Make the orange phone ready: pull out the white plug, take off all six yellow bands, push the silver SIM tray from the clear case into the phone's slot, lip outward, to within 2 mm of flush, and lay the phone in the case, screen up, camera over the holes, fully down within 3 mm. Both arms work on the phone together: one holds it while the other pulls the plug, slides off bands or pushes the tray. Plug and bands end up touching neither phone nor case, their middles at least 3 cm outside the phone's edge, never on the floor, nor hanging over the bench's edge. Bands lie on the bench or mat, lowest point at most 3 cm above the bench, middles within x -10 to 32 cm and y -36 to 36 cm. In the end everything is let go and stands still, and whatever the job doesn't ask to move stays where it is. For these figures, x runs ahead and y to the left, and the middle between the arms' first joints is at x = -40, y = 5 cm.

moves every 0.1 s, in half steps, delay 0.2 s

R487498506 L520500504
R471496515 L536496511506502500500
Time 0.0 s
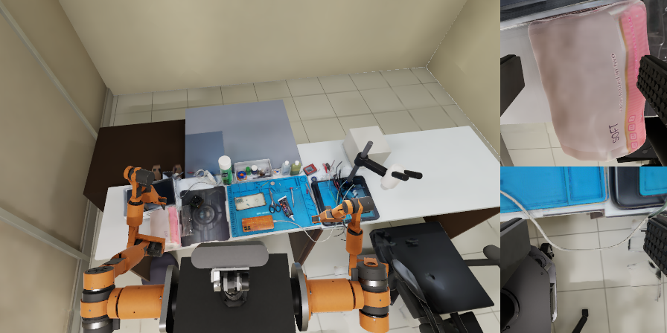C556 R586805372497597523600501505072e610786313 L386798382500600502600500509072e385772330

R443492529503496500500 L571496517510506499500
R419488542503494500500 L602496525511506501500
R408486547503494500500 L612494527511506501500
R402484549503494500500 L608494525511506501500
R402484549503494500500 L610496525511506501500
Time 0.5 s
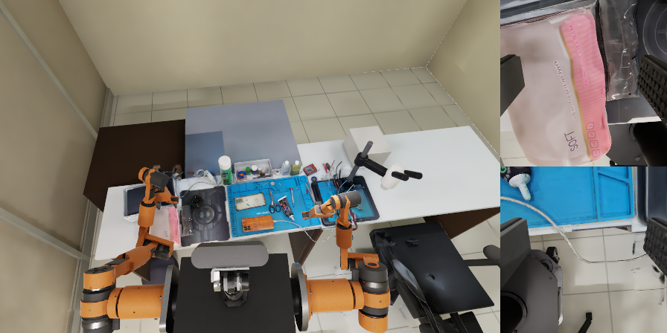C556 R573803378498597524600501507072e600785321 L402798385500600507600500507072e395773330

R402484549503496500500 L616496526513508499500
R400484550503496500500 L620494527513508499500e545494506
R402486549503494500500 L616494526513506499500e535488509
R403484548504494499500 L613496526514508501500
R412486543503496500500 L609496524511508501500
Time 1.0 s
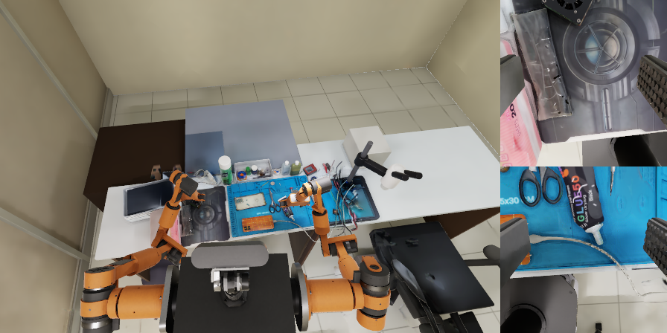C556 R547799391497596526599500510072e582779333 L433798391500599517600499503072e411773331

R434490531 L611494523511506501500
R459494520503496500500 L609494524511506501500e521472524
R480498510 L584494519508506501500e498472531
R493502504 L550494515506504500500
R498504501 L525496507
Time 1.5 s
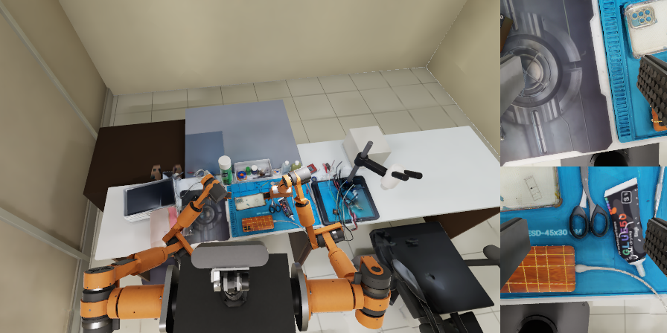C556 R530796399496596529599500513072e570774338 L462797397501596526600500498072e421769334

L511496504e491494508
L503496503e488496508
L500496503
hold
L501496502
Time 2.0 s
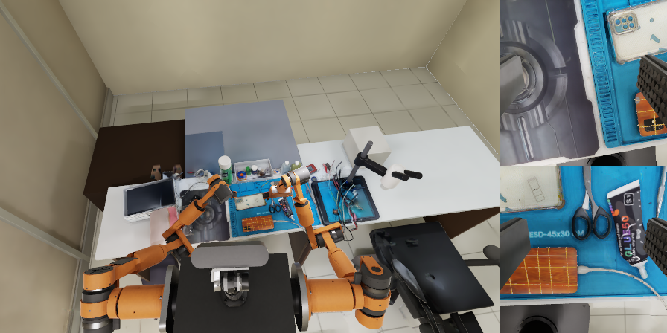C556 R530796399496596529599500513072e569774338 L466797398501596528600500498072e421766336

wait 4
R500506497499490498500 L509510492499500496500
R502512493497480497500 L520520483496498493500
R502524485495462494492 L541542461487494485491e488516486
R503534479492446491492 L557562447482492476491e481526479
R504538478491442489487 L563568442480494475485
R507538478492440488493 L563568439479492473492
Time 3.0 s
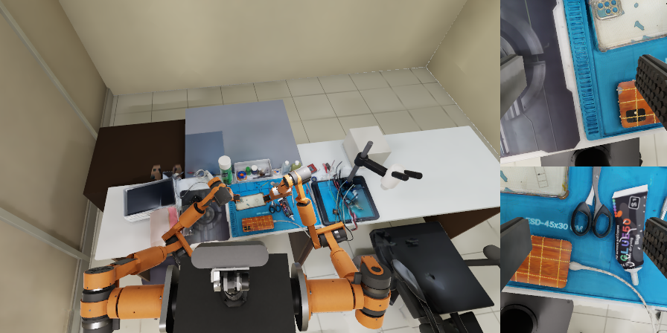C556 R530799398493596526593497536067e573774339 L473803393509597523600490501066e420769334

R506538479494440490489 L563566439479490473486e484536464
R506540476491438489493 L565568438479490473490e474532467
R504536478491442489489 L544548456487496482494
R506536479492444491494 L526532472491498489500
R506536479492442491489 L511514488496498495500e478500506
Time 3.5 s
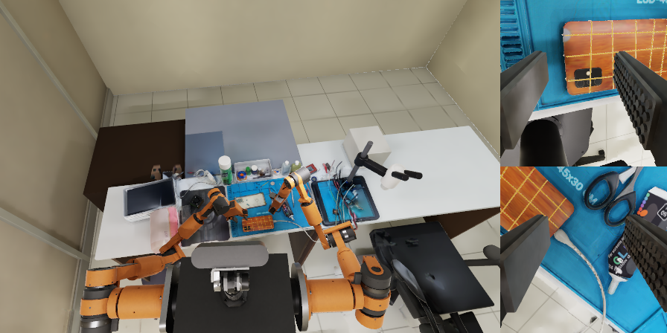C556 R531811391492599513557494582049e583775339 L489820378531595507594468512044e417778324

R507538478494440490493 L503504497e472492519
R506538479494442490487
R506536479492444488491
R504524486493458492495
R502516490496474495500 Le485492513
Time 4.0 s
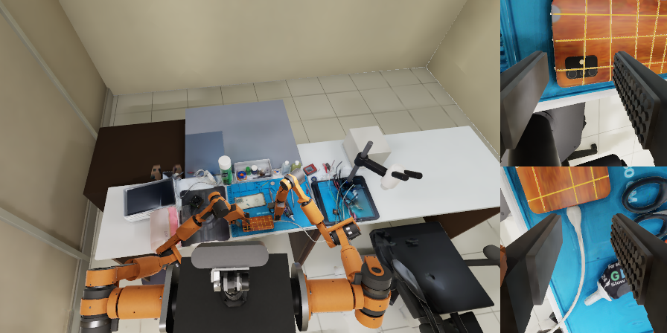C556 R532821385497600503503497600031e588774341 L492823375534594505593466514044e413779324

R502508496499488498500 Le483492515
hold
hold
hold
hold
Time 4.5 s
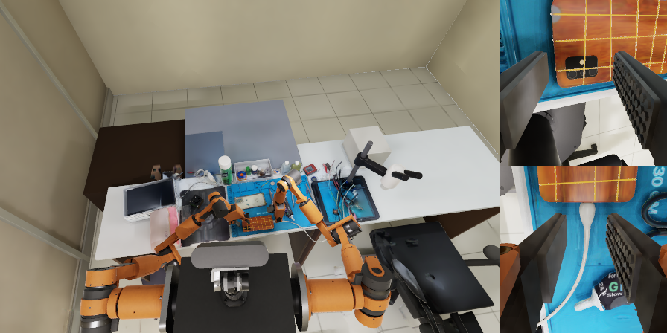C556 R533824383500600500485500599027e589773342 L492823375534594505593466514044e412778325

R500508500 L502506499
R500516500 L502514499
R500526500 L504524499
R500532503 L507532499
R501530502 L506526500
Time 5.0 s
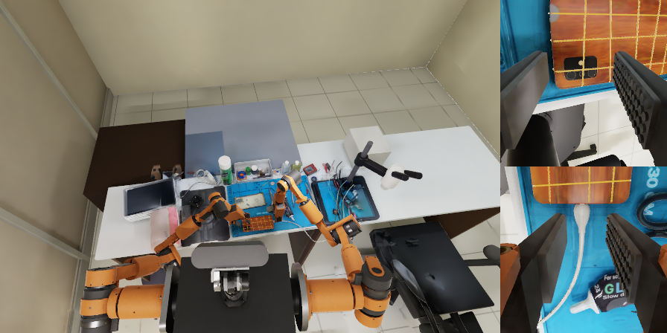C556 R532825384500600501485499599027e589773342 L492825375534594505593465514044e412778325

R500524500 L506520500
R500516500 L506514500
R502510499 L503508500
R500504500 Le492496507
hold
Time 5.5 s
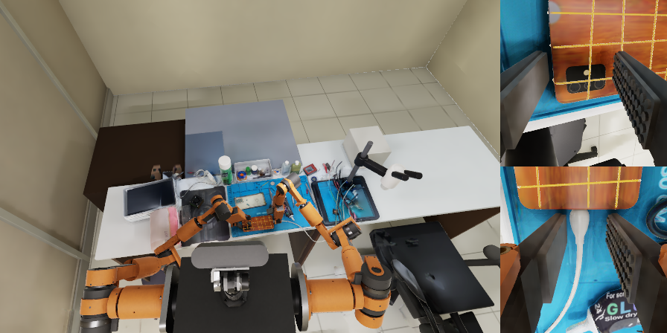C556 R532831384500600501485499599027e589775340 L493830375534594505593466515044e412780323

hold
hold
hold
R500500500500500500473
R500500500500500500473
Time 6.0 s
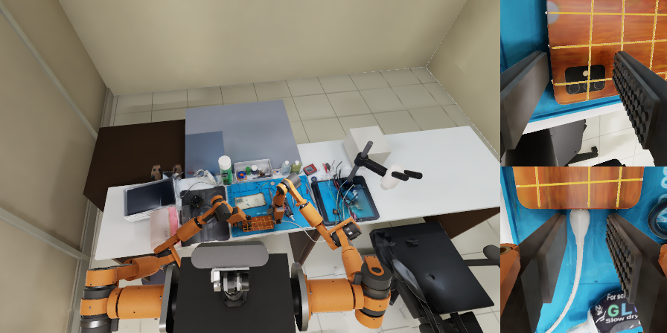C556 R532831384500600501485499599027e589775340 L494830375534594505593466514044e411779324

R500500500500500500484
R500500500500500500490
R500500500500500500490
R500500500500500500490
hold
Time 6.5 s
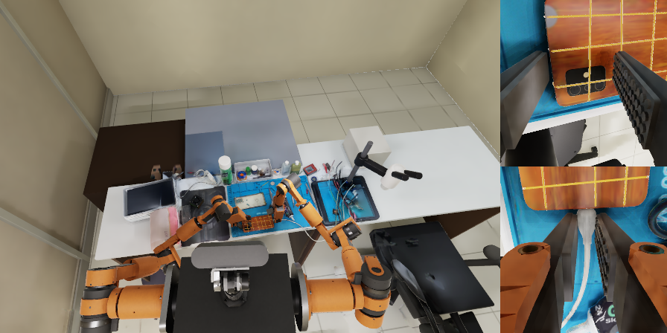C556 R532831384500600501485499599012e589775340 L494830375534594505593466514044e411779324

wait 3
R497500500 L503500500
R496500498 L506500500
R493500498 L511500501
R489500499 L515500502
R490500498 L511500504
R492500499 L510500502
R493496498 L508496501
R494494500 L506492500
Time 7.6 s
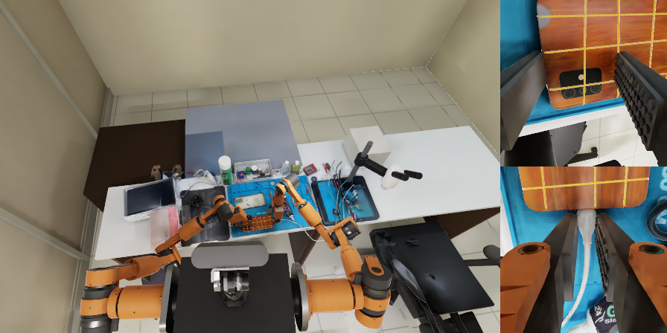C556 R532831385501600501486499599012e588775340 L495831376533594505593467515046e412779325

R496490498 L506486500
R496484498 L504484502
R494484500500496500490 L506482498500498500500
R494486500500494500490 L508484493500494500500
R494490500498486501490 L509488486500486497500
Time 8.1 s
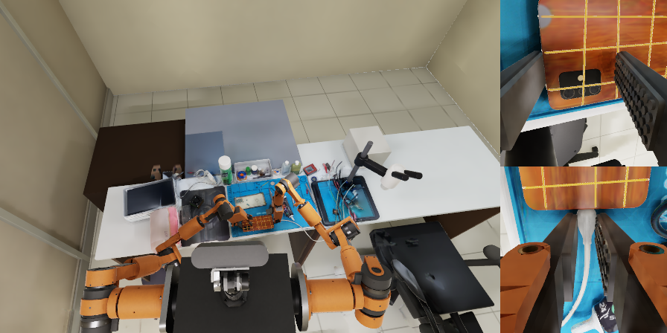C556 R532830383502600500486500599012e588774340 L495830376532595504593468516046e413778325

R497494500498476501490 L511492477500478497500
R497496500501472502490 L517496471502474499500
R496496501501472502490e498500501 L519498470502474499500
R496498501498470501490e496500501 L522498467502474499500
R496500501498470501490 L522500470500472500500
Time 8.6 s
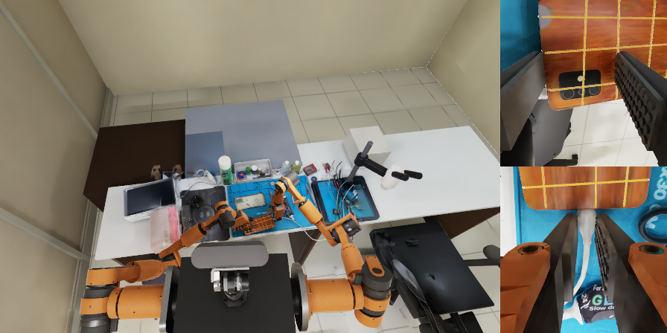C556 R532828385502600501468500595012e589772343 L497827370530595511589468533046e417782319

R496500501500472500490 L523500472500472500500
R496502501500472500490 L526500475502474499500
R496502501498472501490 L529502475502474499500
R497504500498474501490 L527502479502474499500
R496506498501480502490 L521504484502482499500
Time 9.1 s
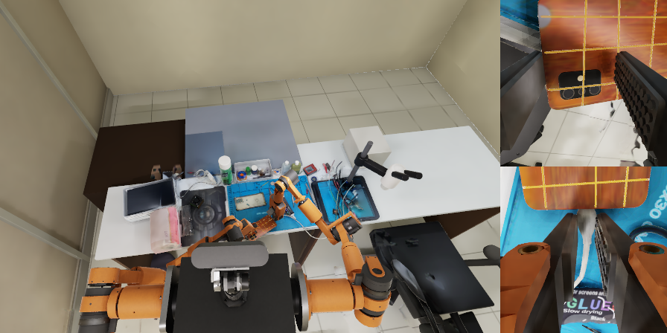C556 R532828386502600501443500582012e589771344 L502828362526595518577468556046e425786309

R496508498501486502490 L518508490502488499500
R496512498498492501490e491510489 L512510495502494499500
R497514497e488514486 L506512500
R496512495 L503508503
R496506495 L503504503
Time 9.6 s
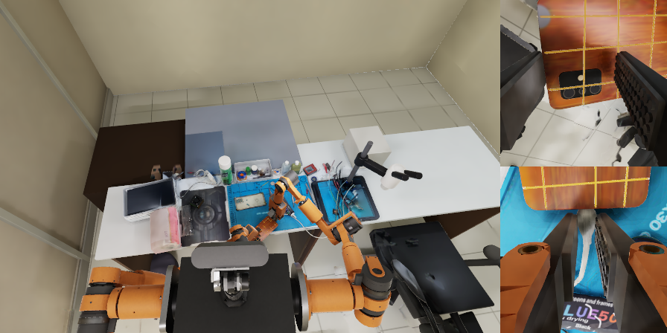C556 R532830387501600501432500573012e590771344 L506830359523595522568468565046e430787302

R496504498 L504502505
R495502497 L505498503
R496500495 L504498502
R497500497 L503498503
R496502495 L503498503
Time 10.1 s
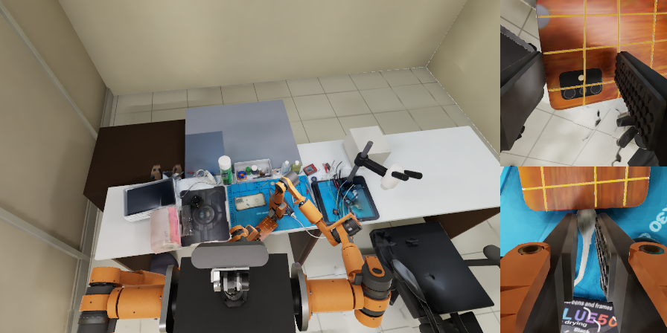C556 R532831387501600502432500573012e590772343 L506831358524595522568467565047e429787302

R496502495 L504500502
R496500495 L504500502
R496500495 L504498505
R496500495 L504498505
R497500497 L504498502
R496502495 L504498502
R496502495 L503498503
R497500497 L504498502
L503498500
R499500498 L500498500
R503500503 L495498494
R504502505 L491500489
R504500505 L491502489502500496500
R504500505 L491500489505502493500
L492502491514504485500e461530441
Re491508492 L493504492520504477500e447538416
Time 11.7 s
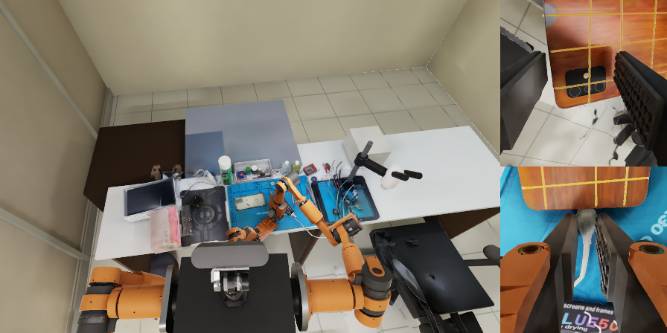C556 R532831387500600500432500573012e590772343 L505830357527593524567464564046e425789298

Re489508491 L492508491520502474500
L492506491521504476500
L492506491521504476500e441520400
L493506492522504473500e449514385
L495504491522504473500
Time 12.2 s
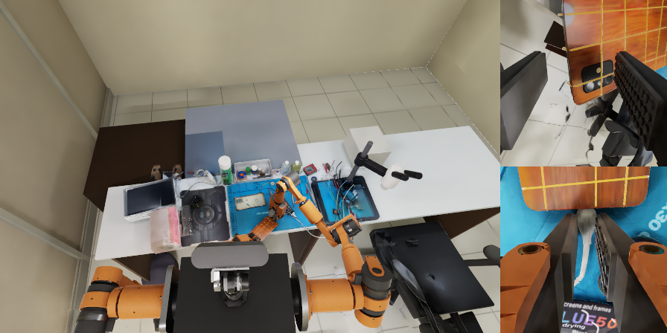C556 R532831388500600501431499573012e589773342 L504830356546579539559439552046e409797281

L492506491521504476500
L492506491521504476500e446494420
L492506491522504473500e454490423
L495504491520502472494
L496504493521502476494
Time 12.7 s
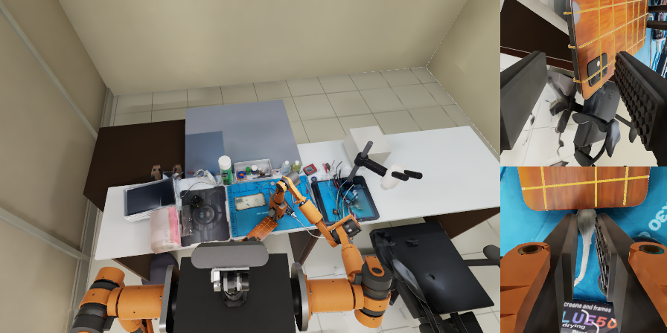C556 R532831388500600501431499573012e589773342 L503830355566555552543416535046e395797258

L503502500521496476500
Re491506492 L507502505521492476500
Re491506492 L507502505521490476500
L508500506520490477500
L509500508520488477500
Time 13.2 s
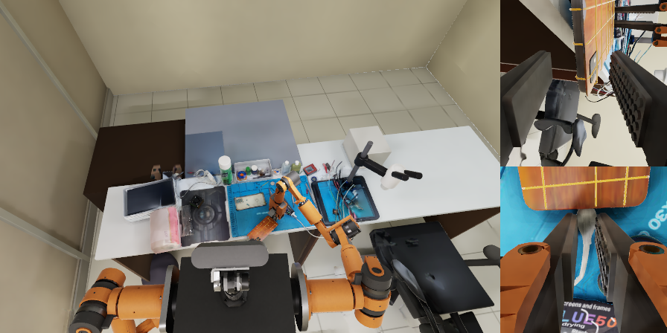C556 R532831388500600501431499573012e588774341 L503831355574526562520404517040e392795245

L508498509521488476500
L505498506514492482500
L502498506508496491500
L503500503503498495500
hold
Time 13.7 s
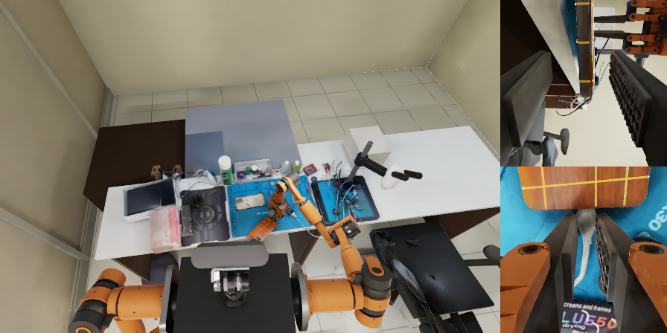C556 R532831388500600501431499573012e588774341 L505831356571502571502400502040e404794241

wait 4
L501500502
L501500504500498497486
L501498510502498496486
L501498507502498496491
L501498504
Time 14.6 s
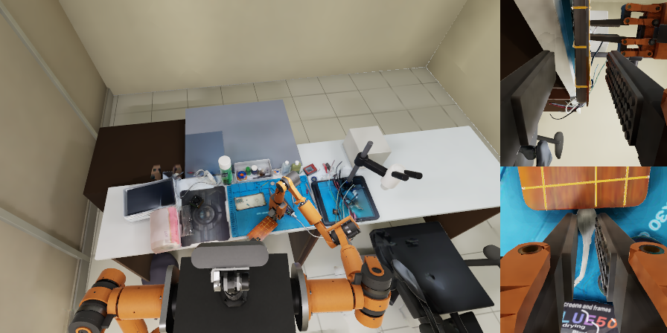C556 R532831388500600501431499573012e588774341 L505831357570499572499400501030e406794242

hold
hold
hold
hold
L500500500500500500476
L500500500500500500476
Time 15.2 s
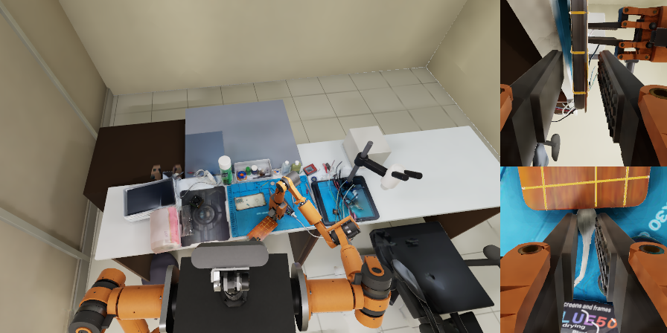C556 R532831388500600501431499573012e588774341 L505831358569498572497400500024e407794243

L500500500500500500487
L500500500500500500493
L500500500500500500493
L500500500500500500493
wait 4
R501500502
R505500503
R509500508
R513498512
R515498514
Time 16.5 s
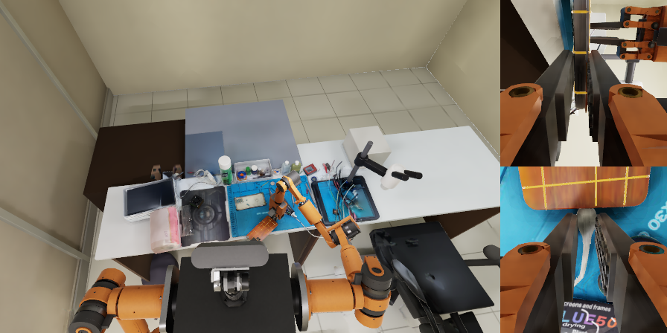C556 R532831388499600501431499573012e588774341 L505831358569498572498400500009e407794243

R515500514
R509500511
R507498508
R503498503
hold
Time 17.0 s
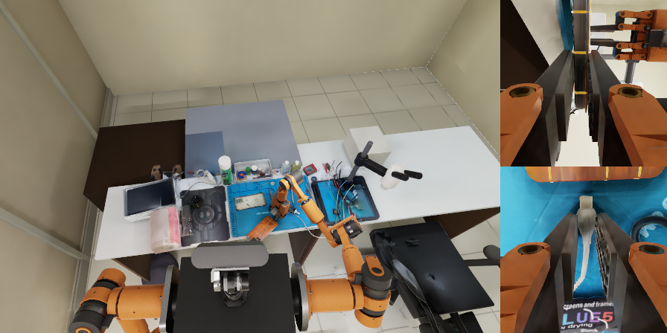C556 R536832390500600500431500573012e590773341 L505831358569498572498400500009e407794243

hold
hold
R499498496500502500490 L499496498
R499494490500506500490 L497490497
R500494484500524500490 L493482495
R498496483500540500490 L489478491
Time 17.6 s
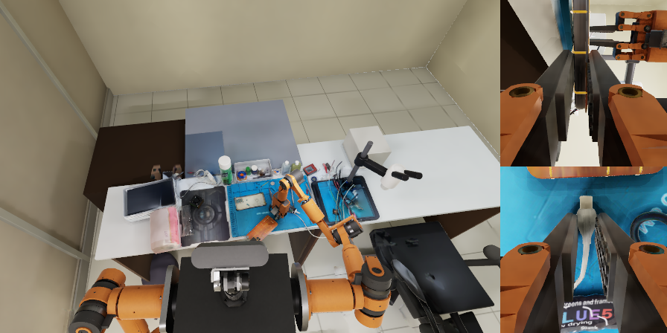C556 R536831390500600500432500574012e590773341 L505831358569498573498400500009e407794242

R498502483500552500490 L484470488500502503493
R498504486500560500490 L481466487500504506493
R499506487500552500490 L481464512497508518493
R499508490500542500490 L482464534497512532493
R498508494500524500508 L481462548499514538493
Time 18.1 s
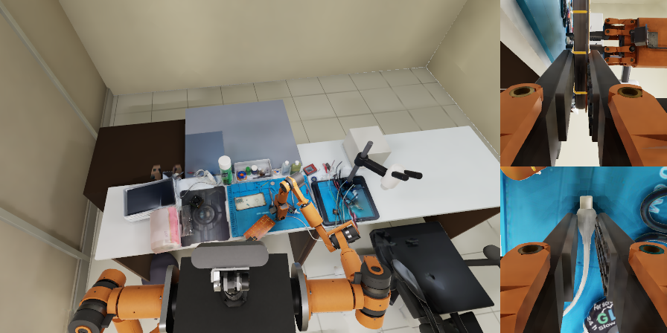C556 R536830387500600501471499596012e587777337 L501824357570502571502400501008e400793241

R497504497 L485468553499516541493
R500502500500500500514 L483466560497518545493
R500502500500500500509 L483464560497518548493
R500500500500500500515 L481466560501518544493e455476667
R500500500500500500509 L484462554509522540493e471466651
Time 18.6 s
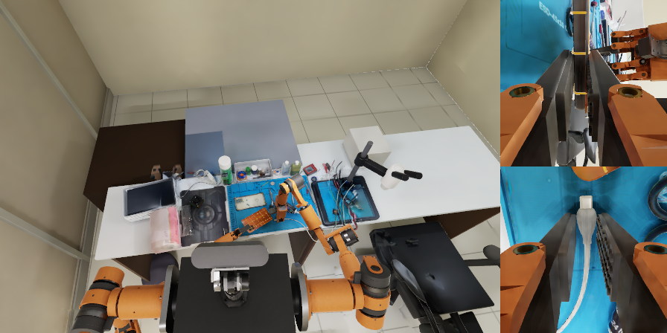C556 R536832386501600501485499599014e585778335 L497815368574529561535406502008e380796263

R500492500500500500507 L488470532518526529493
R500484500 L489478518527528519493
R503468500 L491484508532532515493e449464545
R503456500 L490484504536536514493e450462536
R511438506 L491482502537536512493
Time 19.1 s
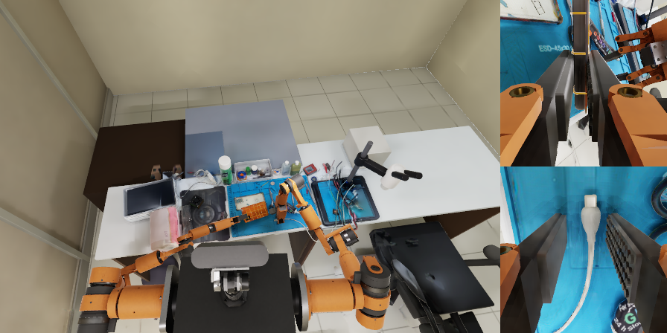C556 R536830385501600500485500599027e586778336 L493807379575545549561425475008e365785300

R519422510 L489484502537534512493
R526404512500502503500 L489486502535534512493
R532394512 L491486502535534512493
R510396505499500514500 L491484502535534512493
R483398496495500528500 L490482504535534512493
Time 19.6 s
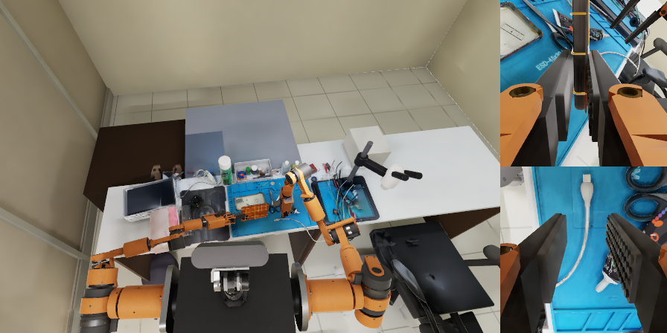C556 R541810386500600500486500599027e586772343 L491803379584540536553450432008e352771313

R464424489495502531500 L490484504533534511493
R450448485495502531500 L491482502533534511493
R450478491497500518500 L493482501531532510493e497466532
R455502494500500506500 L493486501529530512493e501472528
R454514496 L494490502519520507493
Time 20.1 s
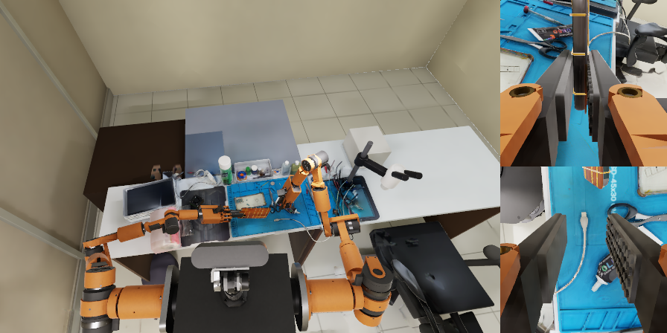C556 R534789385477597497487500599027e584766348 L489799379589541520528485405008e348760323

R452516497 L496492501514514504493
R452516497 L497496500505508503493e512524487
R458516497 Le517540474
R470512497e471506488 L502502496
R480506499e476506491
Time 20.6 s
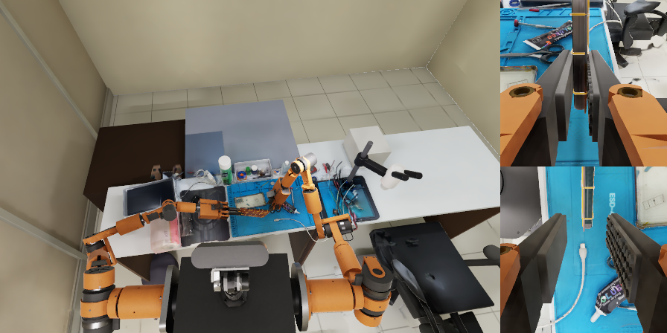C556 R521792384475597497487499599027e576767347 L487797380589543512514500401008e348758326

R490502498 Le509520486
Le509520486
hold
hold
hold
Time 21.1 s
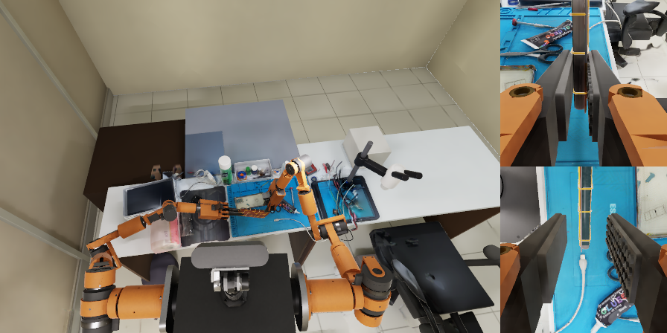C556 R518793384475597497487500599027e572768345 L487797379589543512514499401008e351763323

hold
hold
hold
hold
hold
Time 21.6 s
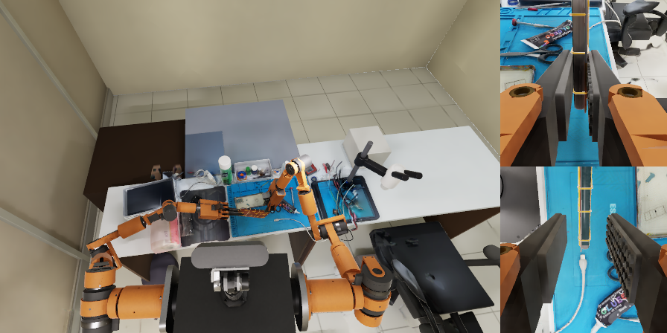C556 R518793384475597497487500599027e573768345 L487797379589543512514499401008e351763323

R518502505
R535504512
R563510520500502500510
R585514527500504500510
R582526529498520494512
R570538529496534490508
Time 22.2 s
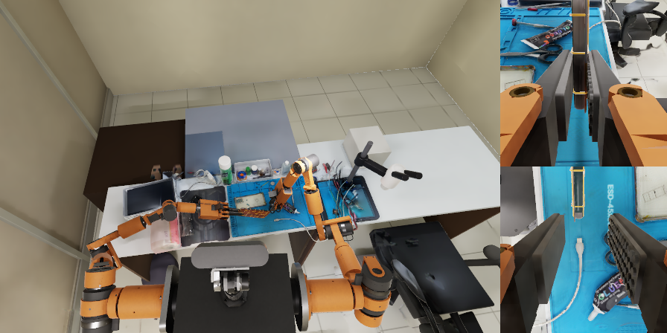C556 R525795386475597497487500599030e578768345 L487797379589543512514499401008e351763323

R554546525497544487509
R541548522495552486506
R538554522494558484508
R541556522494560481507
R537552521495554483510
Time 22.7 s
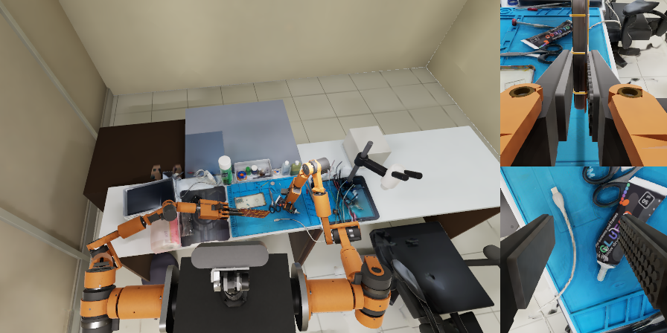C556 R543804394484599501521502598044e586772342 L487797379589543512514499401008e351763323

R534548521495550486508
R526534514496536490505
R516524510498524491500
R507512505499512496500
hold
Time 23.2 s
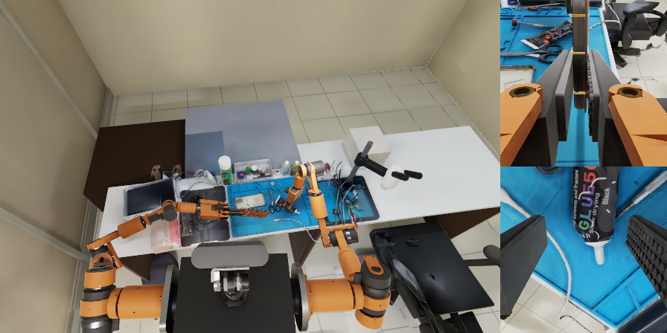C556 R552817399499600501566500575054e583774340 L487797379589543512514499401008e351763323

hold
hold
R500506500
R503514500
R506528500500500500505
R508540501500500500505
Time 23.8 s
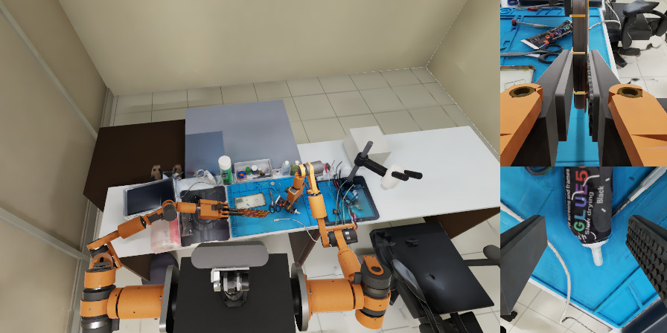C556 R553819400500600501568499573054e582774340 L487797379589543512514499401008e351763323

R506540500500500500505
R504536499
R502528499
R500520500
R500514500
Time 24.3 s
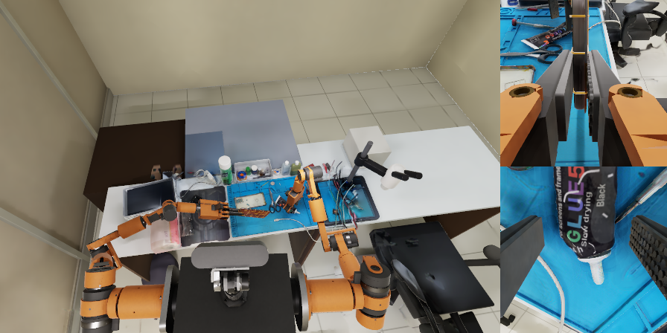C556 R554828400500600501569499573057e584777336 L487797379589543512514499401008e351763323

R500510500
R500504500500500500479
R500502500500500500479
R500500500500500500485
hold
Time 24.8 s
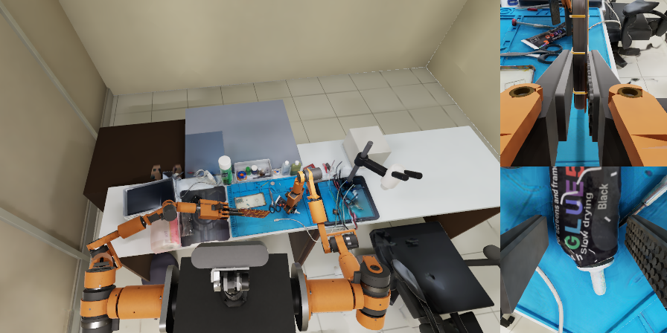C556 R554831400500600501569499573044e584778335 L487797379589543512514499401008e351763323

hold
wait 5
R500500500500500500494
R500500500500500500494
R500500500500500500494
R500500500500500500505
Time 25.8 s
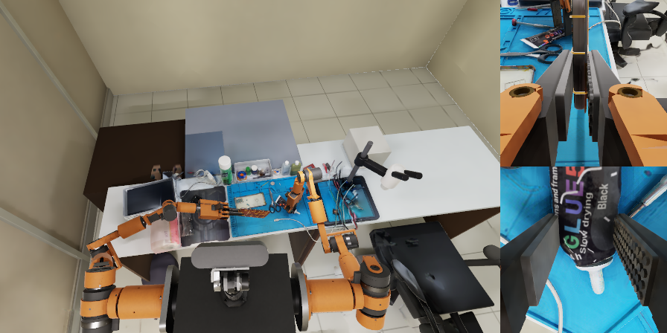C556 R554831400500600501569499573036e584778335 L487797379589543512514499401008e351763323

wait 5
R500496500
R500492500
R499490498500506500500
R497488497500514500500
R493492492500526500500
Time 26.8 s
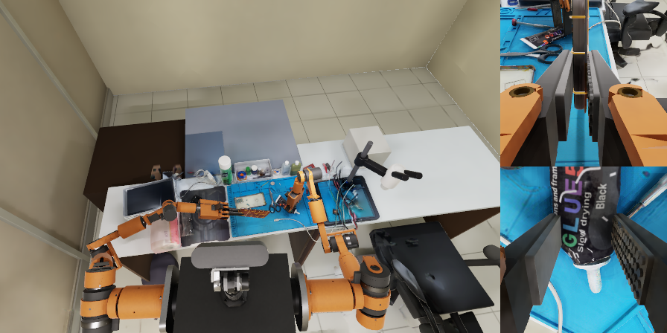C556 R554830400500600501569499572033e583778335 L487797379589543512514499401008e351763323

R489498488500534500500
R488500486500538500500
R487500485498544501500
R488502486498538501500
R489502488500530500500
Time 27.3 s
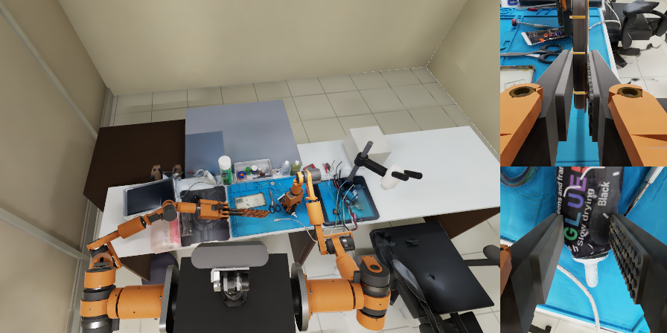C556 R552829398501600501588499548031e580779333 L487797379589543512514499401008e351763323

R493506492500518500500
R497512497500508500500
R497510500
R499506498
R500504500
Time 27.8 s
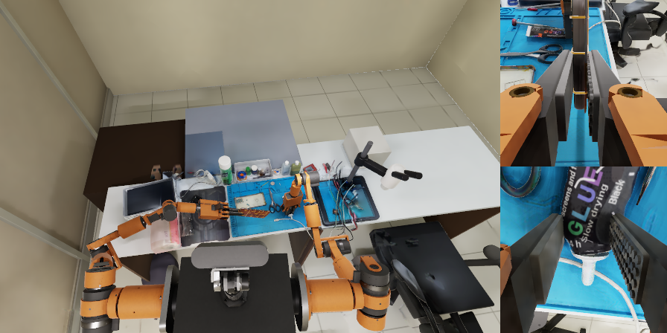C556 R550830396500600501595500530031e576780331 L487797379589543512514499401008e351763323

hold
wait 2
R499502498500496500500
R499502498500490500500
R499502498500482500500
R499500498500476500500
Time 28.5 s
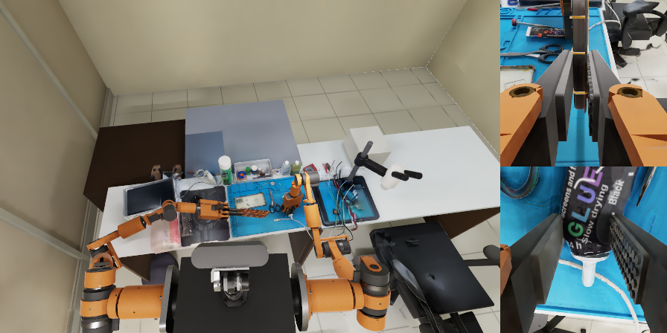C556 R550830396500600501595499531031e576780331 L487797379589543512514499401008e351763323

R497500497500474500500
R497502497500476500500
R499502498500482500500
R499500498500486500500
R499500498500494500500
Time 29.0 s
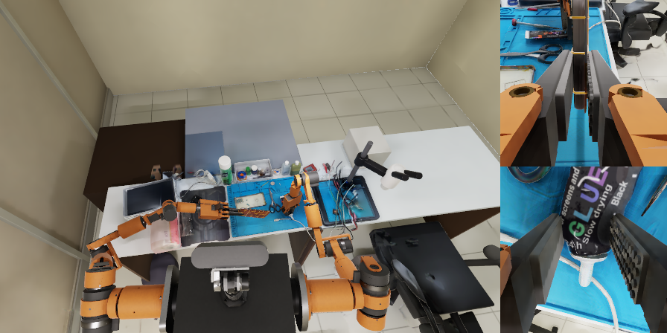C556 R550831395501600501586499550031e578780331 L487797379589543512514499401008e351763323

hold
hold
hold
R502502499500500500521
R500502500500500500521
R499500498498500501515
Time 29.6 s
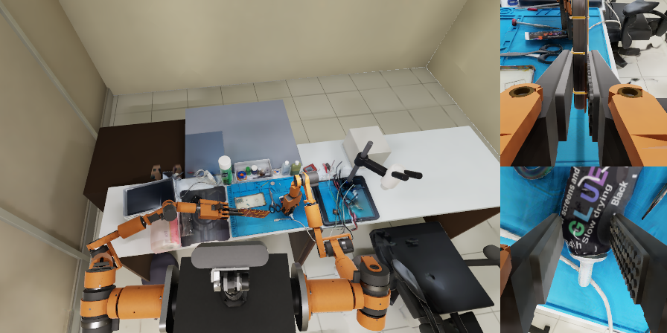C556 R550831395500600501584499554034e579780331 L487797379589543512514499401008e351763323

hold
hold
hold
hold
R500492500
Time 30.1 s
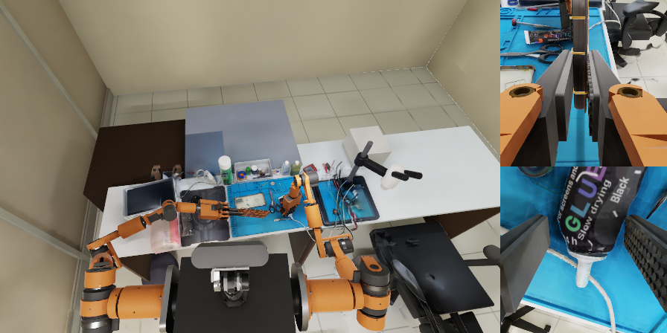C556 R550831395500600501584499554050e579780331 L487797379589543512514499401008e351763323

R500486500
R500472500
R500462500
R496454501501492502500
R493452498503484503500
R486450493504468507496
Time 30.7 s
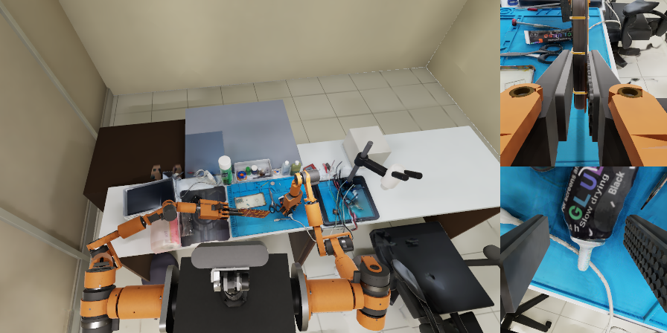C556 R550826394500600500583500555050e579779333 L487797379589543512514499401008e351763323

R481448490505454512500
R477446489506446516492
R472446487506442516495
R474444488506440516492
R474442488506438516495
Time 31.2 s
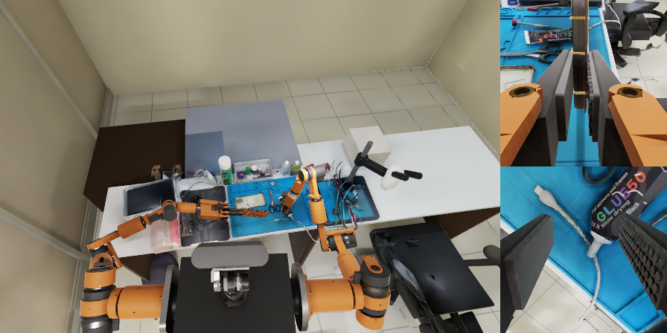C556 R545813392491600502560504580045e582777336 L487797379589543512514499401008e351763323

R475444487506442516489
R475448490506446513492
R471458488505454512495
R465464488505462512500
R461482489502478506500
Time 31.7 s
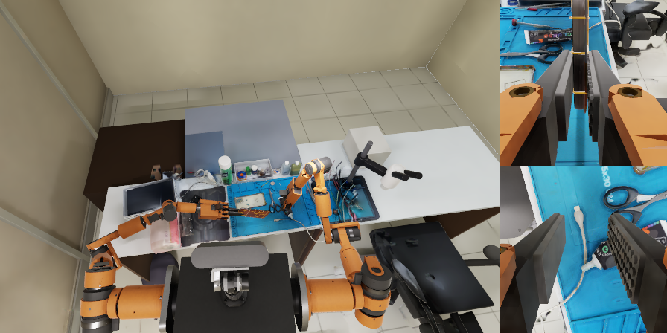C556 R538798389476597498506503600029e585771343 L487797379589543512514499401008e351763323

R460500490500492503500
R457506490
R453508488
R455508489
R460508490
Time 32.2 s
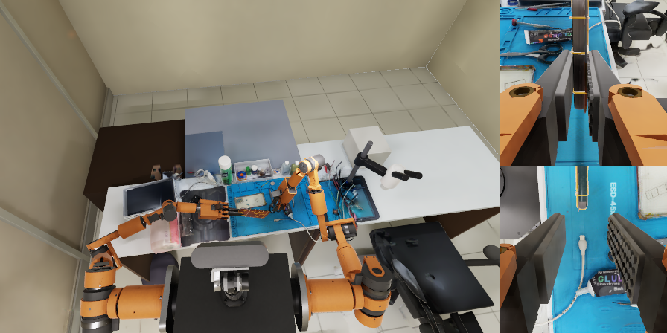C556 R526794386471596496487501599029e580769345 L487797379589543512514499401008e351763323

R468506494
R478504496
R489502496
hold
hold
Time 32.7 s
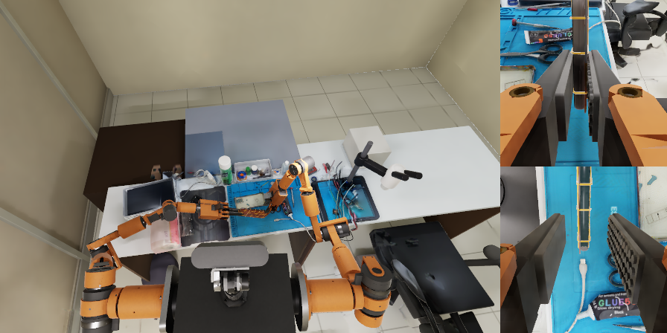C556 R518796384471596496486500599029e574770344 L487797379589543512514499401008e351763323

hold
R497504500
R496508498499500498500
R490522498500500497491
R485532498500500497491
R483536496499500498494
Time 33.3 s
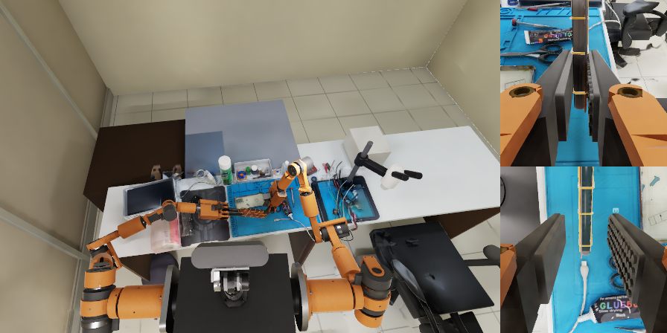C556 R517797384472596495487501599028e574770343 L487797379589543512514499401008e351763323

R483534496
R489524496
R493514498
R496506498
hold
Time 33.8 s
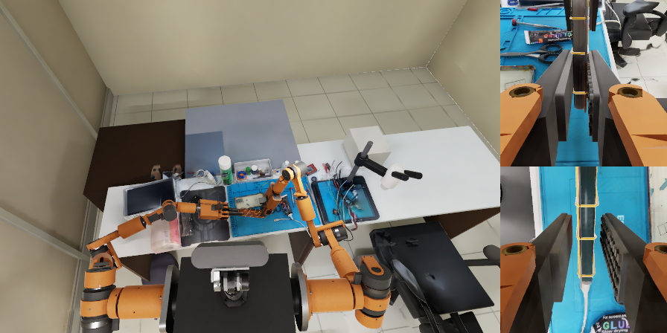C556 R514805383473596495487501599019e573773340 L487797379589543512514499401008e351763323

hold
hold
R500500500500500500490
R500500500500500500490
R500500500500500500493
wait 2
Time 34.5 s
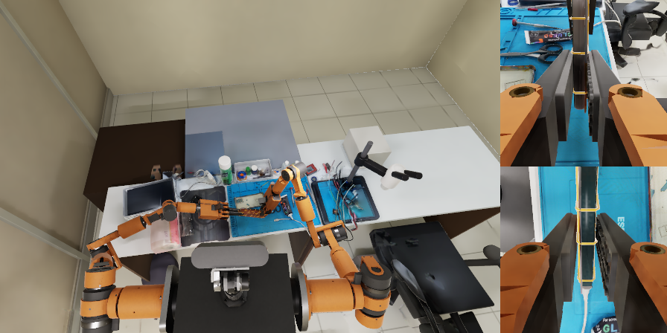C556 R513805383473596495487501599012e573773340 L487797379589543512514499401008e351763323

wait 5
R503502500
R506504500
R513506502
R521510503
R534516505
R542522506
R552520508501508504500
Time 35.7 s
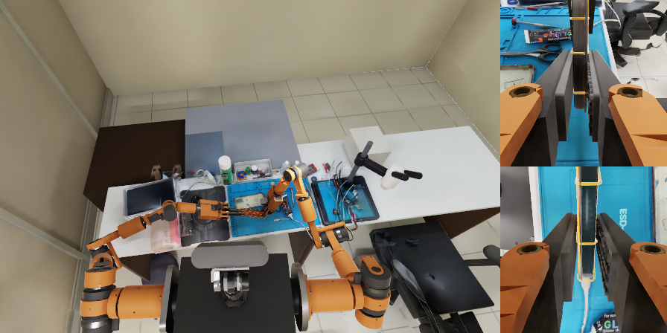C556 R516808383473596495487502599012e576775338 L487797379589543512514499401008e351763323

R557516511504514507500
R561508515509530516500
R563498520511542522500
R568496520514548525500
R571492523517554528500
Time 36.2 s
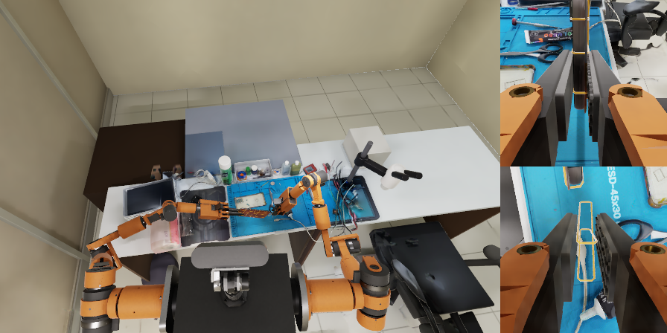C556 R530811387464593505503496600012e587781329 L487797379589543512514499401008e351763323

R571492523517554528500
R572492522517554528500
R569492521515552529500
R568494520515550529500
R568492520517552528500
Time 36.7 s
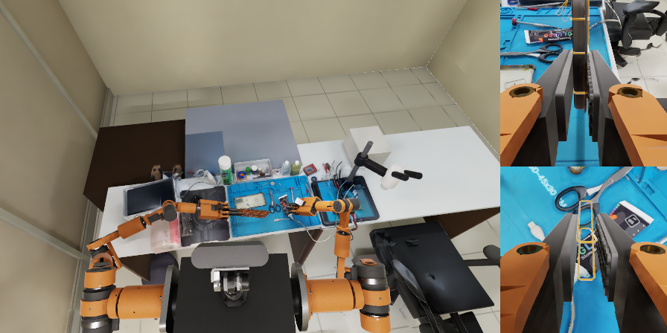C556 R549807394452578541553489584012e596792302 L487797379589543512514499401008e351763323

R571492520515554529500
R561502515512546526500
R549510513510538520500e463500421
R532530509508524512500e476498439
R515554502504512505500
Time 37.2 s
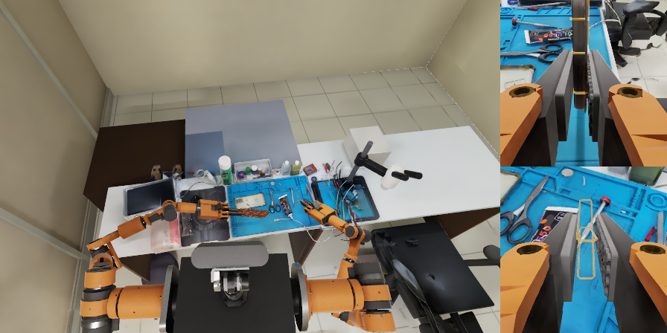C556 R567806400461558571587497550012e589796275 L487797379589543512514499401008e351763323

R504556499500506503500
R500554500
R500542500
R499528498
R500516500
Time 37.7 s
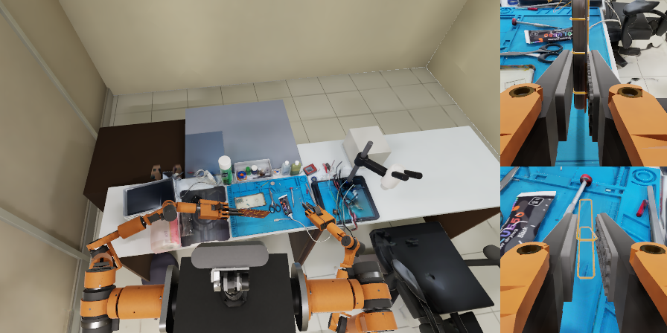C556 R570817401466555576591499542012e585795265 L487797379589543512514499401008e351763323

R500510500
R500504500
hold
hold
hold
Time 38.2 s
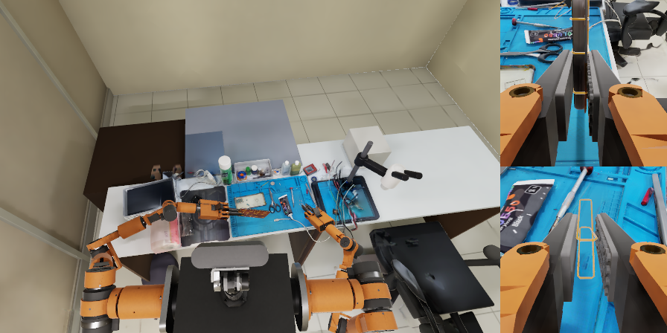C556 R570821401465555576591499542012e584795264 L487797379589543512514499401008e351763323

R500500500500498500518
R500502500500498500518
R500500500500500500513
hold
hold
hold
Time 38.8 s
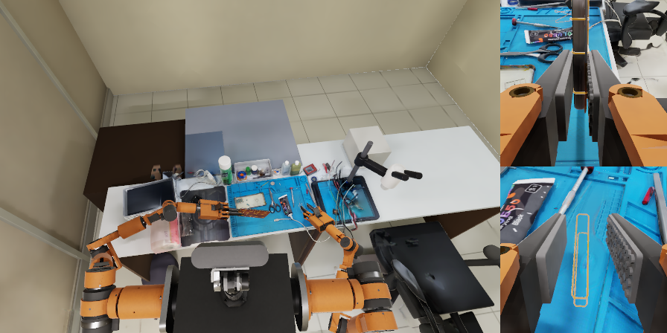C556 R570822401465555576591499542028e585795264 L487797379589543512514499401008e351763323

hold
R502494496
R505486493
R505476488
R508468482
R496462480497492497500
R483460478495482491500
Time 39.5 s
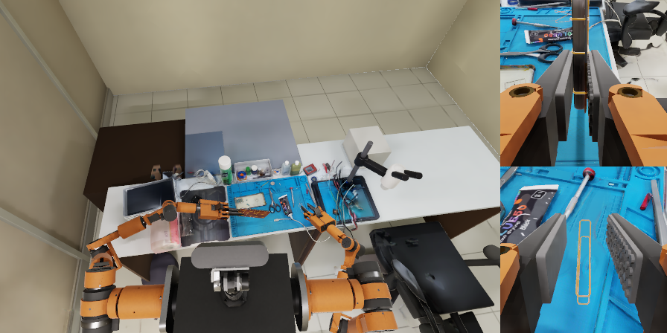C556 R570818399465555576591500542028e586795265 L487797379589543512514499401008e351763323

R458464476488466481500
R437462483485454474500
R433458487486448472500
R434460486486450472500
R431460486486448469500
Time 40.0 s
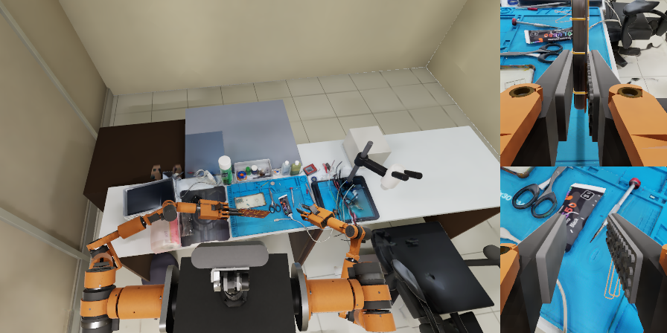C556 R560808392454568558574493567028e596794280 L487797379589543512514499401008e351763323

R430456487485446471500
R426454485485444471500
R424454487485444471500
R427460484485448471500
R430458487486450472500
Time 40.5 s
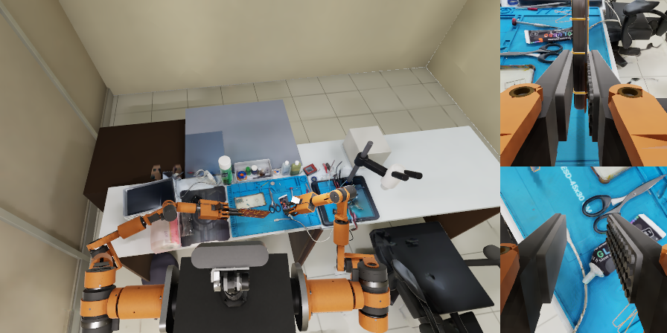C556 R543799387454585526535491593028e598786318 L487797379589543512514499401008e351763323

R433468487487456477500
R435474490488462481500
R442488495495478488500
R448508495499494496500
R455510497
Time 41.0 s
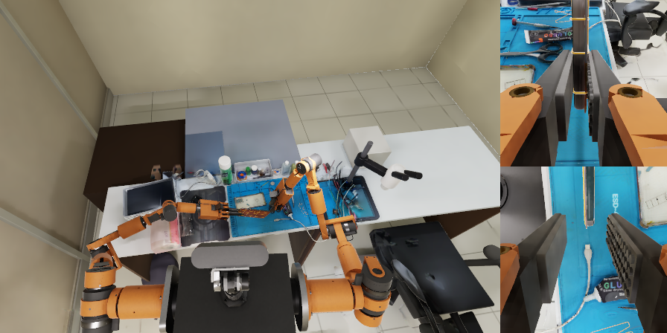C556 R523790384472596496489501599028e580768346 L487797379589543512514499401008e351763323

R459514496
R469512498
R480508499
R490502498
hold
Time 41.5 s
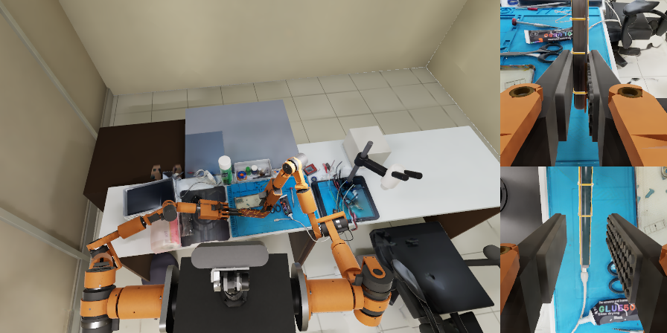C556 R513792383473596495487501599028e573766347 L487797379589543512514499401008e351763323

hold
hold
R497506500
R494512500500500503500
R490524498498500504493
R486534496498500504493
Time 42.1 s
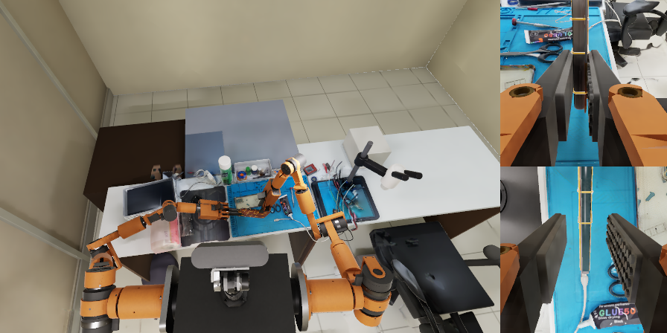C556 R511794383473596495487501599028e572767347 L487797379589543512514499401008e351763323

R483538496498500501494
R483538496
R486526496
R492516497
R496508498
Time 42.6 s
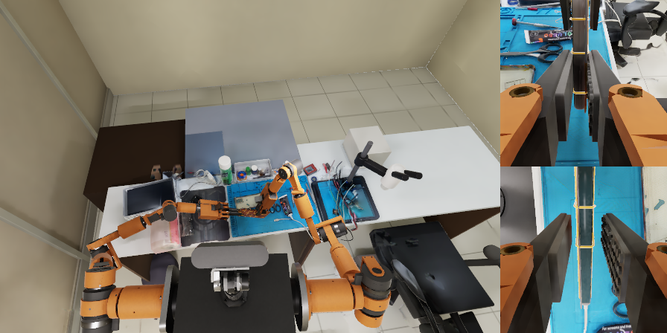C556 R508801383471595495487502599020e572770343 L487797379589543512514499401008e351763323

hold
hold
hold
R500500500500498500489
R500500500500498500489
R500500500500500500494
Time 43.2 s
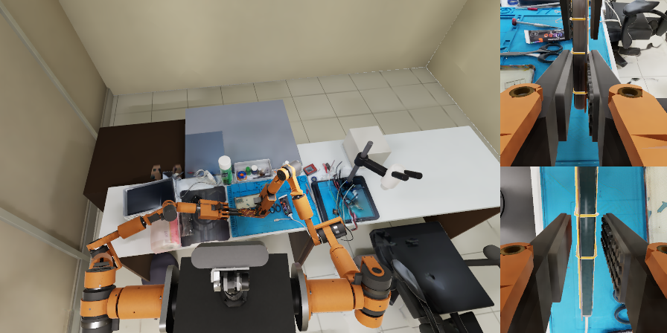C556 R507804382471595494487502599018e572771342 L487797379589543512514499401008e351763323

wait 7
R503500500
R506502500
R515508502
R524512503
R537518505
R545524506
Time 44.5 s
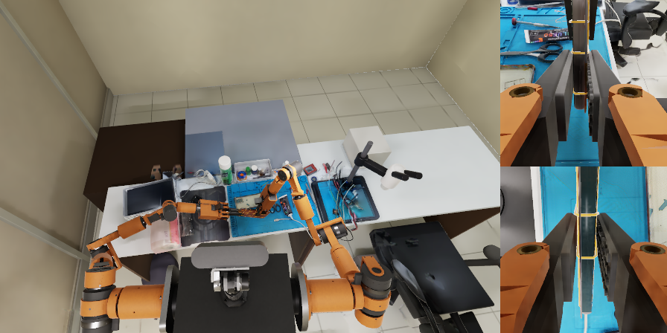C556 R508804382471595494486502599012e573772342 L487797379589543512514499401008e351763323

R551528506
R552528508
R553526506501502502500
R553526506501504502500
R555518508505518509500
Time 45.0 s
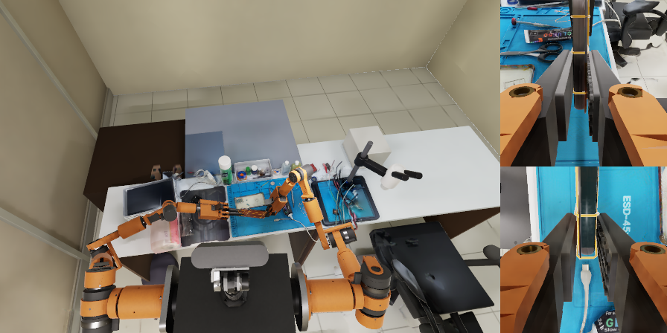C556 R520811384471596494486502599012e582775339 L487797379589543512514499401009e351763323

R558508508509532516500
R559502507511544522500
R558496508515552526500
R563494505518558529500
R563494505516560531500
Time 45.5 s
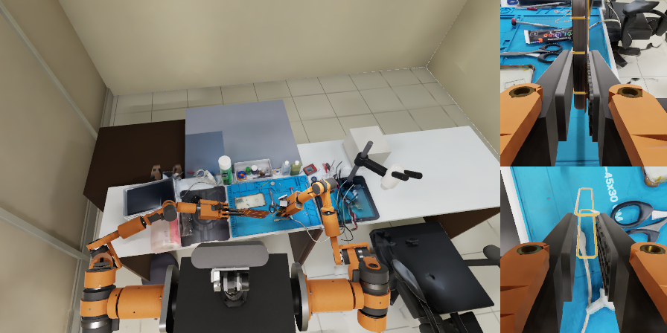C556 R535813386458590512514494599012e596785321 L487797379589543512514499401008e351763323

R565498504515558529500
R562496504517554528500
R561494505517554528500
R561494505515556529500
R554502503514550528500
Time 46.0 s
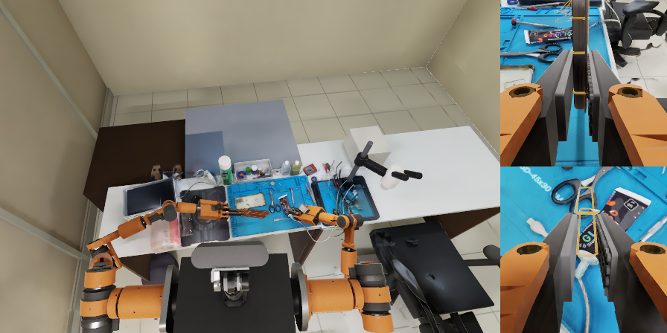C556 R552811389452571551565490575012e601794284 L487797379589543512514499401008e351763323

R549508502513546523500
R533532498508530515500
R516552497502514509500e485490449
R507556499501506504500
R502556499
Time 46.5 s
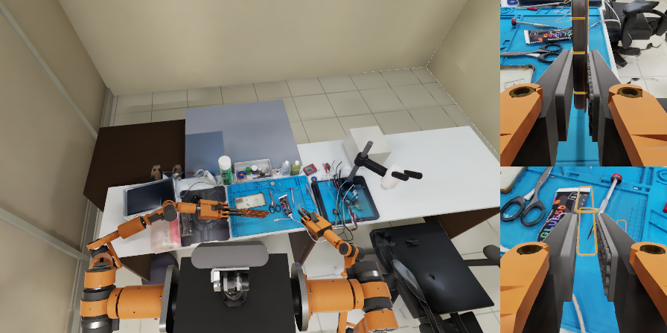C556 R564814390464555575590499544012e590793255 L487797379589543512514499401008e351763323

R499542498
R499530498
R500520500
R500512500
R500504500
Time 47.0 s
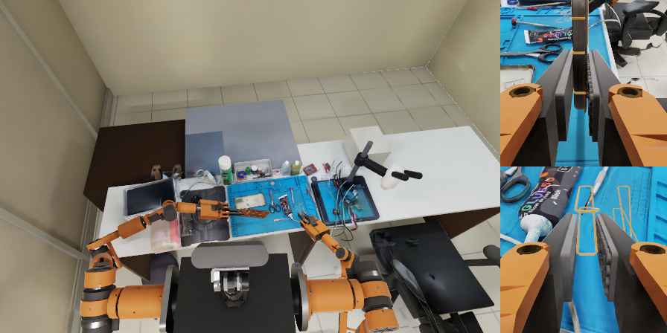C556 R564825391465554576591500542012e590792251 L487797379589543512514499401008e351763323

hold
hold
hold
R500500500500500500515
R502500499500500500515
R502500499500500500511
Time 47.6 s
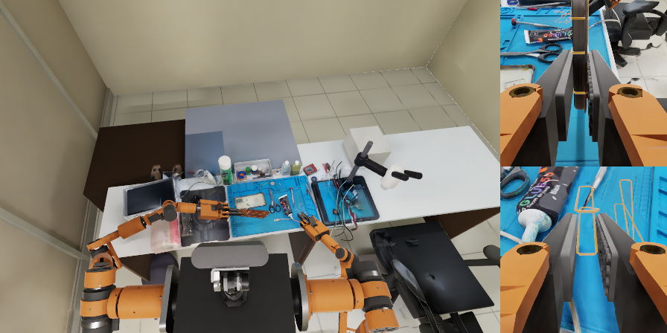C556 R564826391465554576591500542012e590792251 L487797379589543512514499401008e351763323

hold
hold
hold
hold
R503494497 L501498502500500494493
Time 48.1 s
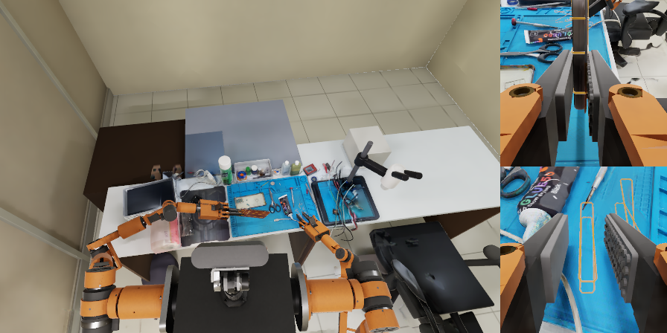C556 R564826391464554576591500542025e590792251 L487797379589543512514499401008e351764322

R503486495 L501496502502502490493
R505476488 L503494500501506483493e523540472
R508468482 L504492499501510477493e535552464
R500460479503492503500 L507488496497510473493
R489458478505482509500 L504488499498510470493
R467456481512466516500 L504484502499512469493
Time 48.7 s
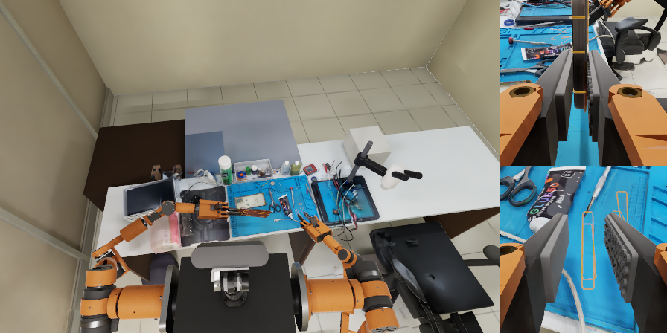C556 R565821388464554576591500542025e590791249 L488796379594533508509501400008e354770318

R449454481516452524500 L506482500499512469493
R446454484515448526508 L506486500500510470493
R447454488517450525508 L505486503500508473493
R443452486517448528507 L504488502500506479493
R440450483517446528500 L503490503500504484493
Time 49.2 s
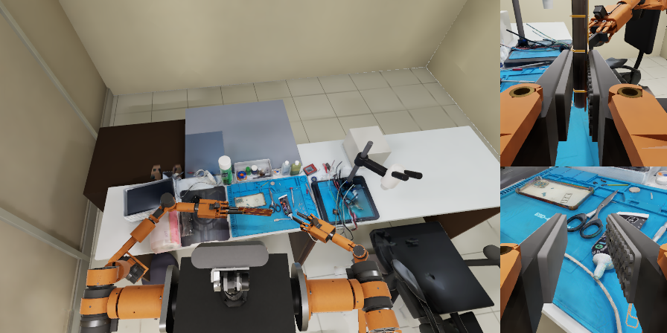C556 R554809382429535560566507575028e609790256 L489793379600505497497501400008e369779315

R442450482517444528500 L500492503501502492493
R439448485519444528500 L500494503
R447456491516456524500 L500496503
R454470496509466516500 L500496503
R455482497505480509500 L498496501
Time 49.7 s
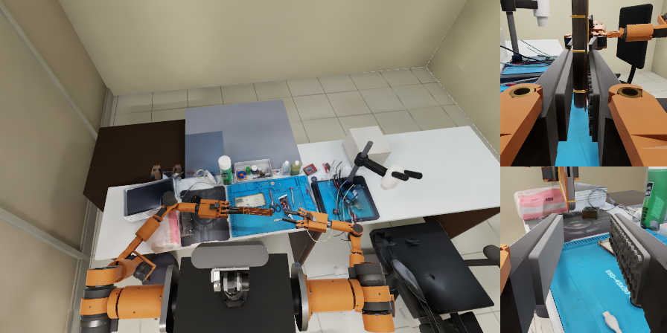C556 R539798377403509523523504597032e611793282 L490792379600497493493501400008e374780316

R456490501504494505500
R457498500
R457498503
R460498503
R464500502
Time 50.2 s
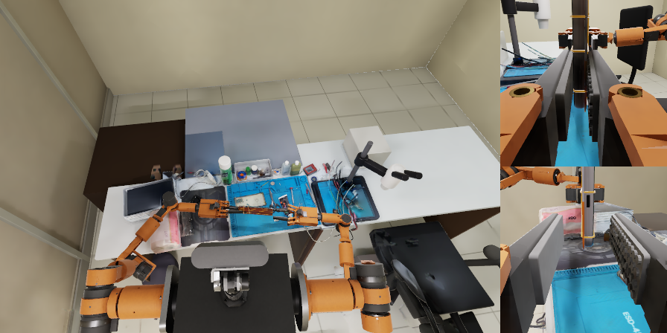C556 R526793377400500507507500600032e604793295 L490791379600496494494501400008e375780316

R474500501
R482500500
R491500502
hold
hold
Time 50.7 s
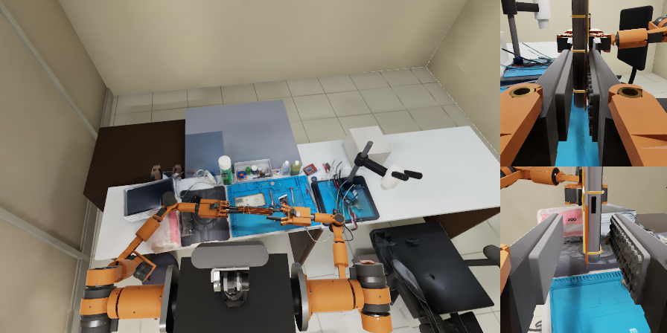C556 R519794377400500507507500600032e600794295 L490791379600496494494501400008e375780316

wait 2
R500498500
R498494501500498500494
R500492503502498499495
R500488506502500499489
R498490504500500500493
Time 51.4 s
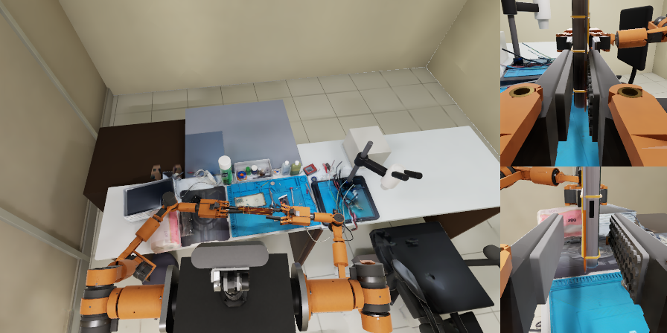C556 R519793377400500507507500600029e600794295 L490791379600496494494501400008e375780316

R500492503500500500495
R500496500
hold
hold
hold
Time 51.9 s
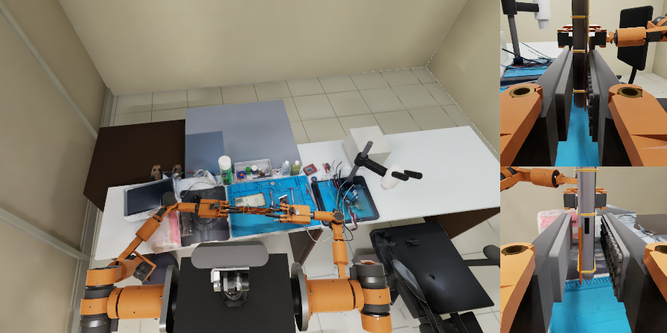C556 R518791378400500506506500600020e600794296 L490791379600496494494501400008e375780316

hold
R500500500500500500481
R500500500500500500481
R500500500500500500492
R500500500500500500493
R500500500500500500493
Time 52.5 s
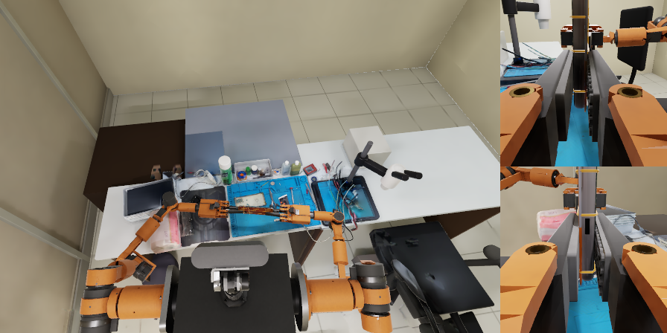C556 R518791378400500507507499600008e600794296 L490791380600496494494501400008e375780316

R500500500500500500493
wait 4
L500500500500500500517
L500500500500500500517
L500500500498500501515
hold
hold
hold
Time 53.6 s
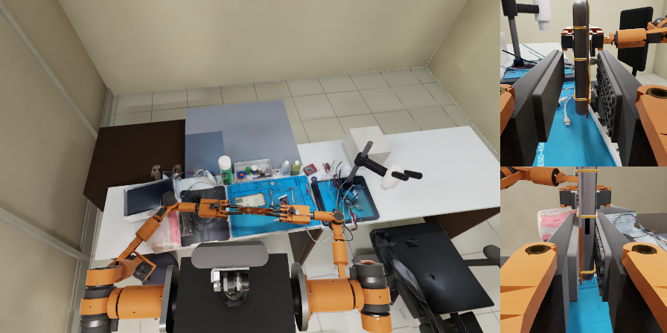C556 R518792378400501506506500600008e600794296 L490791379600496494494502400023e375780316

hold
L507500499
L513500499
L523500499
L533500498
L527500497
L518500500
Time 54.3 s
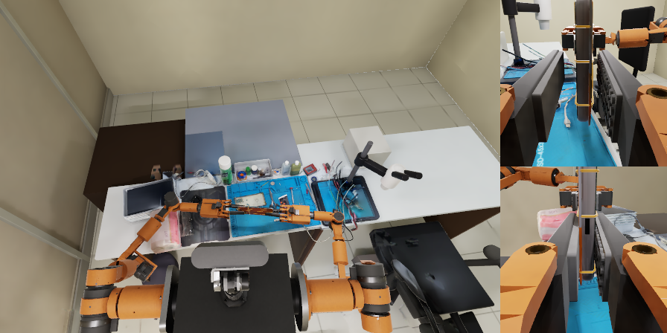C556 R518792378400501506506500600008e600794296 L493791380600496494494501400023e376781316

L508500501
hold
hold
hold
hold
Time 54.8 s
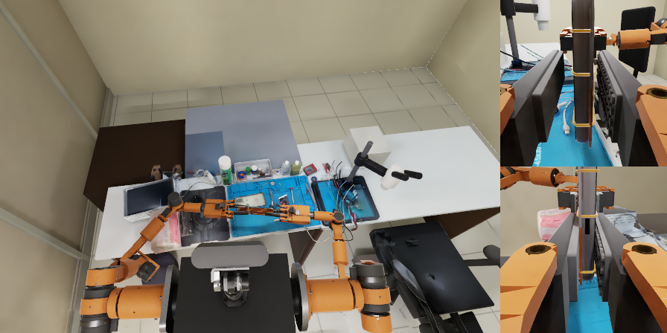C556 R518792378400501506506500600008e600794296 L496790379600496494494501400023e378781317

L500500497
L500500497500500500496
hold
L500500497500500500487
L499500498500500500490
L500500500500500500495
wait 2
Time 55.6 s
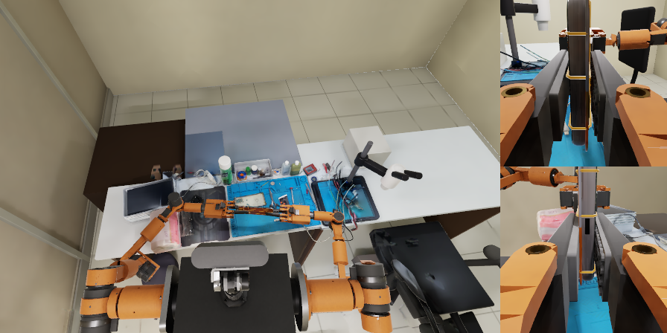C556 R518792378400501507507500600008e600794296 L497790379600496494494501400012e378781317

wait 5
L497500500
L494500500
L484500500
L474500501
L462502502
L452502503
L446502505
L447502504
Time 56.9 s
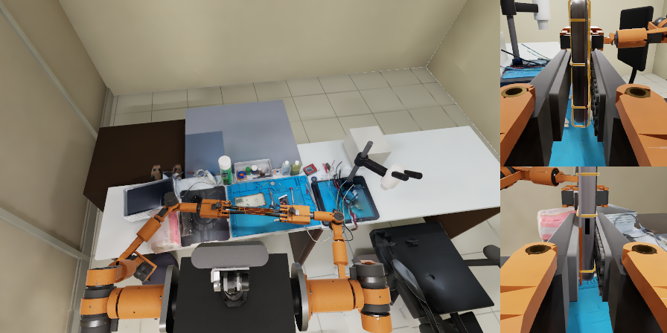C556 R518792378400501506506500600008e600794296 L490791379600496494494501400012e374780316

L460510500499498511500e468496485
L472518495499496523500e457492482
R499504508499500496493 L489532491499494535500
R499510517499500493493 L502544487497492548500
R500518530499500490493 L508540485500492551500
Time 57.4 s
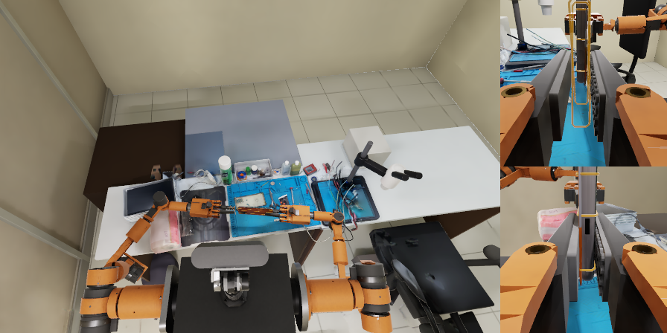C556 R518792378400501506506500600008e600793297 L480793379600508496496499400012e365777314

R500524540498500486493 L507538486501494550500
R500526545500498484493 L505544488502494554500
R498526547501498483493 L505546488501492558500e521478548
R498528549500500482493 L505542490499492554500e561510536
R500530551498500480493 L509540492502494551500
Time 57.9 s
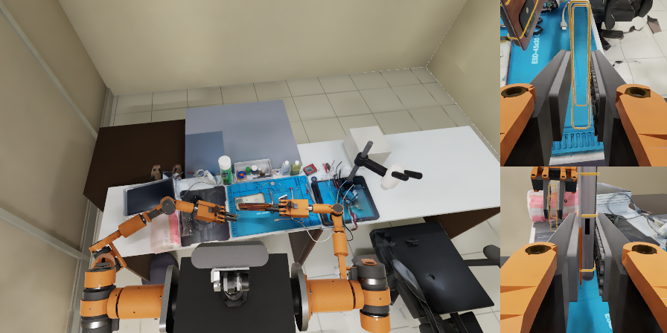C556 R518797386401511506506500600008e601791305 L482805375587550501505494400012e353765322

R500528551498500480493 L509540489500494551500
R500526548498498483493 L508536491498494549500e615514540
R501518534498498489493 L509536489500494548500e630524527
R500510521500500494493 L512536484497494545500
R499506508 L508532491498498531500
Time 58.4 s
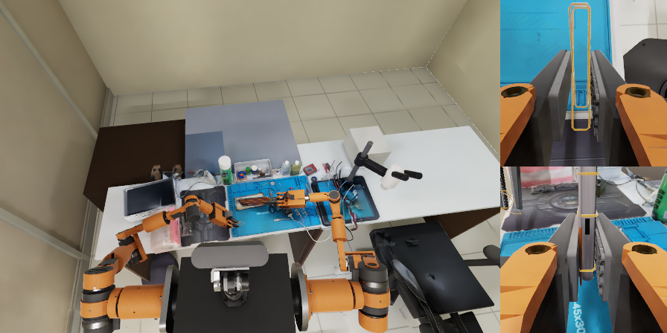C556 R518805399404529504505501600008e601786319 L483817372551586505513497401012e374766334

L505524496500498516500e561528481
L502526499501498507500e545546460
L505526496
L500518497
L500512500e523528469
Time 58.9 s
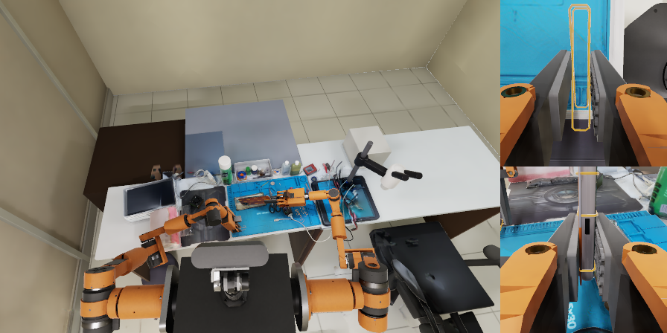C556 R518807401405531504505501600008e601785321 L485826369529596505517500402012e396772334

L500506500e525526470
hold
hold
hold
L500500500500500500512
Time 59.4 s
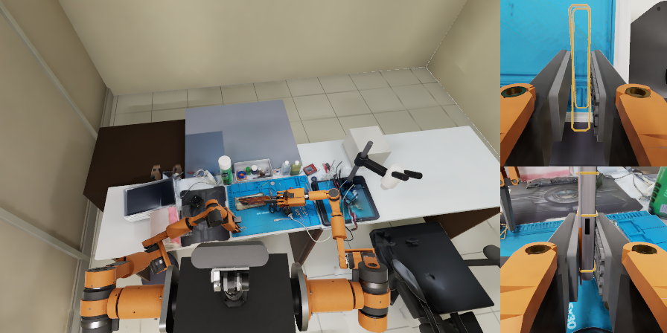C556 R518807401405531504505501600008e601785321 L485828370529596505517500402012e398776330

L498500501500500500512
L500500500500500500510
hold
hold
hold
hold
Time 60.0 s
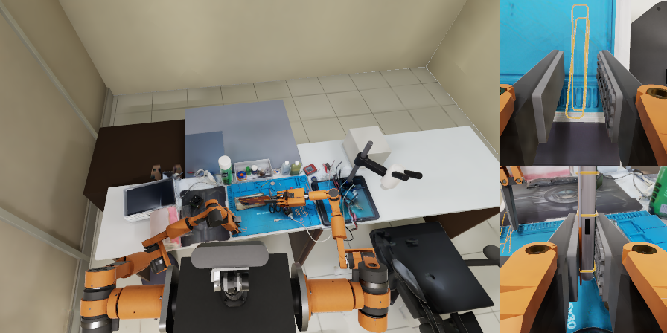C556 R518807401405531504505501600008e601785321 L485828370529596505518500402023e398776330

L497494500
L494488500
L496474498e524514482
L497460500500502497500e532516479
L521438500499508487507
L538420507500514482507
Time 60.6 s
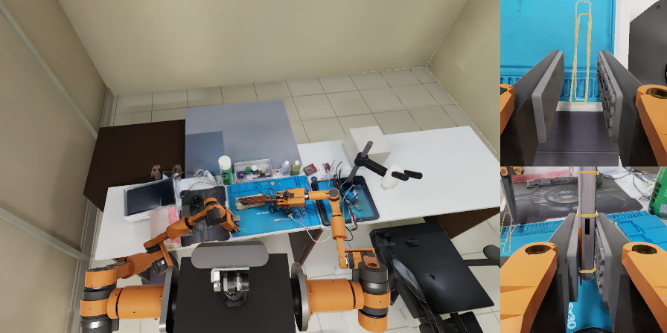C556 R518807401405531504505501600008e601785321 L484824370529596505517500401023e400776329

L550412512501518477505
L556410512502520475500e521476524
L553420520501518477500e519472528
L549428529503516479500
L531456547501510486500
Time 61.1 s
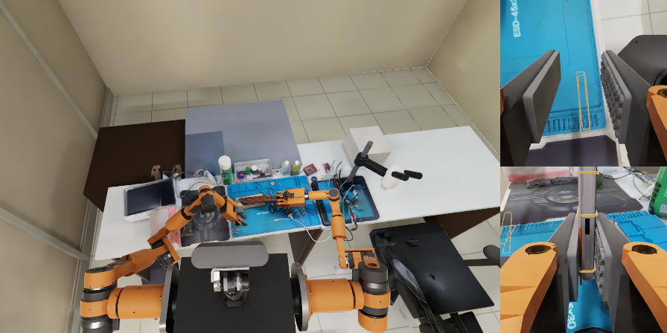C556 R518807401405531504505501600008e601785321 L495803372546589500502499400028e405772333

L517476565499504493500
L508490581e494444548
L504496590e494438551
L503496582
L499500575
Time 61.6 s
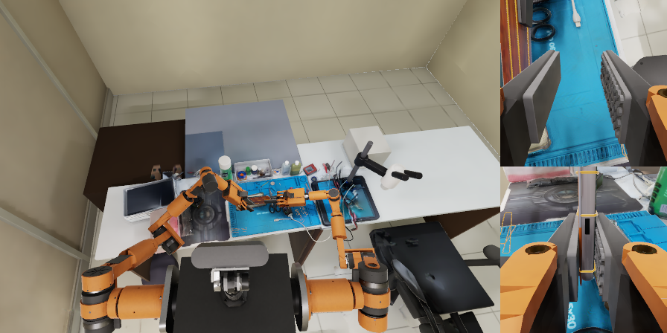C556 R518807401405531504505501600008e601785321 L501795388554584497495499400028e407761343

L504498553
L503496534e496464522
L502498514e489476515
L501498504
L500500500
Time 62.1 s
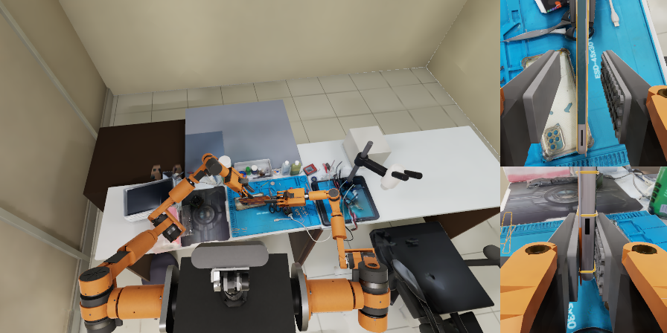C556 R518807401405531504505501600008e601785321 L502794403555584497496499400028e408751350

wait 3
L502506499
L502512496502500499500
L505522493502500496491
L508530493502500496491e483514493
L509538495500500497493e488508495
L511542498
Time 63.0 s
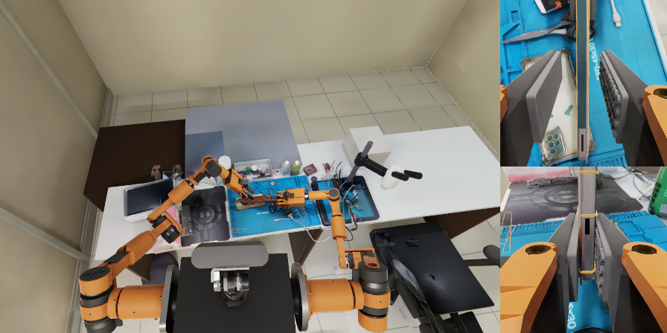C556 R518807401405531504505501600008e601785321 L503797402556583498496500400023e407752349

L514540498
L511534498
L510524499
L507518499e495496504
L503508500e491494505
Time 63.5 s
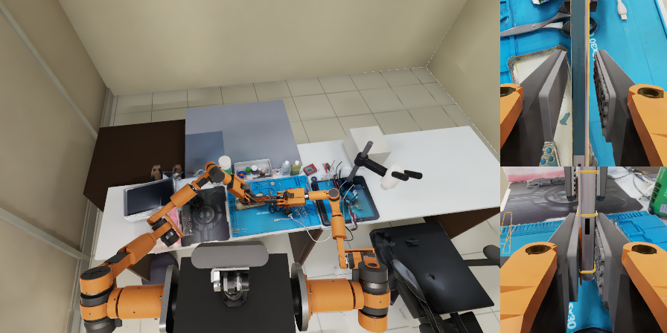C556 R518807401405531504505501600008e601785321 L505807402557582498496500400019e407755348

hold
hold
hold
L500500500500500500489
L500500500500500500489
L500498500500500500494
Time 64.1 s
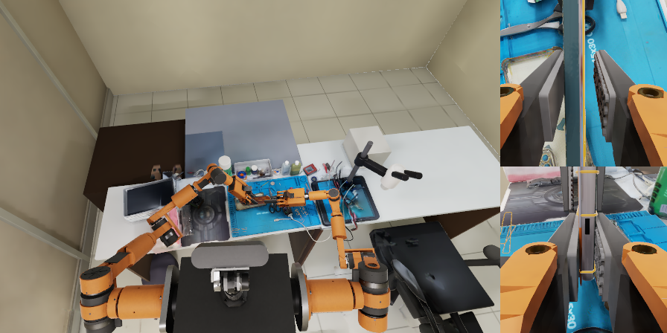C556 R518807401405531504505501600008e601785321 L506809401557582498495500400016e407754348

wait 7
L500498500
L497494500
L494486500
L493480501
L492474499
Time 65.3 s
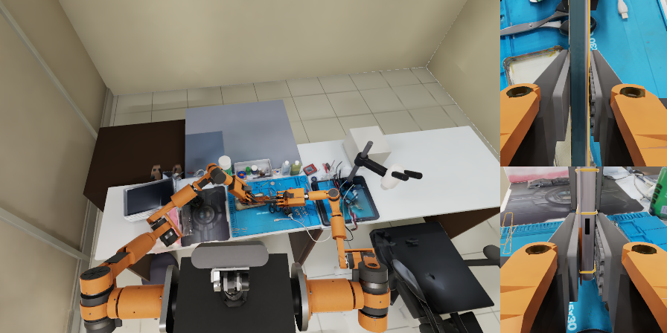C556 R518806401405531504504501600008e601785321 L506808401556582498496500400010e406754348

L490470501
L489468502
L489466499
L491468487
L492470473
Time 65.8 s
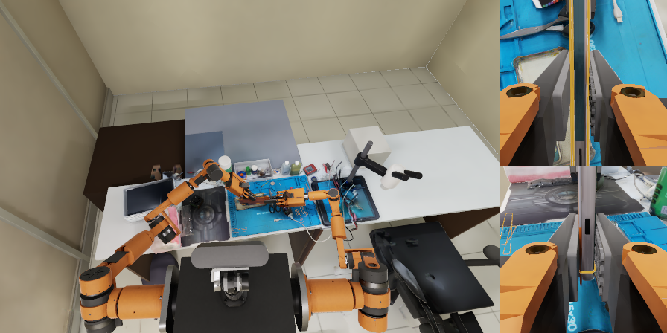C556 R518807401405531504504501600008e601785321 L503801401556583498496500400010e404752350

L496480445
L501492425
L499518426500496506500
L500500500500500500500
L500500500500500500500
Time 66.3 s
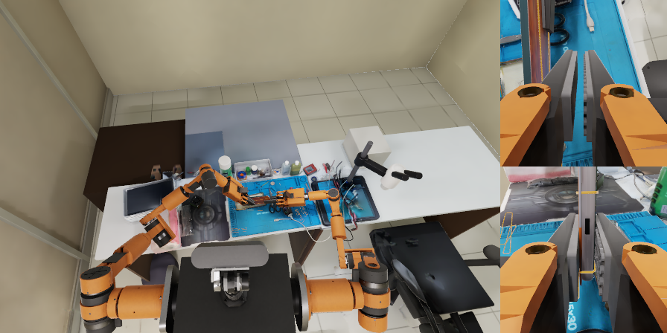C556 R518807401405531504504501600008e601785321 L502794390557582498496501400004e399755348

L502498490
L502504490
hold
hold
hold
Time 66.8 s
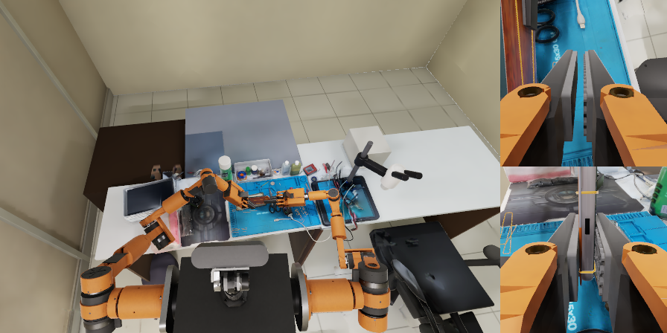C556 R518807401405531504504501600008e601785321 L503796386556583498496501400004e399757347

L498498510500500500505
L499498517500500500505
L498498534499500498513
L495496549499500498512
L497494551502500499520e516480512
L497494548500500497514e515478514
L498496534499500498509
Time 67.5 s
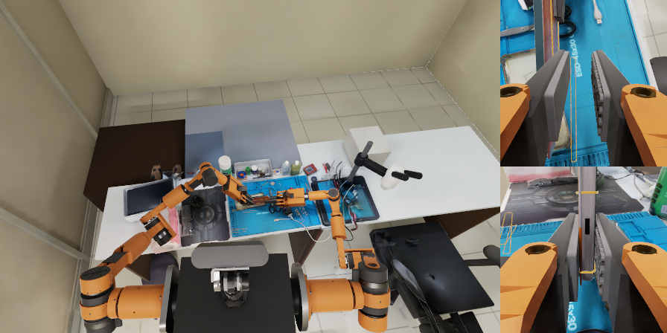C556 R518807401405531504505501600008e601785321 L501796395556583498496500400018e400754349

L499496523
L502498511
L501498504
hold
hold
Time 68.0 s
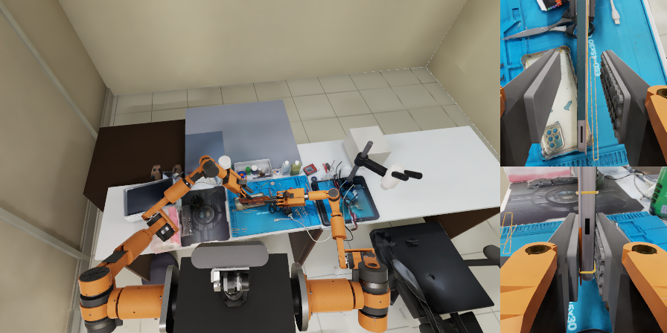C556 R518807401405531504505501600008e601785321 L500795402556583498496500400028e402750351

L502506499
L503512500500500503500
L507522502500498503492
L511530501500498503492
L513538499500500503494
L514542498
L514540498
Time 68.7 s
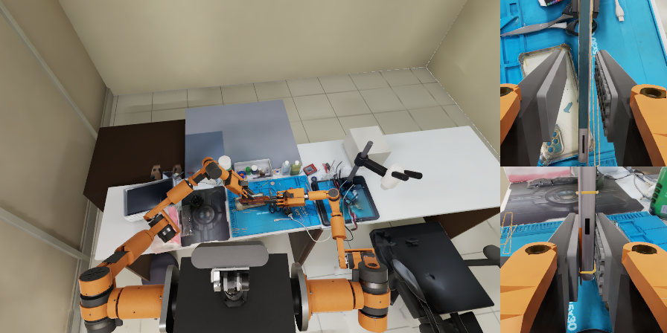C556 R518807401405531504505501600008e601785321 L502799402555583498497500400020e404751351

L510534499
L507524499
L507516499
L504508499
hold
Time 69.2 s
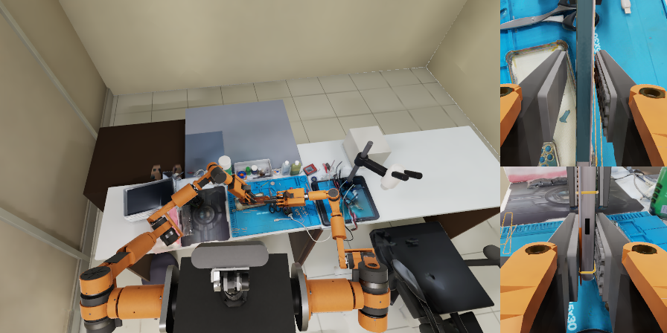C556 R518807401405531504505501600008e601785321 L505809402555584498497500400019e407754349

hold
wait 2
L500500500500500500488
L500500500500500500488
L500500500500500500494
hold
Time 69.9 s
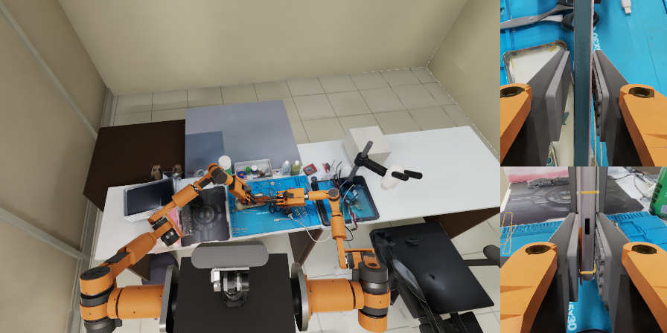C556 R518807401405531504505501600008e601785321 L505810402555584498497500400012e407754348

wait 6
L498498501
L498496501
L498494501
L497492500
L497490500
L497490500
L498492501
L498494501
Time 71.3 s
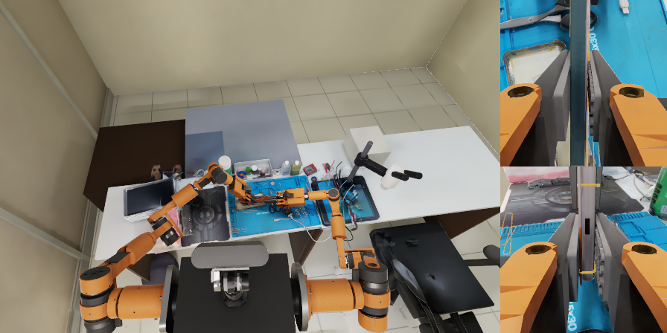C556 R518807401405531504505501600008e601785321 L505808401554584498497500400009e407754349

L498496501
hold
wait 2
L498496501
L497494500
L497490500
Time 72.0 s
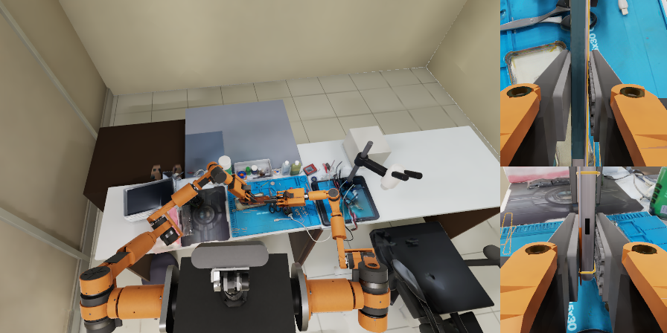C556 R518807401405531504505501600008e601785321 L505807401554584498496500400010e407753349

L494484500
L494482500
L494482500
L493480501
L493478501
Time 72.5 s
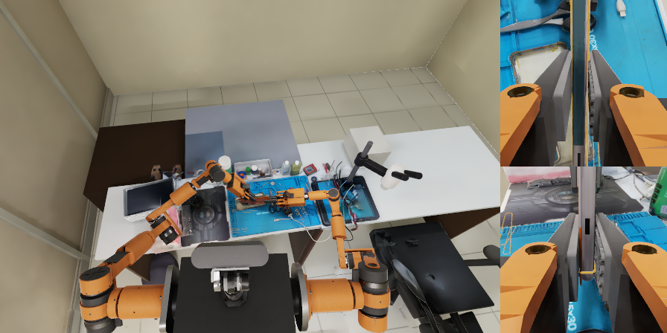C556 R518807401405531504505501600008e601785321 L504804402554584498497500400009e406752350

L492474488
L492472475
L495480449
L501490425
L499514423501498504500
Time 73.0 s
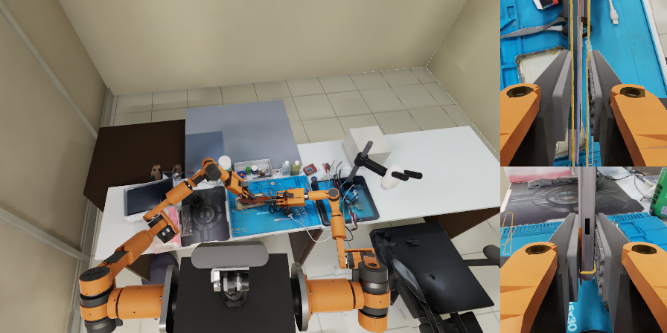C556 R518806401405531504504501600008e601785321 L502797400555584499498500400010e403751350

L499530432499496508500
L496566456499490520500
L489600478498482531500e556540467
L488606489497480532500e569540463
L492606488497480532500
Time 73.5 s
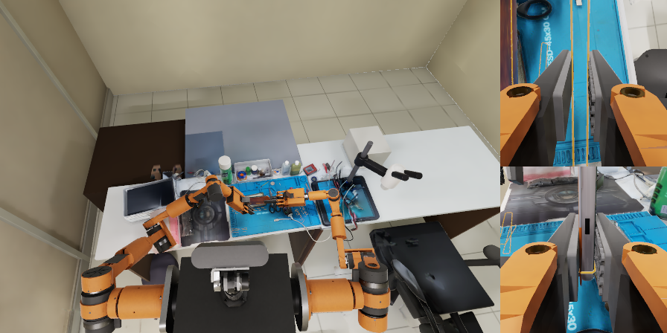C556 R518807401405531504504501600008e601785321 L501806383545589502506499400010e403761344

L493580492499488523500
L496556495499496511500e532524472
L499538498e525526470
L502528496
L500518500
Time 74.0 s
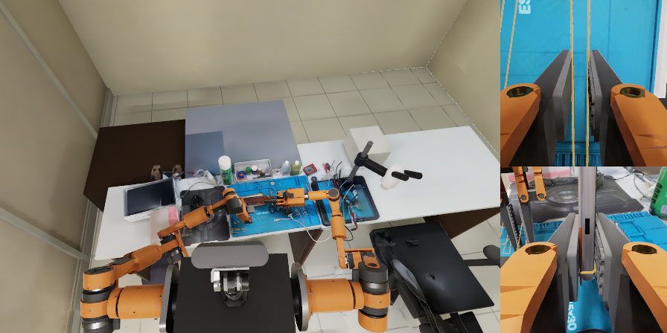C556 R518807401405531504504501600008e601785321 L499827381526597505518500402010e415767337

L500510500
L499504498e508510488
Le506510489
hold
hold
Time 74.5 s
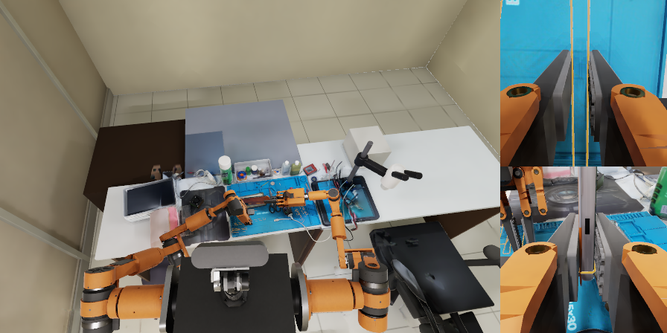C556 R518807401405531504504501600008e601785321 L499832381525597504518499402010e417770334

hold
L500500500500500500515
L500500500500500500515
L500500500500500500512
hold
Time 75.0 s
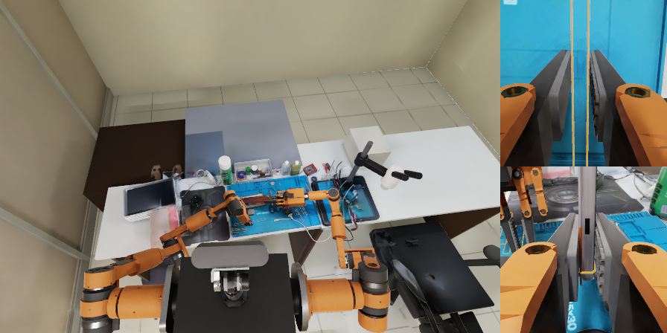C556 R518807401405531504504501600008e601785321 L499832381525597504518499402012e418770333

hold
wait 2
R500500503486504499493 L497492500
R500500503473508500493 L497486500
R500498503452516503493 L494472500502502499506
R498500504430524503493 L493458498500502497506
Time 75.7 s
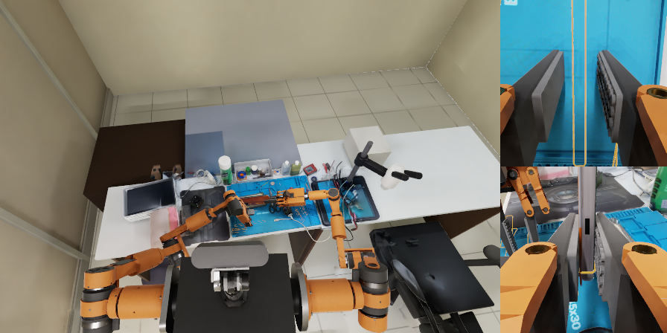C556 R518807401405532504507509599008e600785321 L499831380525597504518499402023e417770334

R500500506426524504493 L496448498501506492505
R500500503429522504493 L502440499501510486500
R498498504426524504493 L503432497503514482500
R500500506420526503493 L506424498503516479500e474498507
R500500506420526503493 L509422498503516476500
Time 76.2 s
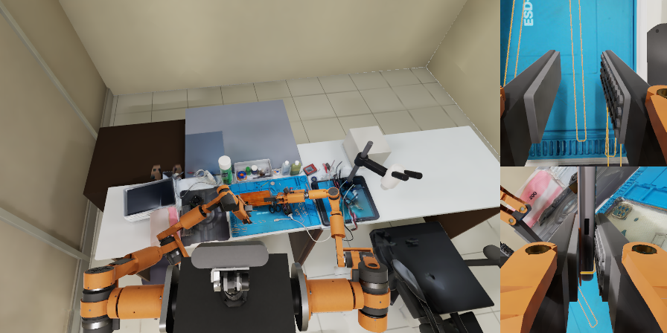C556 R518807403405532505526568569008e598784322 L499817380533594503512499401028e414769336

R500498506422526505493 L509422498503516476500
R498498501422526505493 L505438506501514480500
R497498500420526503493 L505450517501510486500e473474527
R497498497420526503493 L503470534501506492500e478464533
R499496496422526505493 L504486550
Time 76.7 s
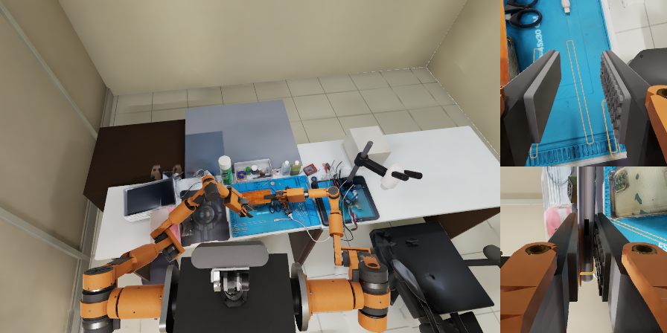C556 R518806404405532505532595501008e596784323 L501800380551586499498500400028e408768338

R499494496419526505493 L503496561
R498494494420526503493 L503498567
R498496494426524504493 L503498564
R498496494427524505493 L505498563e501448534
R499494496426524504493 L504498544e493456528
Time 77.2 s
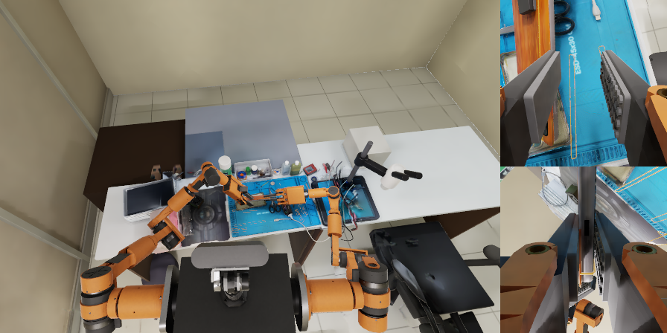C556 R517805403405532505516560422008e593785323 L501796395553585498495501400028e407758346

R499494496426524504493 L501498528
R499496496447516504493 L499500511
R497498497467510502493
R499500498484506500493 Le490492506
Le490492506
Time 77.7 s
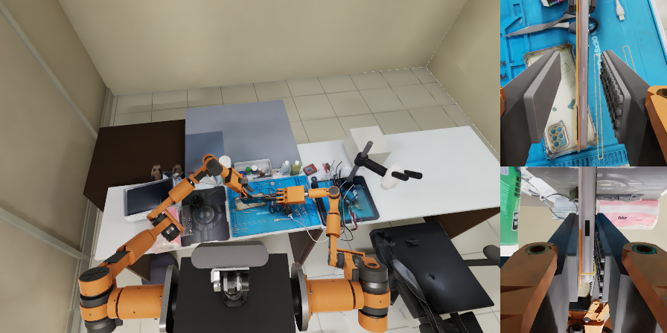C556 R517803402405532505496504400008e590785322 L501796403553585498496500400028e407750351

hold
hold
hold
hold
hold
hold
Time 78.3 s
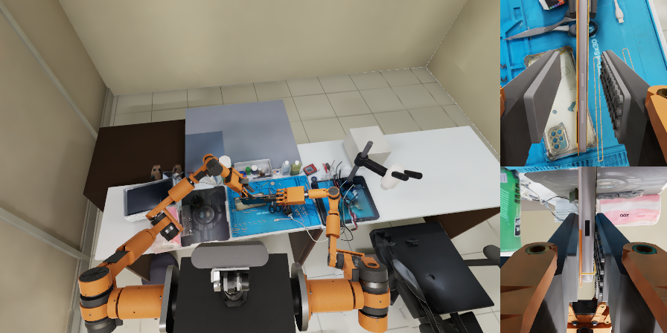C556 R517803402405532505495499400008e590785322 L502796403554584498495501400028e407749351

hold
hold
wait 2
L500506500500500497500
L500512500
L503524500499500496492
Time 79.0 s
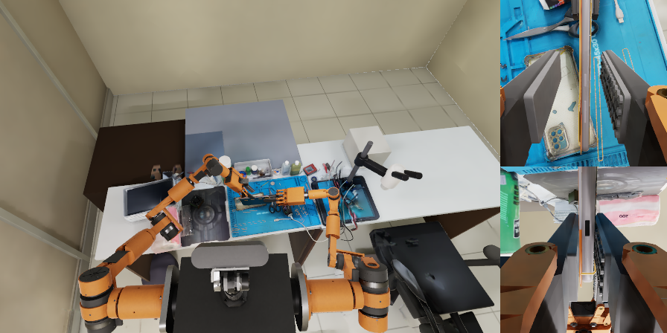C556 R517804401405532505495499400008e590786321 L502796403554584498495501400028e406749351

L506534500499500493492
L510542499499498496493e492512494
L513544499e497504497
L508530501
L507518499
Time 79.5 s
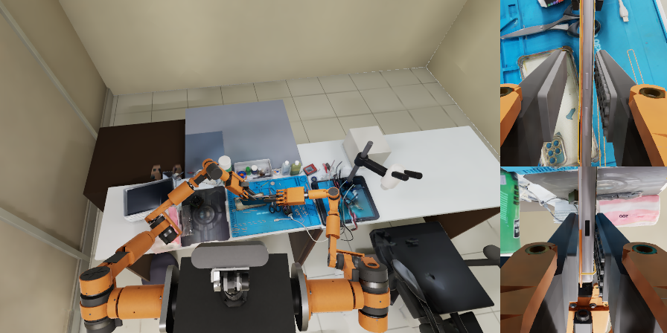C556 R517804401405532505495499400008e590786321 L503803403557582498496500400019e405753349

L503508500
hold
hold
hold
L500500500500500500488
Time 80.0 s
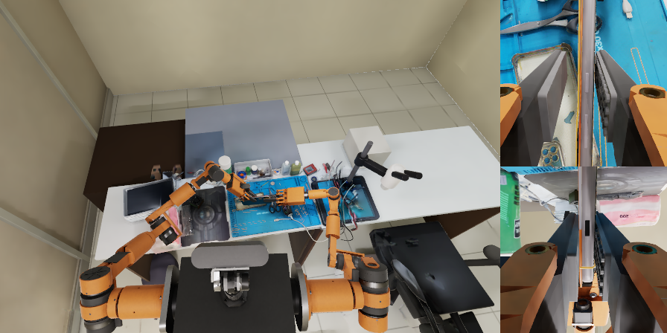C556 R517804402405532505494499400008e590786321 L504807403557582498497500400019e405753349

L500502500500500500488
L500500500500500500494
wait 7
L500496500
L497494500
L496490498
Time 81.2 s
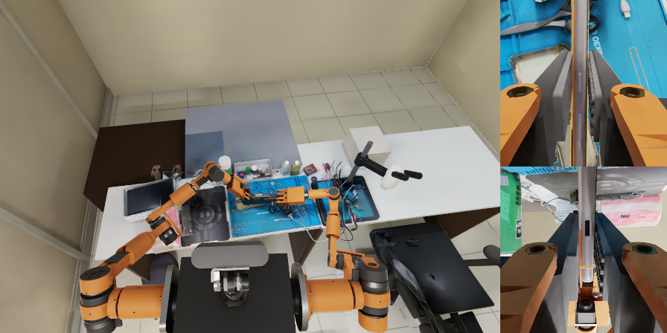C556 R517804402405532505494499400008e590786321 L505807403557582497495500400010e406753349

L496486498
L494482500
L493480501
L493478501
L493480498e487486509
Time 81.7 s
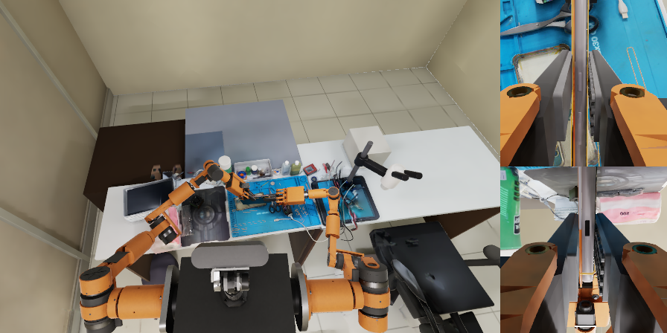C556 R517803402405531505495499400008e589785322 L503804403557582498496500400010e404752350

L492476491e481488509
L490472485
L494478463
L498486440
L502492421
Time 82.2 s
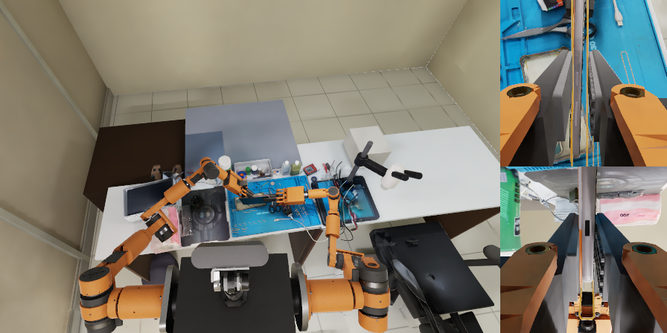C556 R517803402405531505495500400008e589785322 L502798402558582498498500400010e401750351

L503500412
L502524426501500510500e516552464
L503544446500496516500e541548464
L505580469498488525500
L505608482499484535500
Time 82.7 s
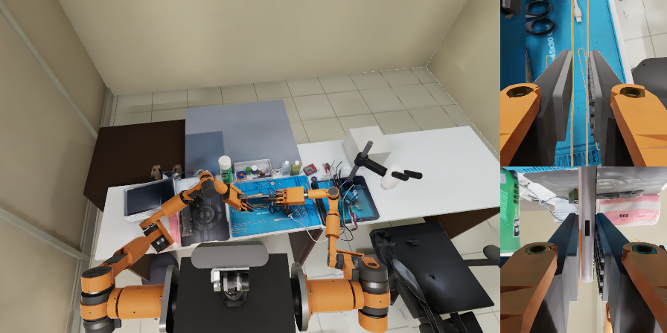C556 R517804402405532505495499400008e589786321 L501798384555584499500499400010e398760345

L505604490501486534500e578524471
L503592492500488530500e582524466
L505570490497492518500
L503550495498498510500
L503530497
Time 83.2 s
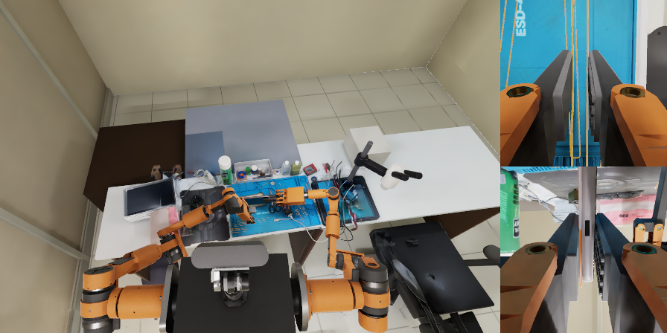C556 R517804401405532505495499400008e589786321 L503823379529596504516499401010e415767337

L500524497e516520475
L500516497e517520474
L500512494
L500506497
hold
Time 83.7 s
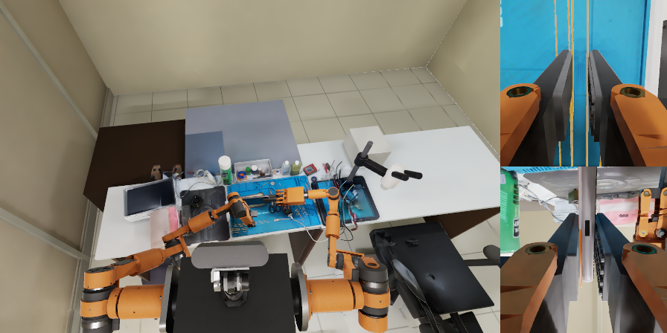C556 R517804401405532505495499400008e589786321 L503831378525597504517499402010e420770333

hold
hold
L499500498500504500515
L500500500500502500515
L500500500500502500512
hold
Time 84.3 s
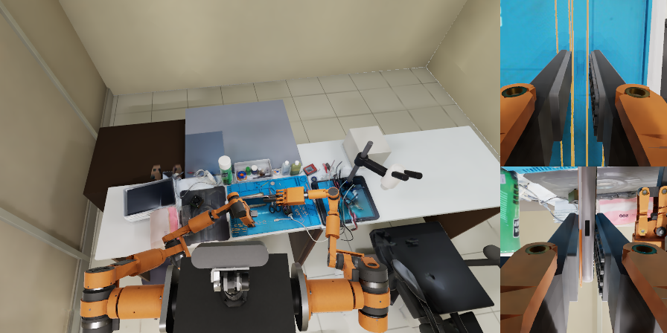C556 R517804401405532505495499400008e589786321 L503831378525597504516500401016e420770333

hold
hold
hold
R504490502 L499492498
R508480501 L496484498
R520462501 L487466501
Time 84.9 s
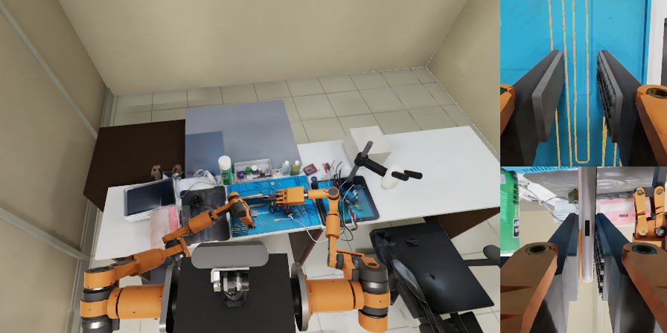C556 R517804401405532505495499400008e590785321 L503831378525597503516500401023e420770333

R525448502 L480452499
R524454497513498502493 L462436499e484498506
R520462490524496503493 L445422498e477496510
R513482481540492503493 L442420498499498498500
R506496473555490505493 L439418500496496495500
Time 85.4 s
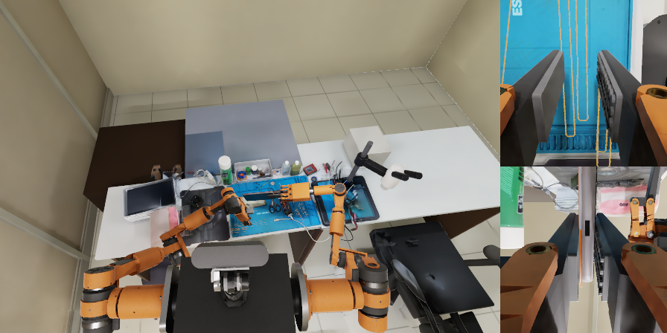C556 R521793402405531505495503400008e592785323 L498821378526597503516499401023e418769334

R503502470558492508493 L457440506482488486500
R503504470555492508493 L477462510470480478500
R503504470556490506493 L488476513462476469500e458492510
R503502470559490507493 L495482515458474465500e451496505
R503500470558490508493 L493484517457472466505
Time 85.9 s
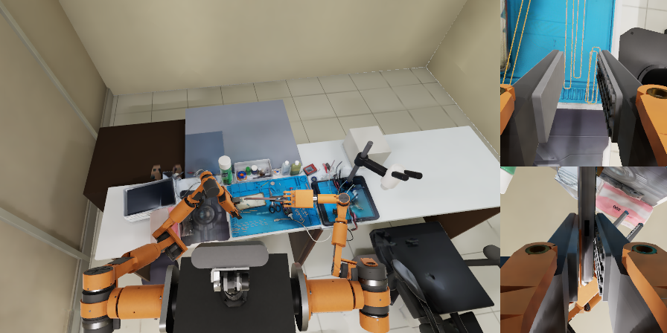C556 R524791394403521510503555417008e593789312 L486803378538592491525480405023e410767338

R503502470558490508493 L496484517457472466505
R503502470558490508493 L498484515457470463509
R502502469558490508493 L498486515457472463508e472512487
R503502470556490506493 L496486517455472465506e474510488
R503502470553492506493 L495484518457472466500
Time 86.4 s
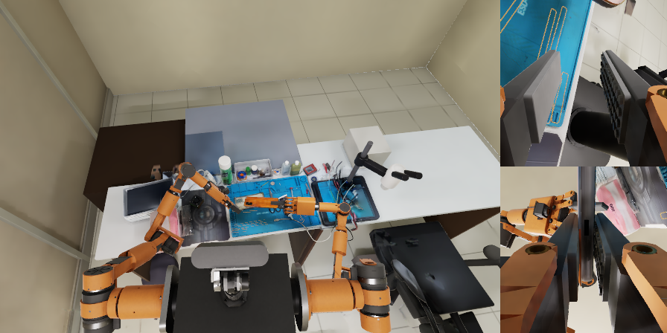C556 R525791387401508509504593462008e593792305 L485798383570566473533436430029e403768336

R503502479538494507493 L496486517457472466500
R501502486525496504493 L496484517455472465500
R500500494511498501493 L496484517457472463500
L496484520457472463500
L500488516462476469500
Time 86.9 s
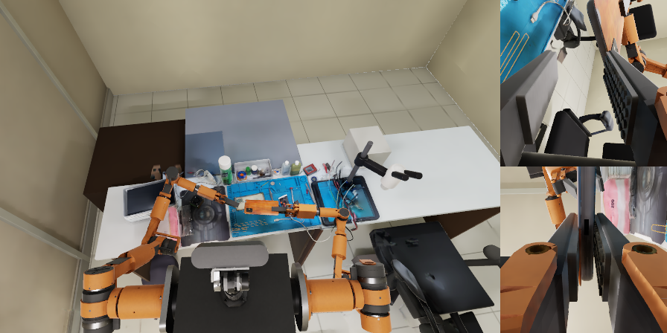C556 R525792381400501504501600498008e594792302 L484795387591531474522408467032e399772332

L508490512468480475500
L522494504481488485500e506520473
L533498498493494495500e505512485
L537500497
L540500497
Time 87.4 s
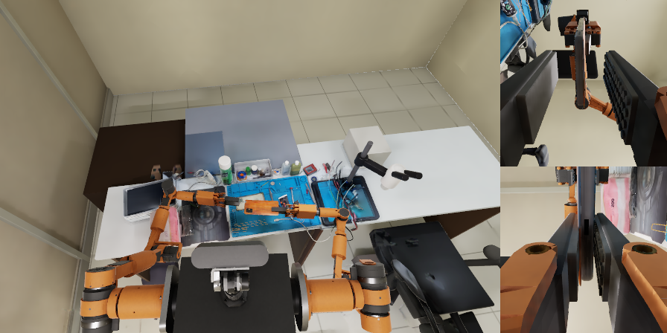C556 R525792381400501504501600498008e594792302 L486792391599501490501400500032e402778324

L541500496
L539500495
L529500496e497500503
L517500498e487498503
L507502499
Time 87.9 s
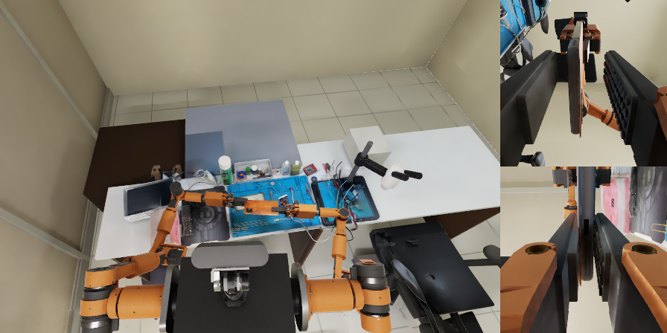C556 R525792381400501504501600498008e594792302 L496791390600500490500400501032e406780322

hold
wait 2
L502500499
L502502499
L503504497499500498487
L502504496497498497487
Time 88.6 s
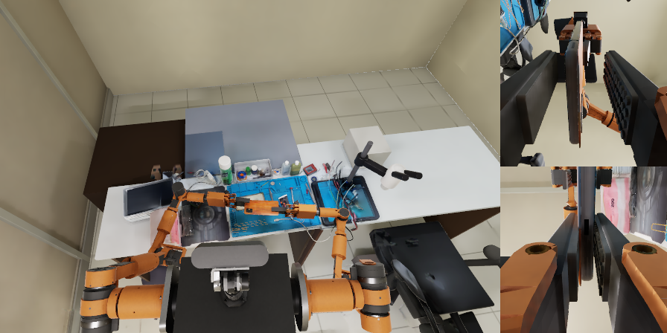C556 R525792381400501504501600498008e594792302 L498791389600500490500400501032e405780322

L502506496499498498491e483506493
L503504497e479502497
hold
hold
hold
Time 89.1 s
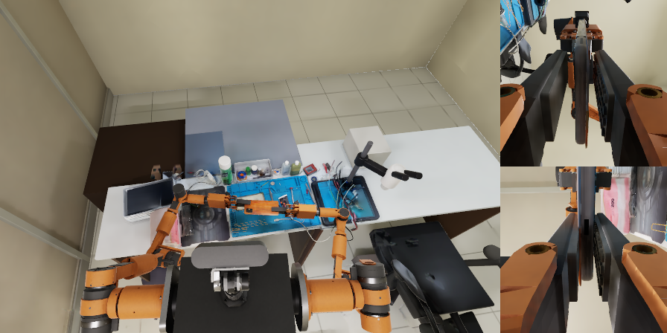C556 R525792381400501504501600498008e594792302 L499793389600499491499400502018e403780321

hold
L502500499500500500483
L499502498499500498483
L500500500499500498492
L500498500500500500493
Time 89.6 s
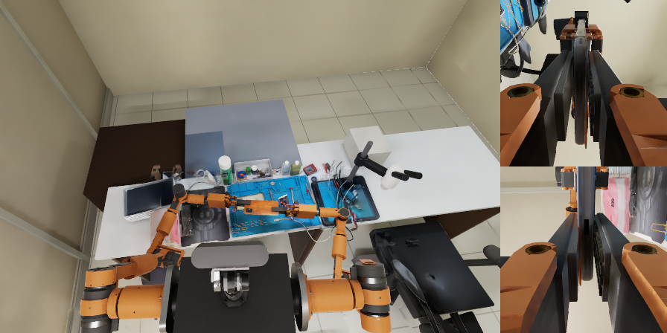C556 R525792381400501504501600498008e594792302 L499793389600499491499400502009e403780321

L500500500500500500493
L500500500500500500493
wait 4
R500500500500500500514
R500500500500500500513
R500500500500500500511
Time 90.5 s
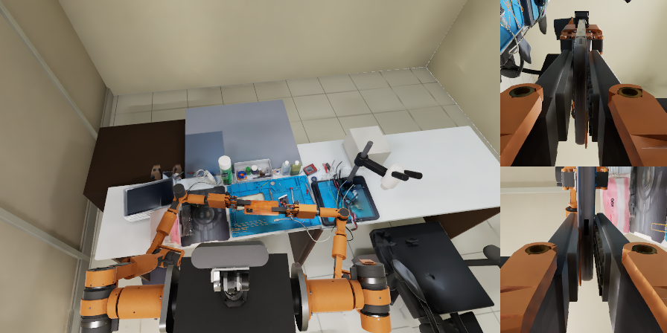C556 R525792381400501504501600498008e594792303 L499793389600499491499400502008e403780321

hold
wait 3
R506500500
R513500499
R527500497
R540500497
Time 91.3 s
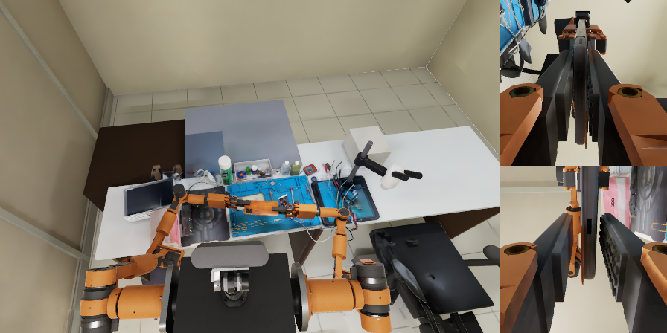C556 R526792381400501504501600498018e594792303 L499793389600499491499400502008e403781321

R538502501505496496500 L499502493500498503493
R532504503508492493500 L500502484501498507493e475516477
R516510512518482481500 L496506469500496516493e461526459
R503518519527472471500 L494508457500494521493
R496516525530468468500 L495512449501494526493
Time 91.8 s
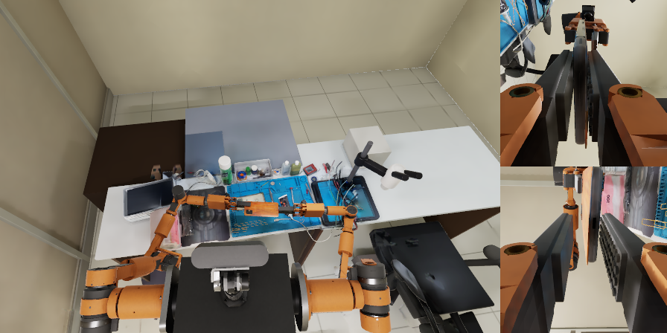C556 R534793381400505499505600504018e600790308 L499793386600503493504400502008e400783318

R493518525530466468500 L493510447501494526493
R491516526533466465500 L491512447501494526493
R491520526535464464500 L492510448503492527493
R491518526533466465500 L493508450503494527493
R491516526532468467500 L493510453503494524493
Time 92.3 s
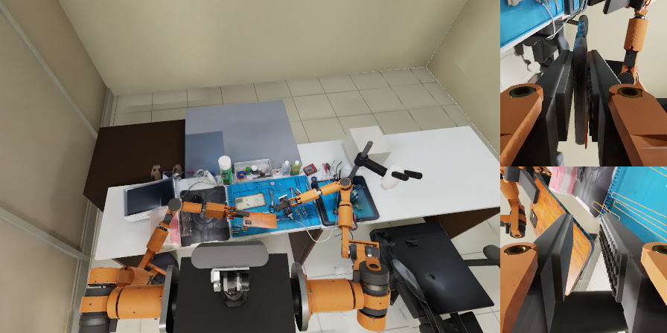C556 R532798387411539475528588538018e603778331 L497795373596527499527404503008e392790304

R491518526533466465500 L494508468502496517493
R490520528535464464500 L497504479501498510493
R486522526533464465500 L499500490
R483526520532468467500
R467538513533466465500
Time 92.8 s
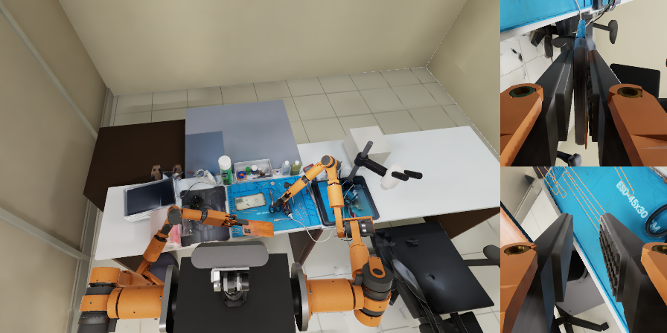C556 R530804394439573468534560573018e596765348 L496796364591542503542409503008e389792299

R450552510536464463500
R442554506533464465500
R442556503532466467500e417504496
R442556503532466467500e413510486
R440556502532466467500
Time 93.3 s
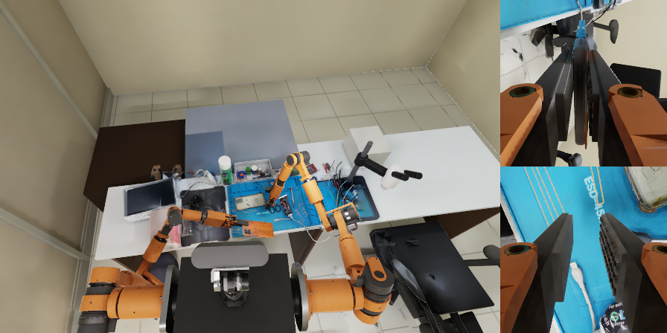C556 R521815396473594479522527594018e584761353 L496796364591542503542409504008e389792298

R456540501523476477500
R472524501515486487500
R489512499508494493500
R496502498
hold
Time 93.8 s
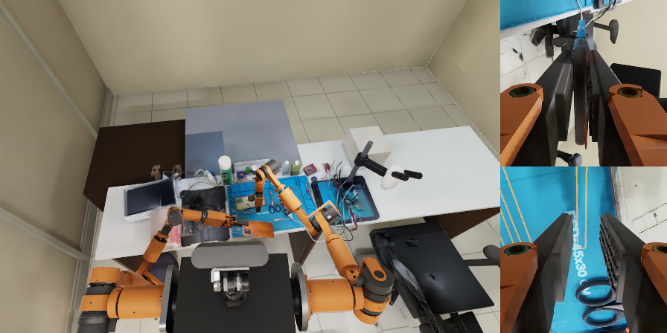C556 R509826398500600500500500600018e567762350 L496796364591542503542409504008e389792298

Re492504494
R500506500
R499508498e499502498
R497516497500502500500
R499522498
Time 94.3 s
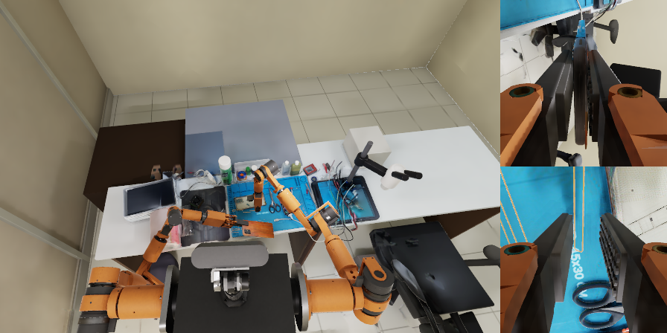C556 R508826398500600501500499600018e566762350 L496796364591542503542409504008e389792298

R499522498
R499518498
R499514498
R500512500e487510488
R501508502e487510488
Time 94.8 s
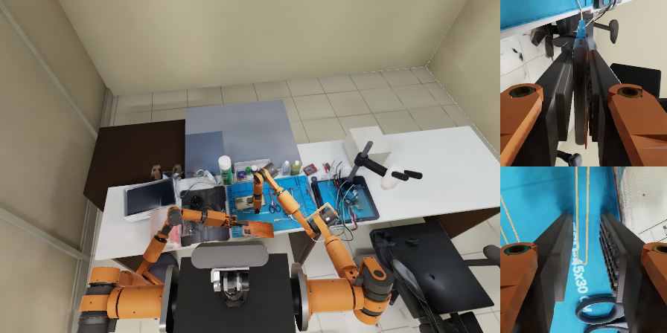C556 R508831398500600501501499600018e565764348 L496796364591542503542409504008e389792298

R500506497
R499502498500502500494
R500500500500502500494
R502500499500500500495
hold
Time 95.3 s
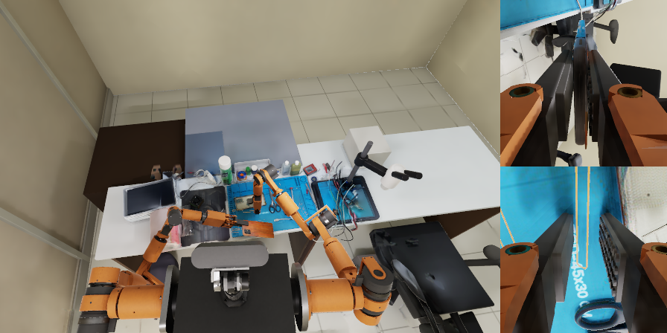C556 R508833398500600501501499600018e564765347 L496796364591542503542409504008e389792298

hold
hold
R498500501500500500495
R498500501500500500495
hold
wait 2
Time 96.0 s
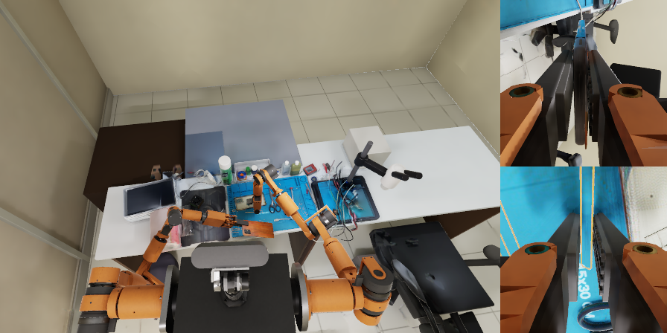C556 R508833397500600501501499600008e564765347 L496796364591542503542409504008e389792298

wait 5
R501496502
R501490502
R502484496
R499478493498496501500
R500484482500486500500
R499490472500480500500
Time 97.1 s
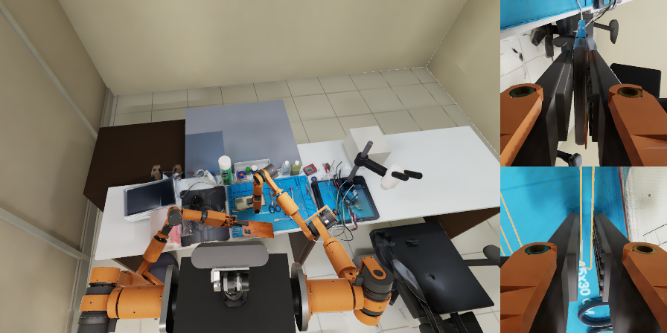C556 R508831397500600501500499600008e564766346 L496796364591542503542409504008e389792298

R499502469497482500500e498518483
R500508473499482498500e498520480
R501514486500490500500
R499518493
R500512497
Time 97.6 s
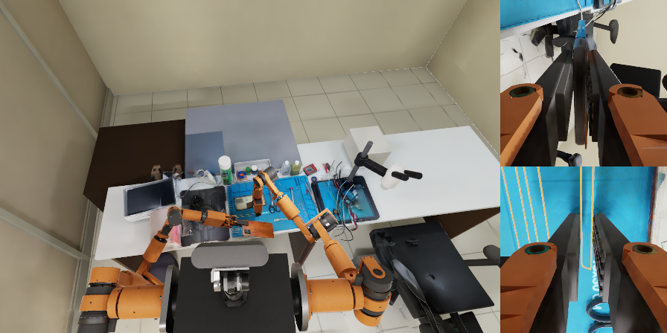C556 R508830391500600501485499599008e565768344 L496796364591542503542409504008e389792298

R500506500
hold
hold
hold
hold
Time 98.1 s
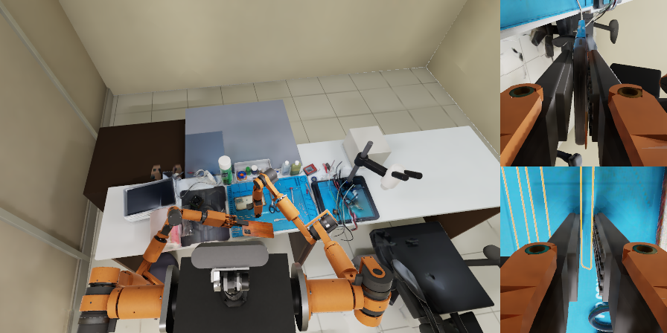C556 R508832391500600501484499599008e565769343 L496796364591542503542409504008e389792298

R500502497500500500512
R499502498500500500512
R500500500500500500510
hold
hold
hold
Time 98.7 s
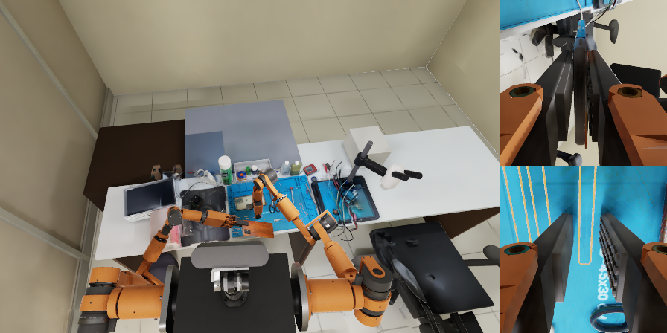C556 R508832391500600500484500599018e565769343 L496796364591542503542409504008e389792298

hold
R500494500
R500486500
R500474503500504500500
R500464506500508500500
R499470517500522500500
R500482527500536500500
R499490535503550500505 L499500508
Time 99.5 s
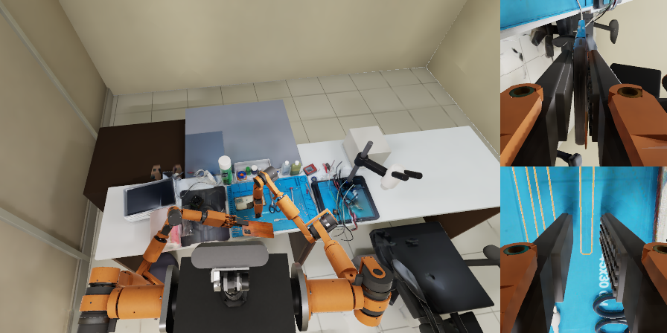C556 R508828391500600500490500600019e564768344 L496796364591542503542409504008e389792298

R499496541503558500505e472488501 L500500516500502497493
R499496541501558502506 L504498531501502492493
R500496540500554500500 L504498544499502487493
R499496538500552500505 L504498550498504486493
R497496540501554502500 L504494553500504484493
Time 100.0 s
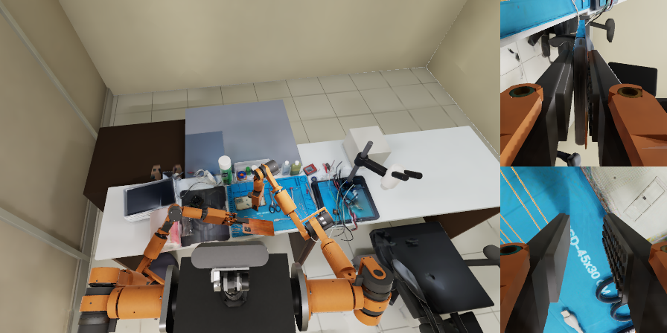C556 R508825401500600501540499592023e559763346 L496797368592539501539408503008e390791301

R499496541501556502505 L503496548499504487493
R500496543501558502500 L504496544499504487493
R499502533502544499500 L502500530500500497493
R500508524500532500500 L500500518500498506493
R498518513500518500496 L497508500500496516493
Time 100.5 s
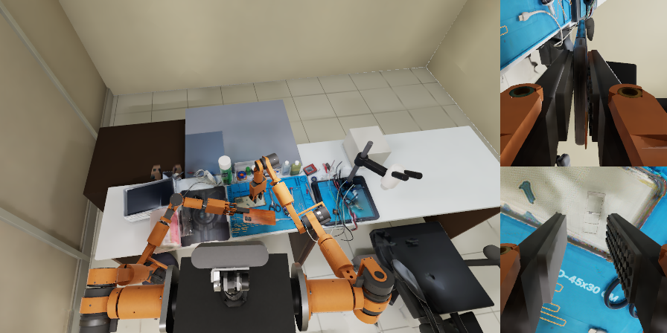C556 R508825411501600501581499559027e554757350 L497797381596528498528404502008e392787310

R498524504 L495512486499492523493
R498520501 L497512484502494520493
R500512500 L496510490502498511493
R500506500 L498504494
hold
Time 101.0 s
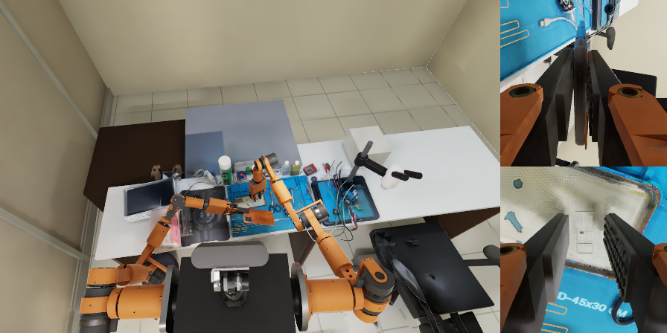C556 R508829414501600502587499549024e552754351 L496798380591540502540409504008e391787311

hold
hold
R500504500
R499508498501500502500
R500512497
R500514497503500500500
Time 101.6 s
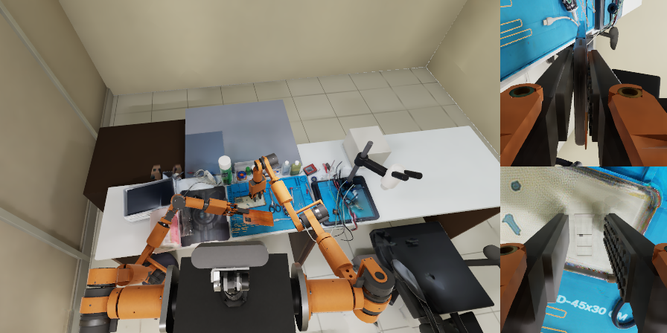C556 R508829415500600502587499549024e552755350 L496798380591542502542409504008e391787310

R500510500
R502510499
R502508499
R500504500
hold
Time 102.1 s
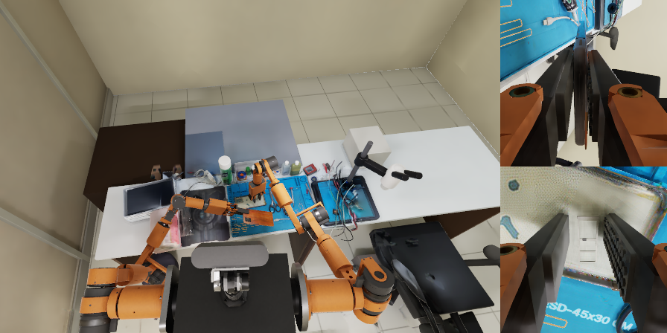C556 R507832414500600504587498550024e553757349 L496798380591542502542409504008e391787310

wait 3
R500502500500500500494
R500502500500500500494
R500500500500500500495
hold
hold
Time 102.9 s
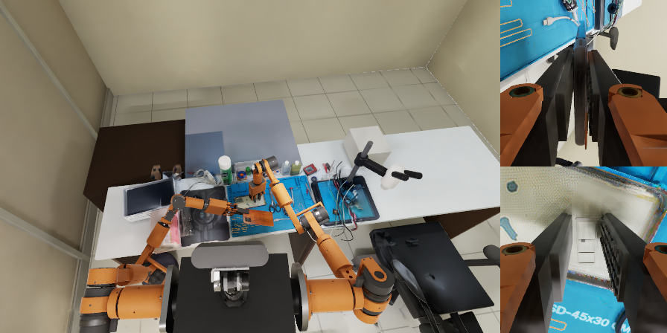C556 R507832415500600504587498550019e553757349 L496798380591542502542409504008e391787310

hold
R500500500500500500494
R500500500500500500494
hold
hold
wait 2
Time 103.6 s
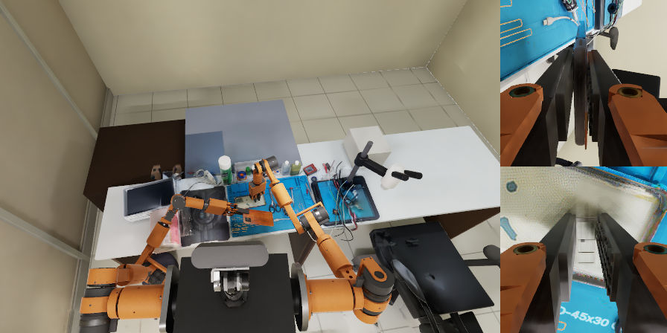C556 R507832415500600504587498550014e553757349 L496798380591542502542409504008e391787310

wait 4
R500496500
R500490500
R500482500
R500476500
R500482500
R501486502
R500492503
hold
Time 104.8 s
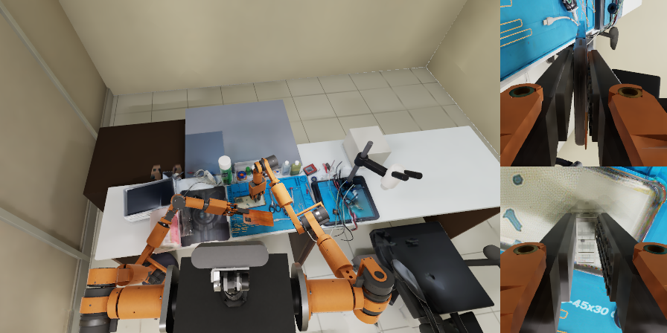C556 R508830414500600504587498550014e553757349 L496798380591542502542409504008e391787310

hold
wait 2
R509500498500508500500
R517500495498516501500
R533500495498526501500
R543502491500534500500
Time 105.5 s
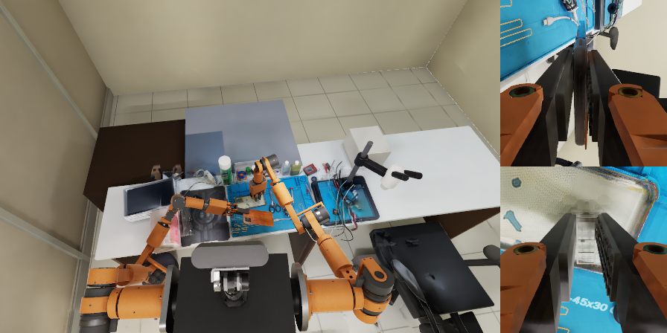C556 R509828414500600504589498546014e554757349 L496798380591542502542409504008e391787310

R543506491500530500500
R536508492500526500500
R523508496500514500500
R509508498
R501504502
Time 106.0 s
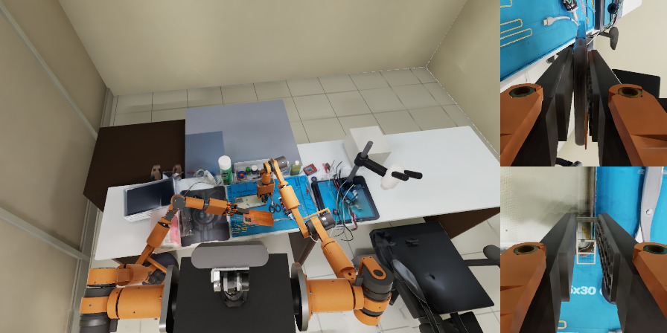C556 R518829413501600504598499522014e559763347 L496798380591542502542409504008e391787310

hold
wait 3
R500504500
R499508498
R499510498
R500512500
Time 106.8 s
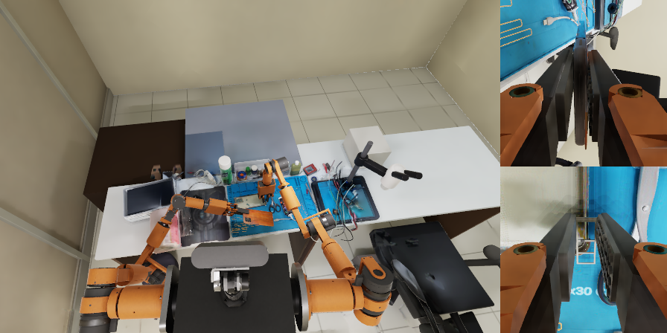C556 R519830412501600504598499521014e560763346 L496798380591542502542409504008e391787310

R500512500
R500510500
R500506500
hold
hold
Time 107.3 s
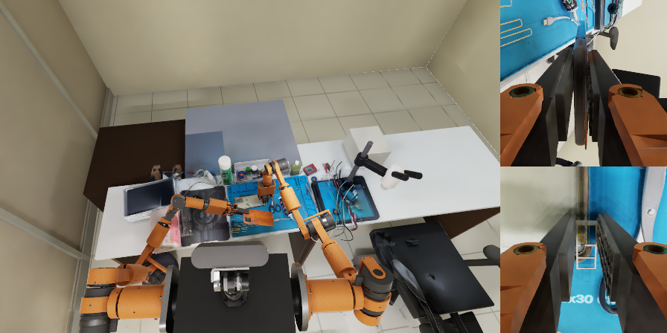C556 R519832413500600504598499521014e560764346 L496798380591542502542409504008e391787310

hold
R500492500
R500484500
R500470503
R500458500
R490452495498500504500
R481450493498500510500
R463440488497500518500
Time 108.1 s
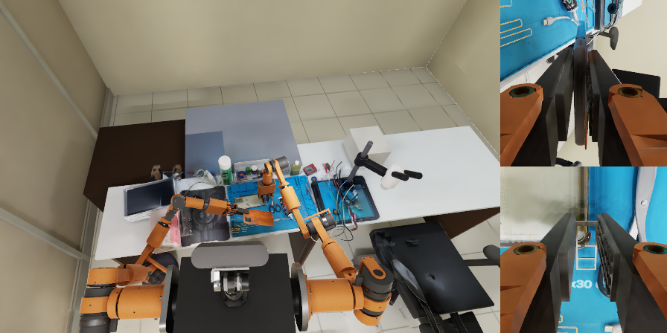C556 R519827411500600503598499522014e560763347 L496798380591542502542409504008e391787310

R447434482496500525500
R439430479495500528500
R435428477495500531500
R438430478495498531500
R440434478495498528500
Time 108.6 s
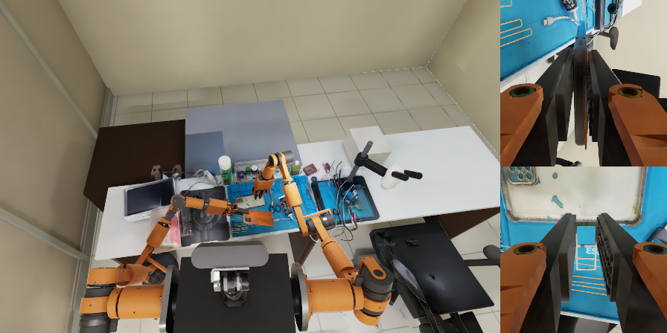C556 R506810407480598500596520521014e558761347 L496798380591542502542409504008e391787310

R455452473497500521500
R466466471498500515500
R484488469498500507500
R495504467
R497508473
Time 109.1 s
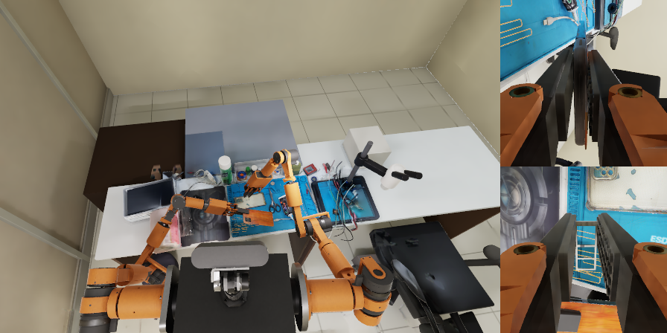C556 R494796401460592497589539521014e555761346 L496798380591542502542409504008e391787310

R498508480
R498508486
R498508489e514510498
R499504493e517506501
R502502496
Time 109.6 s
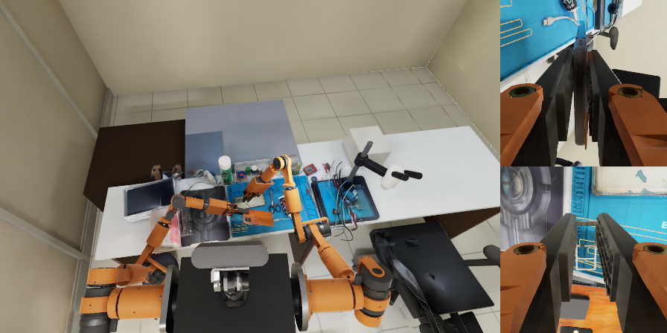C556 R493797395460591497589540521014e555765342 L496798380591542502542409504008e391787310

hold
hold
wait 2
R500500500500500500495
R498500501500500500495
hold
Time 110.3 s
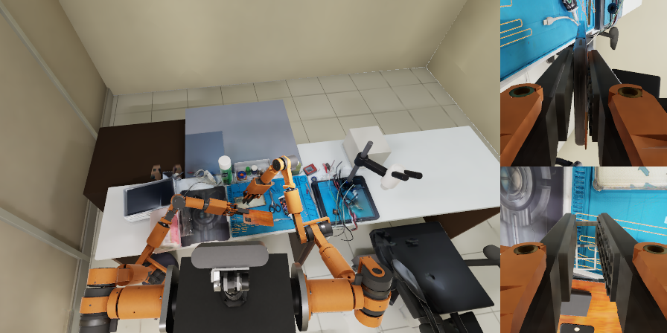C556 R493798394460591497589540521014e557766342 L496798380591542502542409504008e391787310

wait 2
R500502497500500500509
R500502494
R500502494501498502500
R501504492
R501504492502498499500
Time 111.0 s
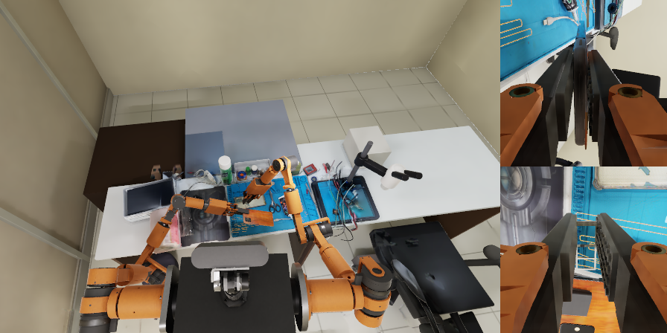C556 R493798394459591497589540521013e557767342 L496798380591542502542409504008e391787310

R501502492502496499500
R499502493e514504504
R500502494e517504504
R502500496
R500500497
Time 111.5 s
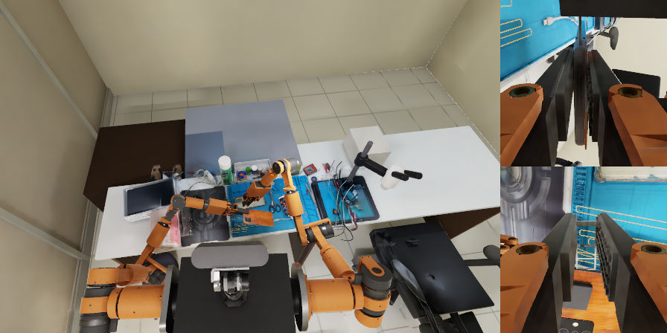C556 R493799391460591496589540524013e558768341 L496799379591542502542409504008e391787310

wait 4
R499500498
hold
R499502498
R499504498
hold
R499502498
hold
Re510500502
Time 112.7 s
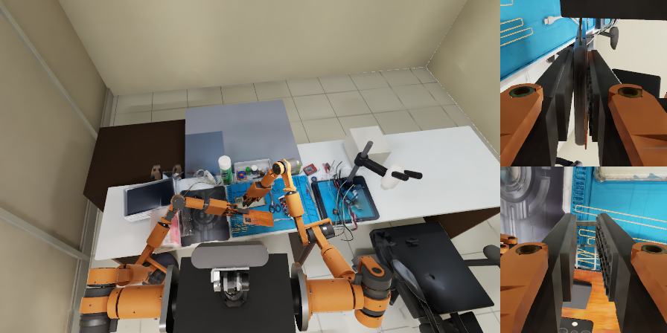C556 R493799391460591497589540524013e559769341 L496799379591542502542409504008e390787310

Re510500505
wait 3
R500502500
hold
R499502498
R499504498
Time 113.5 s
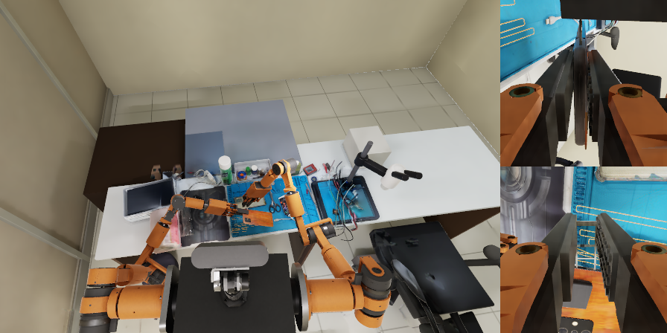C556 R493800391460591497588540524013e560769341 L495799379591542502542410504008e390787310

R499504498
R499504498
R499504498
R499504498
R499504498
R499504498e512500505
Re512500505
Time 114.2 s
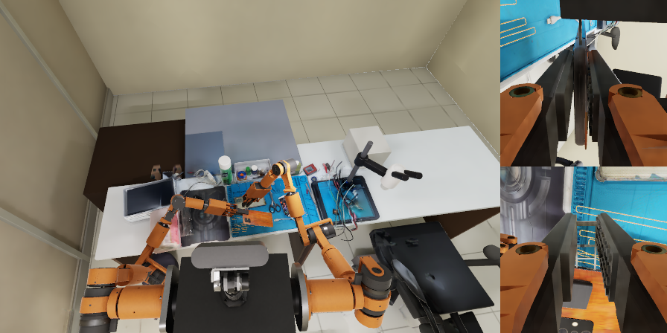C556 R492800391460591497588540524013e560769341 L495799379590543502543410504008e390787310

hold
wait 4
R500498500
R501498502501502502500
R501496502504502502500
R503496500
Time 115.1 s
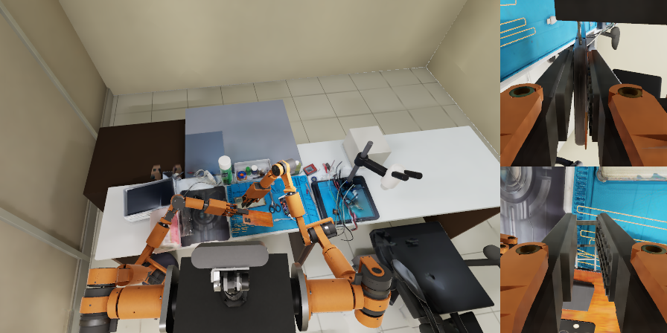C556 R492800390459591498588540524013e561769341 L495799379590543502543410504008e390787310

R503496500503502500500
R503494500506502500500
R503494500
R501496502503502500500
hold
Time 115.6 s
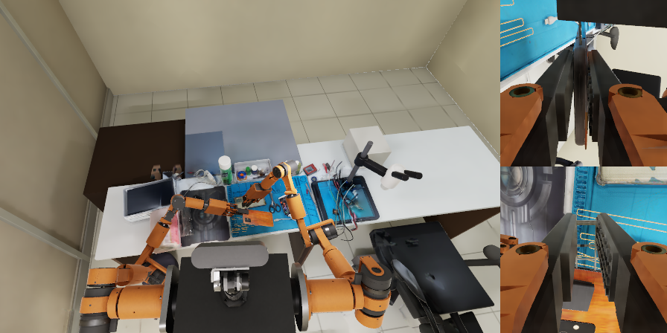C556 R492799390459591501588540524013e562770340 L496799379591542502542409504008e390787310

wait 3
R500498500
R497498500
R494498500
R493496498
R494496500
R494498500
hold
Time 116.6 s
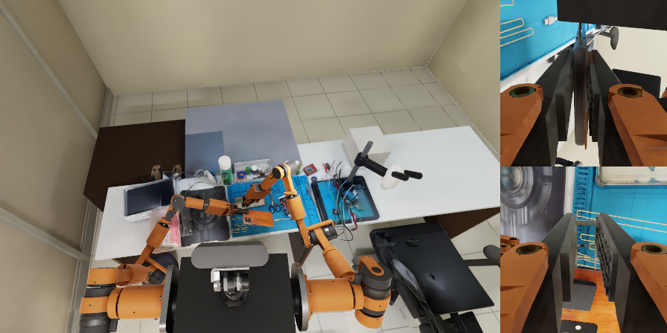C556 R492799390459591502589539524013e562771339 L496799379591542502542409504008e390787310

hold
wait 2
R500500497498504501500
R503500495497506500500
R505500493496508501500
R505502493496510501500
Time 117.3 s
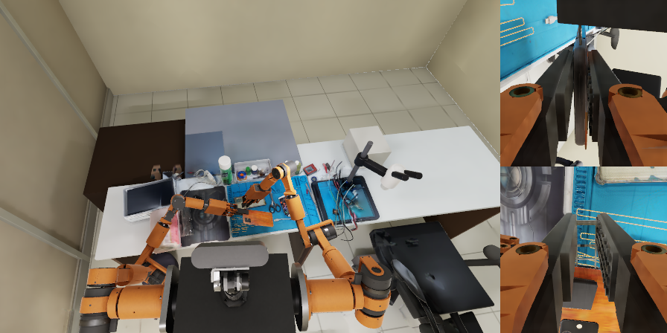C556 R492799390460591502589539522013e561771339 L495799379591542502542409504008e390787310

R506502492494510500500
R506502492494510500500
R505502493497510500500
R505502493497508500500e513504499
R503502497e512500505
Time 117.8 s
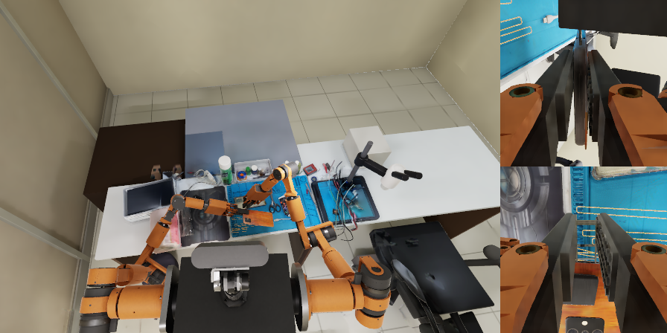C556 R493799389459591502591540514013e561772338 L496798379591542502542409503008e390787310

hold
hold
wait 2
R500500500500500500514
R500500500500500500513
R500500500500500500509
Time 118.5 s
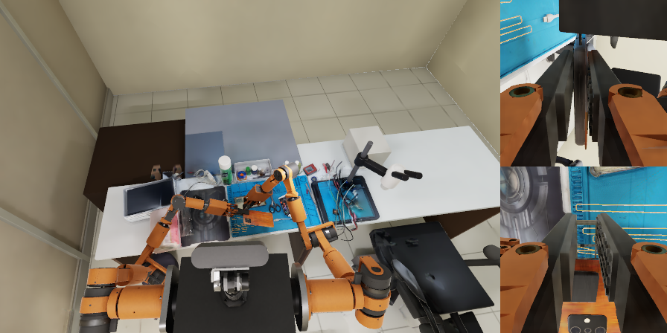C556 R493799388459591502591541510014e562772338 L496799379591542502542409504008e390787310

hold
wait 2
R500500506
R499500514497500500500
R497500521494498500500
R497498527494496500500
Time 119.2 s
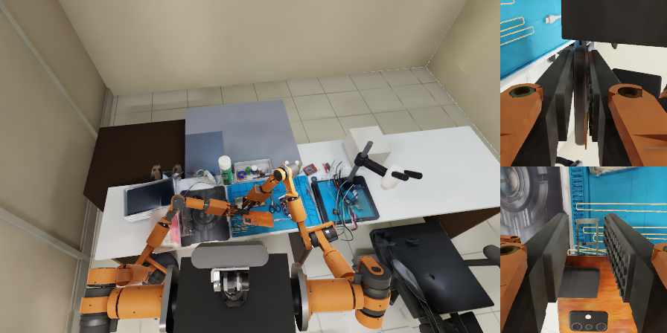C556 R493800388459591501591540509024e562772338 L496799379590543502542410504008e390787310

R497498524
R497498518497498500500
R499498508497498500495
R500498503500500500495
R500500500500500500495
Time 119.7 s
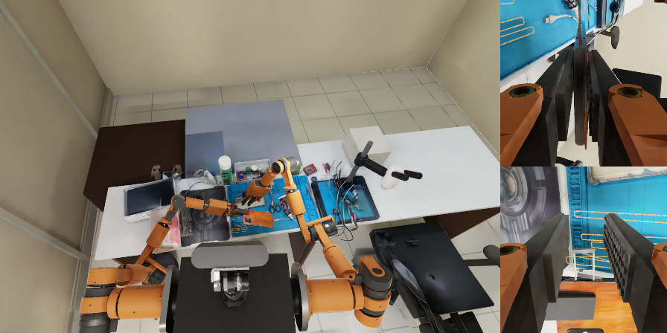C556 R493800393460592496591540510024e562768343 L496799379590543502542410504008e390787310

R500500500500500500495
R500500500500500500495
R500500500500500500495
R500500500500500500495
R500500500500500500495
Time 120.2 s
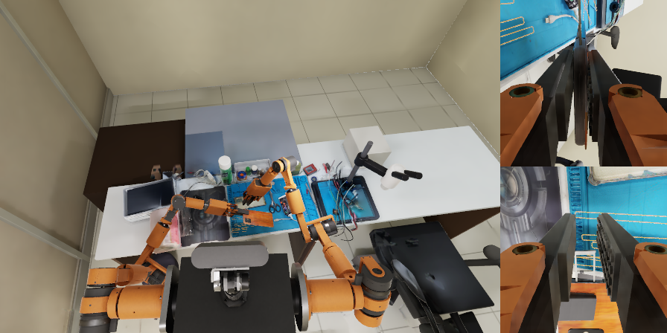C556 R493800393460592496591540510014e562767343 L496799379590543502542410504008e390787310

hold
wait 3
R500500497
R500500494
R501500492
R502500487
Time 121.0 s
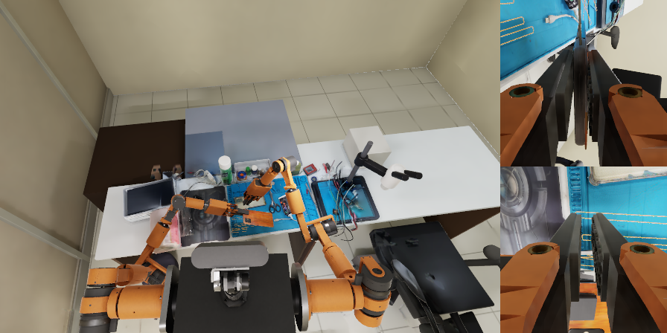C556 R493800393460591496591540510007e562767343 L496799379590543502542410504008e390787310

R502500485
R503502482
R503502479
R503500479
R501500483
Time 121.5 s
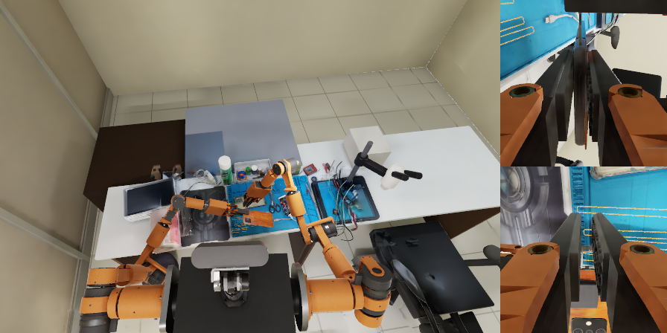C556 R493799391459591497591541510007e562769342 L496799379590543502542410504008e390787310

R501500486
R501500489
R502502490
R501500492e513502502
R500500494e512500505
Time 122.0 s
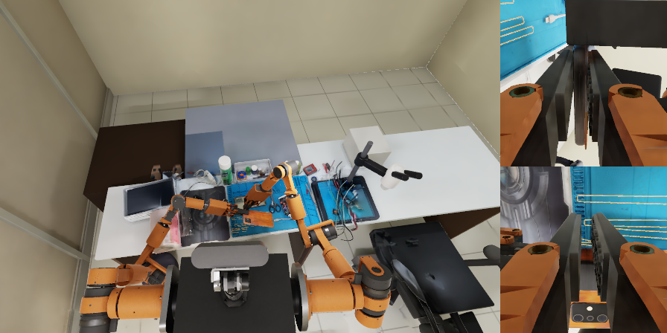C556 R493799386459591497591541510007e562771339 L496799379591542502542410504008e390787310

hold
hold
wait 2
R500500506
R499500511
R500500524
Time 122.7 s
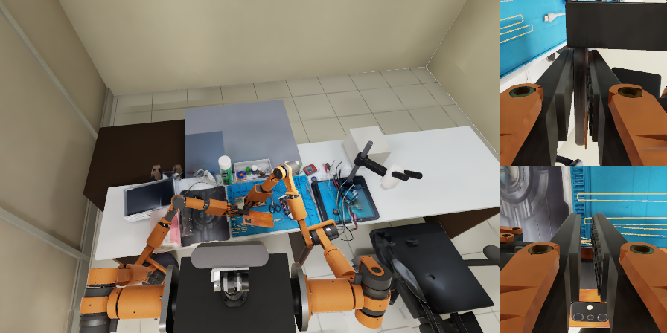C556 R494799386459591497591541509007e563771340 L496799379591542501542409504008e390787310

R500502537503500497500
R513504545508500491508 L500502500511504501493
R524508548511498488508 L500500500523510501493
R534512550512498484519 L500500497542520503493
R539514551515498481515 L500500497561528502493
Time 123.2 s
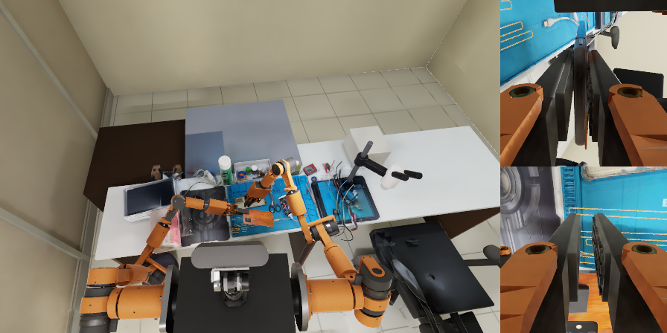C556 R495801393463593499592537511010e564768343 L496799379591542503542409497008e390787310

R542514554517498480525 L500502497565530501493
R545516557517498480518 L500502497566532503493
R542514557517498480525 L499500498566532503493
R539514554517498480517e497492505 L499500498568532501493
R538514549515496481528e494496502 L499500496568532501493e493500498
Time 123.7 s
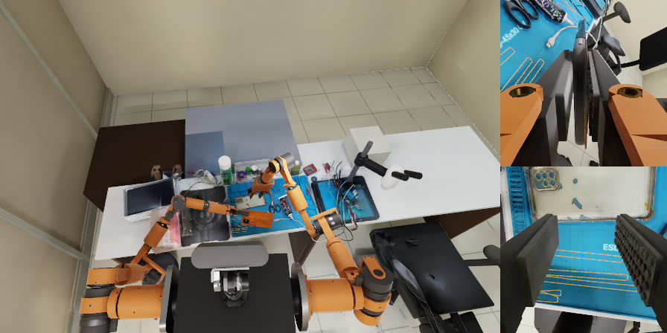C556 R505805405478597510597520517039e567764348 L496799379590543503536427442008e386786312

R537512545512498484521 L499500496566530503493e496500498
R526510533509500486514 L500502497566532503493
R517504522506500492500 L502502499566532503493
R506502510 L500502500565528504493
Re486506491 L500504500562528507493
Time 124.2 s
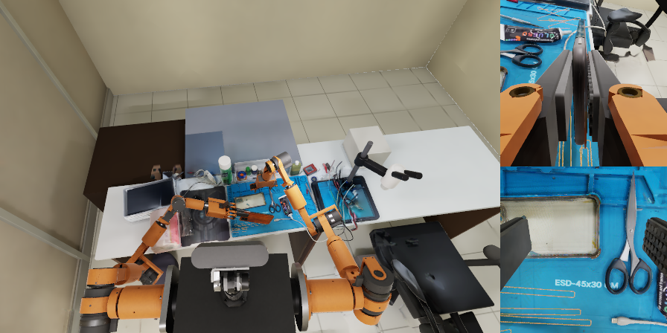C556 R514808417494597522598502520071e567763350 L496799378590543503512481402008e383785313

Re485508489 L501506502566528508493
L501504504569528509493e494500500
L501506502570530510493
L501506502569530509493
L500506503569530509493
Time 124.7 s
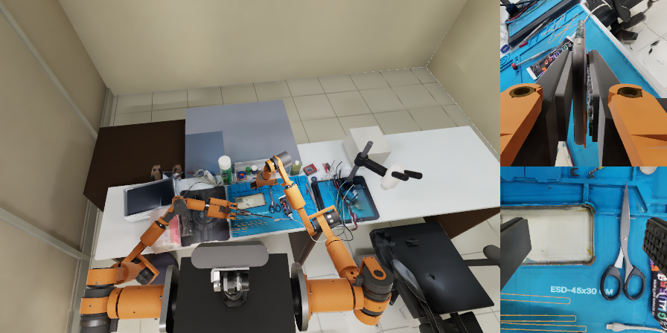C556 R515807419495597524598500521071e565763349 L496799379588546506480550416008e379783314

L501506504569530509493
L503504503569528509493
Re486506491 L500504503566526508493
Re486506491 L500504503546520507493
L500504500528512505493
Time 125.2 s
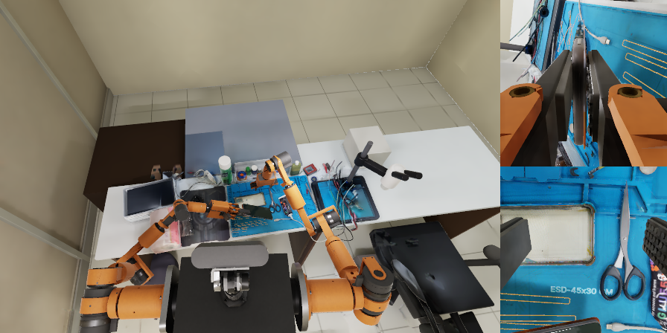C556 R515807419495597524598500521071e565763349 L497800380587547512459585467008e375782314

L500502500514506501493
hold
hold
hold
hold
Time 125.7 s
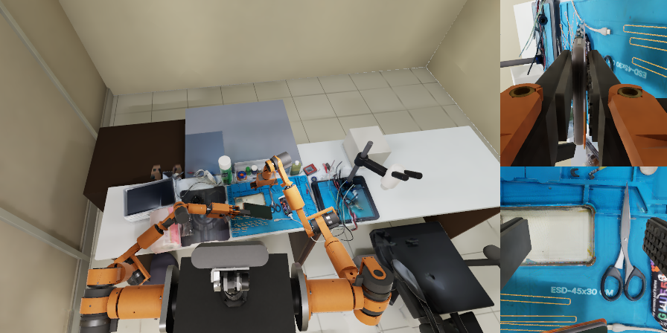C556 R515807419495597524598500521071e564763348 L497801380587547515453588494008e373781314

hold
hold
L498502510
L495504518501498502493
L485504537503494503493
L478508554503492503493
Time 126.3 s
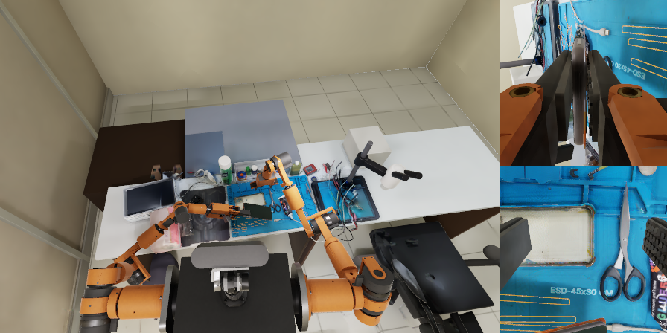C556 R515807419495597524598500521071e564763348 L497802381587547514453588494008e373781315

L477510565502490506493
L476512572502490506493
L476510566504492505493
L476512558503492503493
L486514539501494502493
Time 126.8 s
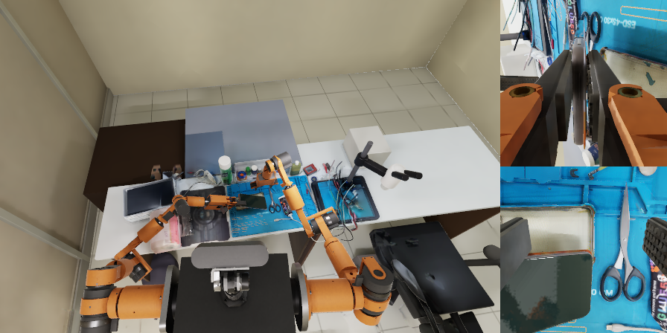C556 R515807419495597524598500521071e564763348 L492804395584550522450586493008e373779319

L491516524
L496512511
L500508503
L502504499
hold
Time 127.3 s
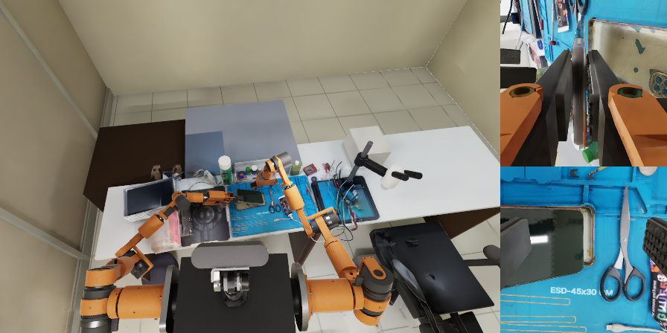C556 R515807419495597524598500521071e564763348 L488809404582551526449586491008e374777321

hold
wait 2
L500504503
L503508503500498500493
L505512506
L505516506
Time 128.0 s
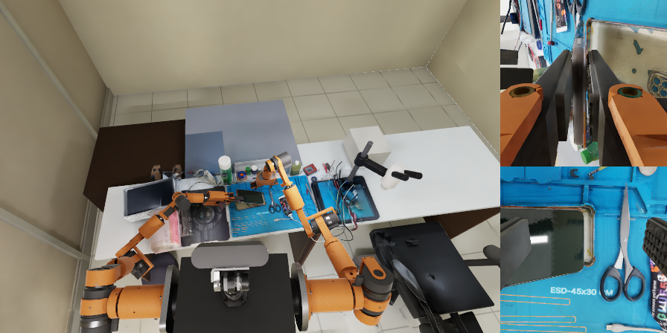C556 R515807419495597524598500521071e564763348 L488809404582551526449586491008e374777321

L504514505
L504512502
L503510500
L503512500
L503510500
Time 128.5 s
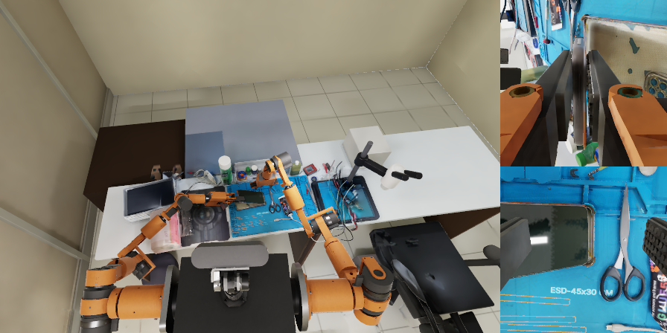C556 R515807419495597524598500521071e564763348 L489813405582551526449586491008e376778321

L503506500
L500502500500498500514
L500500500500498500508
L500500500500500500506
hold
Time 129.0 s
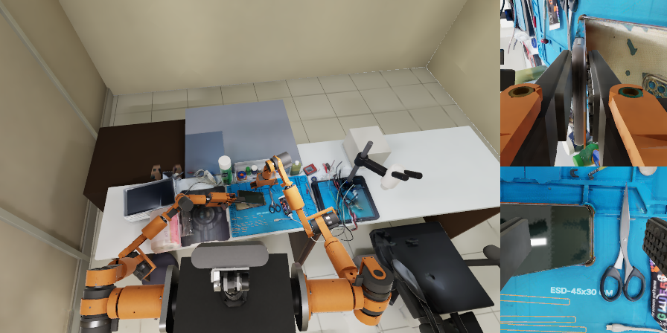C556 R515807419495597524598500521071e564763348 L490814405582551527449586491012e377779320

hold
hold
L500502500500500500505
L499502498500500500505
L496508498500500500510
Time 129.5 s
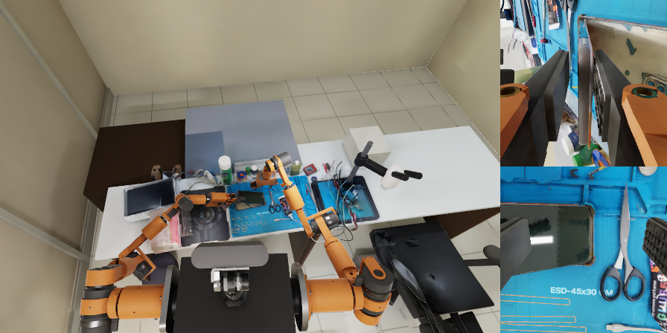C556 R515807419495597524598500521071e564763348 L489814405582551527449586491016e376779320

L492516499500500500508
L490524498500500500506
L489528499
L490526498
L490524498
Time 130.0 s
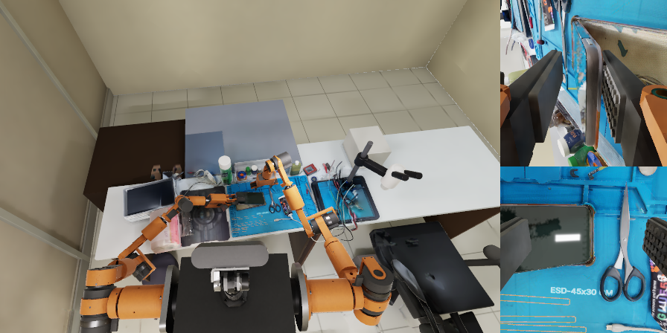C556 R515807419495597524598500521071e564763348 L489818405582551527449586492025e376779319

L493524498
L496522498
L499516498
L500510500
L498504501
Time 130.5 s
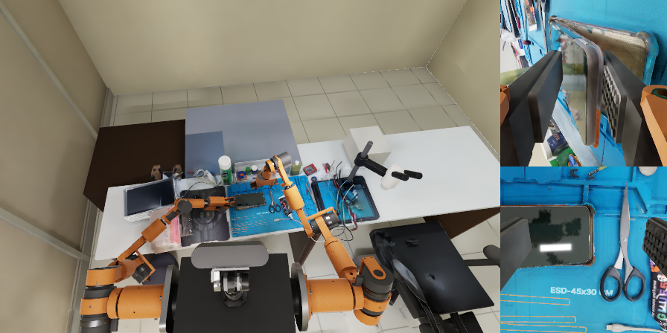C556 R515807419495597524598500521071e564763348 L486824405582551527449586491025e376780318

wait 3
L500502500
L498504501
L493504498
L489502496
L489500496
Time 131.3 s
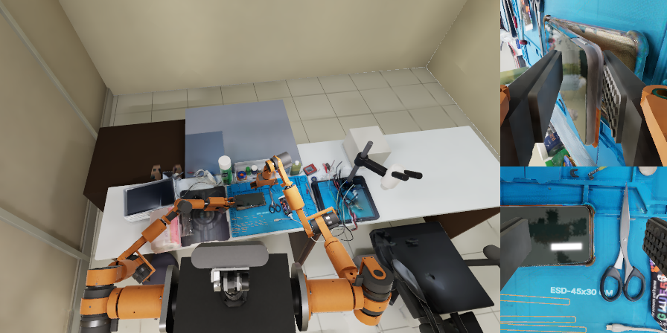C556 R515807419495597524598500521071e564763348 L486825405582551527449586491025e376780317

L487500498
L486500496
L486500496
L486500496
L486500496
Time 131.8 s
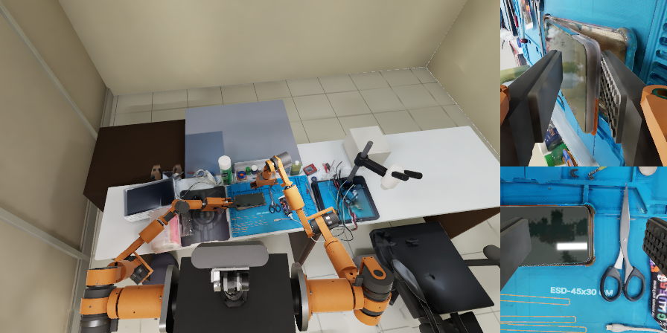C556 R515807419495597524598500521071e564763348 L483825404582551527450586491025e373780316

L483492496
L482484495
L476464491
L469446490
L472452493
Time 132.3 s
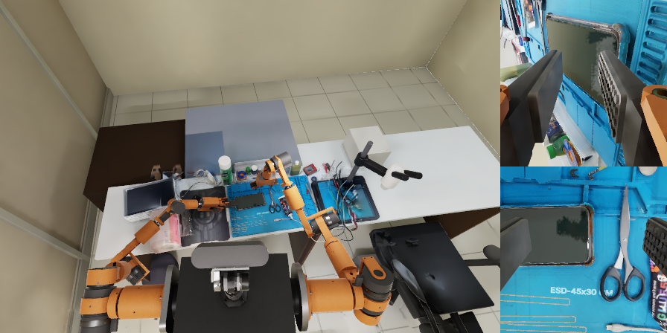C556 R515807419495597524598500521071e564763348 L479823403582551527450586491025e370780315

L479464494
L489482496
hold
hold
hold
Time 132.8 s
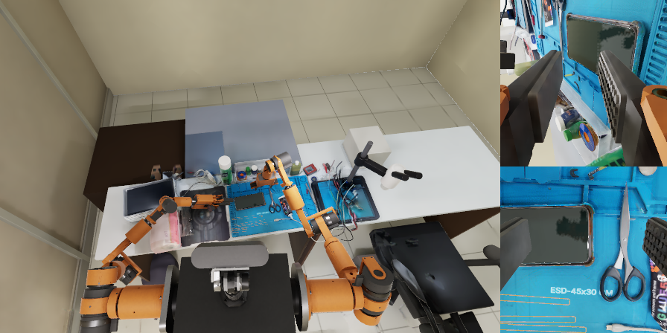C556 R515807419495597524598500521071e564763348 L474812401582550527450586491025e363777314

hold
hold
hold
hold
hold
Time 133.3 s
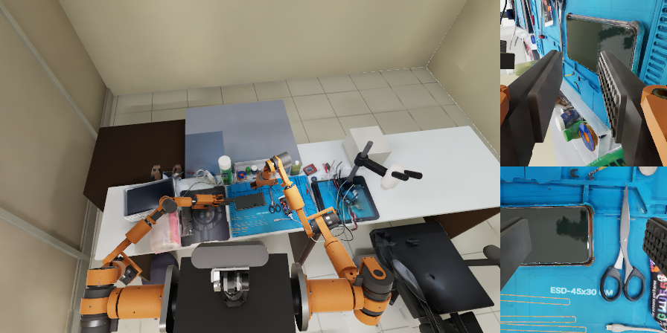C556 R515807419495597524598500521071e564763348 L474812401582550527450586491025e363777314

hold
hold
hold
hold
hold
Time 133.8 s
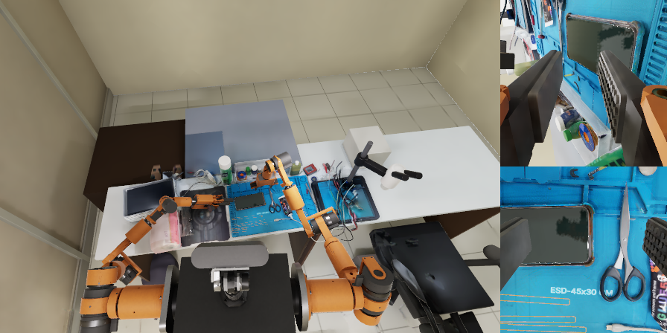C556 R515807419495597524598500521071e564763348 L474812401582550527450586491025e363777314

done
